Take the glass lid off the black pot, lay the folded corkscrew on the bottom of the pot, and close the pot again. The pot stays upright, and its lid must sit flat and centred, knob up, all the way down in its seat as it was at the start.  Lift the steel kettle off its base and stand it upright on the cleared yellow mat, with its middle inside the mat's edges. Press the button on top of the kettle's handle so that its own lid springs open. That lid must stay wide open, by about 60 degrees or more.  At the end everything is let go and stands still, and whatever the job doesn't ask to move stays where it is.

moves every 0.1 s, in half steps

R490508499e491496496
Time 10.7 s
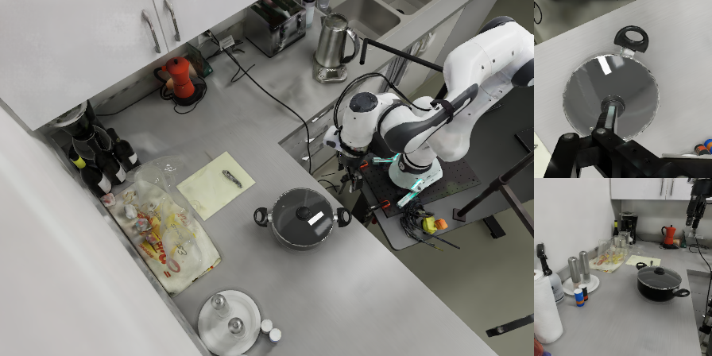C562 R562768388505599485529484406087e667683447

R467528496504500502500e463488484
R433562492508500502500e422480469
R400602491514498504500e377474451
R376640489519494505500e336476433
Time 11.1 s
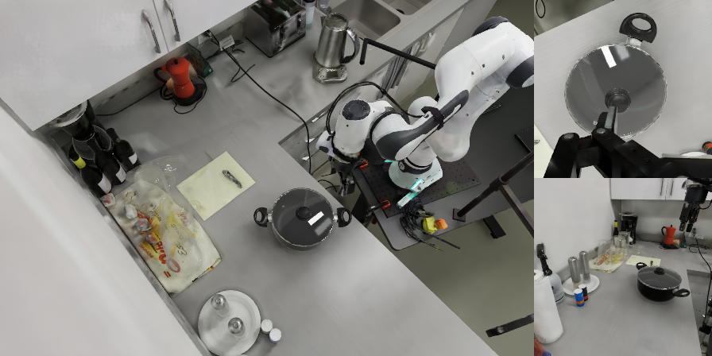C562 R554776388503599487529487405087e659682444

R365666486521492504500e308486419
R367678482520490502500e298500414
R381674481517488502500e307516418
R402652483515488503500e333526428
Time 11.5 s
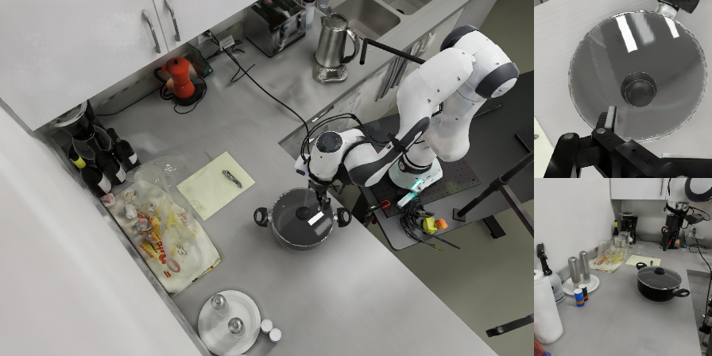C562 R539801386501600496533496406087e635680433

R427610487511490503500e379526447
R450558490508494502500e428520468
R468518493
R476494495
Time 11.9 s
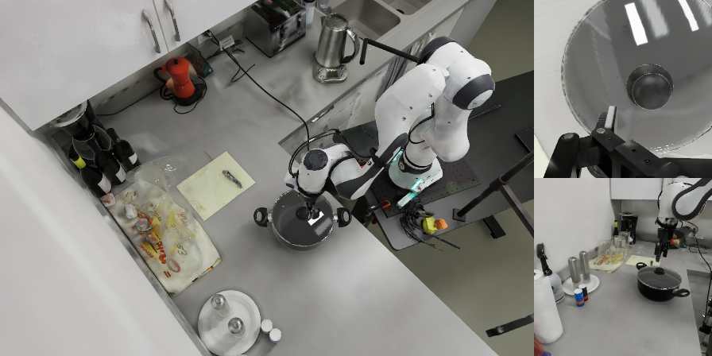C562 R533813385502600500536499407087e622683428

R483488498
R487490501
R489492502
R494494501
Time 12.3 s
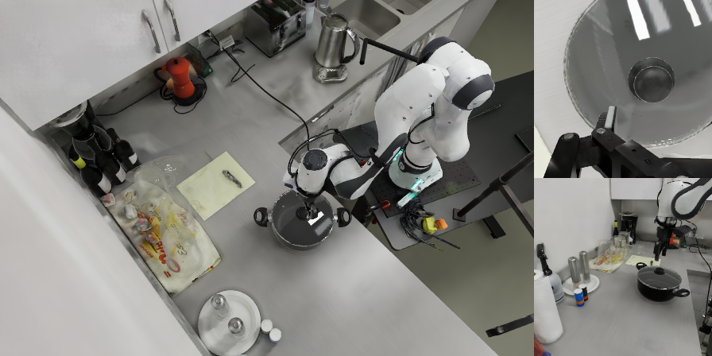C562 R531812385500600500537500407087e622683428

R496496500
hold
hold
hold
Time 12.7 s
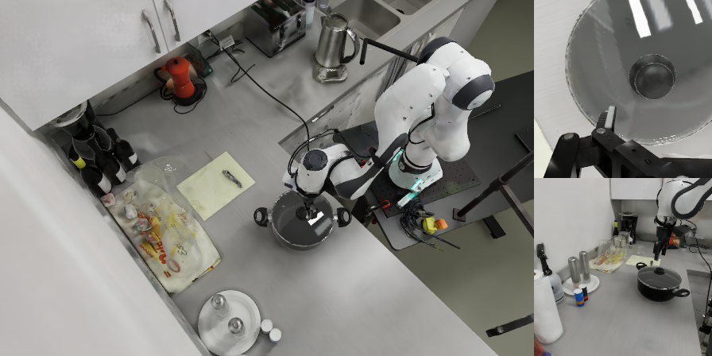C562 R531812385500600500537501407087e622684427

hold
R504518502499500498492
R506538503499500498492
R507558505499500498494
R506568503
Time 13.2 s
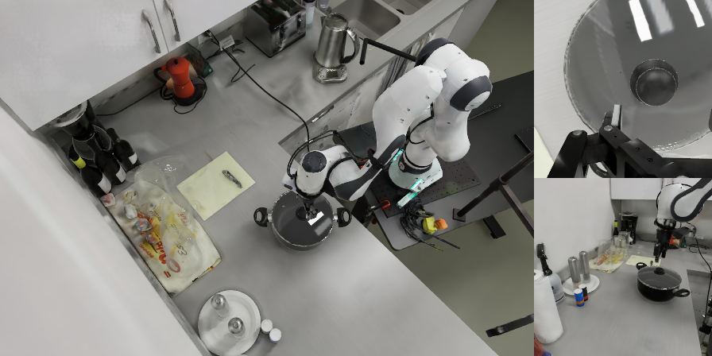C562 R532816385501600501536501407079e620684427

R505568501
R504560502
R503548501
R501530502
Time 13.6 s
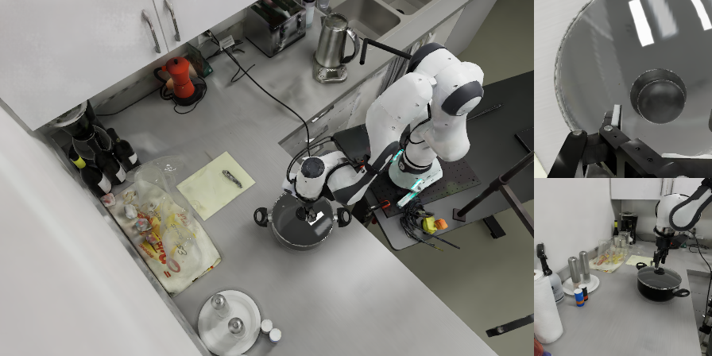C562 R532824386502600501536501407079e615686425

R501524502
R501520502
R503522501
R504526502
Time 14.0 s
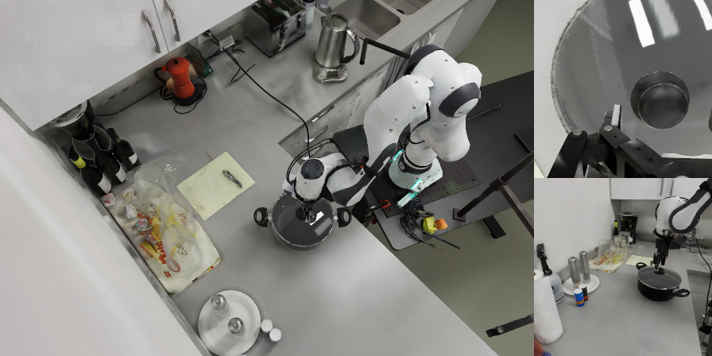C562 R532826386502600501536500407079e614687424

R504528502
R504526502
R501518502
R501512502
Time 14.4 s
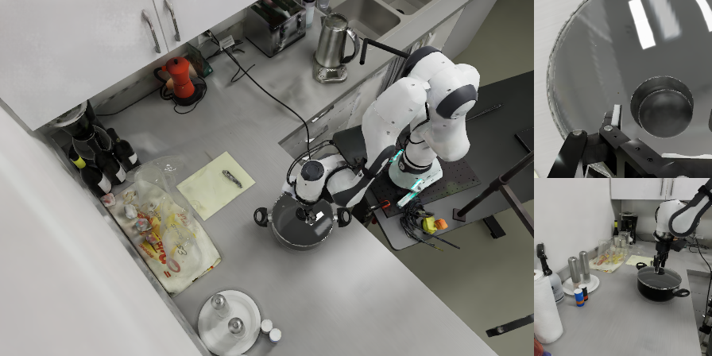C562 R533829386502600501536500407079e612688423

R501508502
R501506502
R501506502
R501504502
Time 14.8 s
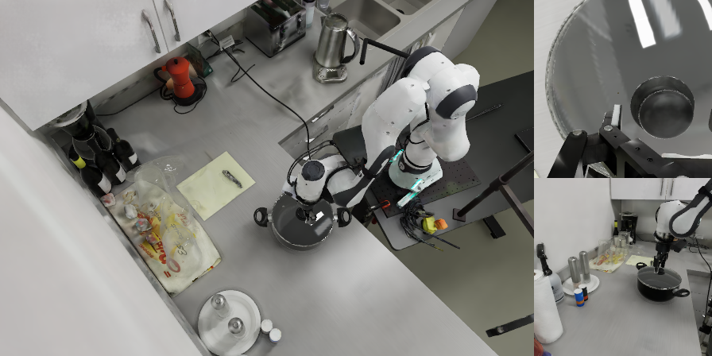C562 R533829386501600501536500407079e612688423

hold
hold
hold
hold
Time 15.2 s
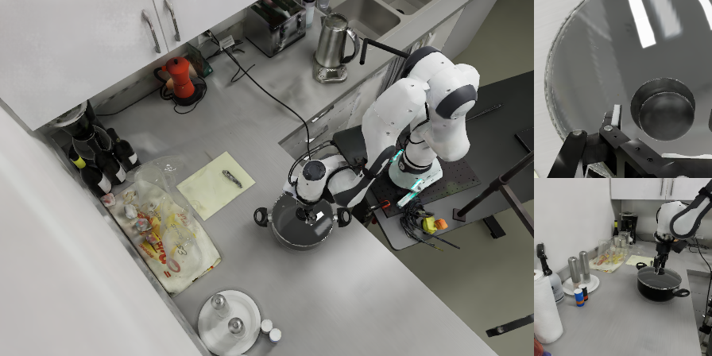C562 R533830386500600500536500407079e612688423

hold
R500498500500500500460
R500498500500500500460
R500498500500500500460
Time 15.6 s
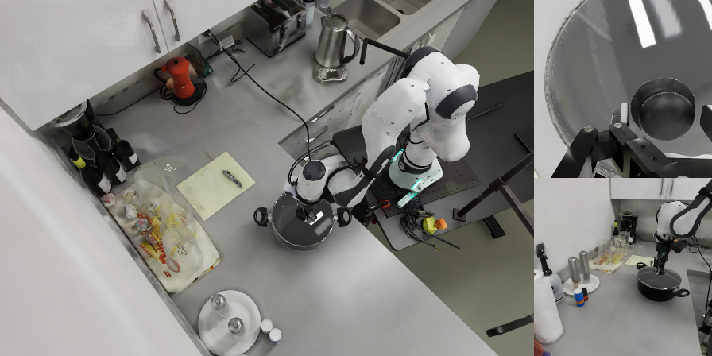C562 R533830386500600500536500407062e612688423

R500498500500500500460
R500498500500500500460
R500498500500500500460
R500500500500498500460
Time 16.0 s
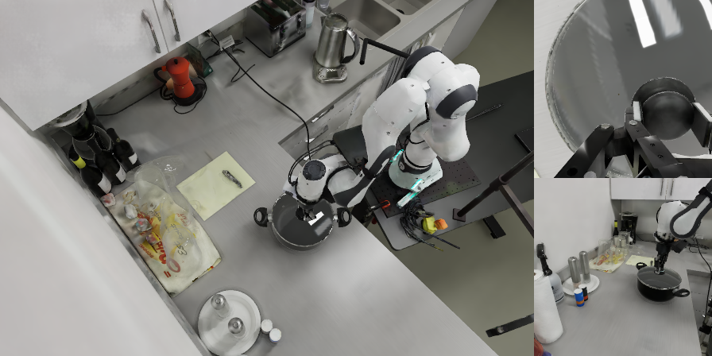C562 R533830386500600500536500407047e612688423

R500500500500498500460
R500500500500498500460
hold
hold
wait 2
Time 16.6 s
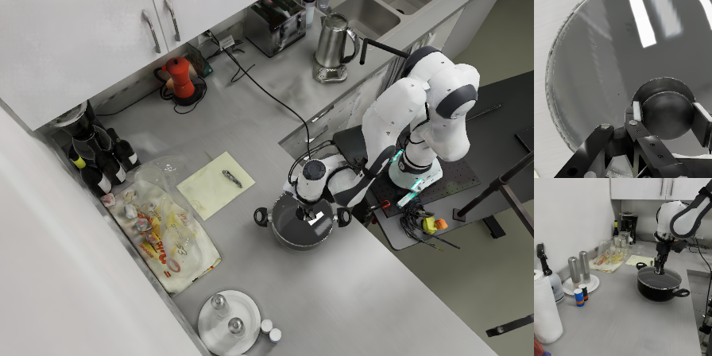C562 R533830386500600500537500407047e612688423

R500488500
R500478500
R500458500
R502436499
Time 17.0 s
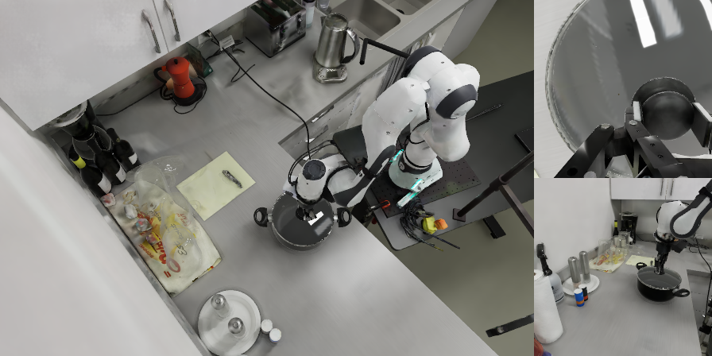C562 R533829386500600500538500407047e613687424

R506414471
R510396441
R514412413
R517434398
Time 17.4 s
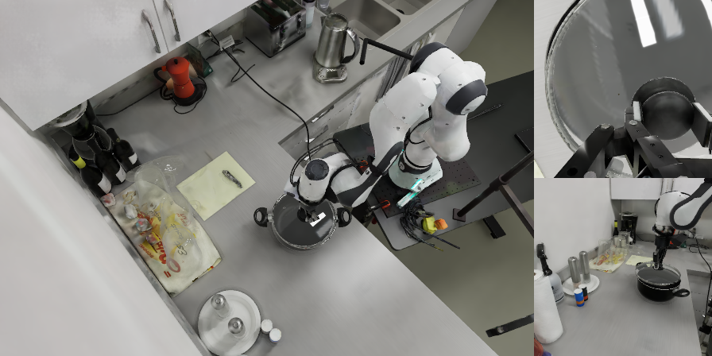C562 R534820380500600500539500408047e618685424

R520458391500506500490
R515474415502508499490
R511482415502508499490
R505486414503508498490
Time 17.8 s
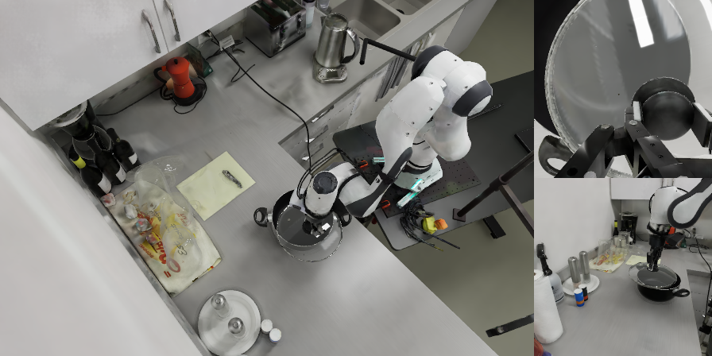C562 R537818367499600499539499408047e619685422

R504486403503506498490
R500486417503506498490
R502486411503506498490
R502488408504506500490
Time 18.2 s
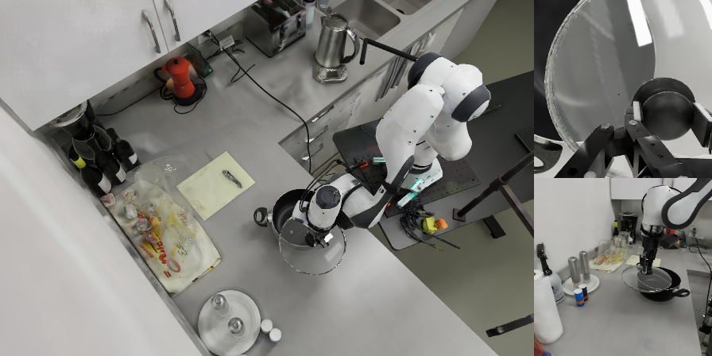C562 R539818355500600498539498408047e616687418

R504486399504506500490
R501486414504506500490
R503486410504506500490
R502486408504506500490
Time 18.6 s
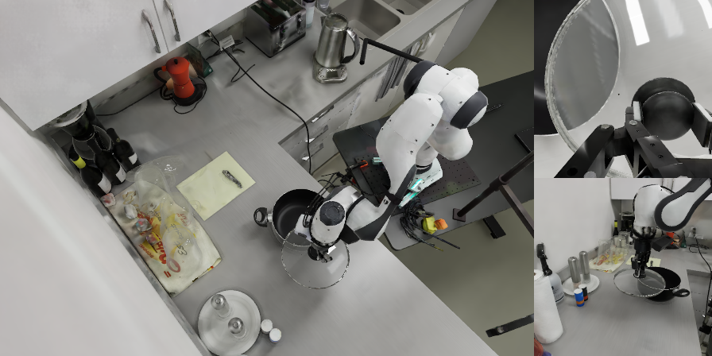C562 R541818343500600498539498408047e614689414

R504486399504506500490
R501486414504506500490
R503490410504506500490
R504492407504506500490
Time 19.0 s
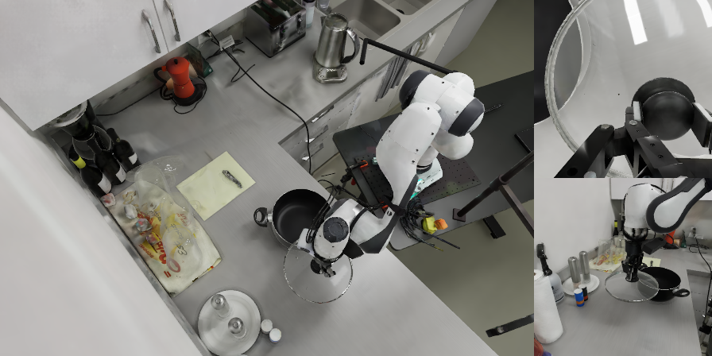C562 R543818332501600498539498408047e611692409

R505494398505506501490
R503492413505506501490
R502516423505506501490
R500540433504506500490
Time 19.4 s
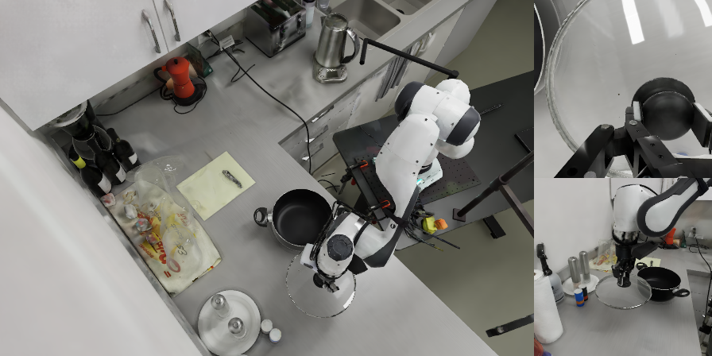C562 R545820321501600498539498408047e609696403

R498560437504506500490
R496546449504506502490
R492556458502506503490
R489562469502506503490
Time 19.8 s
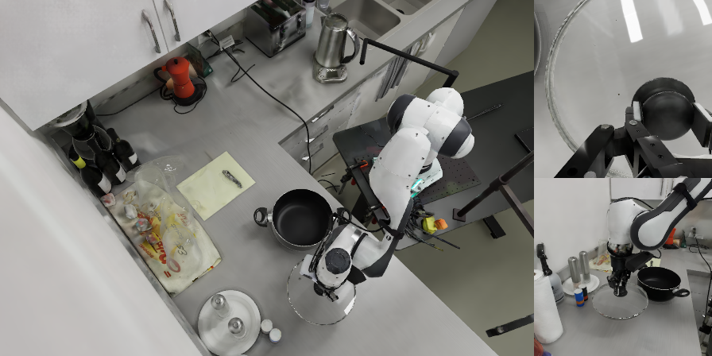C562 R546830316502600500539499408047e605702398

R489574476500506504490
R488560479501504506490
R488562479501504506490
R488556479501506506490
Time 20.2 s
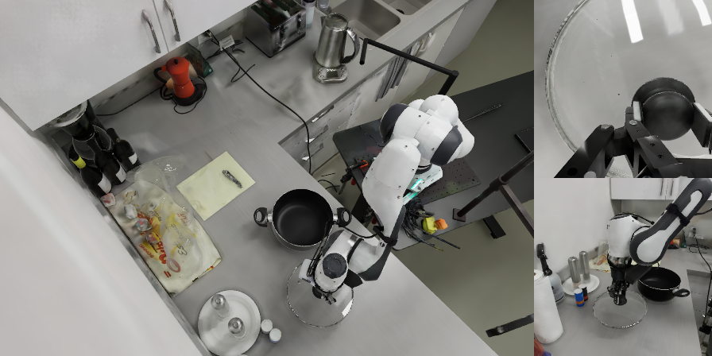C562 R546841316503600500539499408047e601707395

R488550479501506506490
R488544479501506506490
R487534482501504506490
R487520482501504506490
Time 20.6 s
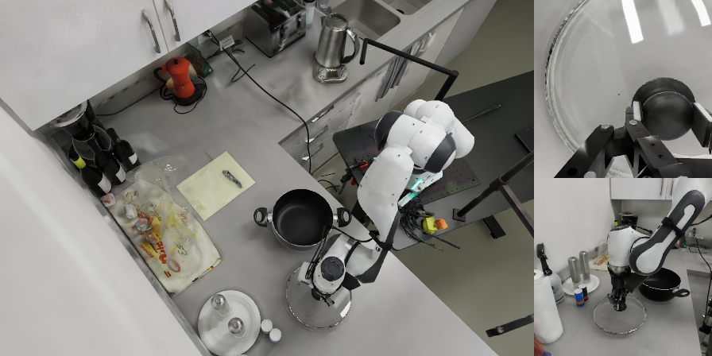C562 R546849316503600499539498408047e598712392

R487514482501504506490
R487508482501506506490
R489508481501506506490
R490510483503504505490
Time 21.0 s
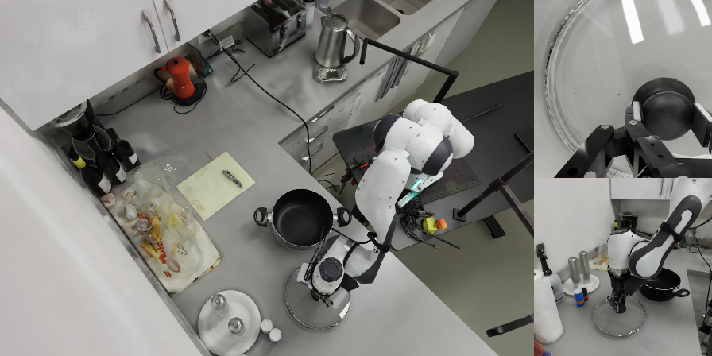C562 R546852316503600499538498408047e597714391

R490512483503504505490
R490512483501504506490
R488508484501504506490
R491508484501504506490
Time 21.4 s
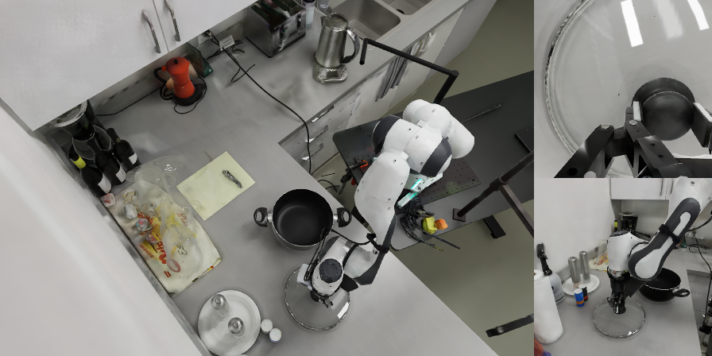C562 R545853315503600499539498408047e597715390

R492506486503504505490
R492506486503504505490
R492506486503506505490
R492506486503506505490
R495506487503504505490
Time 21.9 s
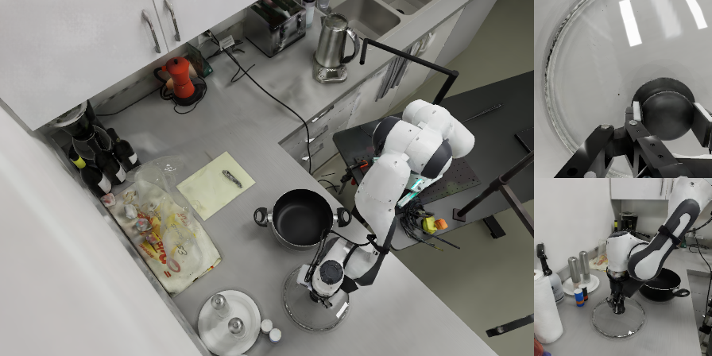C562 R545854315501600500537500407047e597715390

R497504490
R499504494
hold
R500504504
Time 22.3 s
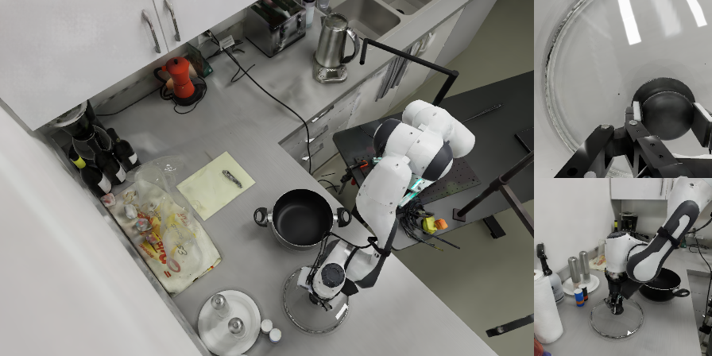C562 R544854313500600500537500407047e598716388

R500504504
R501504506
R501502506
R501502506
R501502506
R501502506
R501502506
R501502506502500499532
R501502506502500499532
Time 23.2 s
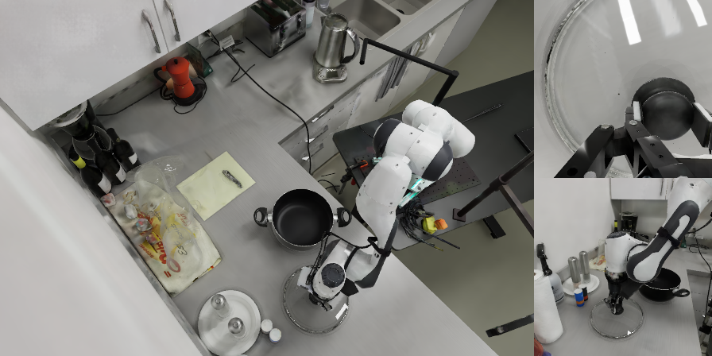C562 R544854313500600500537500407051e598716388

R501502506502500499532
R503498501499500498525
R504472495497500499516
R505448493497500499507
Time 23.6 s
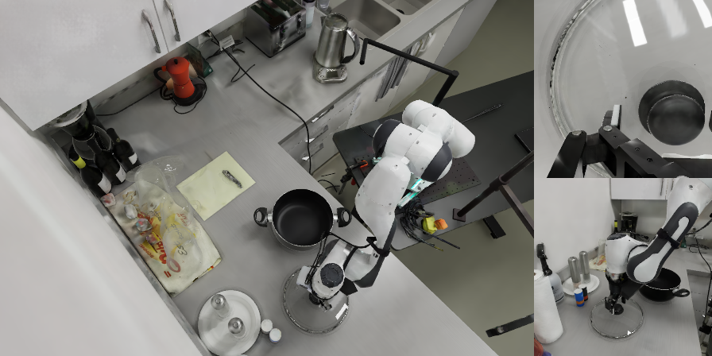C562 R544855314500600501536501407080e598716389

R505404493
R506364494
R502338511497502499475
R495328528496506498475
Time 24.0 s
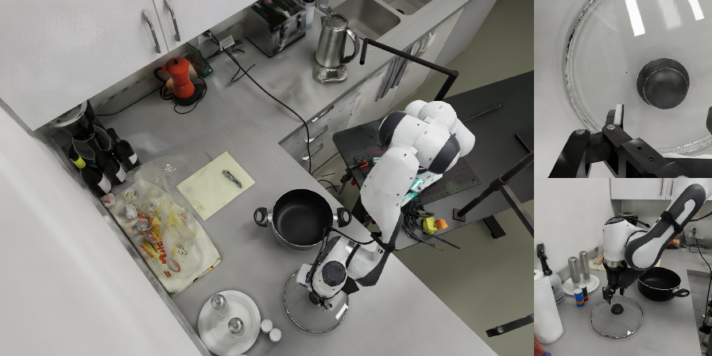C562 R541840314498600502536503407071e601709392

R485368555497512495478
R478412578496516493488
R471450590496518493500
R480476574494514494500
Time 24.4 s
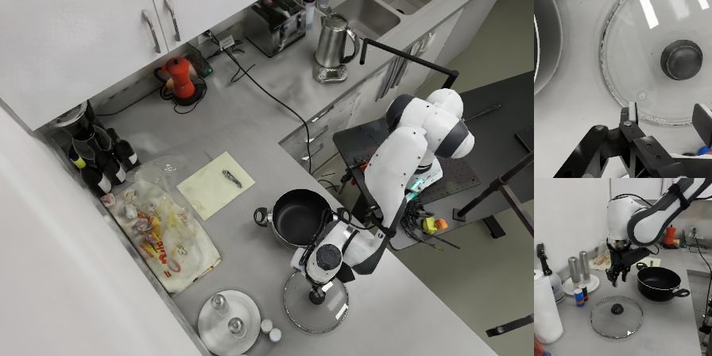C562 R535827323498600503527503404054e604702399

R481486571494514494500
R480488569495514496500
R472486576494516497500
R478484561492512498500
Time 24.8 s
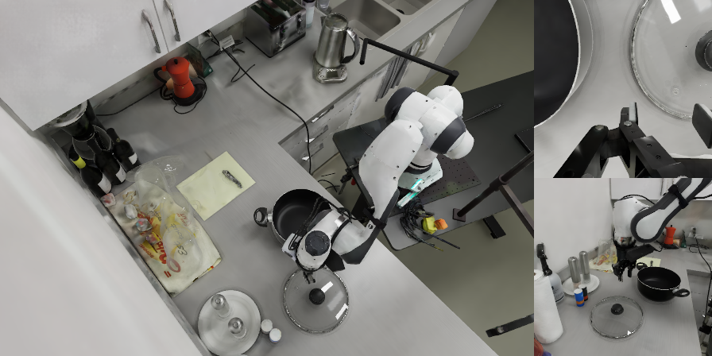C562 R529827334499600504519504402054e603701402

R476482562492514498500
R473482564490514499500
R467484570490516499500
R473486557490514499500
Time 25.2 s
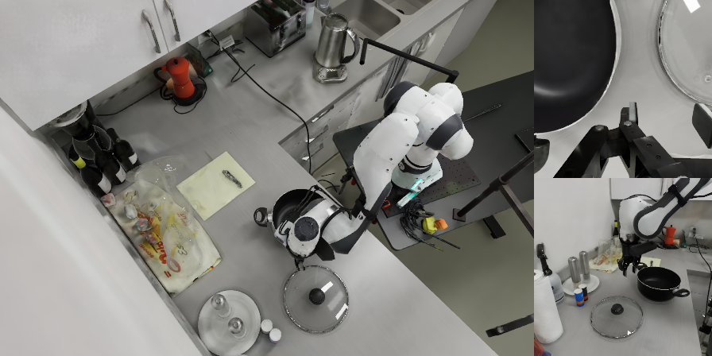C562 R523827344500600504510504401054e602699406

R471486558491514501500
R469486562491514501500
R463486568491516501500
R474486554489512502500
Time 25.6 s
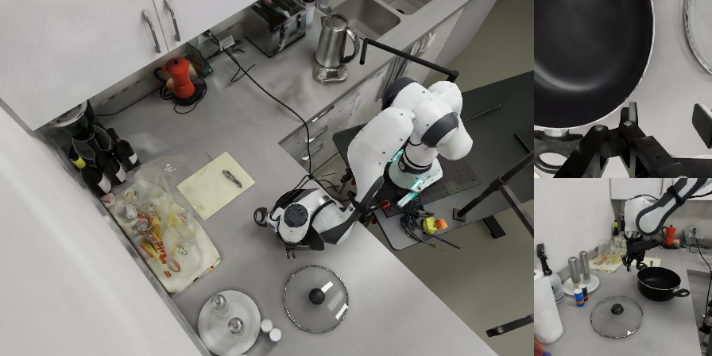C562 R516827354500600505501505400054e600699408

R470486556489514502500
R470486559488514500500
R463486568489516502500
R471486554489512502500
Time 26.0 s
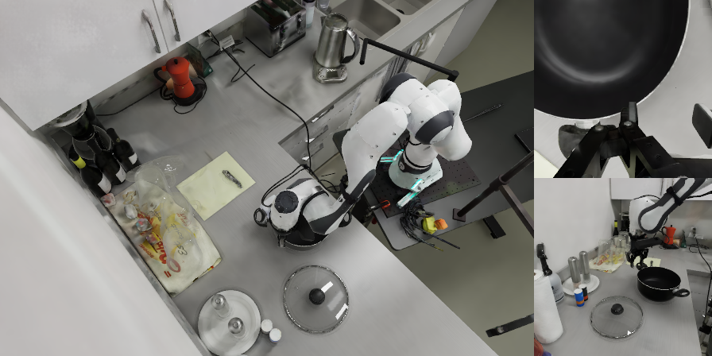C562 R510827364501600505492505400054e599699411

R468486556491512501500
R465486555491514501500
R458486563489516502500
R464486549489512502500
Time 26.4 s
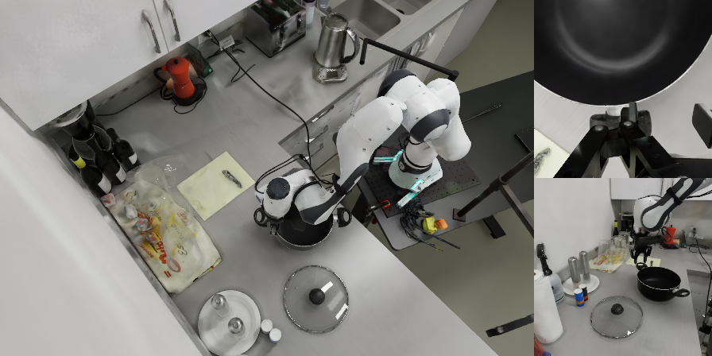C562 R505826375501600504483504402054e597699414

R458488552491512501500
R455488554491514501500
R449490560491516501500
R458494547491512501500
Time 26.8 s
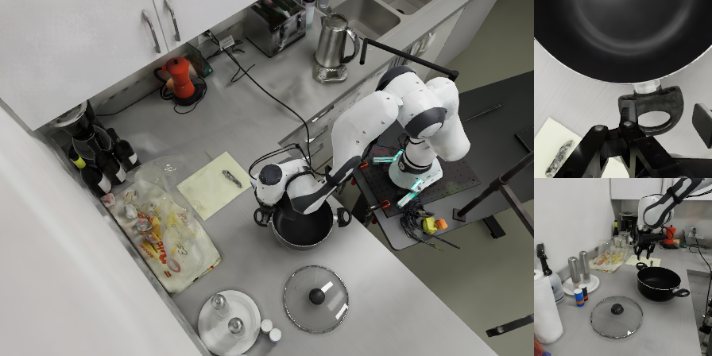C562 R498825385500600504475504403054e596699417

R456498551492512498500
R454500552492514498500
R447500561492516498500
R456500548492512498500
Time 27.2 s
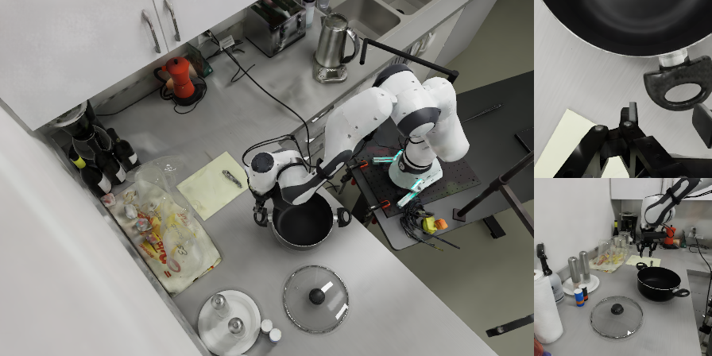C562 R492825395499600504466503406054e593701419

R453500550492512498500
R450500554492514498500
R445498560492516498500
R454498548492512498500
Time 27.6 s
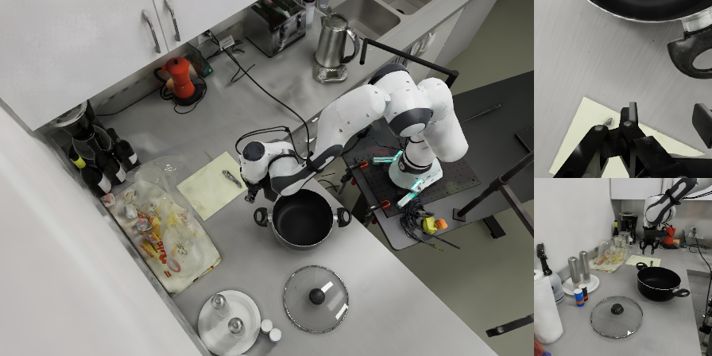C562 R486825405500600503458503409054e590703421

R451500551493512500500
R449500552493514500500
R443500561493516500500
R452500549492514498500
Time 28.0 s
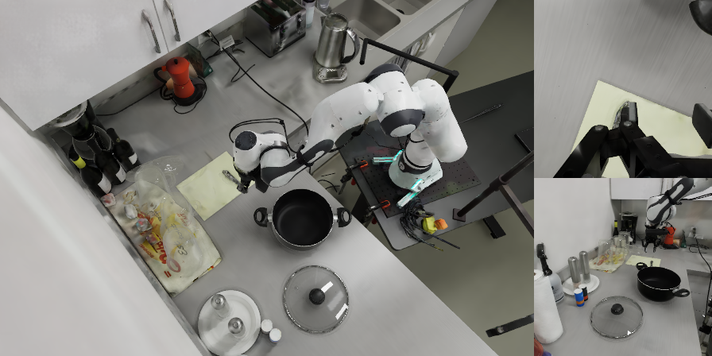C562 R480825415500600504451503413054e586706423

R448500551492516498500
R446502554490516499500
R440500560491518501500
R449502548491516501500
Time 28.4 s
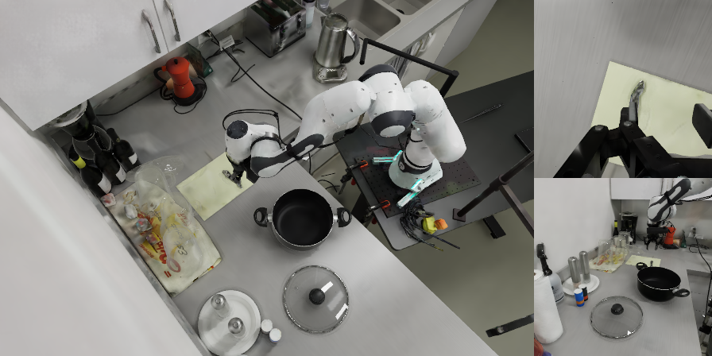C562 R473825424500600503444503417054e582710426

R448508551493516500500
R445514553493518500500
R438518561493520500500
R448516546491516501500
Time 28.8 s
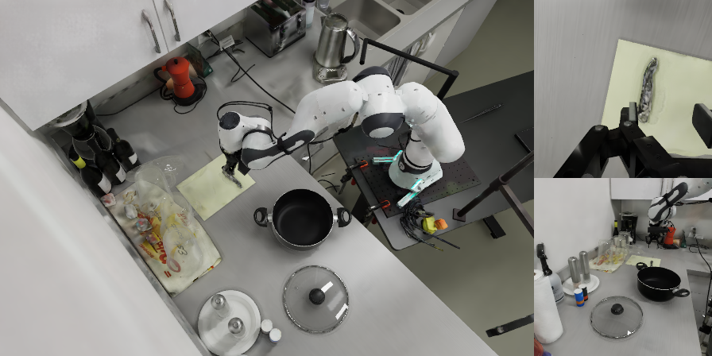C562 R467826434501600504437503422054e578715428

R454534536491512501500
R463544524491510501500
R467550515491508501500
R472548512491508501500
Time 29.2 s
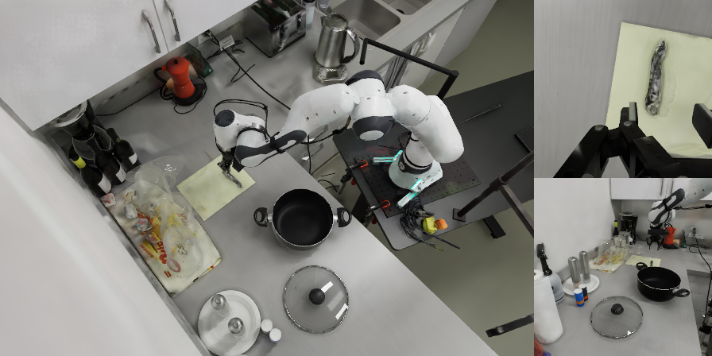C562 R464832439502600504434504425054e574721430

R473540509492506502500
R475526505492506502500
R479520500491504505500
R482516497491502505500
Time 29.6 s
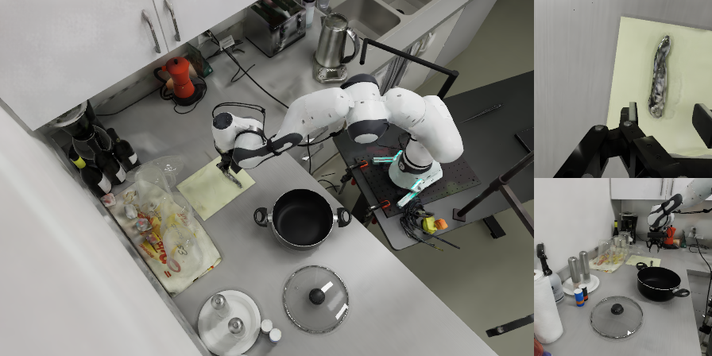C562 R462837441502600504433505426054e572725431

R484516496491502505500
R482518497491502505500
R482520497491502505500
R480520498491502505500
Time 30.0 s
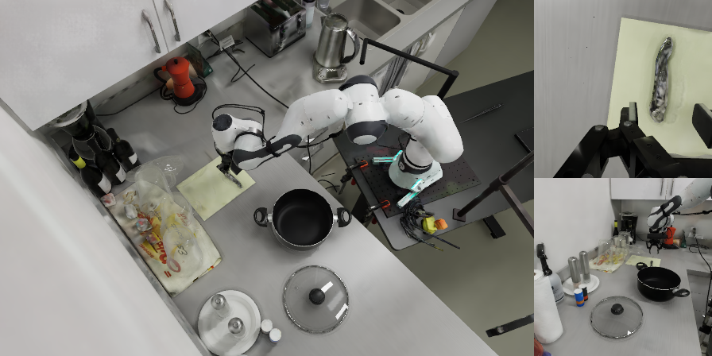C562 R463840441503600504433505426054e571727431

R480516498491502505500
R480510498491502508500
R482504497491502508500
R482500497491502508500
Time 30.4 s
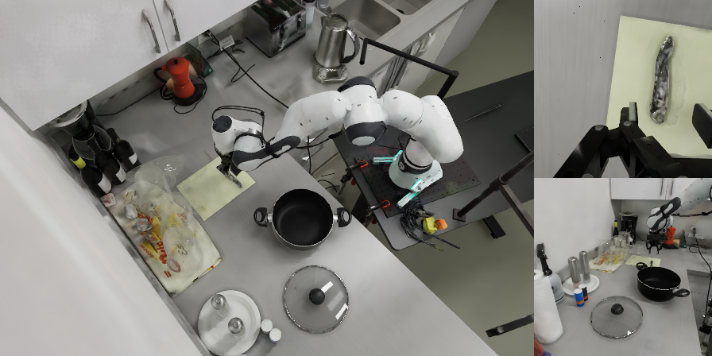C562 R462841441503600504433505426054e570728431

R484500496490502506500
R485500495490502506500
R489500497491500505500
R491502496495498503500
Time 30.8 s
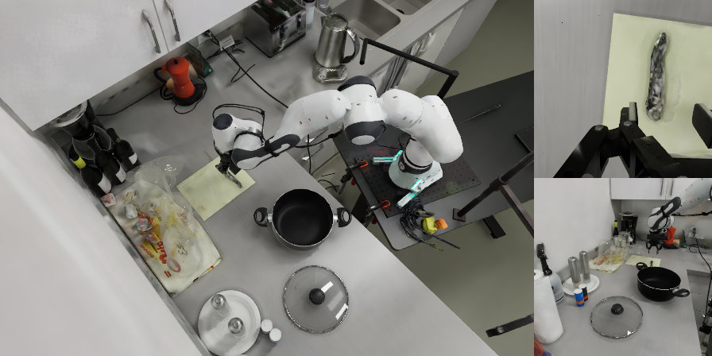C562 R461841441501600501431501427054e570728431

R495502496
R497502495
R500500496
hold
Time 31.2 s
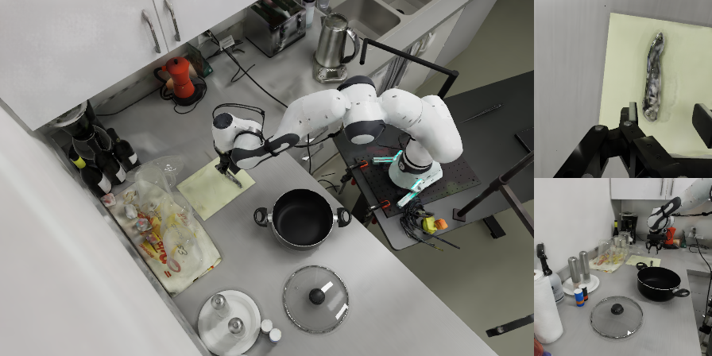C562 R460841440500600500432500427054e570729432

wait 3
R501514502
R501528502500502500500
R498554501500504500500
R497570499500506500500
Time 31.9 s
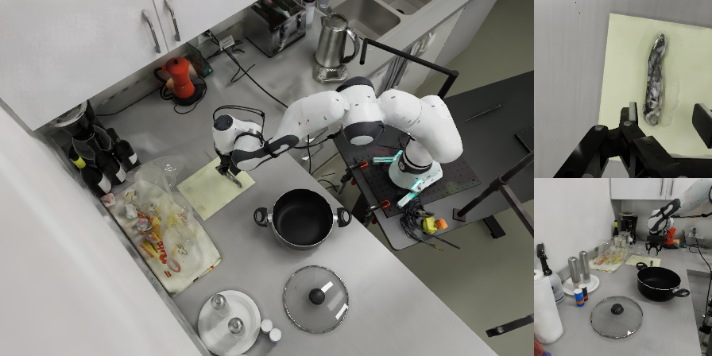C562 R461845440501600500432500427054e569730432

R497566499500506500500
R495562499500506500500
R493550500500506500500
R493540500501506502500
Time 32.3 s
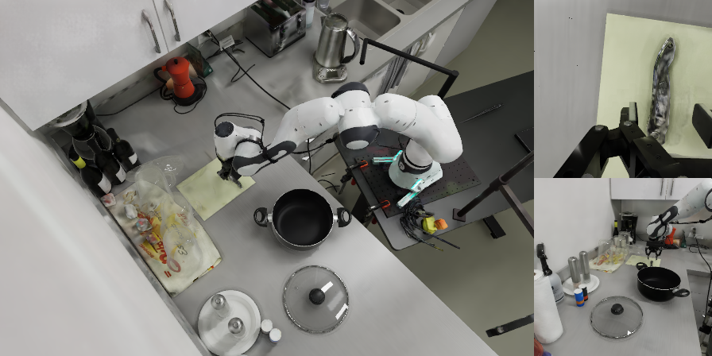C562 R461855440501600500431501427054e567736432

R493534500501506502500
R495528499500506500500
R494520497500506500500
R495516499500506500500
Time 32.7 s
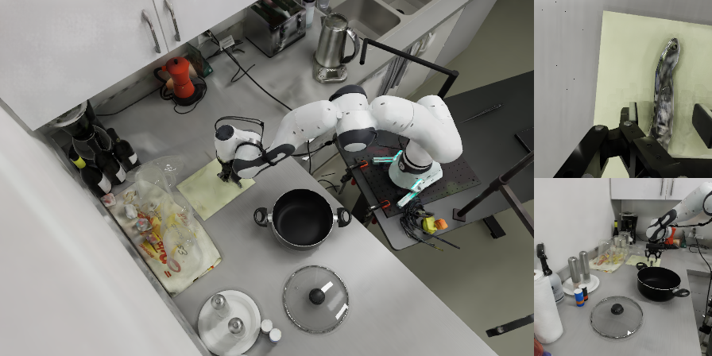C562 R461859440501600500431501427054e566739432

R495516499500506500500
R496518498500506500500
R496520498500506500500
R497516499501506502500
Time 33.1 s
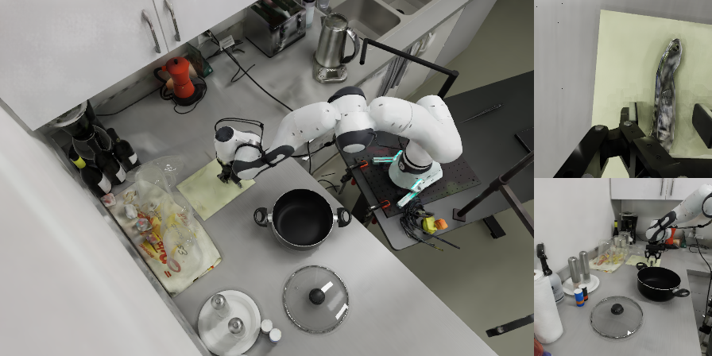C562 R460862440501600500431501427054e566741432

R497510499
R497504499
hold
hold
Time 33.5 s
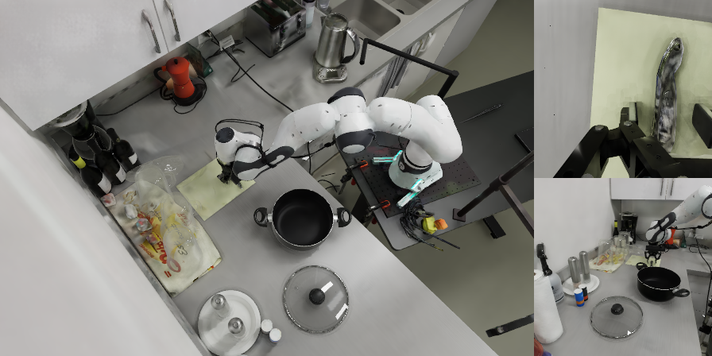C562 R460863440500600500431500428054e566742432

hold
hold
hold
R500498500500502500460
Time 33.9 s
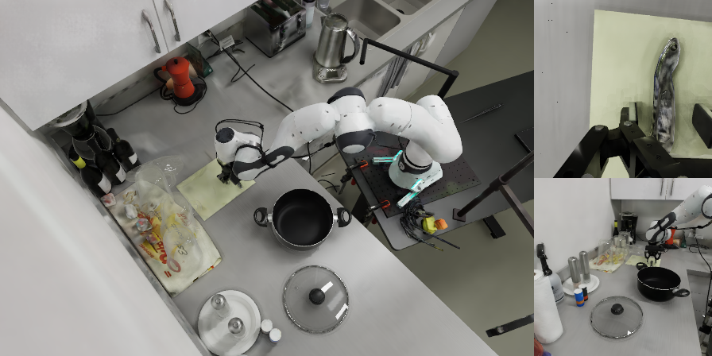C562 R460862440500600500429500429053e566742432

R500498500500500500460
R500500500500500500460
R500500500500500500460
R501500502500500500467
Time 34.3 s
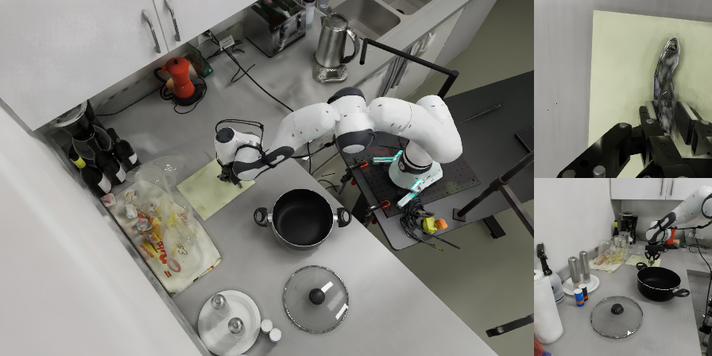C562 R460862440500600500429500430023e566742432

R501500502500500500476
R501500502500498500479
R501500502500498500479
R501500502500498500479
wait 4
R503478501
R503458501
R504414500
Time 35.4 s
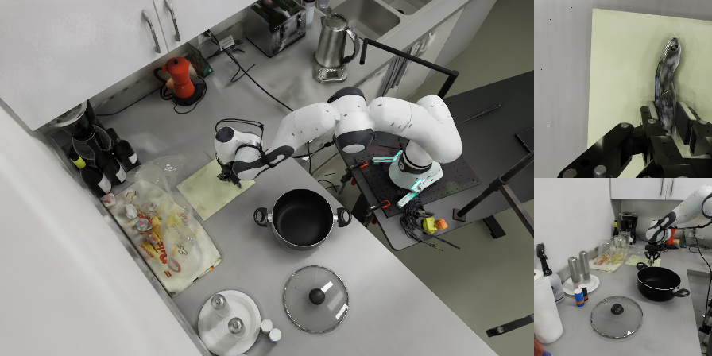C562 R459861440499600500429499429022e566740432

R508374498
R528344488500494496490
R551330480500490493490
R586344457502480492490
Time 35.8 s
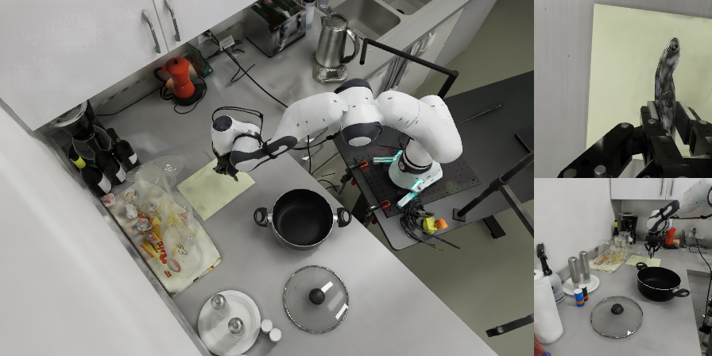C562 R457842439497600499431497427021e570730432

R585394460502484492490
R608414447502478492490
R614444446502476492490
R619460443503472494490
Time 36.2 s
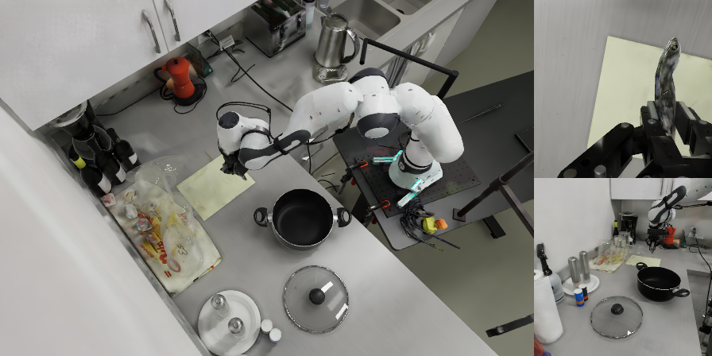C562 R467829431499600499440499420021e577716429

R617466442502470496490
R595474457502478499490
R593480458502478499490
R594484459502476499490
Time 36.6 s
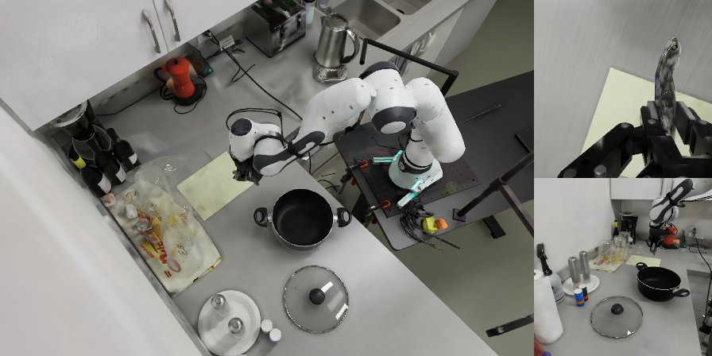C562 R478827423500600500450500413021e584707427

R598488455502474499490
R585488463502478499490
R585488460500478500490
R587488459501476502490
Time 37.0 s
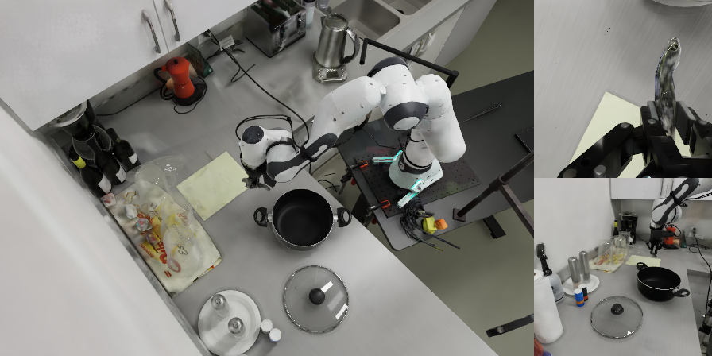C562 R488828415501600499461500408021e590702426

R593488453501474502490
R580488463503480501490
R584488461503480501490
R585488460501478502490
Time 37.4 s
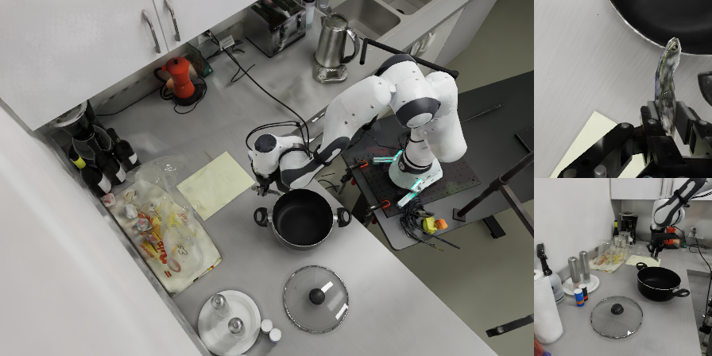C562 R498828408501600500472500404021e595698425

R591488454501474502490
R577488465501478502490
R578488464501478502490
R582488462501478502490
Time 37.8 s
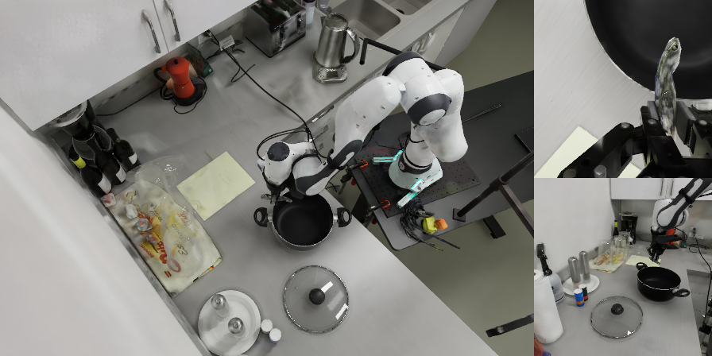C562 R507828400501600500483500401021e600694424

R589490458501474502490
R575488466500480500490
R573488467500480500490
R567488473501482502490
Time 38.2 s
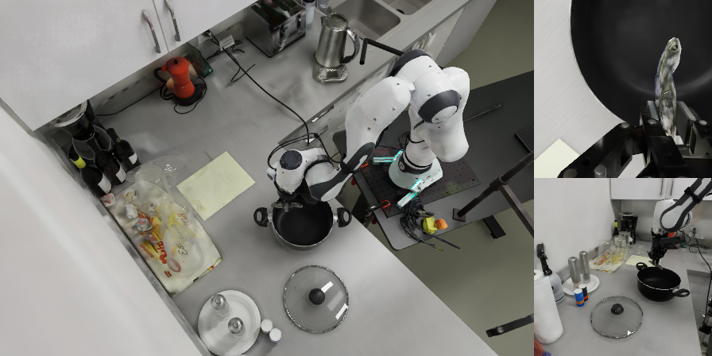C562 R517828393501600500494500400021e605691423

R562488476501482502490
R559490478501484502490
R550490483501486502490
R539490491501492502490
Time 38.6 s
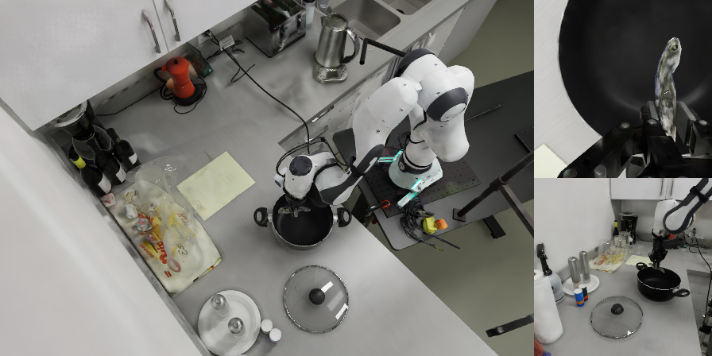C562 R524828388501600500503500400021e608690423

R532490495501494502490
R529490497501494502490
R526490497501494502490
R528490496501494502490
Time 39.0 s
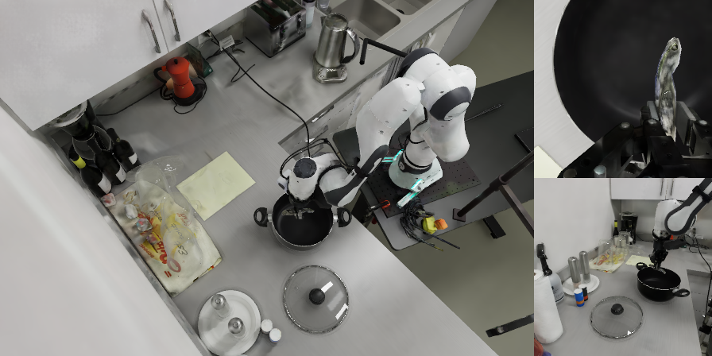C562 R527828387501600500506500400021e610689423

R527490494501494502490
R527490494501494502490
R522490499
R517490502
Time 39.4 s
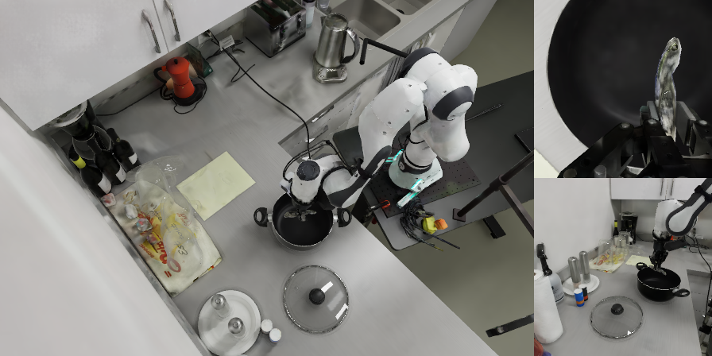C562 R529828385501600500508500400021e611688423

R513490506
R511490507
R511490507
R509490508
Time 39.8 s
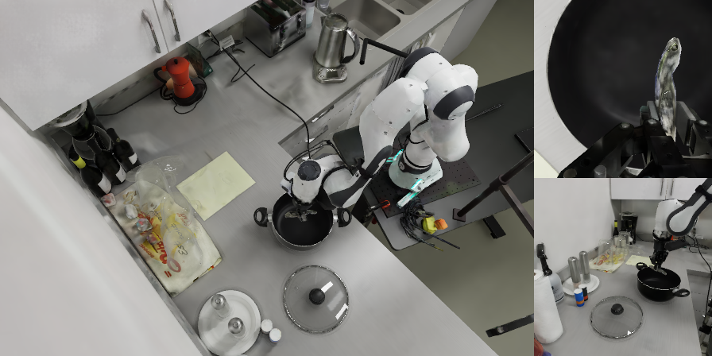C562 R529828385501600500509500400021e611688423

R508492507
R506494506
R503496505
hold
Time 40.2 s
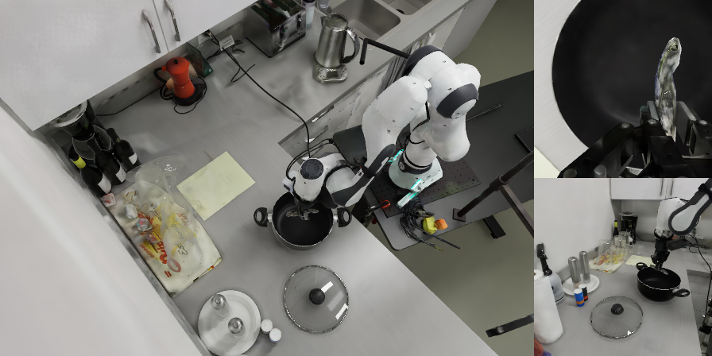C562 R531827386500600500509500400021e613687424

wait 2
R497502499
R497502499
R497502499
R496502498
R496502498
R496502498
R497502499
R497518499
R497534499
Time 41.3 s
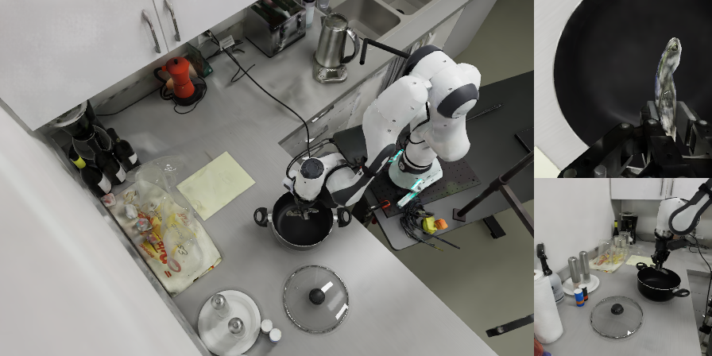C562 R531827386500600500509500400021e613688423

R499564498
R499590498
R500584500
R500592500
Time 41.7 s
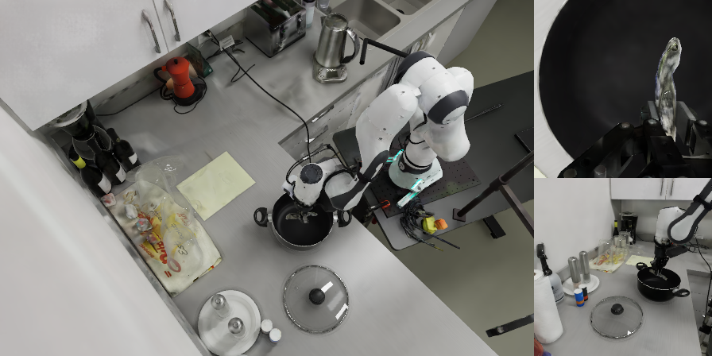C562 R531837386500600500509500400021e607691421

R497592499
R495590499
R492584498
R491576496
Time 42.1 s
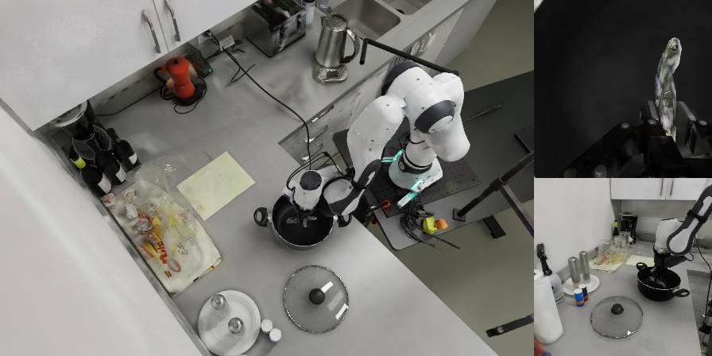C562 R532849386500600500510500400021e600696417

R489564497
R489552497
R489542497
R491530496
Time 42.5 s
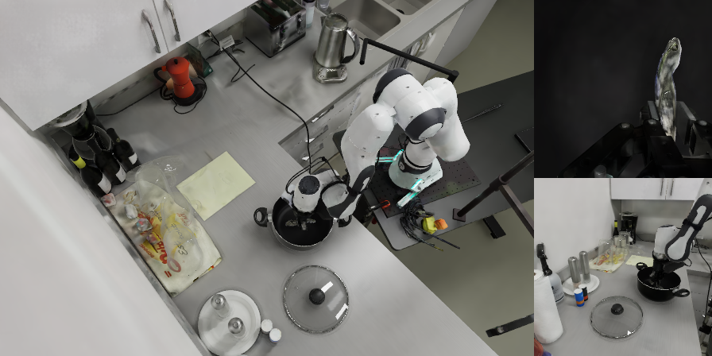C562 R531856386500600500510500400021e595700415

R492526498
R492526498
R494526497
R494528497
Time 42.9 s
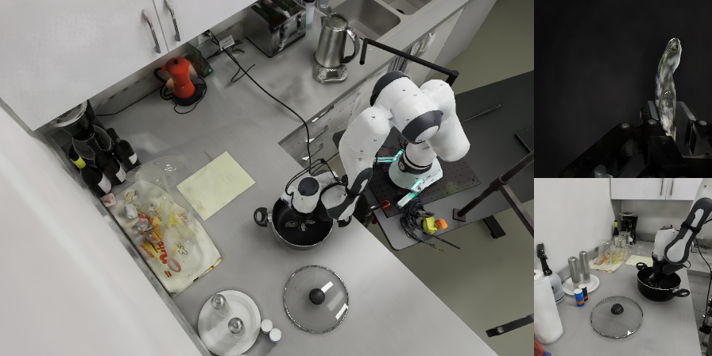C562 R531858386500600500510500400021e593702414

R495528499
R495522499
R495516499
R494512497
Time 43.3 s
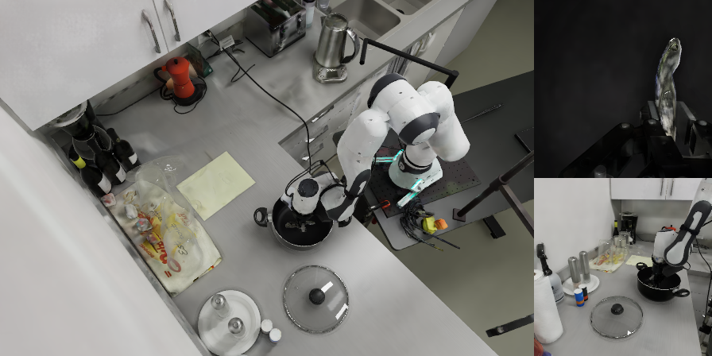C562 R531860386500600500510500400021e592704414

R494508497
R495506499
R497506499
hold
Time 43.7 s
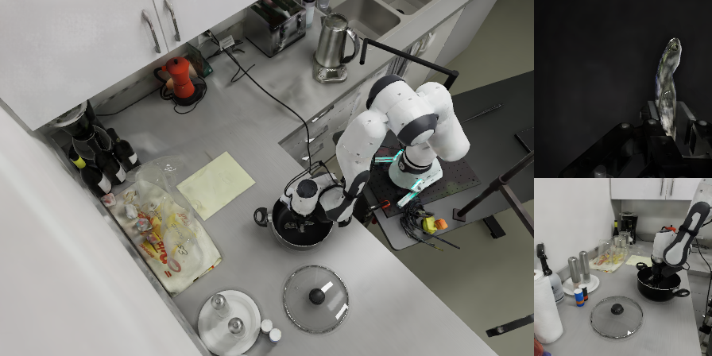C562 R530861386500600500509500400021e591704413

hold
hold
hold
R500498500500500500524
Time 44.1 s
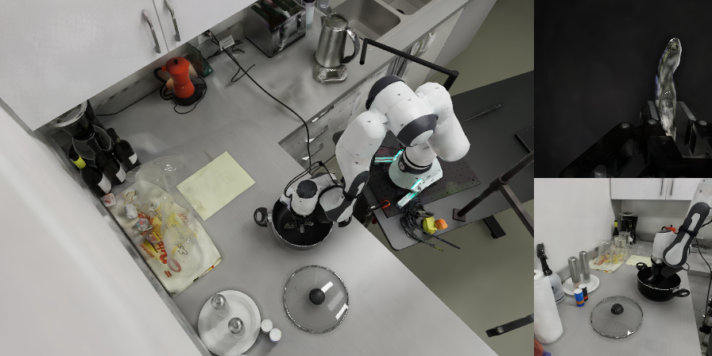C562 R530862386500600500509500400021e591705413

R500496500500500500524
R501496502500500500524
R501496502500500500516
R503476501500500500507
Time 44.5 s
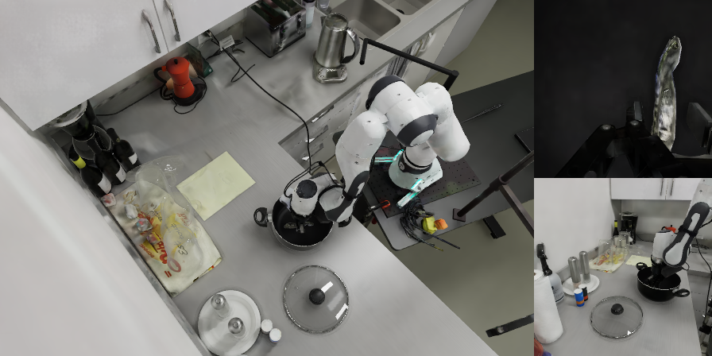C562 R530861386500600500509500400045e591704413

R503456501
R503416501
R506380503
R515348505
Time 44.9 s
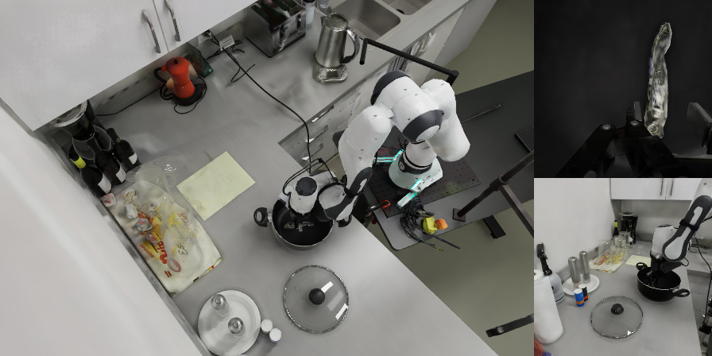C562 R527853385499600500509500400045e596700415

R523330508
R536340482500496496534
R543356454500492496534
R549406430501490495531
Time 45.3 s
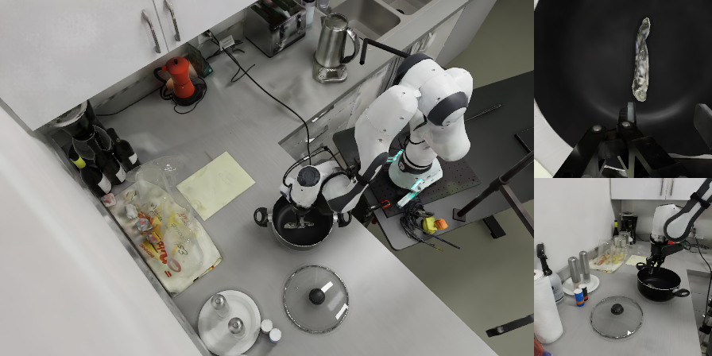C562 R528831380498600500511500401061e608690420

R551450413501488495522
R545482407501488495514
R532498435501492495505
R523504436502492496500
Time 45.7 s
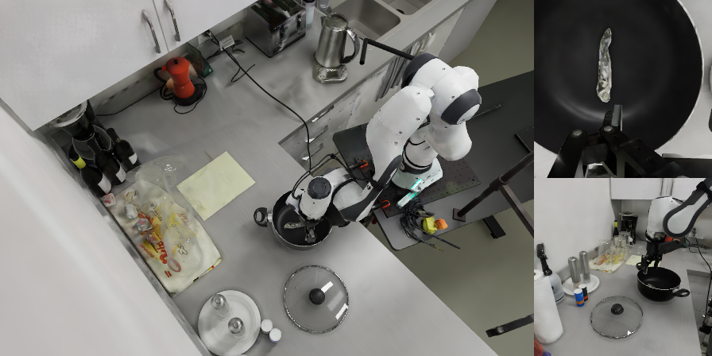C562 R533826367498600499516499401079e612689418

R518506432502492496500
R519508417502490496500
R517508433503492494500
R516510428503492494500
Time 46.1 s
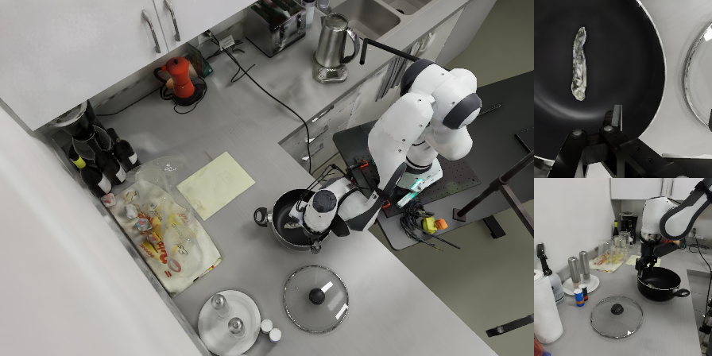C562 R536826357498600499520499402079e612690415

R516510424503490494500
R516508412502490496500
R514508429502492496500
R515508426503492494500
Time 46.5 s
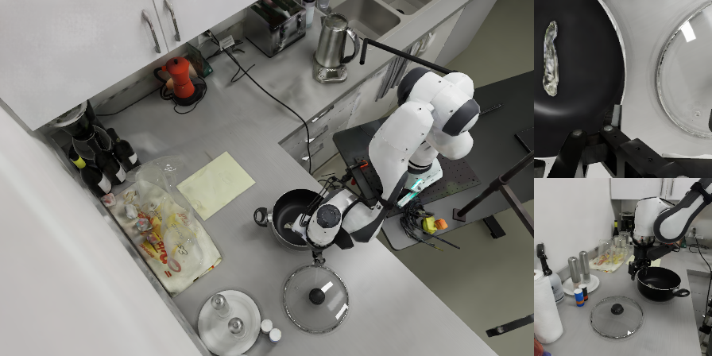C562 R538827346498600499524500403079e610692411

R516508424503490494500
R517508414503490494500
R514508432502492496500
R515512426502492496500
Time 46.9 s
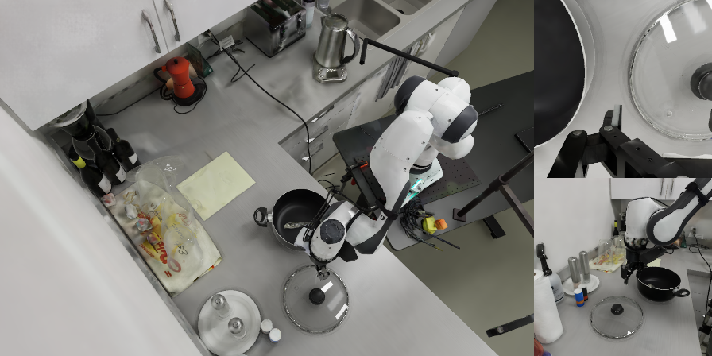C562 R540827335498600499529499404079e608695406

R516514424504490495500
R519516413504490495500
R514514429503492494500
R514524436501494495500
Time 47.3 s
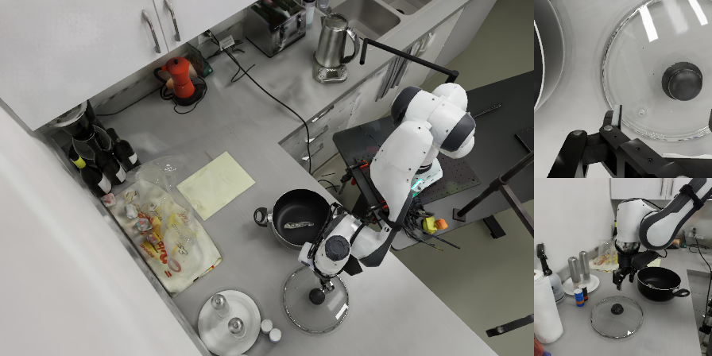C562 R543828324498600499533500406079e607699401

R508532447501494495500
R509536451504494495500
R509534456504494495500
R509530460502496496500
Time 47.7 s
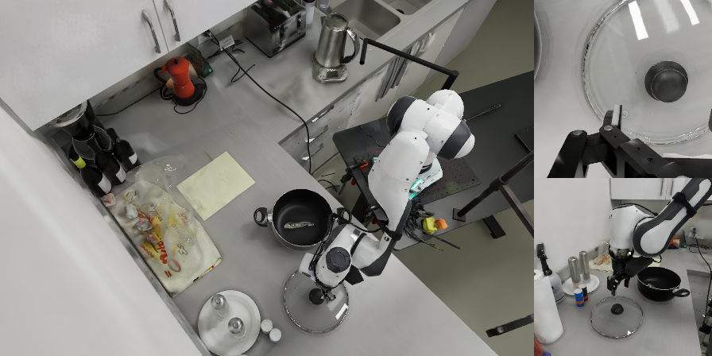C562 R543833317498600499535500406079e605703397

R508520470502498496500
R505518481
R505518488
R502520492
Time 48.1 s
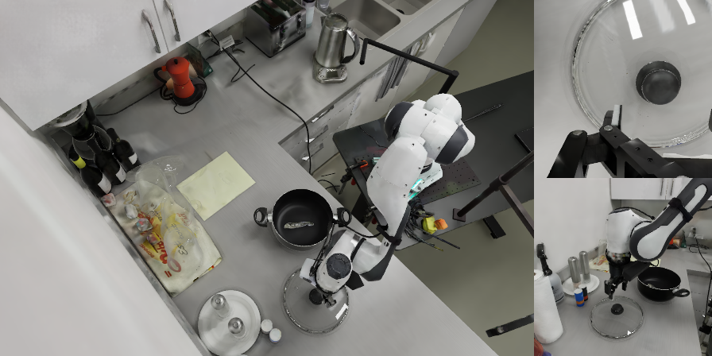C562 R544836315498600500536500407079e604705395

R503522494
R504522491
R504522491
R504516491
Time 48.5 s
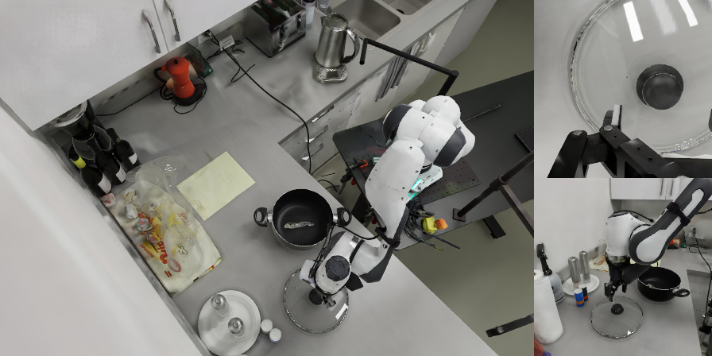C562 R544838315499600501536501407079e603706394

R501510490
R501506490
R499504491
R500504493
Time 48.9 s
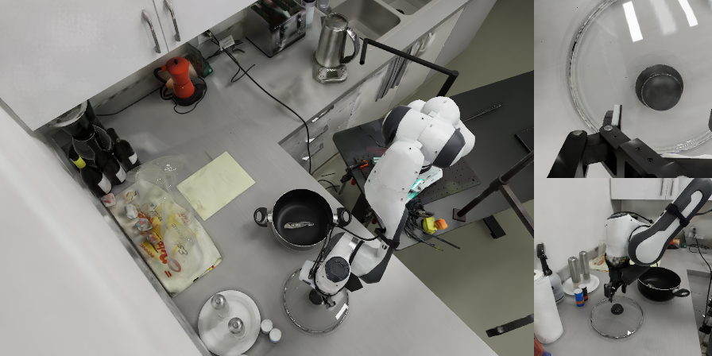C562 R544839314499600501536501407079e602707393

R501504495
R503504494
R504502495
R502500496
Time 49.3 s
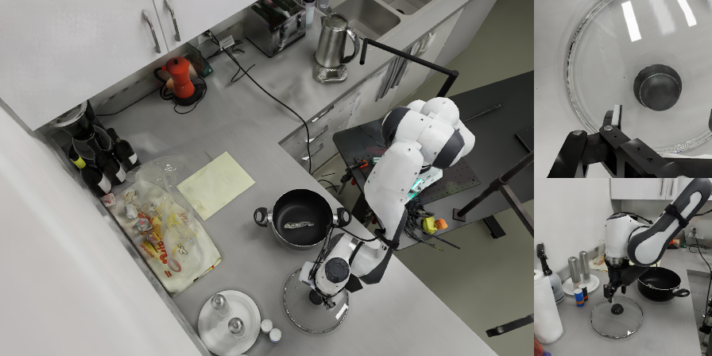C562 R544839314499600501536501407079e602708393

hold
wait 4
R501516502
R500532500
R500548500
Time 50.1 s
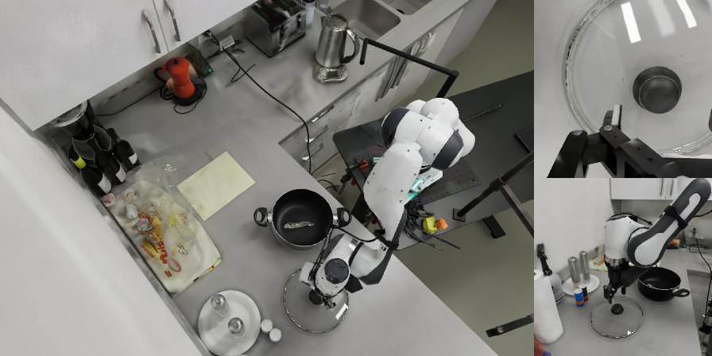C562 R545841314500600501536501407079e602709392

R498554497
R496554493
R493546492
R492536493
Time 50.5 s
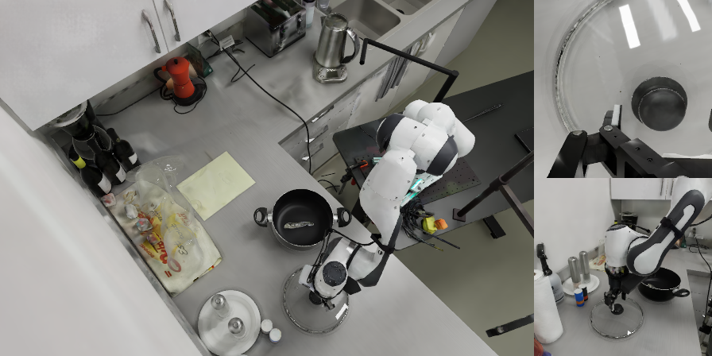C562 R546849314501600501536500407079e599712390

R490528494
R490522494
R491520496
R489520497
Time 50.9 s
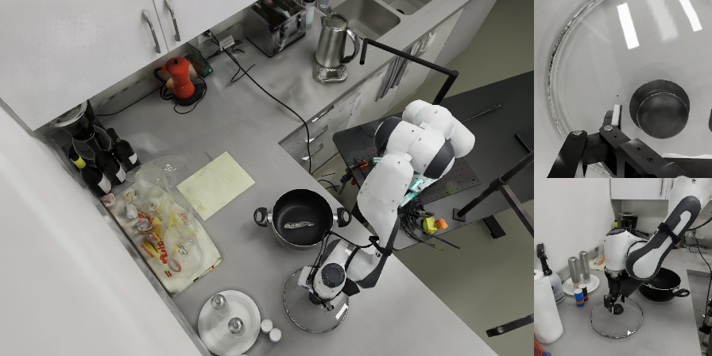C562 R546852313502600501536500407079e598715389

R490520499
R490516499
R490510499
R490506499
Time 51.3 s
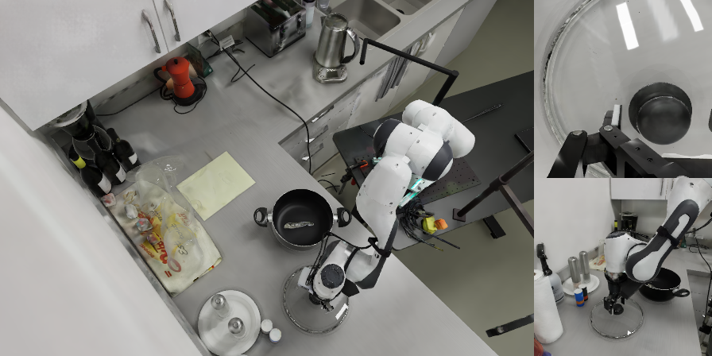C562 R546854313502600501536500407079e598716388

R490502499
R491502501
R492502502
R494502501
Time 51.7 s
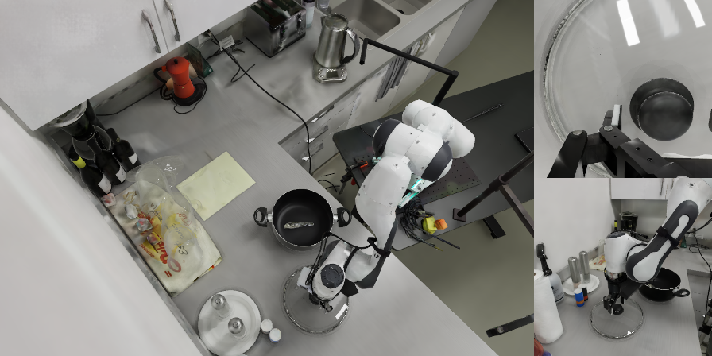C562 R544854313500600500536500407079e598716388

hold
hold
hold
hold
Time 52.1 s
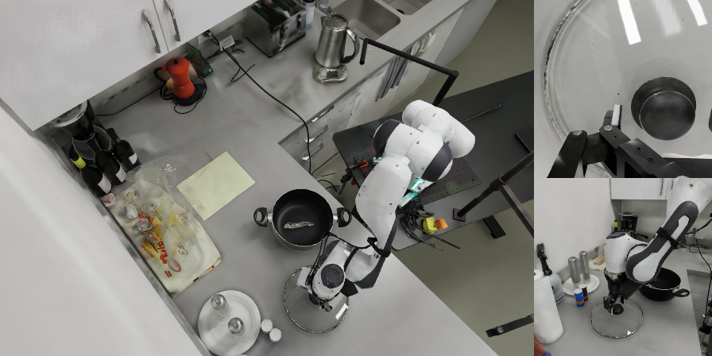C562 R544854313500600500536500407079e598716388

hold
hold
R501500502499498498460
R501500502499498498460
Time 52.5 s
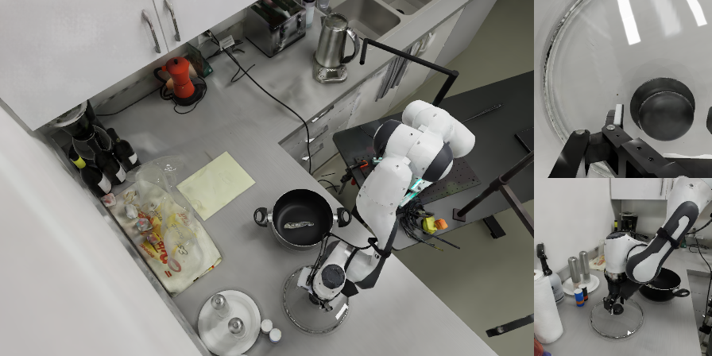C562 R544854313500600500536501407071e598716388

R501500502499498498460
R501500502499498498460
R501500502499498498460
R501498502499498498460
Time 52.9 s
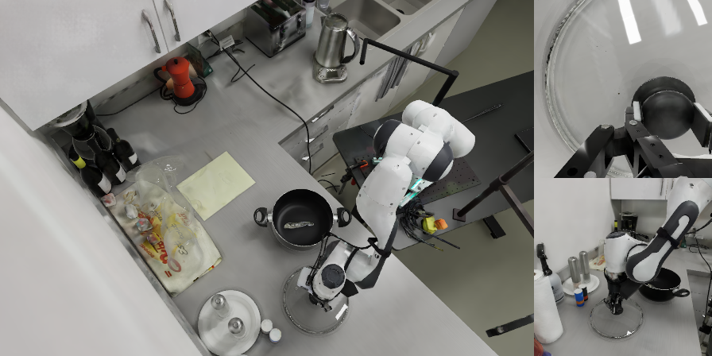C562 R544854313499600500536501407047e598716388

R504500502499498498460
R504500502499498498460
R504500502499498498460
R504500502
R504500502
R504500502
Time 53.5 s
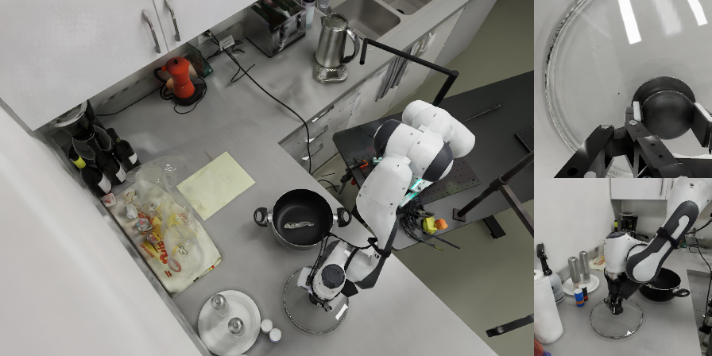C562 R544854313499600500536500407047e598716388

R504500502
R504480502
R504460502
R504418502
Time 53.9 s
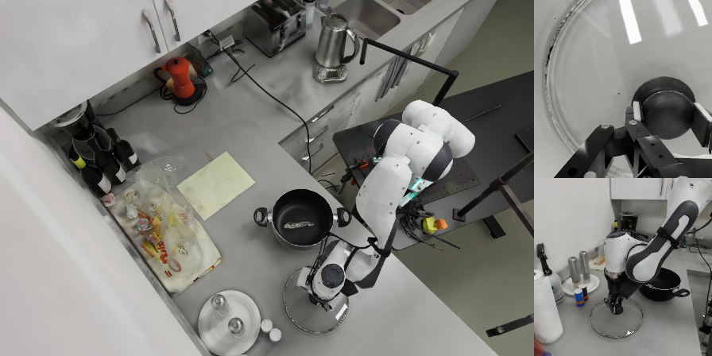C562 R544854313500600500537500407047e598715389

R504374502
R504332502
R508352507
R512342509
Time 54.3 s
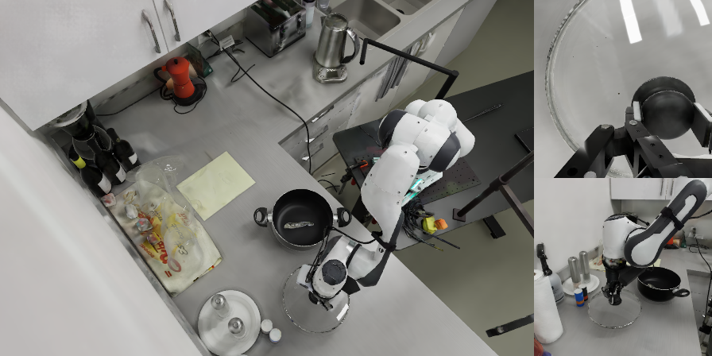C562 R542838311499600499538500407047e601709393

R513350534
R510346554
R505376580
R502408598
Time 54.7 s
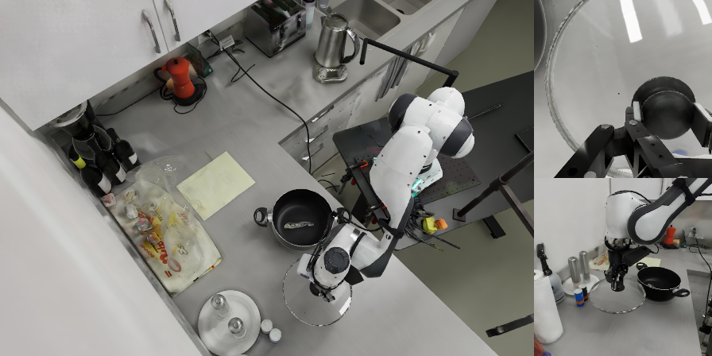C562 R541822317499600499538500407047e606700400

R501438610
R508460586
R506466582
R504468579
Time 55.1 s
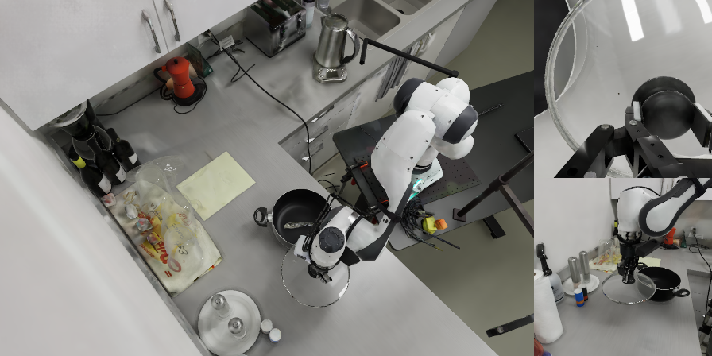C562 R540821331501600501538501407047e609695407

R498466584
R496464569
R494464573
R493464576
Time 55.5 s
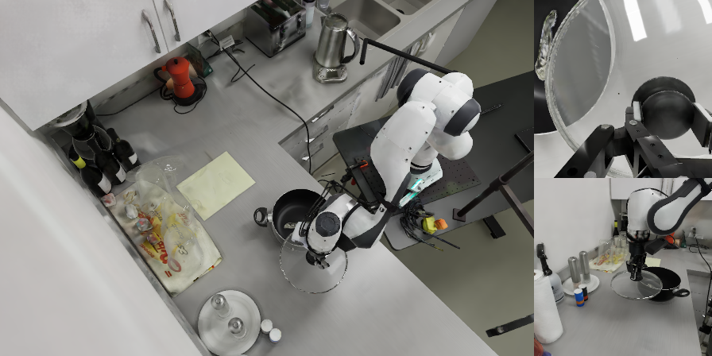C562 R539821343502600502538501407047e611692411

R492464586
R493464569
R491464572
R490464575498504504490
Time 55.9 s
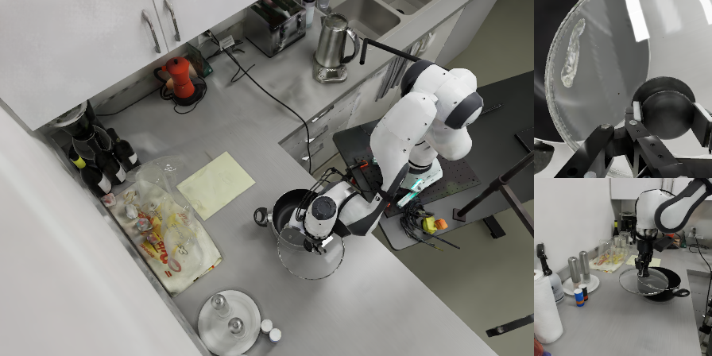C562 R537821354502600502538501407047e613689416

R489466585
R492466567496504505490
R492466570495502503490
R491464572495502503490
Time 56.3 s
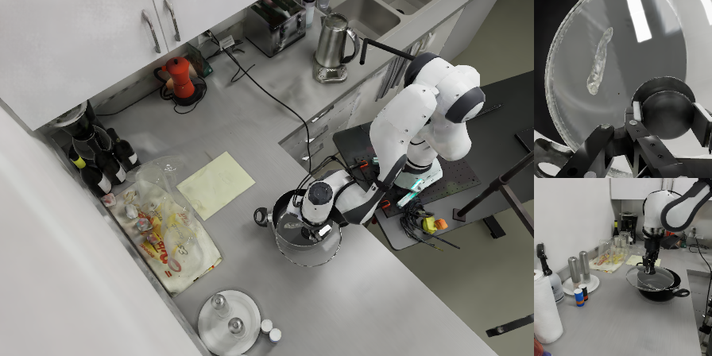C562 R536821366502600502538501407047e614688420

R488466583495502503490
R490464566496504505490
R489472562496504505490
R491476552496504505490
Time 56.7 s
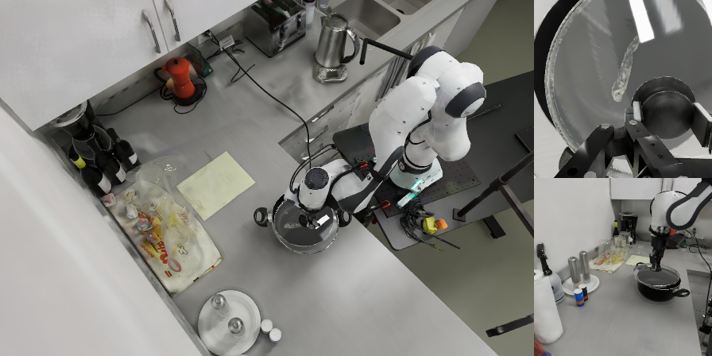C562 R534821377502600502538501407047e616686423

R492480546496502505490
R490482543496502505490
R491480536496502505490
R492474523496504505490
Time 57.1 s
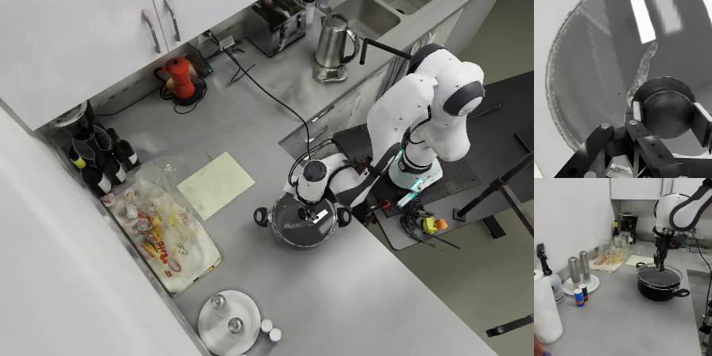C562 R534823384502600502538501407047e616686424

R493478511496504505490
R493480504496504505490
R494484501495502503490
R491488501495502503490
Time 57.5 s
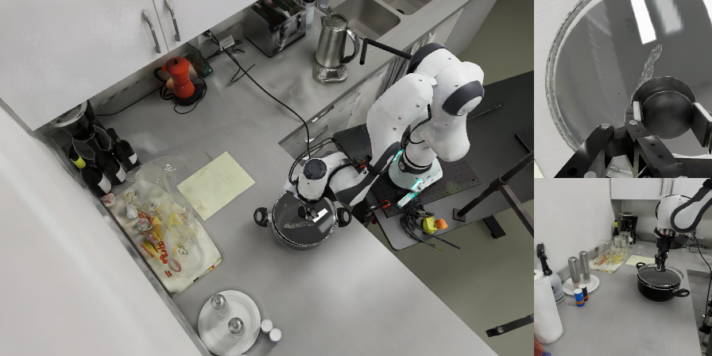C562 R534825386502600502538501407047e616686425

R489492502496502505490
R487494501496504505490
R487492498496504505490
R486488496
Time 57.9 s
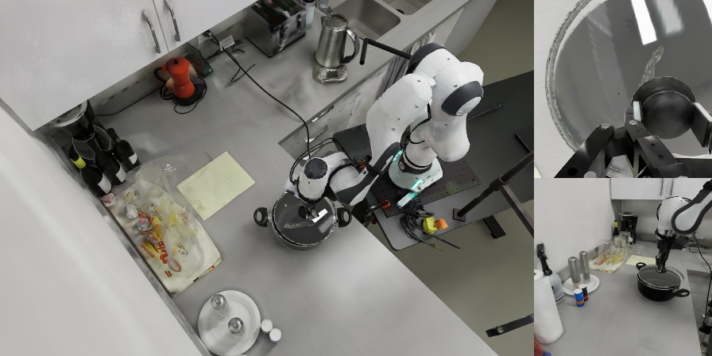C562 R535826386501600502538501408047e615686425

R486484496
R485480495
R485480495
R486480496
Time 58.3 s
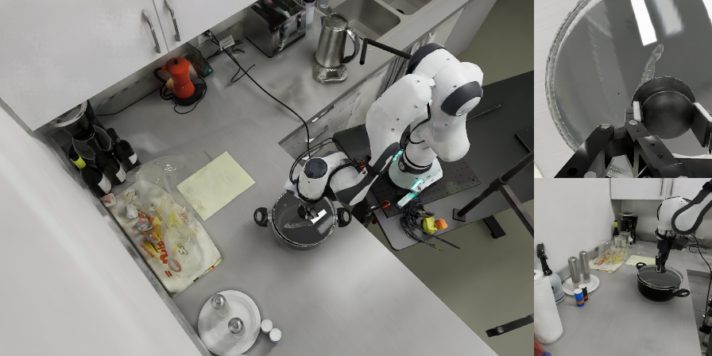C562 R534826386501600501537500407047e615686425

R491482496
R494484497
R499488498
R503494498
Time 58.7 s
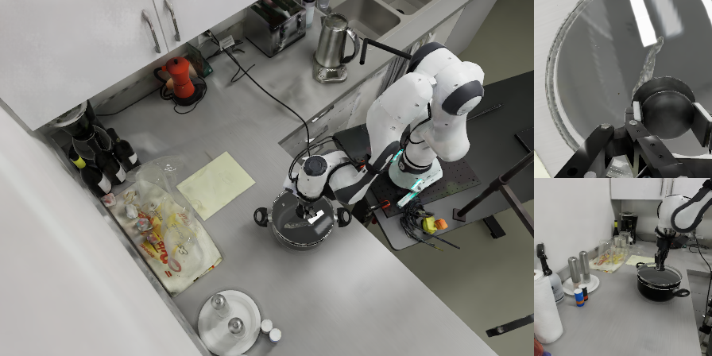C562 R532824386499600499536500407047e616686425

R506498499
R507500500
R507502500
R507502500
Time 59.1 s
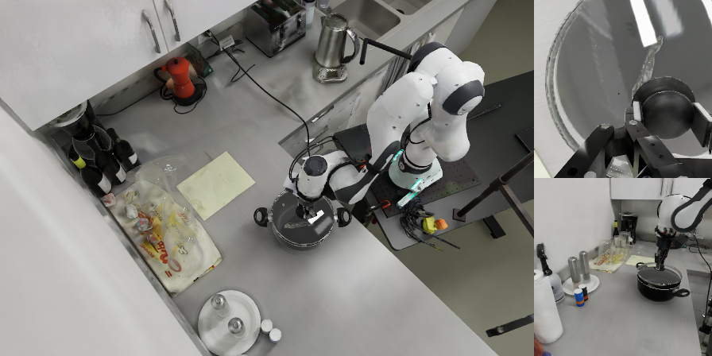C562 R532824386499600500537500407047e616686425

R505502501
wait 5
R500508500
R500516500
R497522499
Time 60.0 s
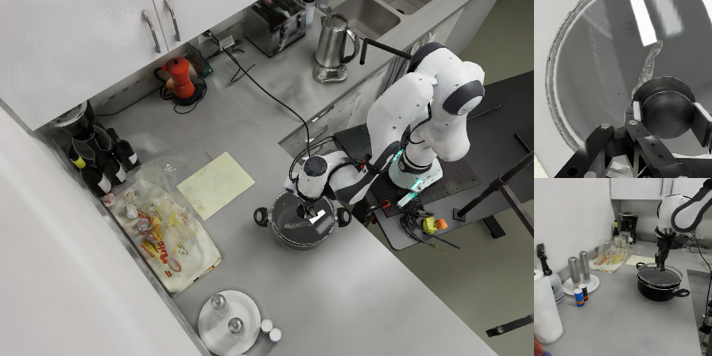C562 R533824386500600500537500407047e616686425

R497526499
R494528497
R491532496
R490534494
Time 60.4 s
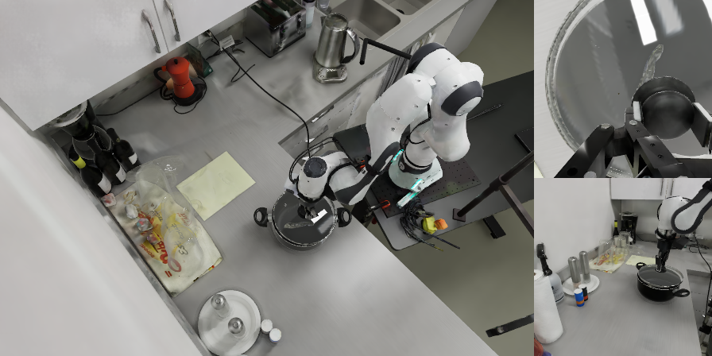C562 R534826387501600501537500407047e615686425

R488530495
R487526494
R487520494
R487516494
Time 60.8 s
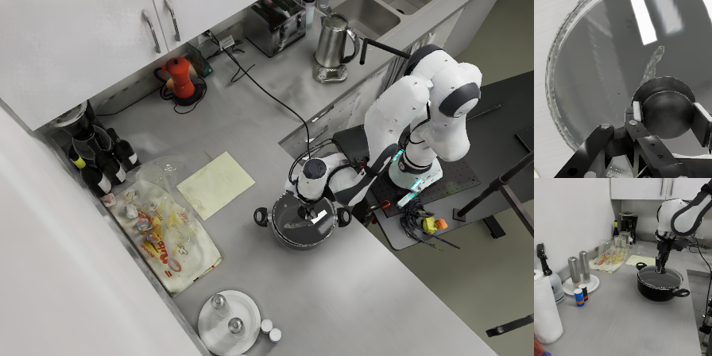C562 R534828387502600501537500407047e614687424

R487514494
R487514494
R490514494
R494510497
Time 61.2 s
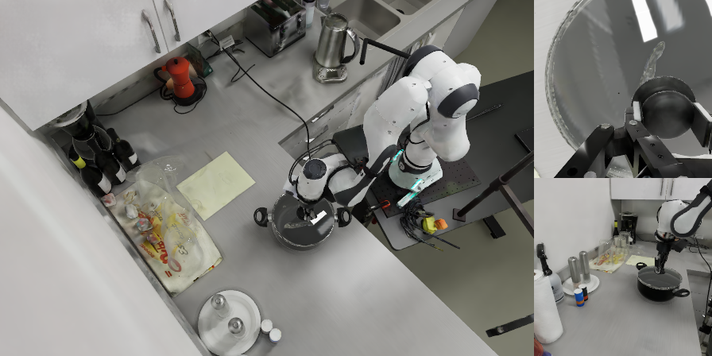C562 R533829386500600500537500407047e613687424

R495508499
R497506499
hold
hold
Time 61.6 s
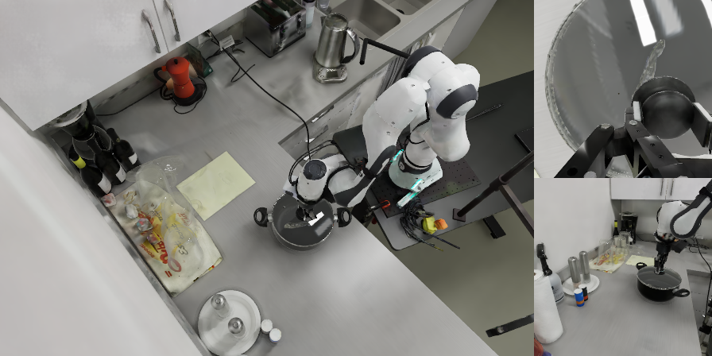C562 R533830386499600500537500407047e613687423

hold
R498500501502500499540
R500500500502500499540
R500498500502500499540
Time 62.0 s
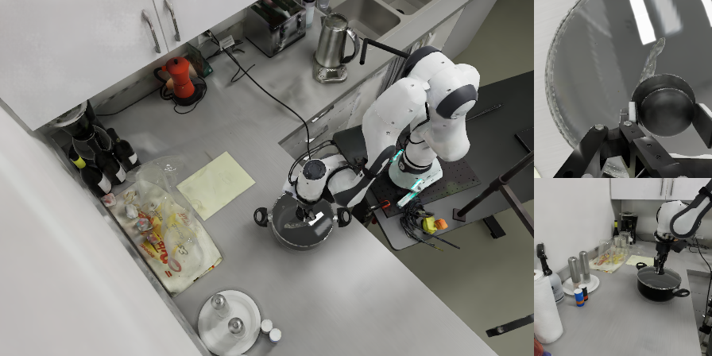C562 R532829385499600499537500407059e613688423

R504500502501500497533
R507486505502500496525
R509468504502500496516
R508432507501500497507
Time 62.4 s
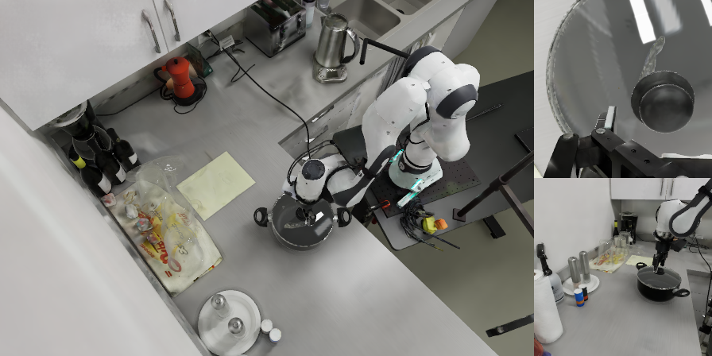C562 R531828385500600500537500407088e614687424

R509398511
R513368523
R519352533
R524352542
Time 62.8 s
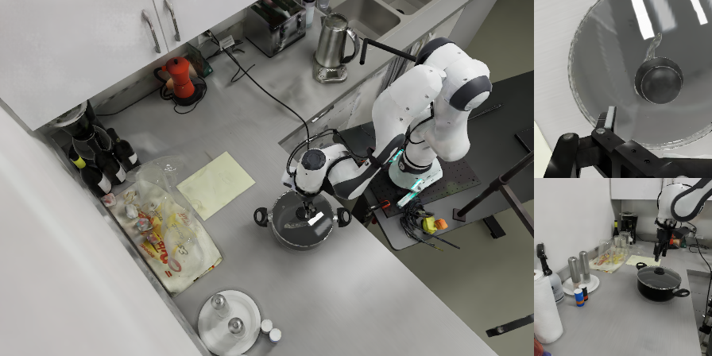C562 R531812387500600500536500407088e622683428

R526360545
R526390541
R523416535
R518452524
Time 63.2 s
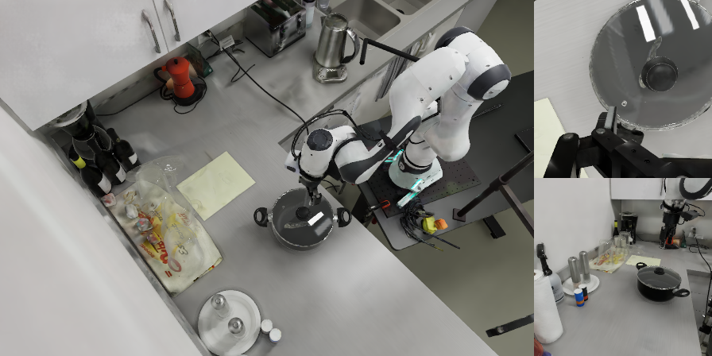C562 R532795391499600500536500407088e633681434

R513478518
R511492515
R510498513
R510500513
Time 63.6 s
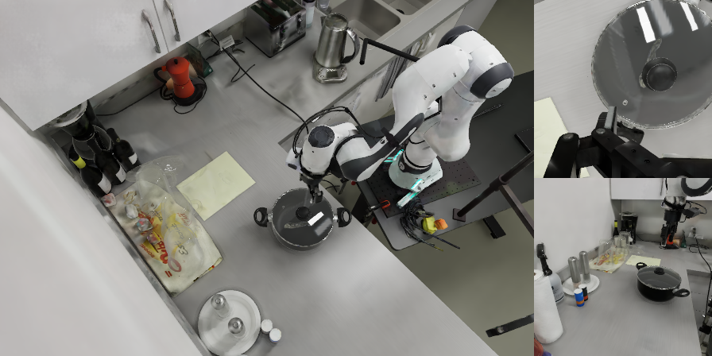C562 R533793392500600500536500407088e635680435

R510498513
R509498511
R508498507
R507498500
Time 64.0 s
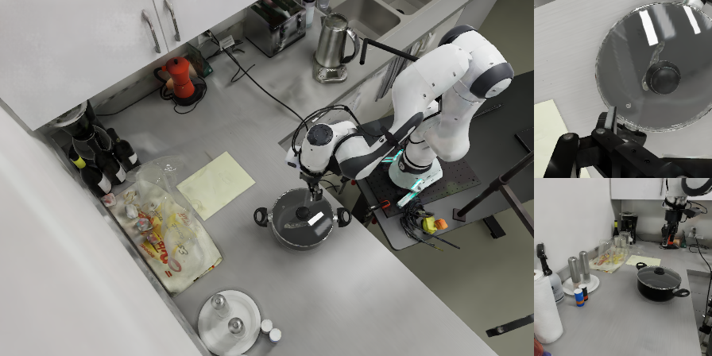C562 R533793393500600500537500407088e635680435

R508498498
R507500496
R503500498
hold
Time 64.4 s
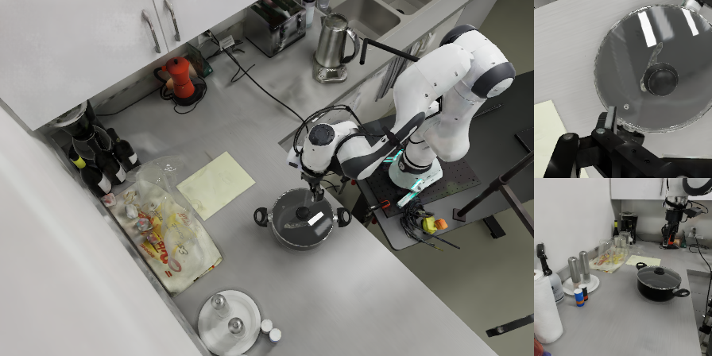C562 R534793393500600500537500407088e636680435

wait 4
R495502503500504500500e497500499
R485502518499514498500e491502501
R471506542496530498500e482502501
R453508571494552494500e470504501
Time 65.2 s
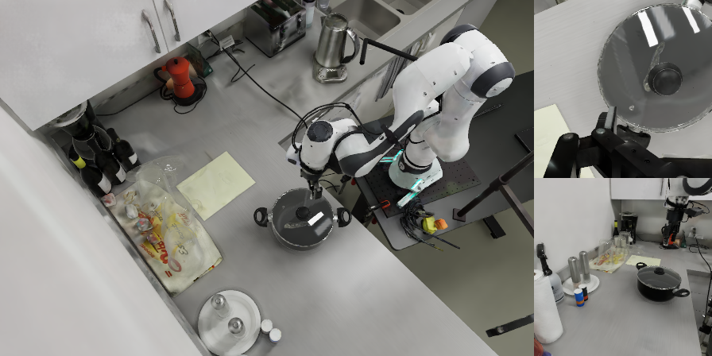C562 R533793396501600498530498405088e636680435

R436512602493572492500e457506502
R421518631491590489500e442508504
R412522659490608487500e427512505
R409526689490622483500e417516509
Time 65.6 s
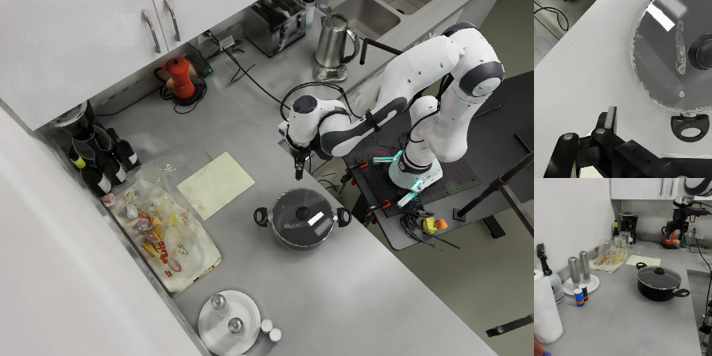C562 R524794417502600491485491401088e632681438

R414530719489634481500e410520515
R423530746491644480500e406524522
R439532773491652480500e406528529
R456526696494610482500e424524521
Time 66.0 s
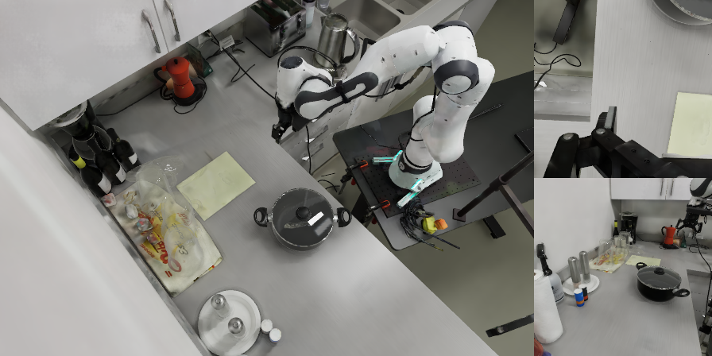C562 R516797454500598482424488435088e623683442

R474526714494616482500e425526530
R491524736493630481500e424530537
R518522790493652481500e423536551
R519520729495612484500e437530539
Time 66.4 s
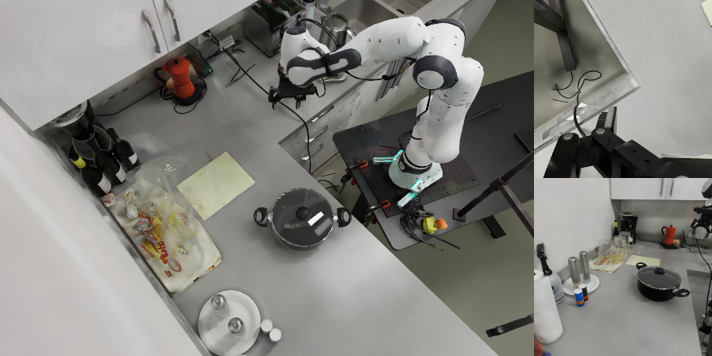C562 R518799490493598479400492495088e616686448

R545518745495616484500e439534547
R566514753494628482500e441538553
R598508790494648482500e440544565
R580508722496610486500e448538551
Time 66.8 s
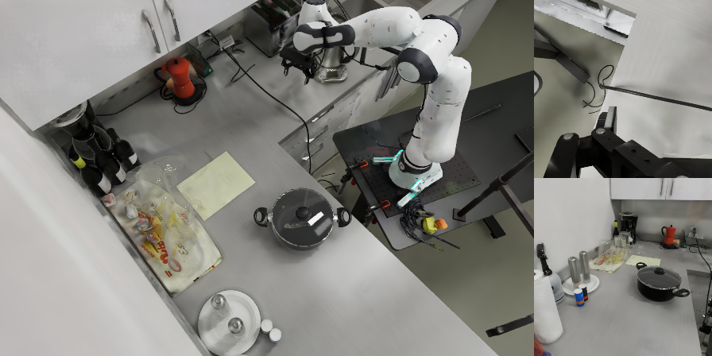C562 R531800528485597482417497556088e612689455

R604502724497610488500e454540557
R621496721496616489500e458542559
R653490740497630488500e460546567
R619492681498594489500e464540553
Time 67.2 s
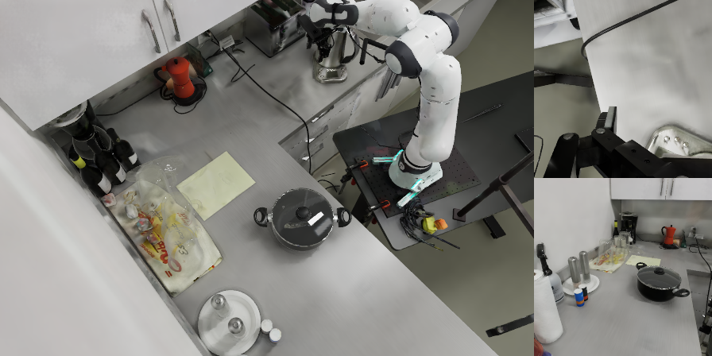C562 R552799561479597490461501592088e610692463

R631488671498592489500e469540555
R634482660499594491500e471542554
R653476665499600491500e474544559
R666474658500596493500e479544560
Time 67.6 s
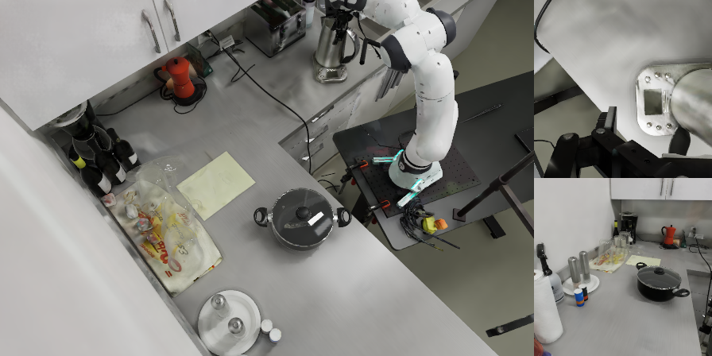C562 R575795584477597500508502600088e609696471

R655472637500586493500e482542557
R626476610500572493500e481538548
R589480582500554493500e481534539
R552486558500536493500e479530528
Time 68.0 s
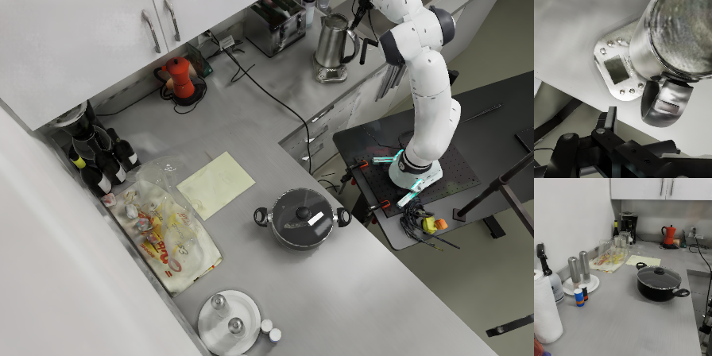C562 R597791599478597508542502591088e610698477

R519494537499522491500e476526518
R500498523499512491500
R493500516500508493500
R492500514500506493500
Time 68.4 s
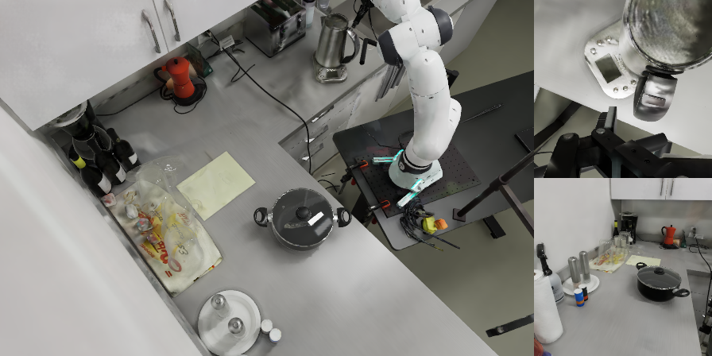C562 R599791601479597510547501588088e610700478

R494498513499504494500
R494496513500504493500
R494498510500502493500
R497500506
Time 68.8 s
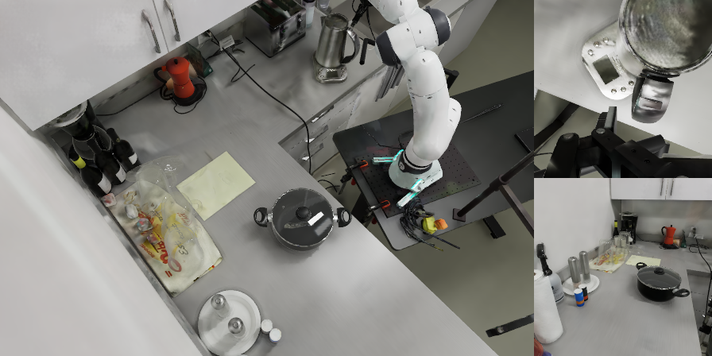C562 R598791602481598510548500588088e608701479

hold
hold
hold
R503498498
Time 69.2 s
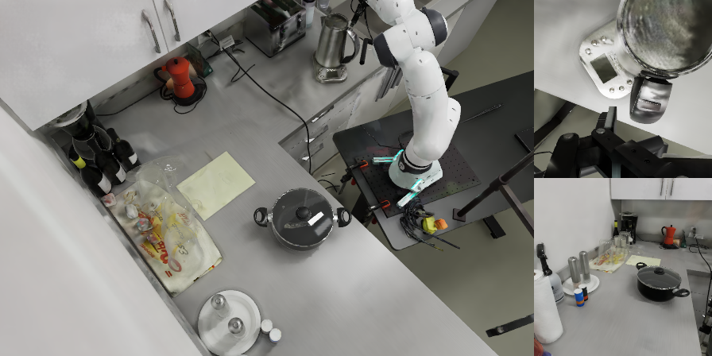C562 R598791603483598510548499588088e607702479

R502496496
R501498497
hold
R498498497
R498498497
R498498497
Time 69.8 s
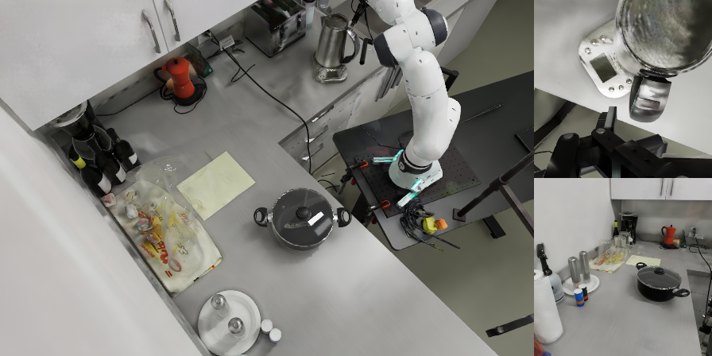C562 R598791603483598510548499588088e607702479

R495506499496504498479
R492516502494510494479
R484538509489520485482
R481562518485528474491
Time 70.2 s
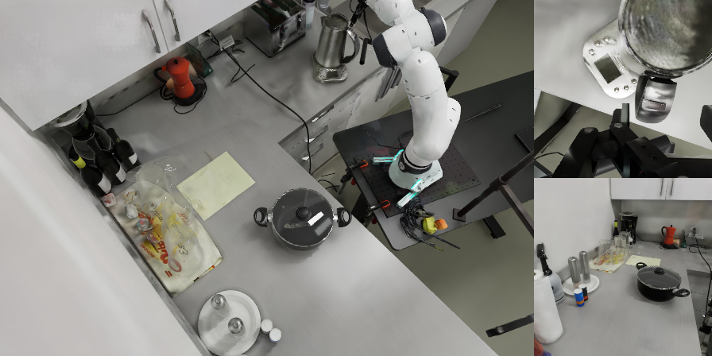C562 R597792602484598507553502585067e606704480

R483584522488524475500
R489594525492516479500
R500590523495510484500
R505574525497506490500
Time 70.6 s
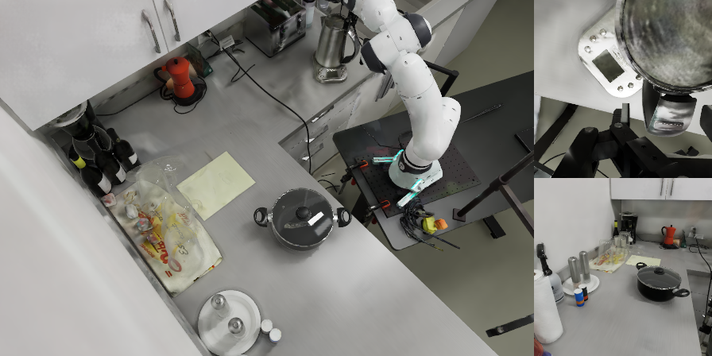C562 R594804602495600502560501580067e600711483

R506556527500506496500
R502536527
R499530526
R494526526
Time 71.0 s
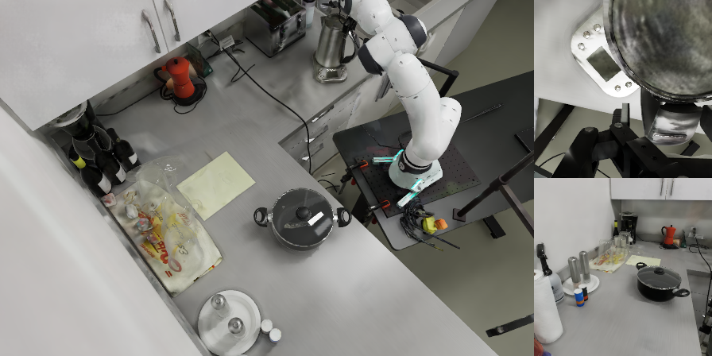C562 R595809603497600501561501579067e598715485

R492528526
R492530526
R493532527
R494532526505502501500
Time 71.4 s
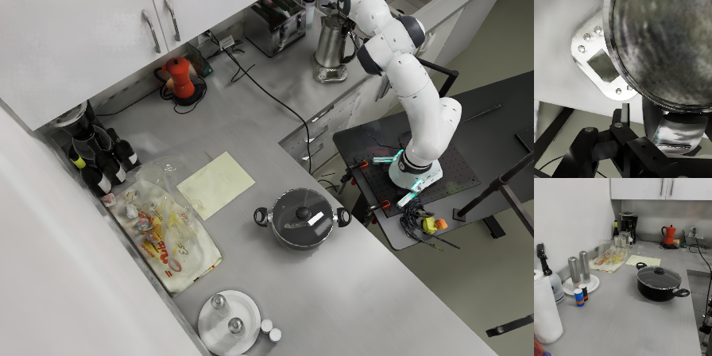C562 R594812603497600500561502579067e598716486

R495528528505502501500
R496522525505502501500
R498516524506502503500
R498512524506502503500
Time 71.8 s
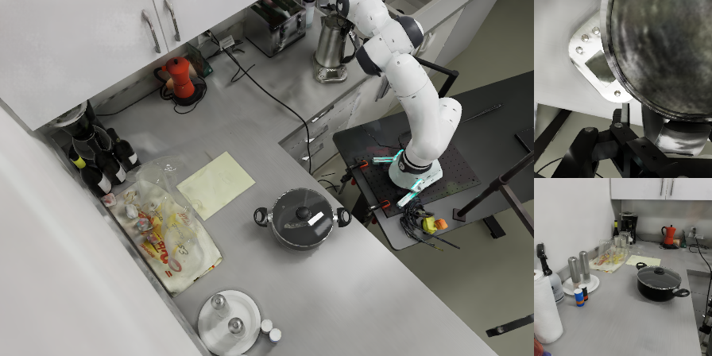C562 R593813603497600501561501579067e597717487

R499510522505502504500
R499512522505502504500
R499510519
R501508513
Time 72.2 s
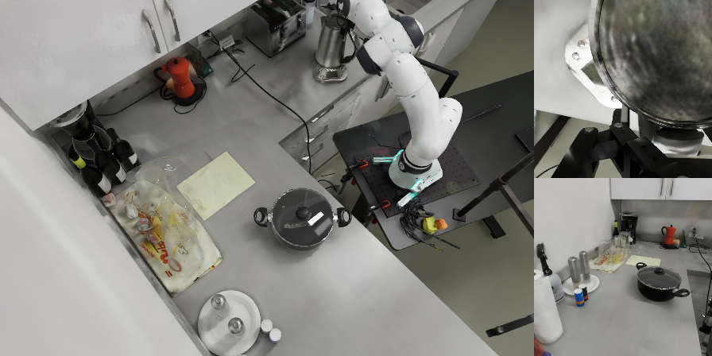C562 R593814606496600502562501579067e598718488

R500504507
hold
hold
hold
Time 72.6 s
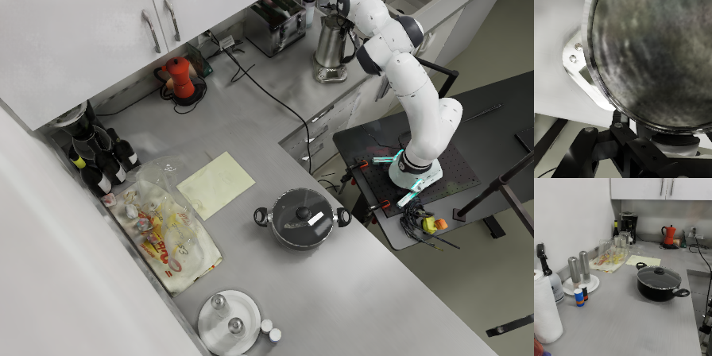C562 R593815606495600503562500579067e598718488

hold
hold
hold
R501500497499500498460
R501500497499500498460
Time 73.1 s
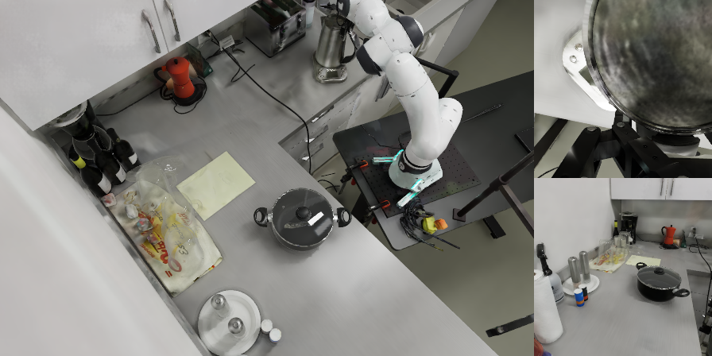C562 R593815606495600503562500579059e598718488

R501500497499500498460
R502500499500500500460
R501498502502500499460
R500498504502500499463
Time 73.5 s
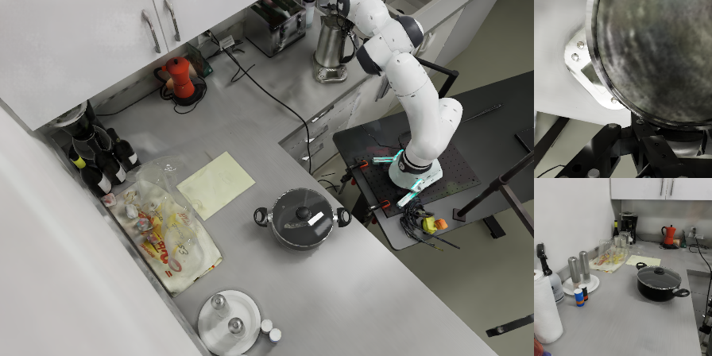C562 R593815606495600502561501579038e598718488

R500498504502500499463
R500498504502500499463
R500498504
R500498504
R500498504
R500498504
R500476504
R500454504
R477420492
R455388482
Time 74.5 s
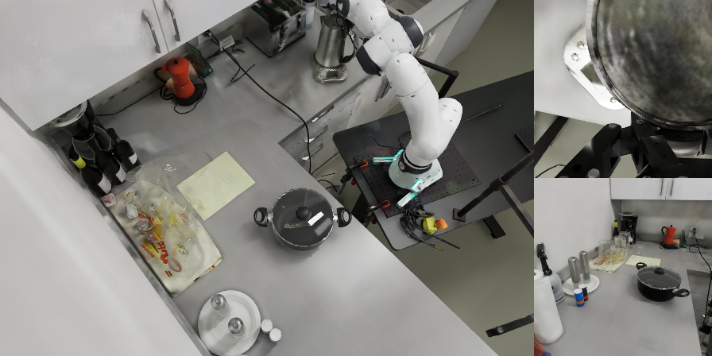C562 R592814606497600503561500579038e597718488

R434380466503498501490
R419382448499496503490
R418396430496492505490
R440418433492494507490
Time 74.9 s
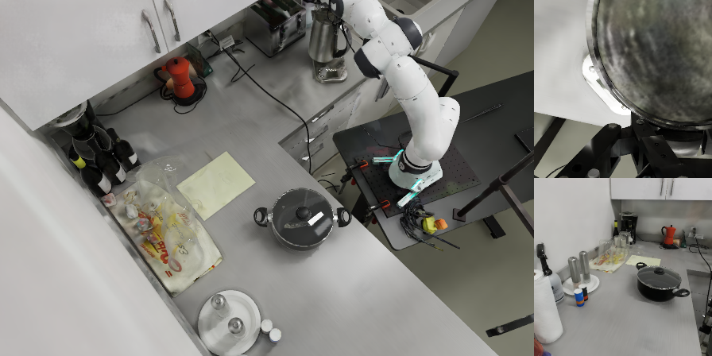C562 R580804603498600506558496581038e595715482

R451434424492490507490
R461444416492488507490
R459446406493484504490
R464448414494484506490
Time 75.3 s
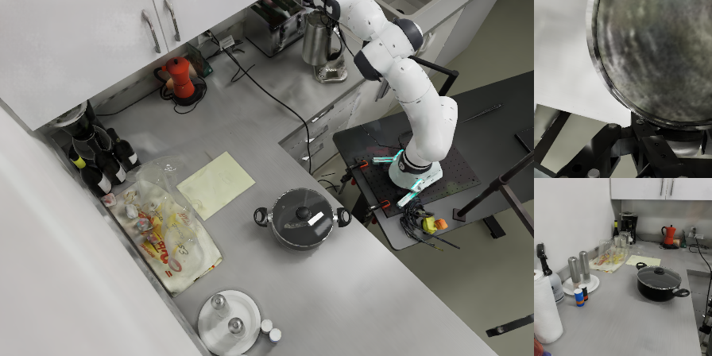C562 R572802595499600504553497585038e593711476

R458448411495482507490
R455448410496480509490
R453448407498476508490
R464450422498480508490
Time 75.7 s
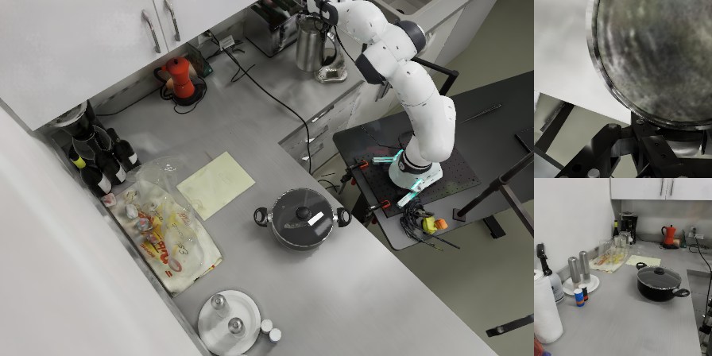C562 R564800585499600504546497589038e593707469

R461452416496478509490
R460452415495476507490
R455452410495474507490
R465454423495478507490
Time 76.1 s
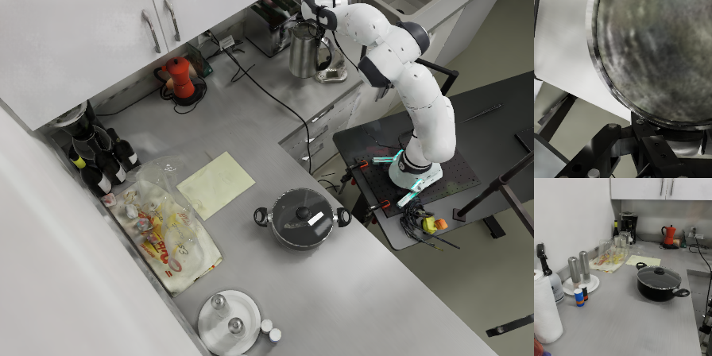C562 R556799576499600503537498593038e593704463

R460452419496478509490
R459452417496476509490
R456452412498474508490
R465454423496478509490
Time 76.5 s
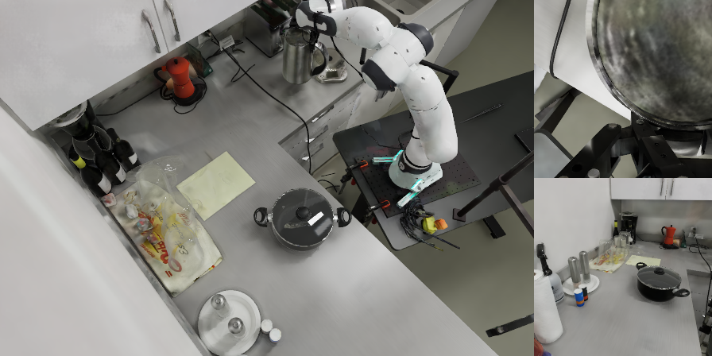C562 R548798567499600503527497596038e594701458

R460456419496478509490
R459456417495478507490
R454456413495474507490
R464456426495478507490
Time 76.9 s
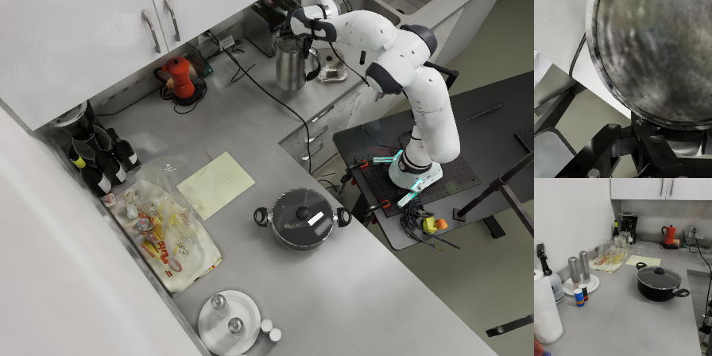C562 R540797557499600503518497598038e595698453

R462458423495478507490
R461460421495478507490
R455460415495476507490
R464462426493478508490
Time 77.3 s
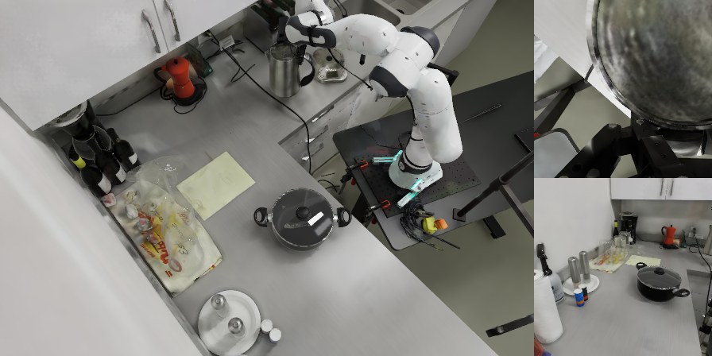C562 R533796548499600503509497600038e596697449

R459462422493478508490
R456464419493476508490
R450464413495474507490
R460464426493478508490
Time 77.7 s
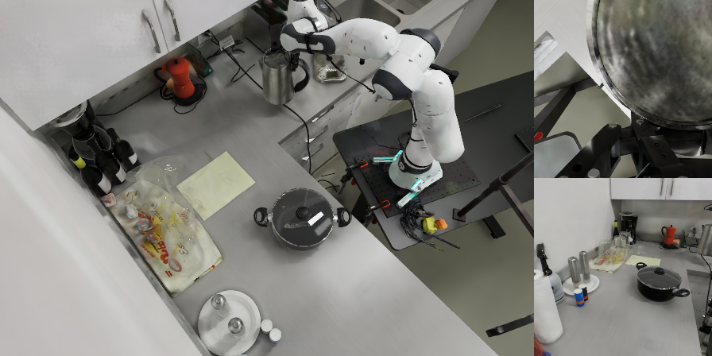C562 R525796538498600502499498600038e597696446

R458466423493478508490
R457466421493478508490
R454466416494476506490
R462466427494478506490
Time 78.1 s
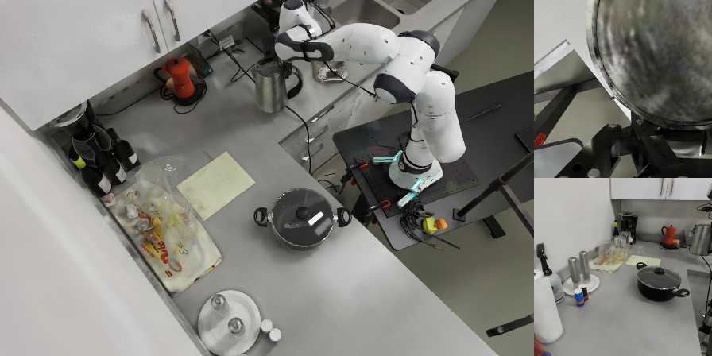C562 R518797529498600502491498600038e597695443

R460466424494478506490
R458466423494478506490
R451466420494476506490
R460464431494480506490
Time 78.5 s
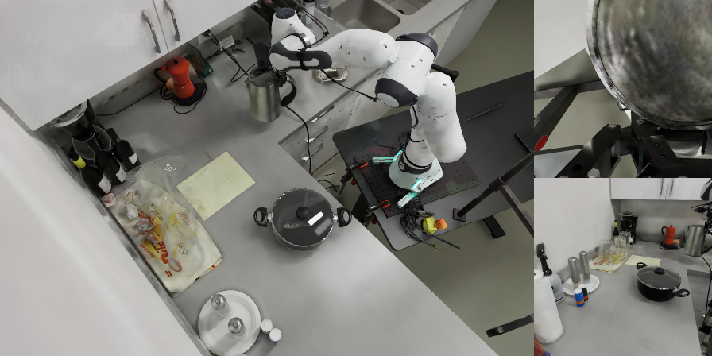C562 R510798519498600501482499598038e596696441

R455464431494480506490
R453466430496478505490
R447468424496478505490
R457468437496480505490
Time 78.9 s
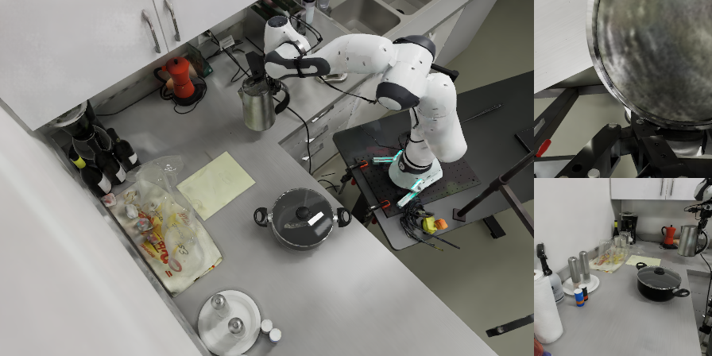C562 R503799509497600500474500597038e596696439

R453472435498480504490
R450476437498480504490
R444478431498478504490
R451478443499482503490
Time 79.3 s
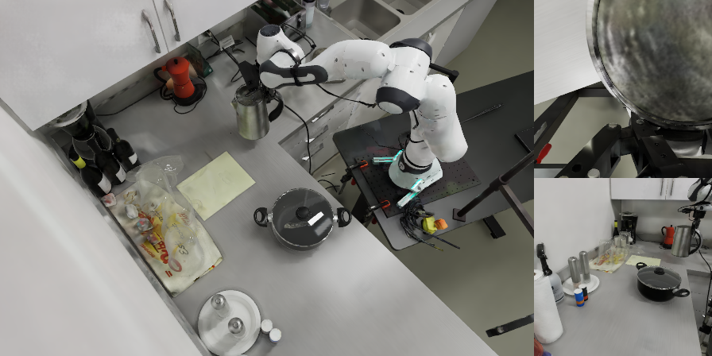C562 R497800499496600499466500594038e594697437

R448478438498482504490
R444478435497480502490
R438480429497480502490
R449476440495482503490
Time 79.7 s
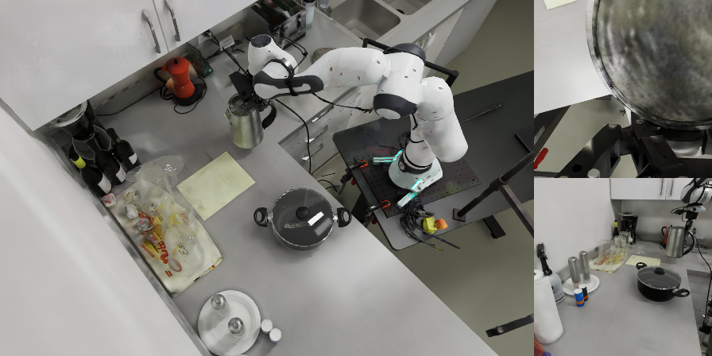C562 R489802490497600500459498591038e591700434

R448478433495482503490
R446478430494480501490
R440478424494480501490
R450474434494482501490
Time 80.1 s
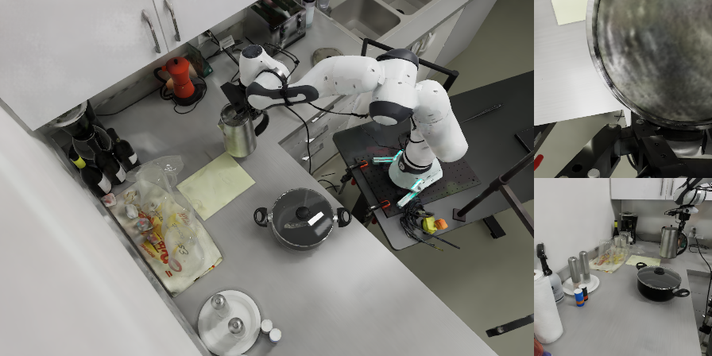C562 R481804481496600501452498588038e588703432

R451476431493482500490
R449476428493480500490
R445476421493480500490
R455474434493482500490
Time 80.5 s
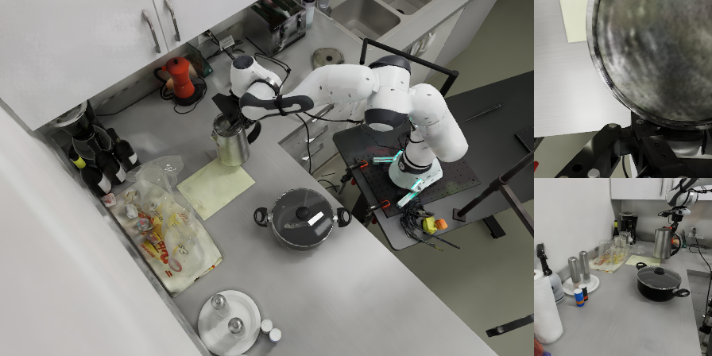C562 R474807472495600500445497584038e584707429

R451474431493482500490
R450474430492480498490
R443474422492480498490
R453472435492482498490
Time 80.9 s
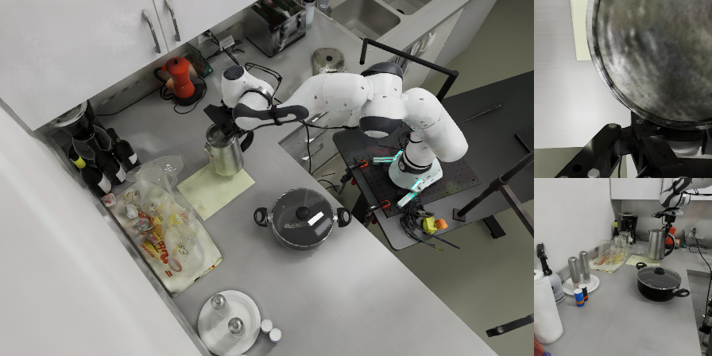C562 R467809462496600500439497579038e580712427

R452474437492482498490
R456474444492484498490
R459472450492484498490
R464468454492486498490
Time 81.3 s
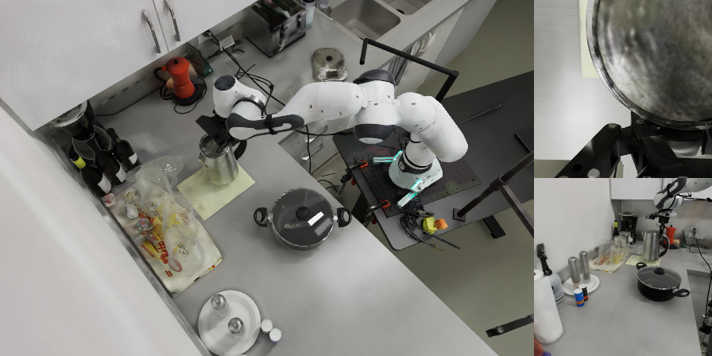C562 R460811454496600500434497575038e577717426

R470466460492488498490
R479464471492490498490
R484462477492492498490
R486462480492492498490
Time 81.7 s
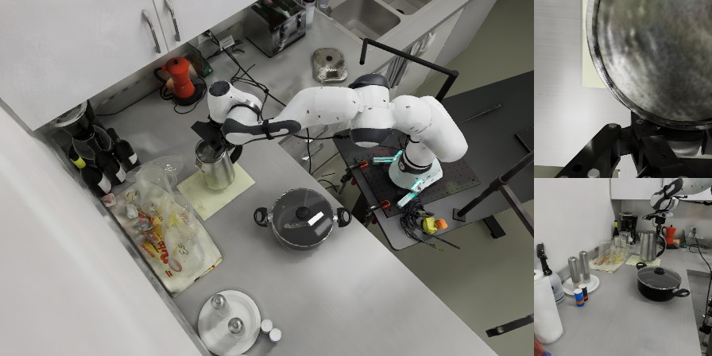C562 R457812450496600500431497572038e575721425

R488460479492492498490
R489460476492492498490
R489460476492492498490
R489462476492492498490
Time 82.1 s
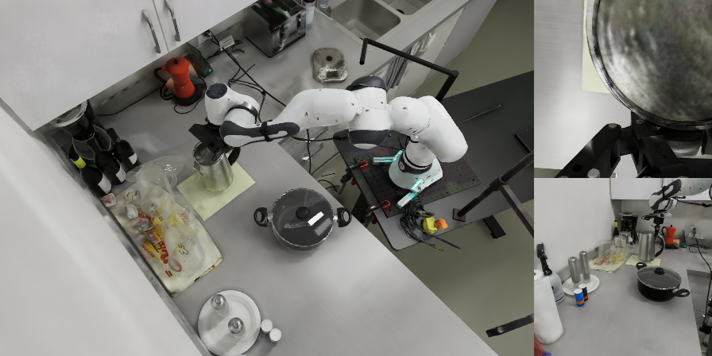C562 R455812448496600500430497571038e573723425

R493462481492494498490
R496460486492496498490
R501460490492496498490
R502458492490496499490
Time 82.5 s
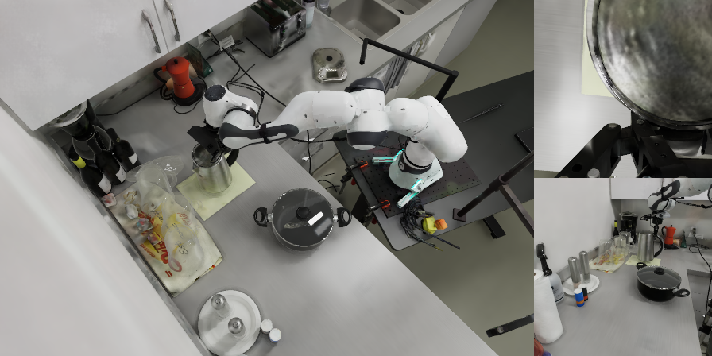C562 R454813447496600500429497570038e573725425

R502456492490498499490
R504456491490498499490
R504460491492498498490
R507470492495498499490
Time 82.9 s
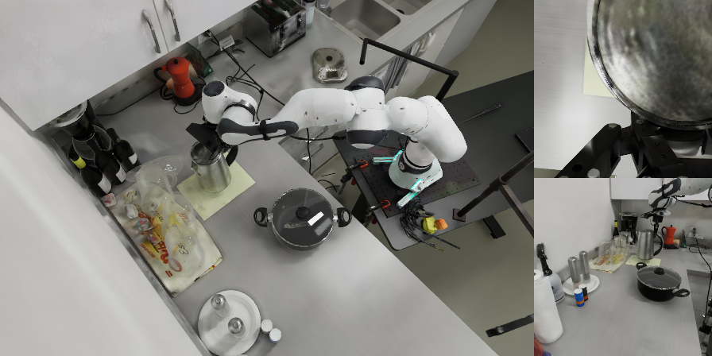C562 R453809447496600498428499570038e573724427

R509482492
R510492494
R509500495
R508506498
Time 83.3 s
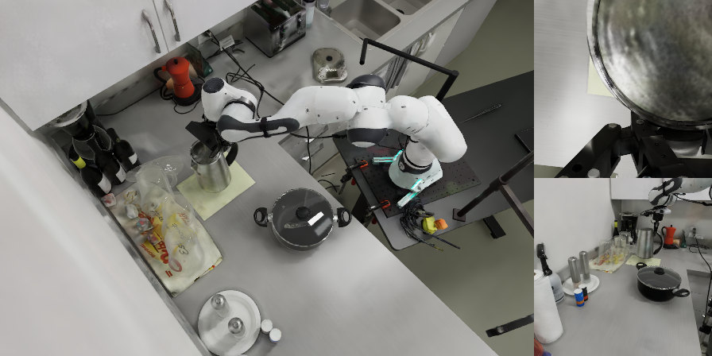C562 R453806445496600496428500569038e573723427

R507508500
R506506503
R504502502
hold
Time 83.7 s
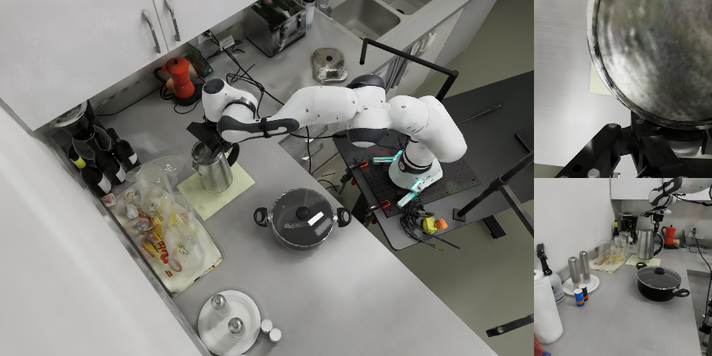C562 R454808446497600496428501570038e573723427

R498496501
R497496499
hold
hold
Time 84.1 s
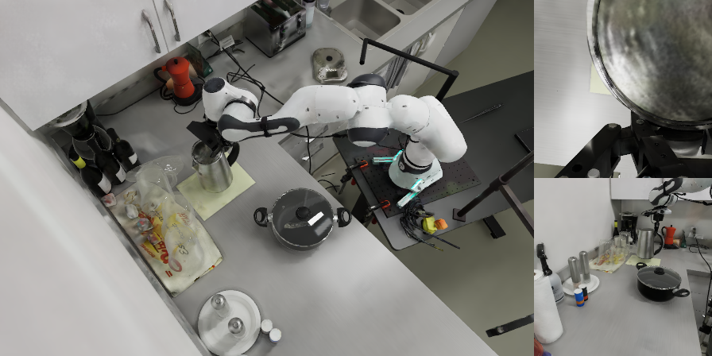C562 R454807446497600496428501570038e573723427

R497504499
R498504501
hold
hold
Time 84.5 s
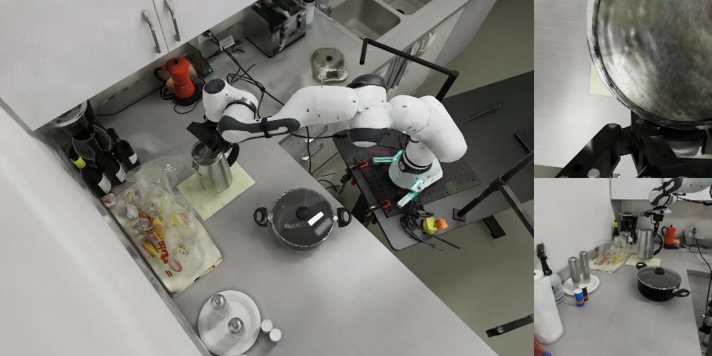C562 R454807445497600496428500570038e574723427

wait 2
R499520503
R499536503
R499538503
R498544501
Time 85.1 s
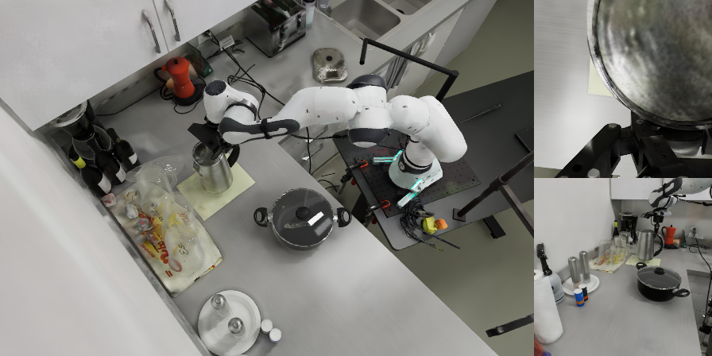C562 R455810446497600496428500570038e573723426

R495544499
R492542498
R492538498
R490532499
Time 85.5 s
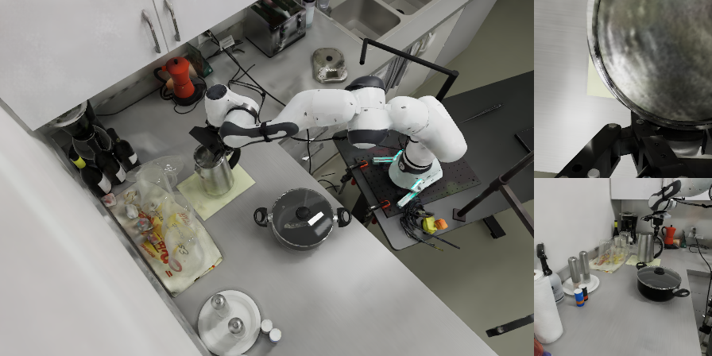C562 R455815446497600497428500570038e573724426

R490530499
R490528499
R492530498
R492530498
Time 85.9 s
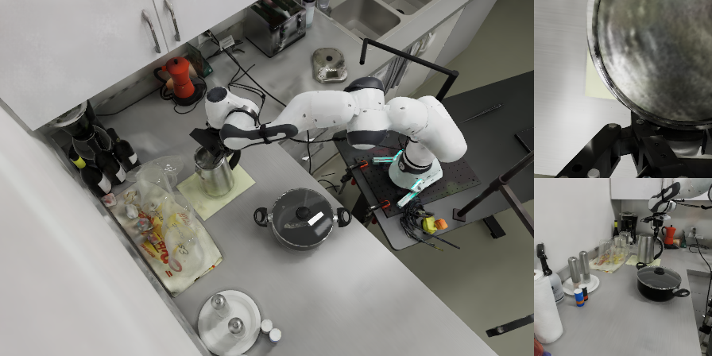C562 R455817446497600497428500569038e573725426

R491524496
R491520496
R489514497
R489512497
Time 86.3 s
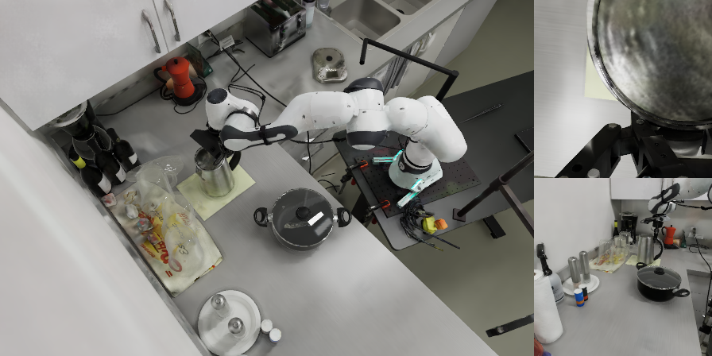C562 R455818446497600497428500569038e572725426

R489512497
R489512497
R490510499
R491510501
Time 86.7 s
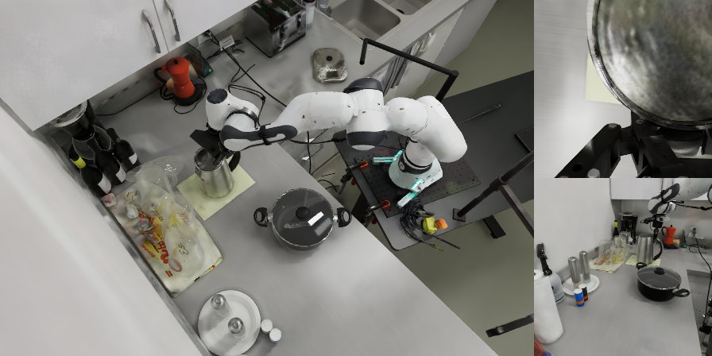C562 R455819445496600496428500570038e572726426

R492508502
R495508503
R497506506
R500506507
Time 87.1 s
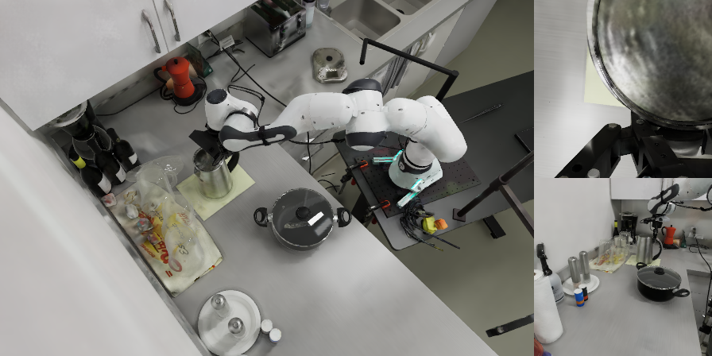C562 R454819445496600496428500569038e572726426

R501506506
R503506505
R505506504
R505506504
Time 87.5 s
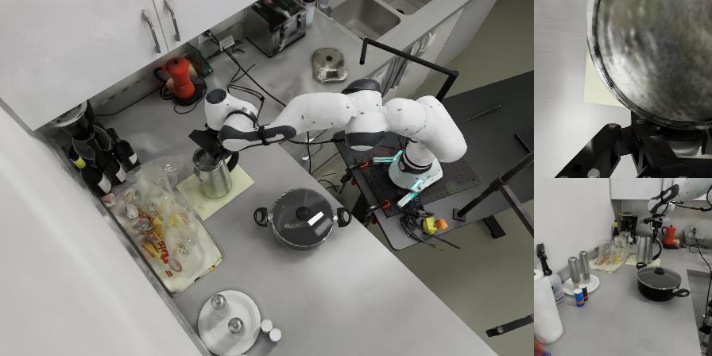C562 R453819446496600496428500569038e572727426

R505504504
R505504501
R505504501
R505504501
R505504501
R505504501
R504502500
R504502500
R504502500
R504502500
R504502500
R504502500501500497527
R504502500501500497527
R504500500499500498527
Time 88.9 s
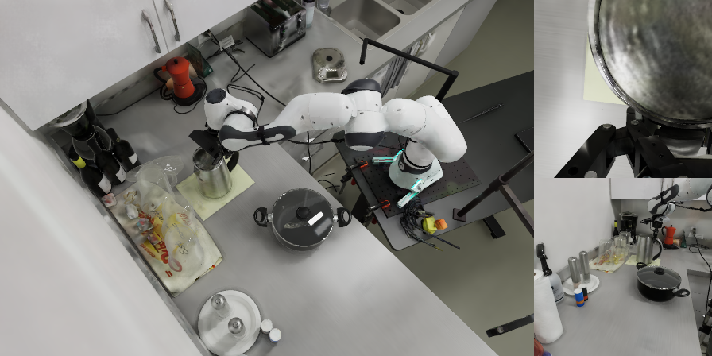C562 R454819446497600496428500569049e571727426

R502500499500500500520
R502486499500500500511
R504470500
R506436503
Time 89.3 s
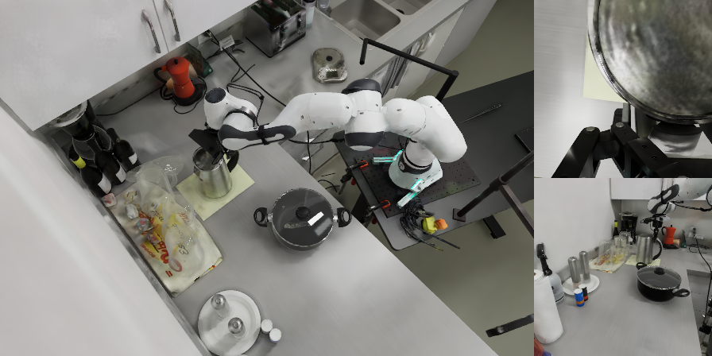C562 R454818447497600497428500569065e572726426

R512408505
R526394513492502507460
R538390517484502512460
R547422517480502514460
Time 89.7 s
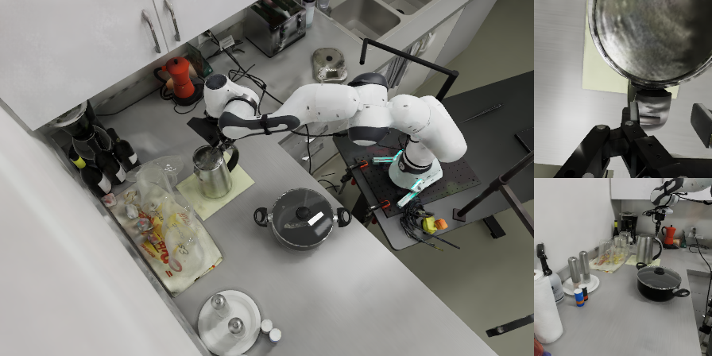C562 R454804450494600496429498570048e575721428

R551456512478500515460
R543484503478500515460
R537500497480498516466
R530504492483498514475
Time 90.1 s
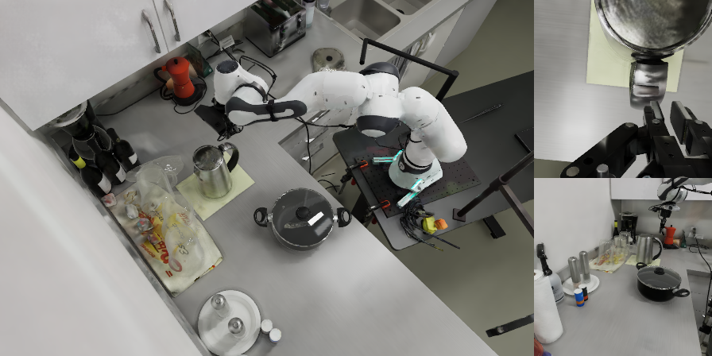C562 R459800455490599490430500571011e580713429

R528500488483498514485
R526496485483498514493
R523494484483498514500
R518494483486498512500
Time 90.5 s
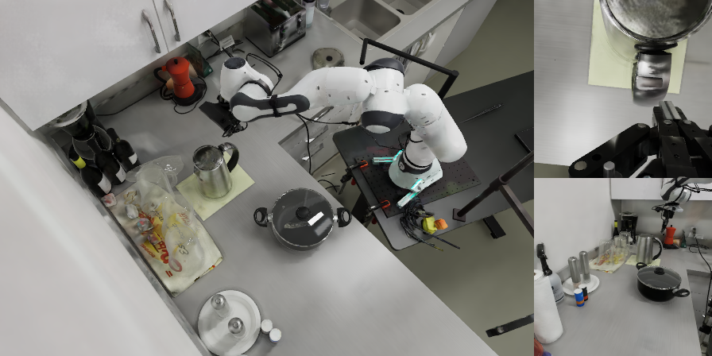C562 R461800456486598486430500571000e582709430

R514494480488498511500
R510496481490498510500
R507496480492498509500
R505496481492498509500
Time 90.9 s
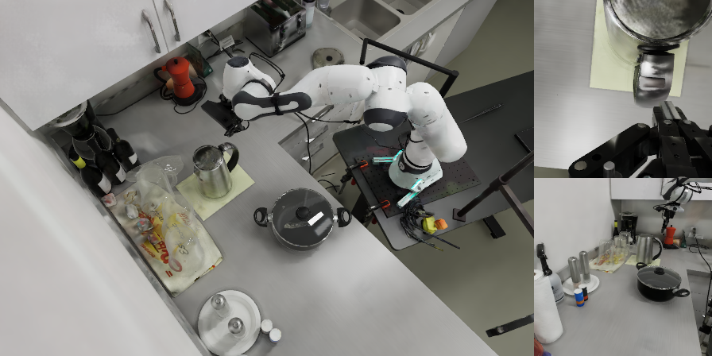C562 R462800455484597484429500571000e584708430

R508498486494498506500
R509500492
R508502498
R503504501
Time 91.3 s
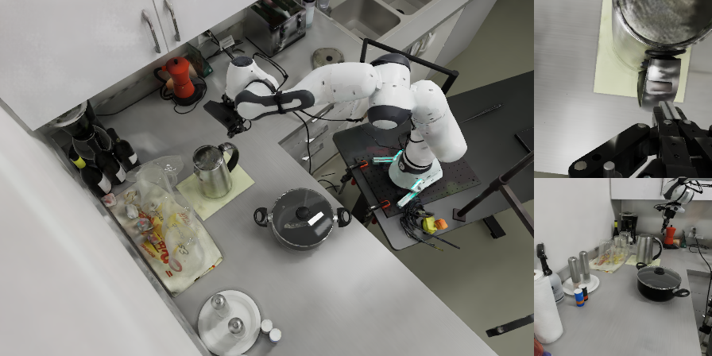C562 R463799453482597481429500570000e585706431

R499504503
R497504502
R497502502
R497502502
R497502502
R497502502
R497502502
R497502502
R497502502
R494518501
R490536499
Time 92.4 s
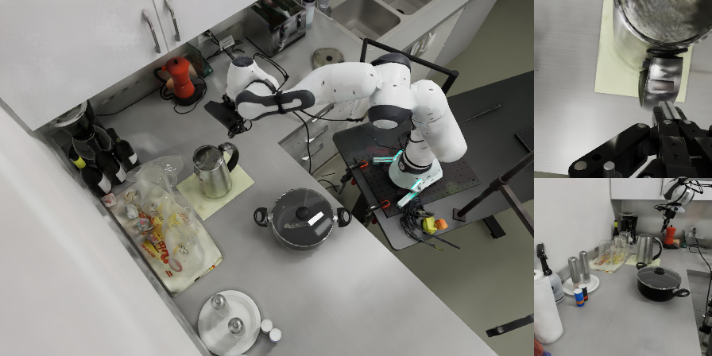C562 R463800453482597481429500570000e585706431

R490534499
R490540499
R490538499
R491530501
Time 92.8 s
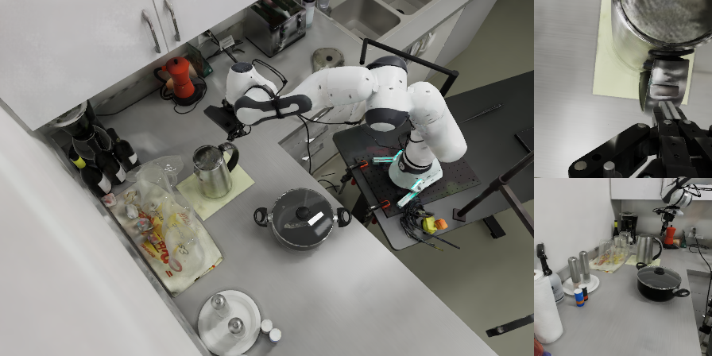C562 R463805452483597482429500571000e584708430

R490528499
R491524501
R490522499
R491516501
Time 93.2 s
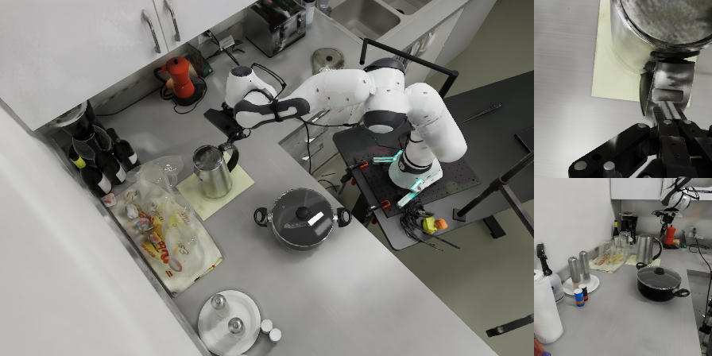C562 R462809452483597482429500571000e583709429

R491518501
R489518502
R489520502
R489518502
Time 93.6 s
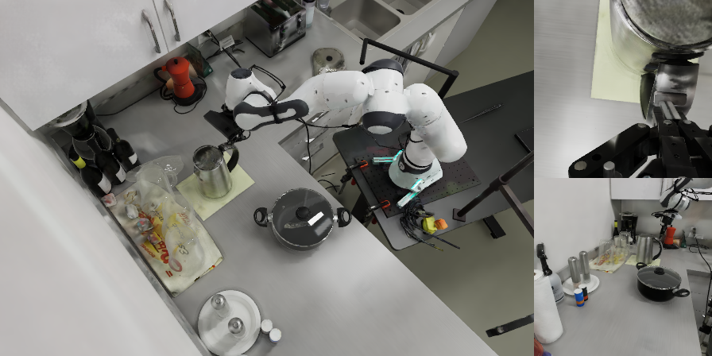C562 R462811451483597482429500571000e582710429

R489514502
R491508501
R491506501
R491506501
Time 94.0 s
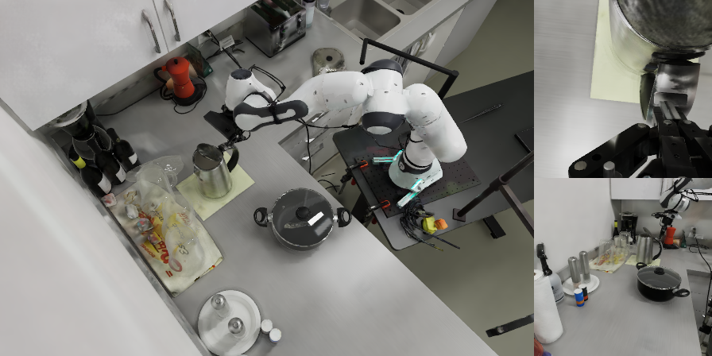C562 R462811451482597482429500571000e582710429

R491506501
R491506501
R492506502
R495506499
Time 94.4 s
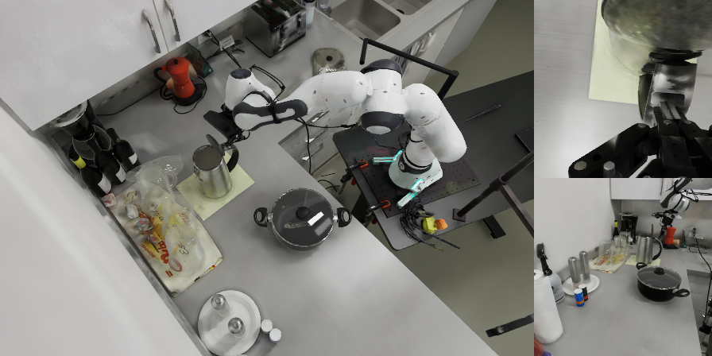C562 R461811452482597482429500570000e581710430

R496506498
R498506497
R500506496
R501506497
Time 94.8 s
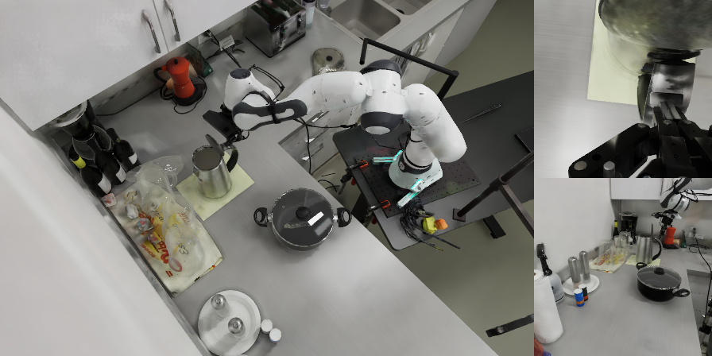C562 R460811452482597482429500570000e581711430

R502506496
R503506498
R503506498
R503506498
R503506498
R507492500
R509476504
R525456520499500498540
R542434536499500498540
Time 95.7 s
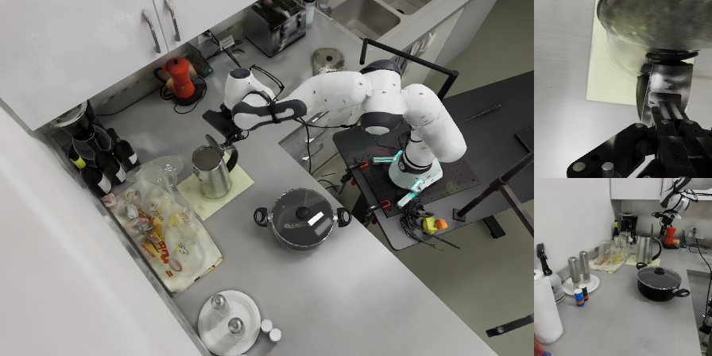C562 R460810453481597482429499571008e581711430

R556428544499500498540
R565430545498500497540
R570440538498500497540
R571452531499498494540
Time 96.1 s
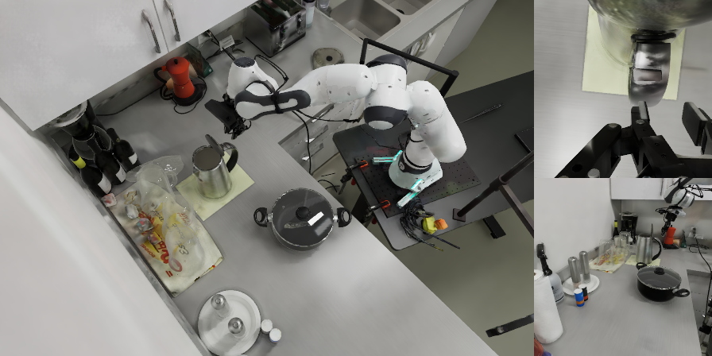C562 R462804459479596482430498571042e584707432

R567462524499498494540
R560468516500498493540
R557470515500498493533
R556470514500498493524
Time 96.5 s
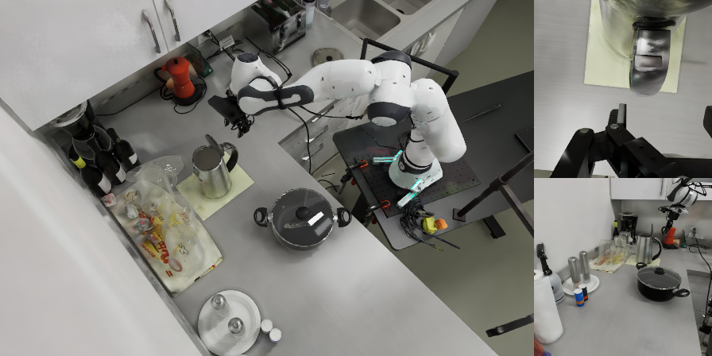C562 R465802461479596482430499571076e586705433

R556470516500498493516
R557468518500498496508
R556470516
R552472514
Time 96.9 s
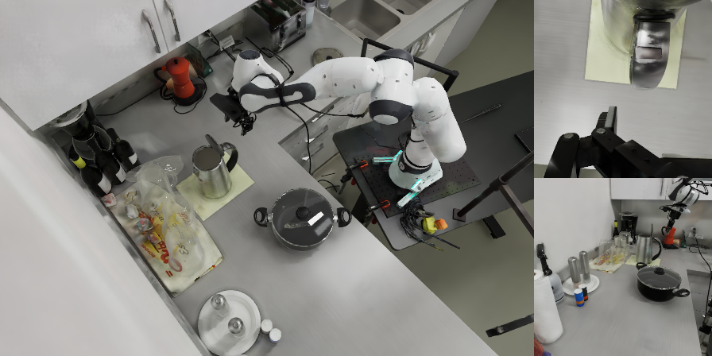C562 R466800462479596481429499571088e587704433

R547476510
R543478507501500495500
R542480505501500495500
R542480505501500495500
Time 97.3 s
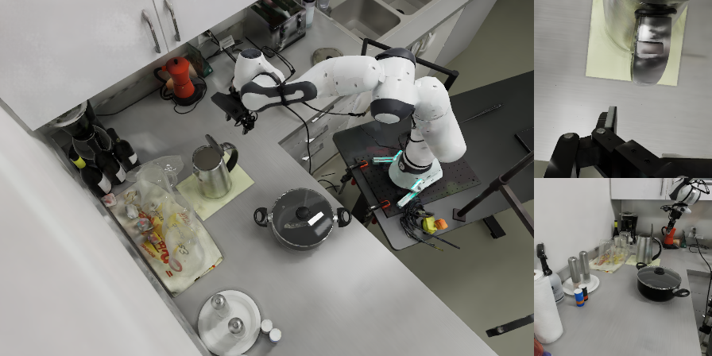C562 R468800463480596482429499570088e588702433

R539480503
R530482499
R519488496
R507496496
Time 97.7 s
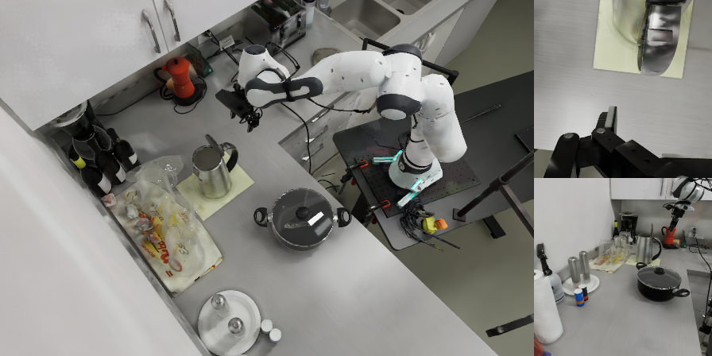C562 R473797463481596481429500570088e592699434

R499502498
R496506500
R492506502
R491504505
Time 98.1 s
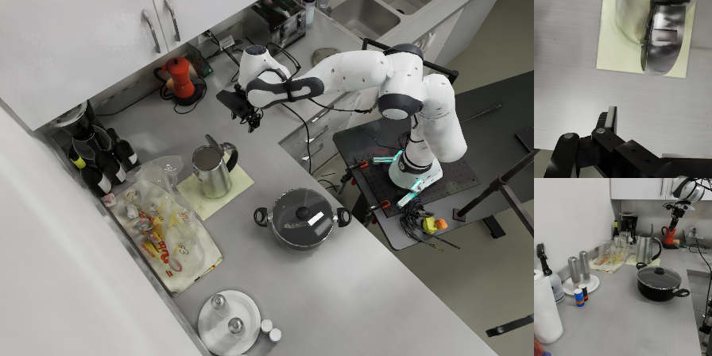C562 R473797463482597481429500571088e592699434

R491504505
R491504505
R491504505
R491504505
R490502503
R490500503
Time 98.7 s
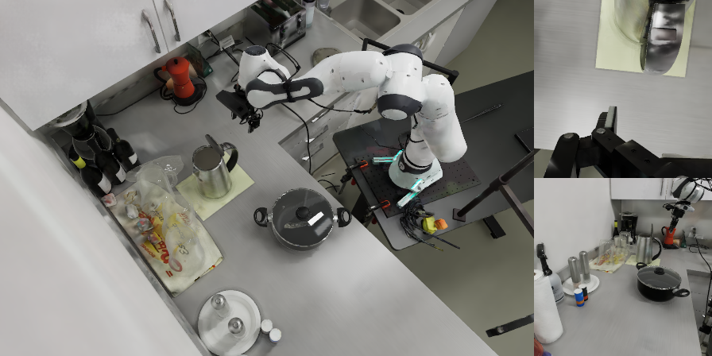C562 R473798463482597482429500571088e592699434

R492500502
R494500501
hold
hold
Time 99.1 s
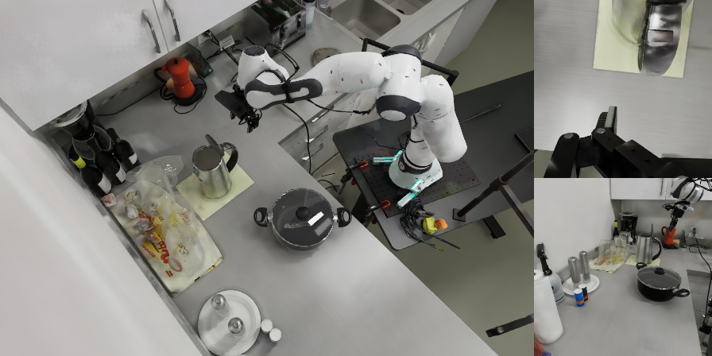C562 R472798463482597482429500571088e591700433

hold
hold
hold
hold
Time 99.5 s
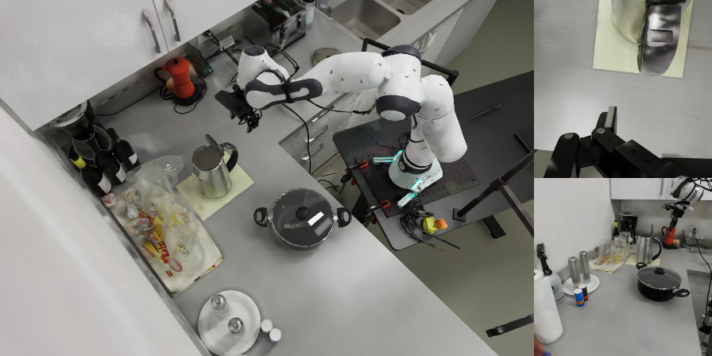C562 R472798463482597482429500571088e591700433

hold
hold
hold
hold
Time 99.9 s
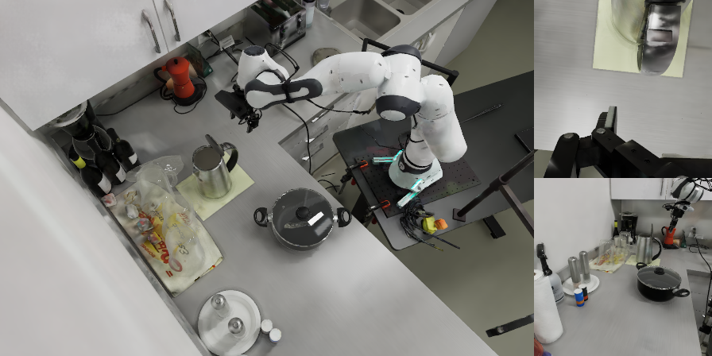C562 R472798463482597482429500571088e591700433

hold
hold
hold
hold
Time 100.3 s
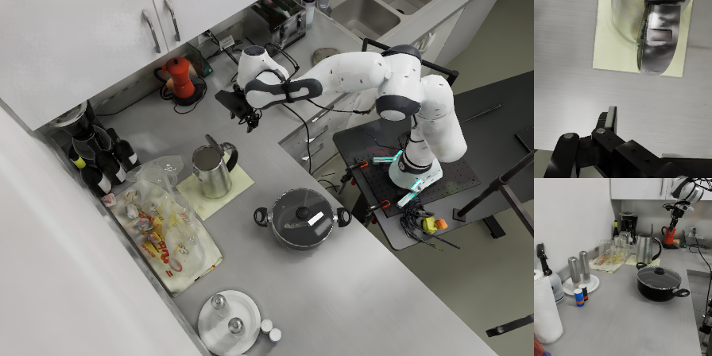C562 R472798464482597482429500571088e591700433

done
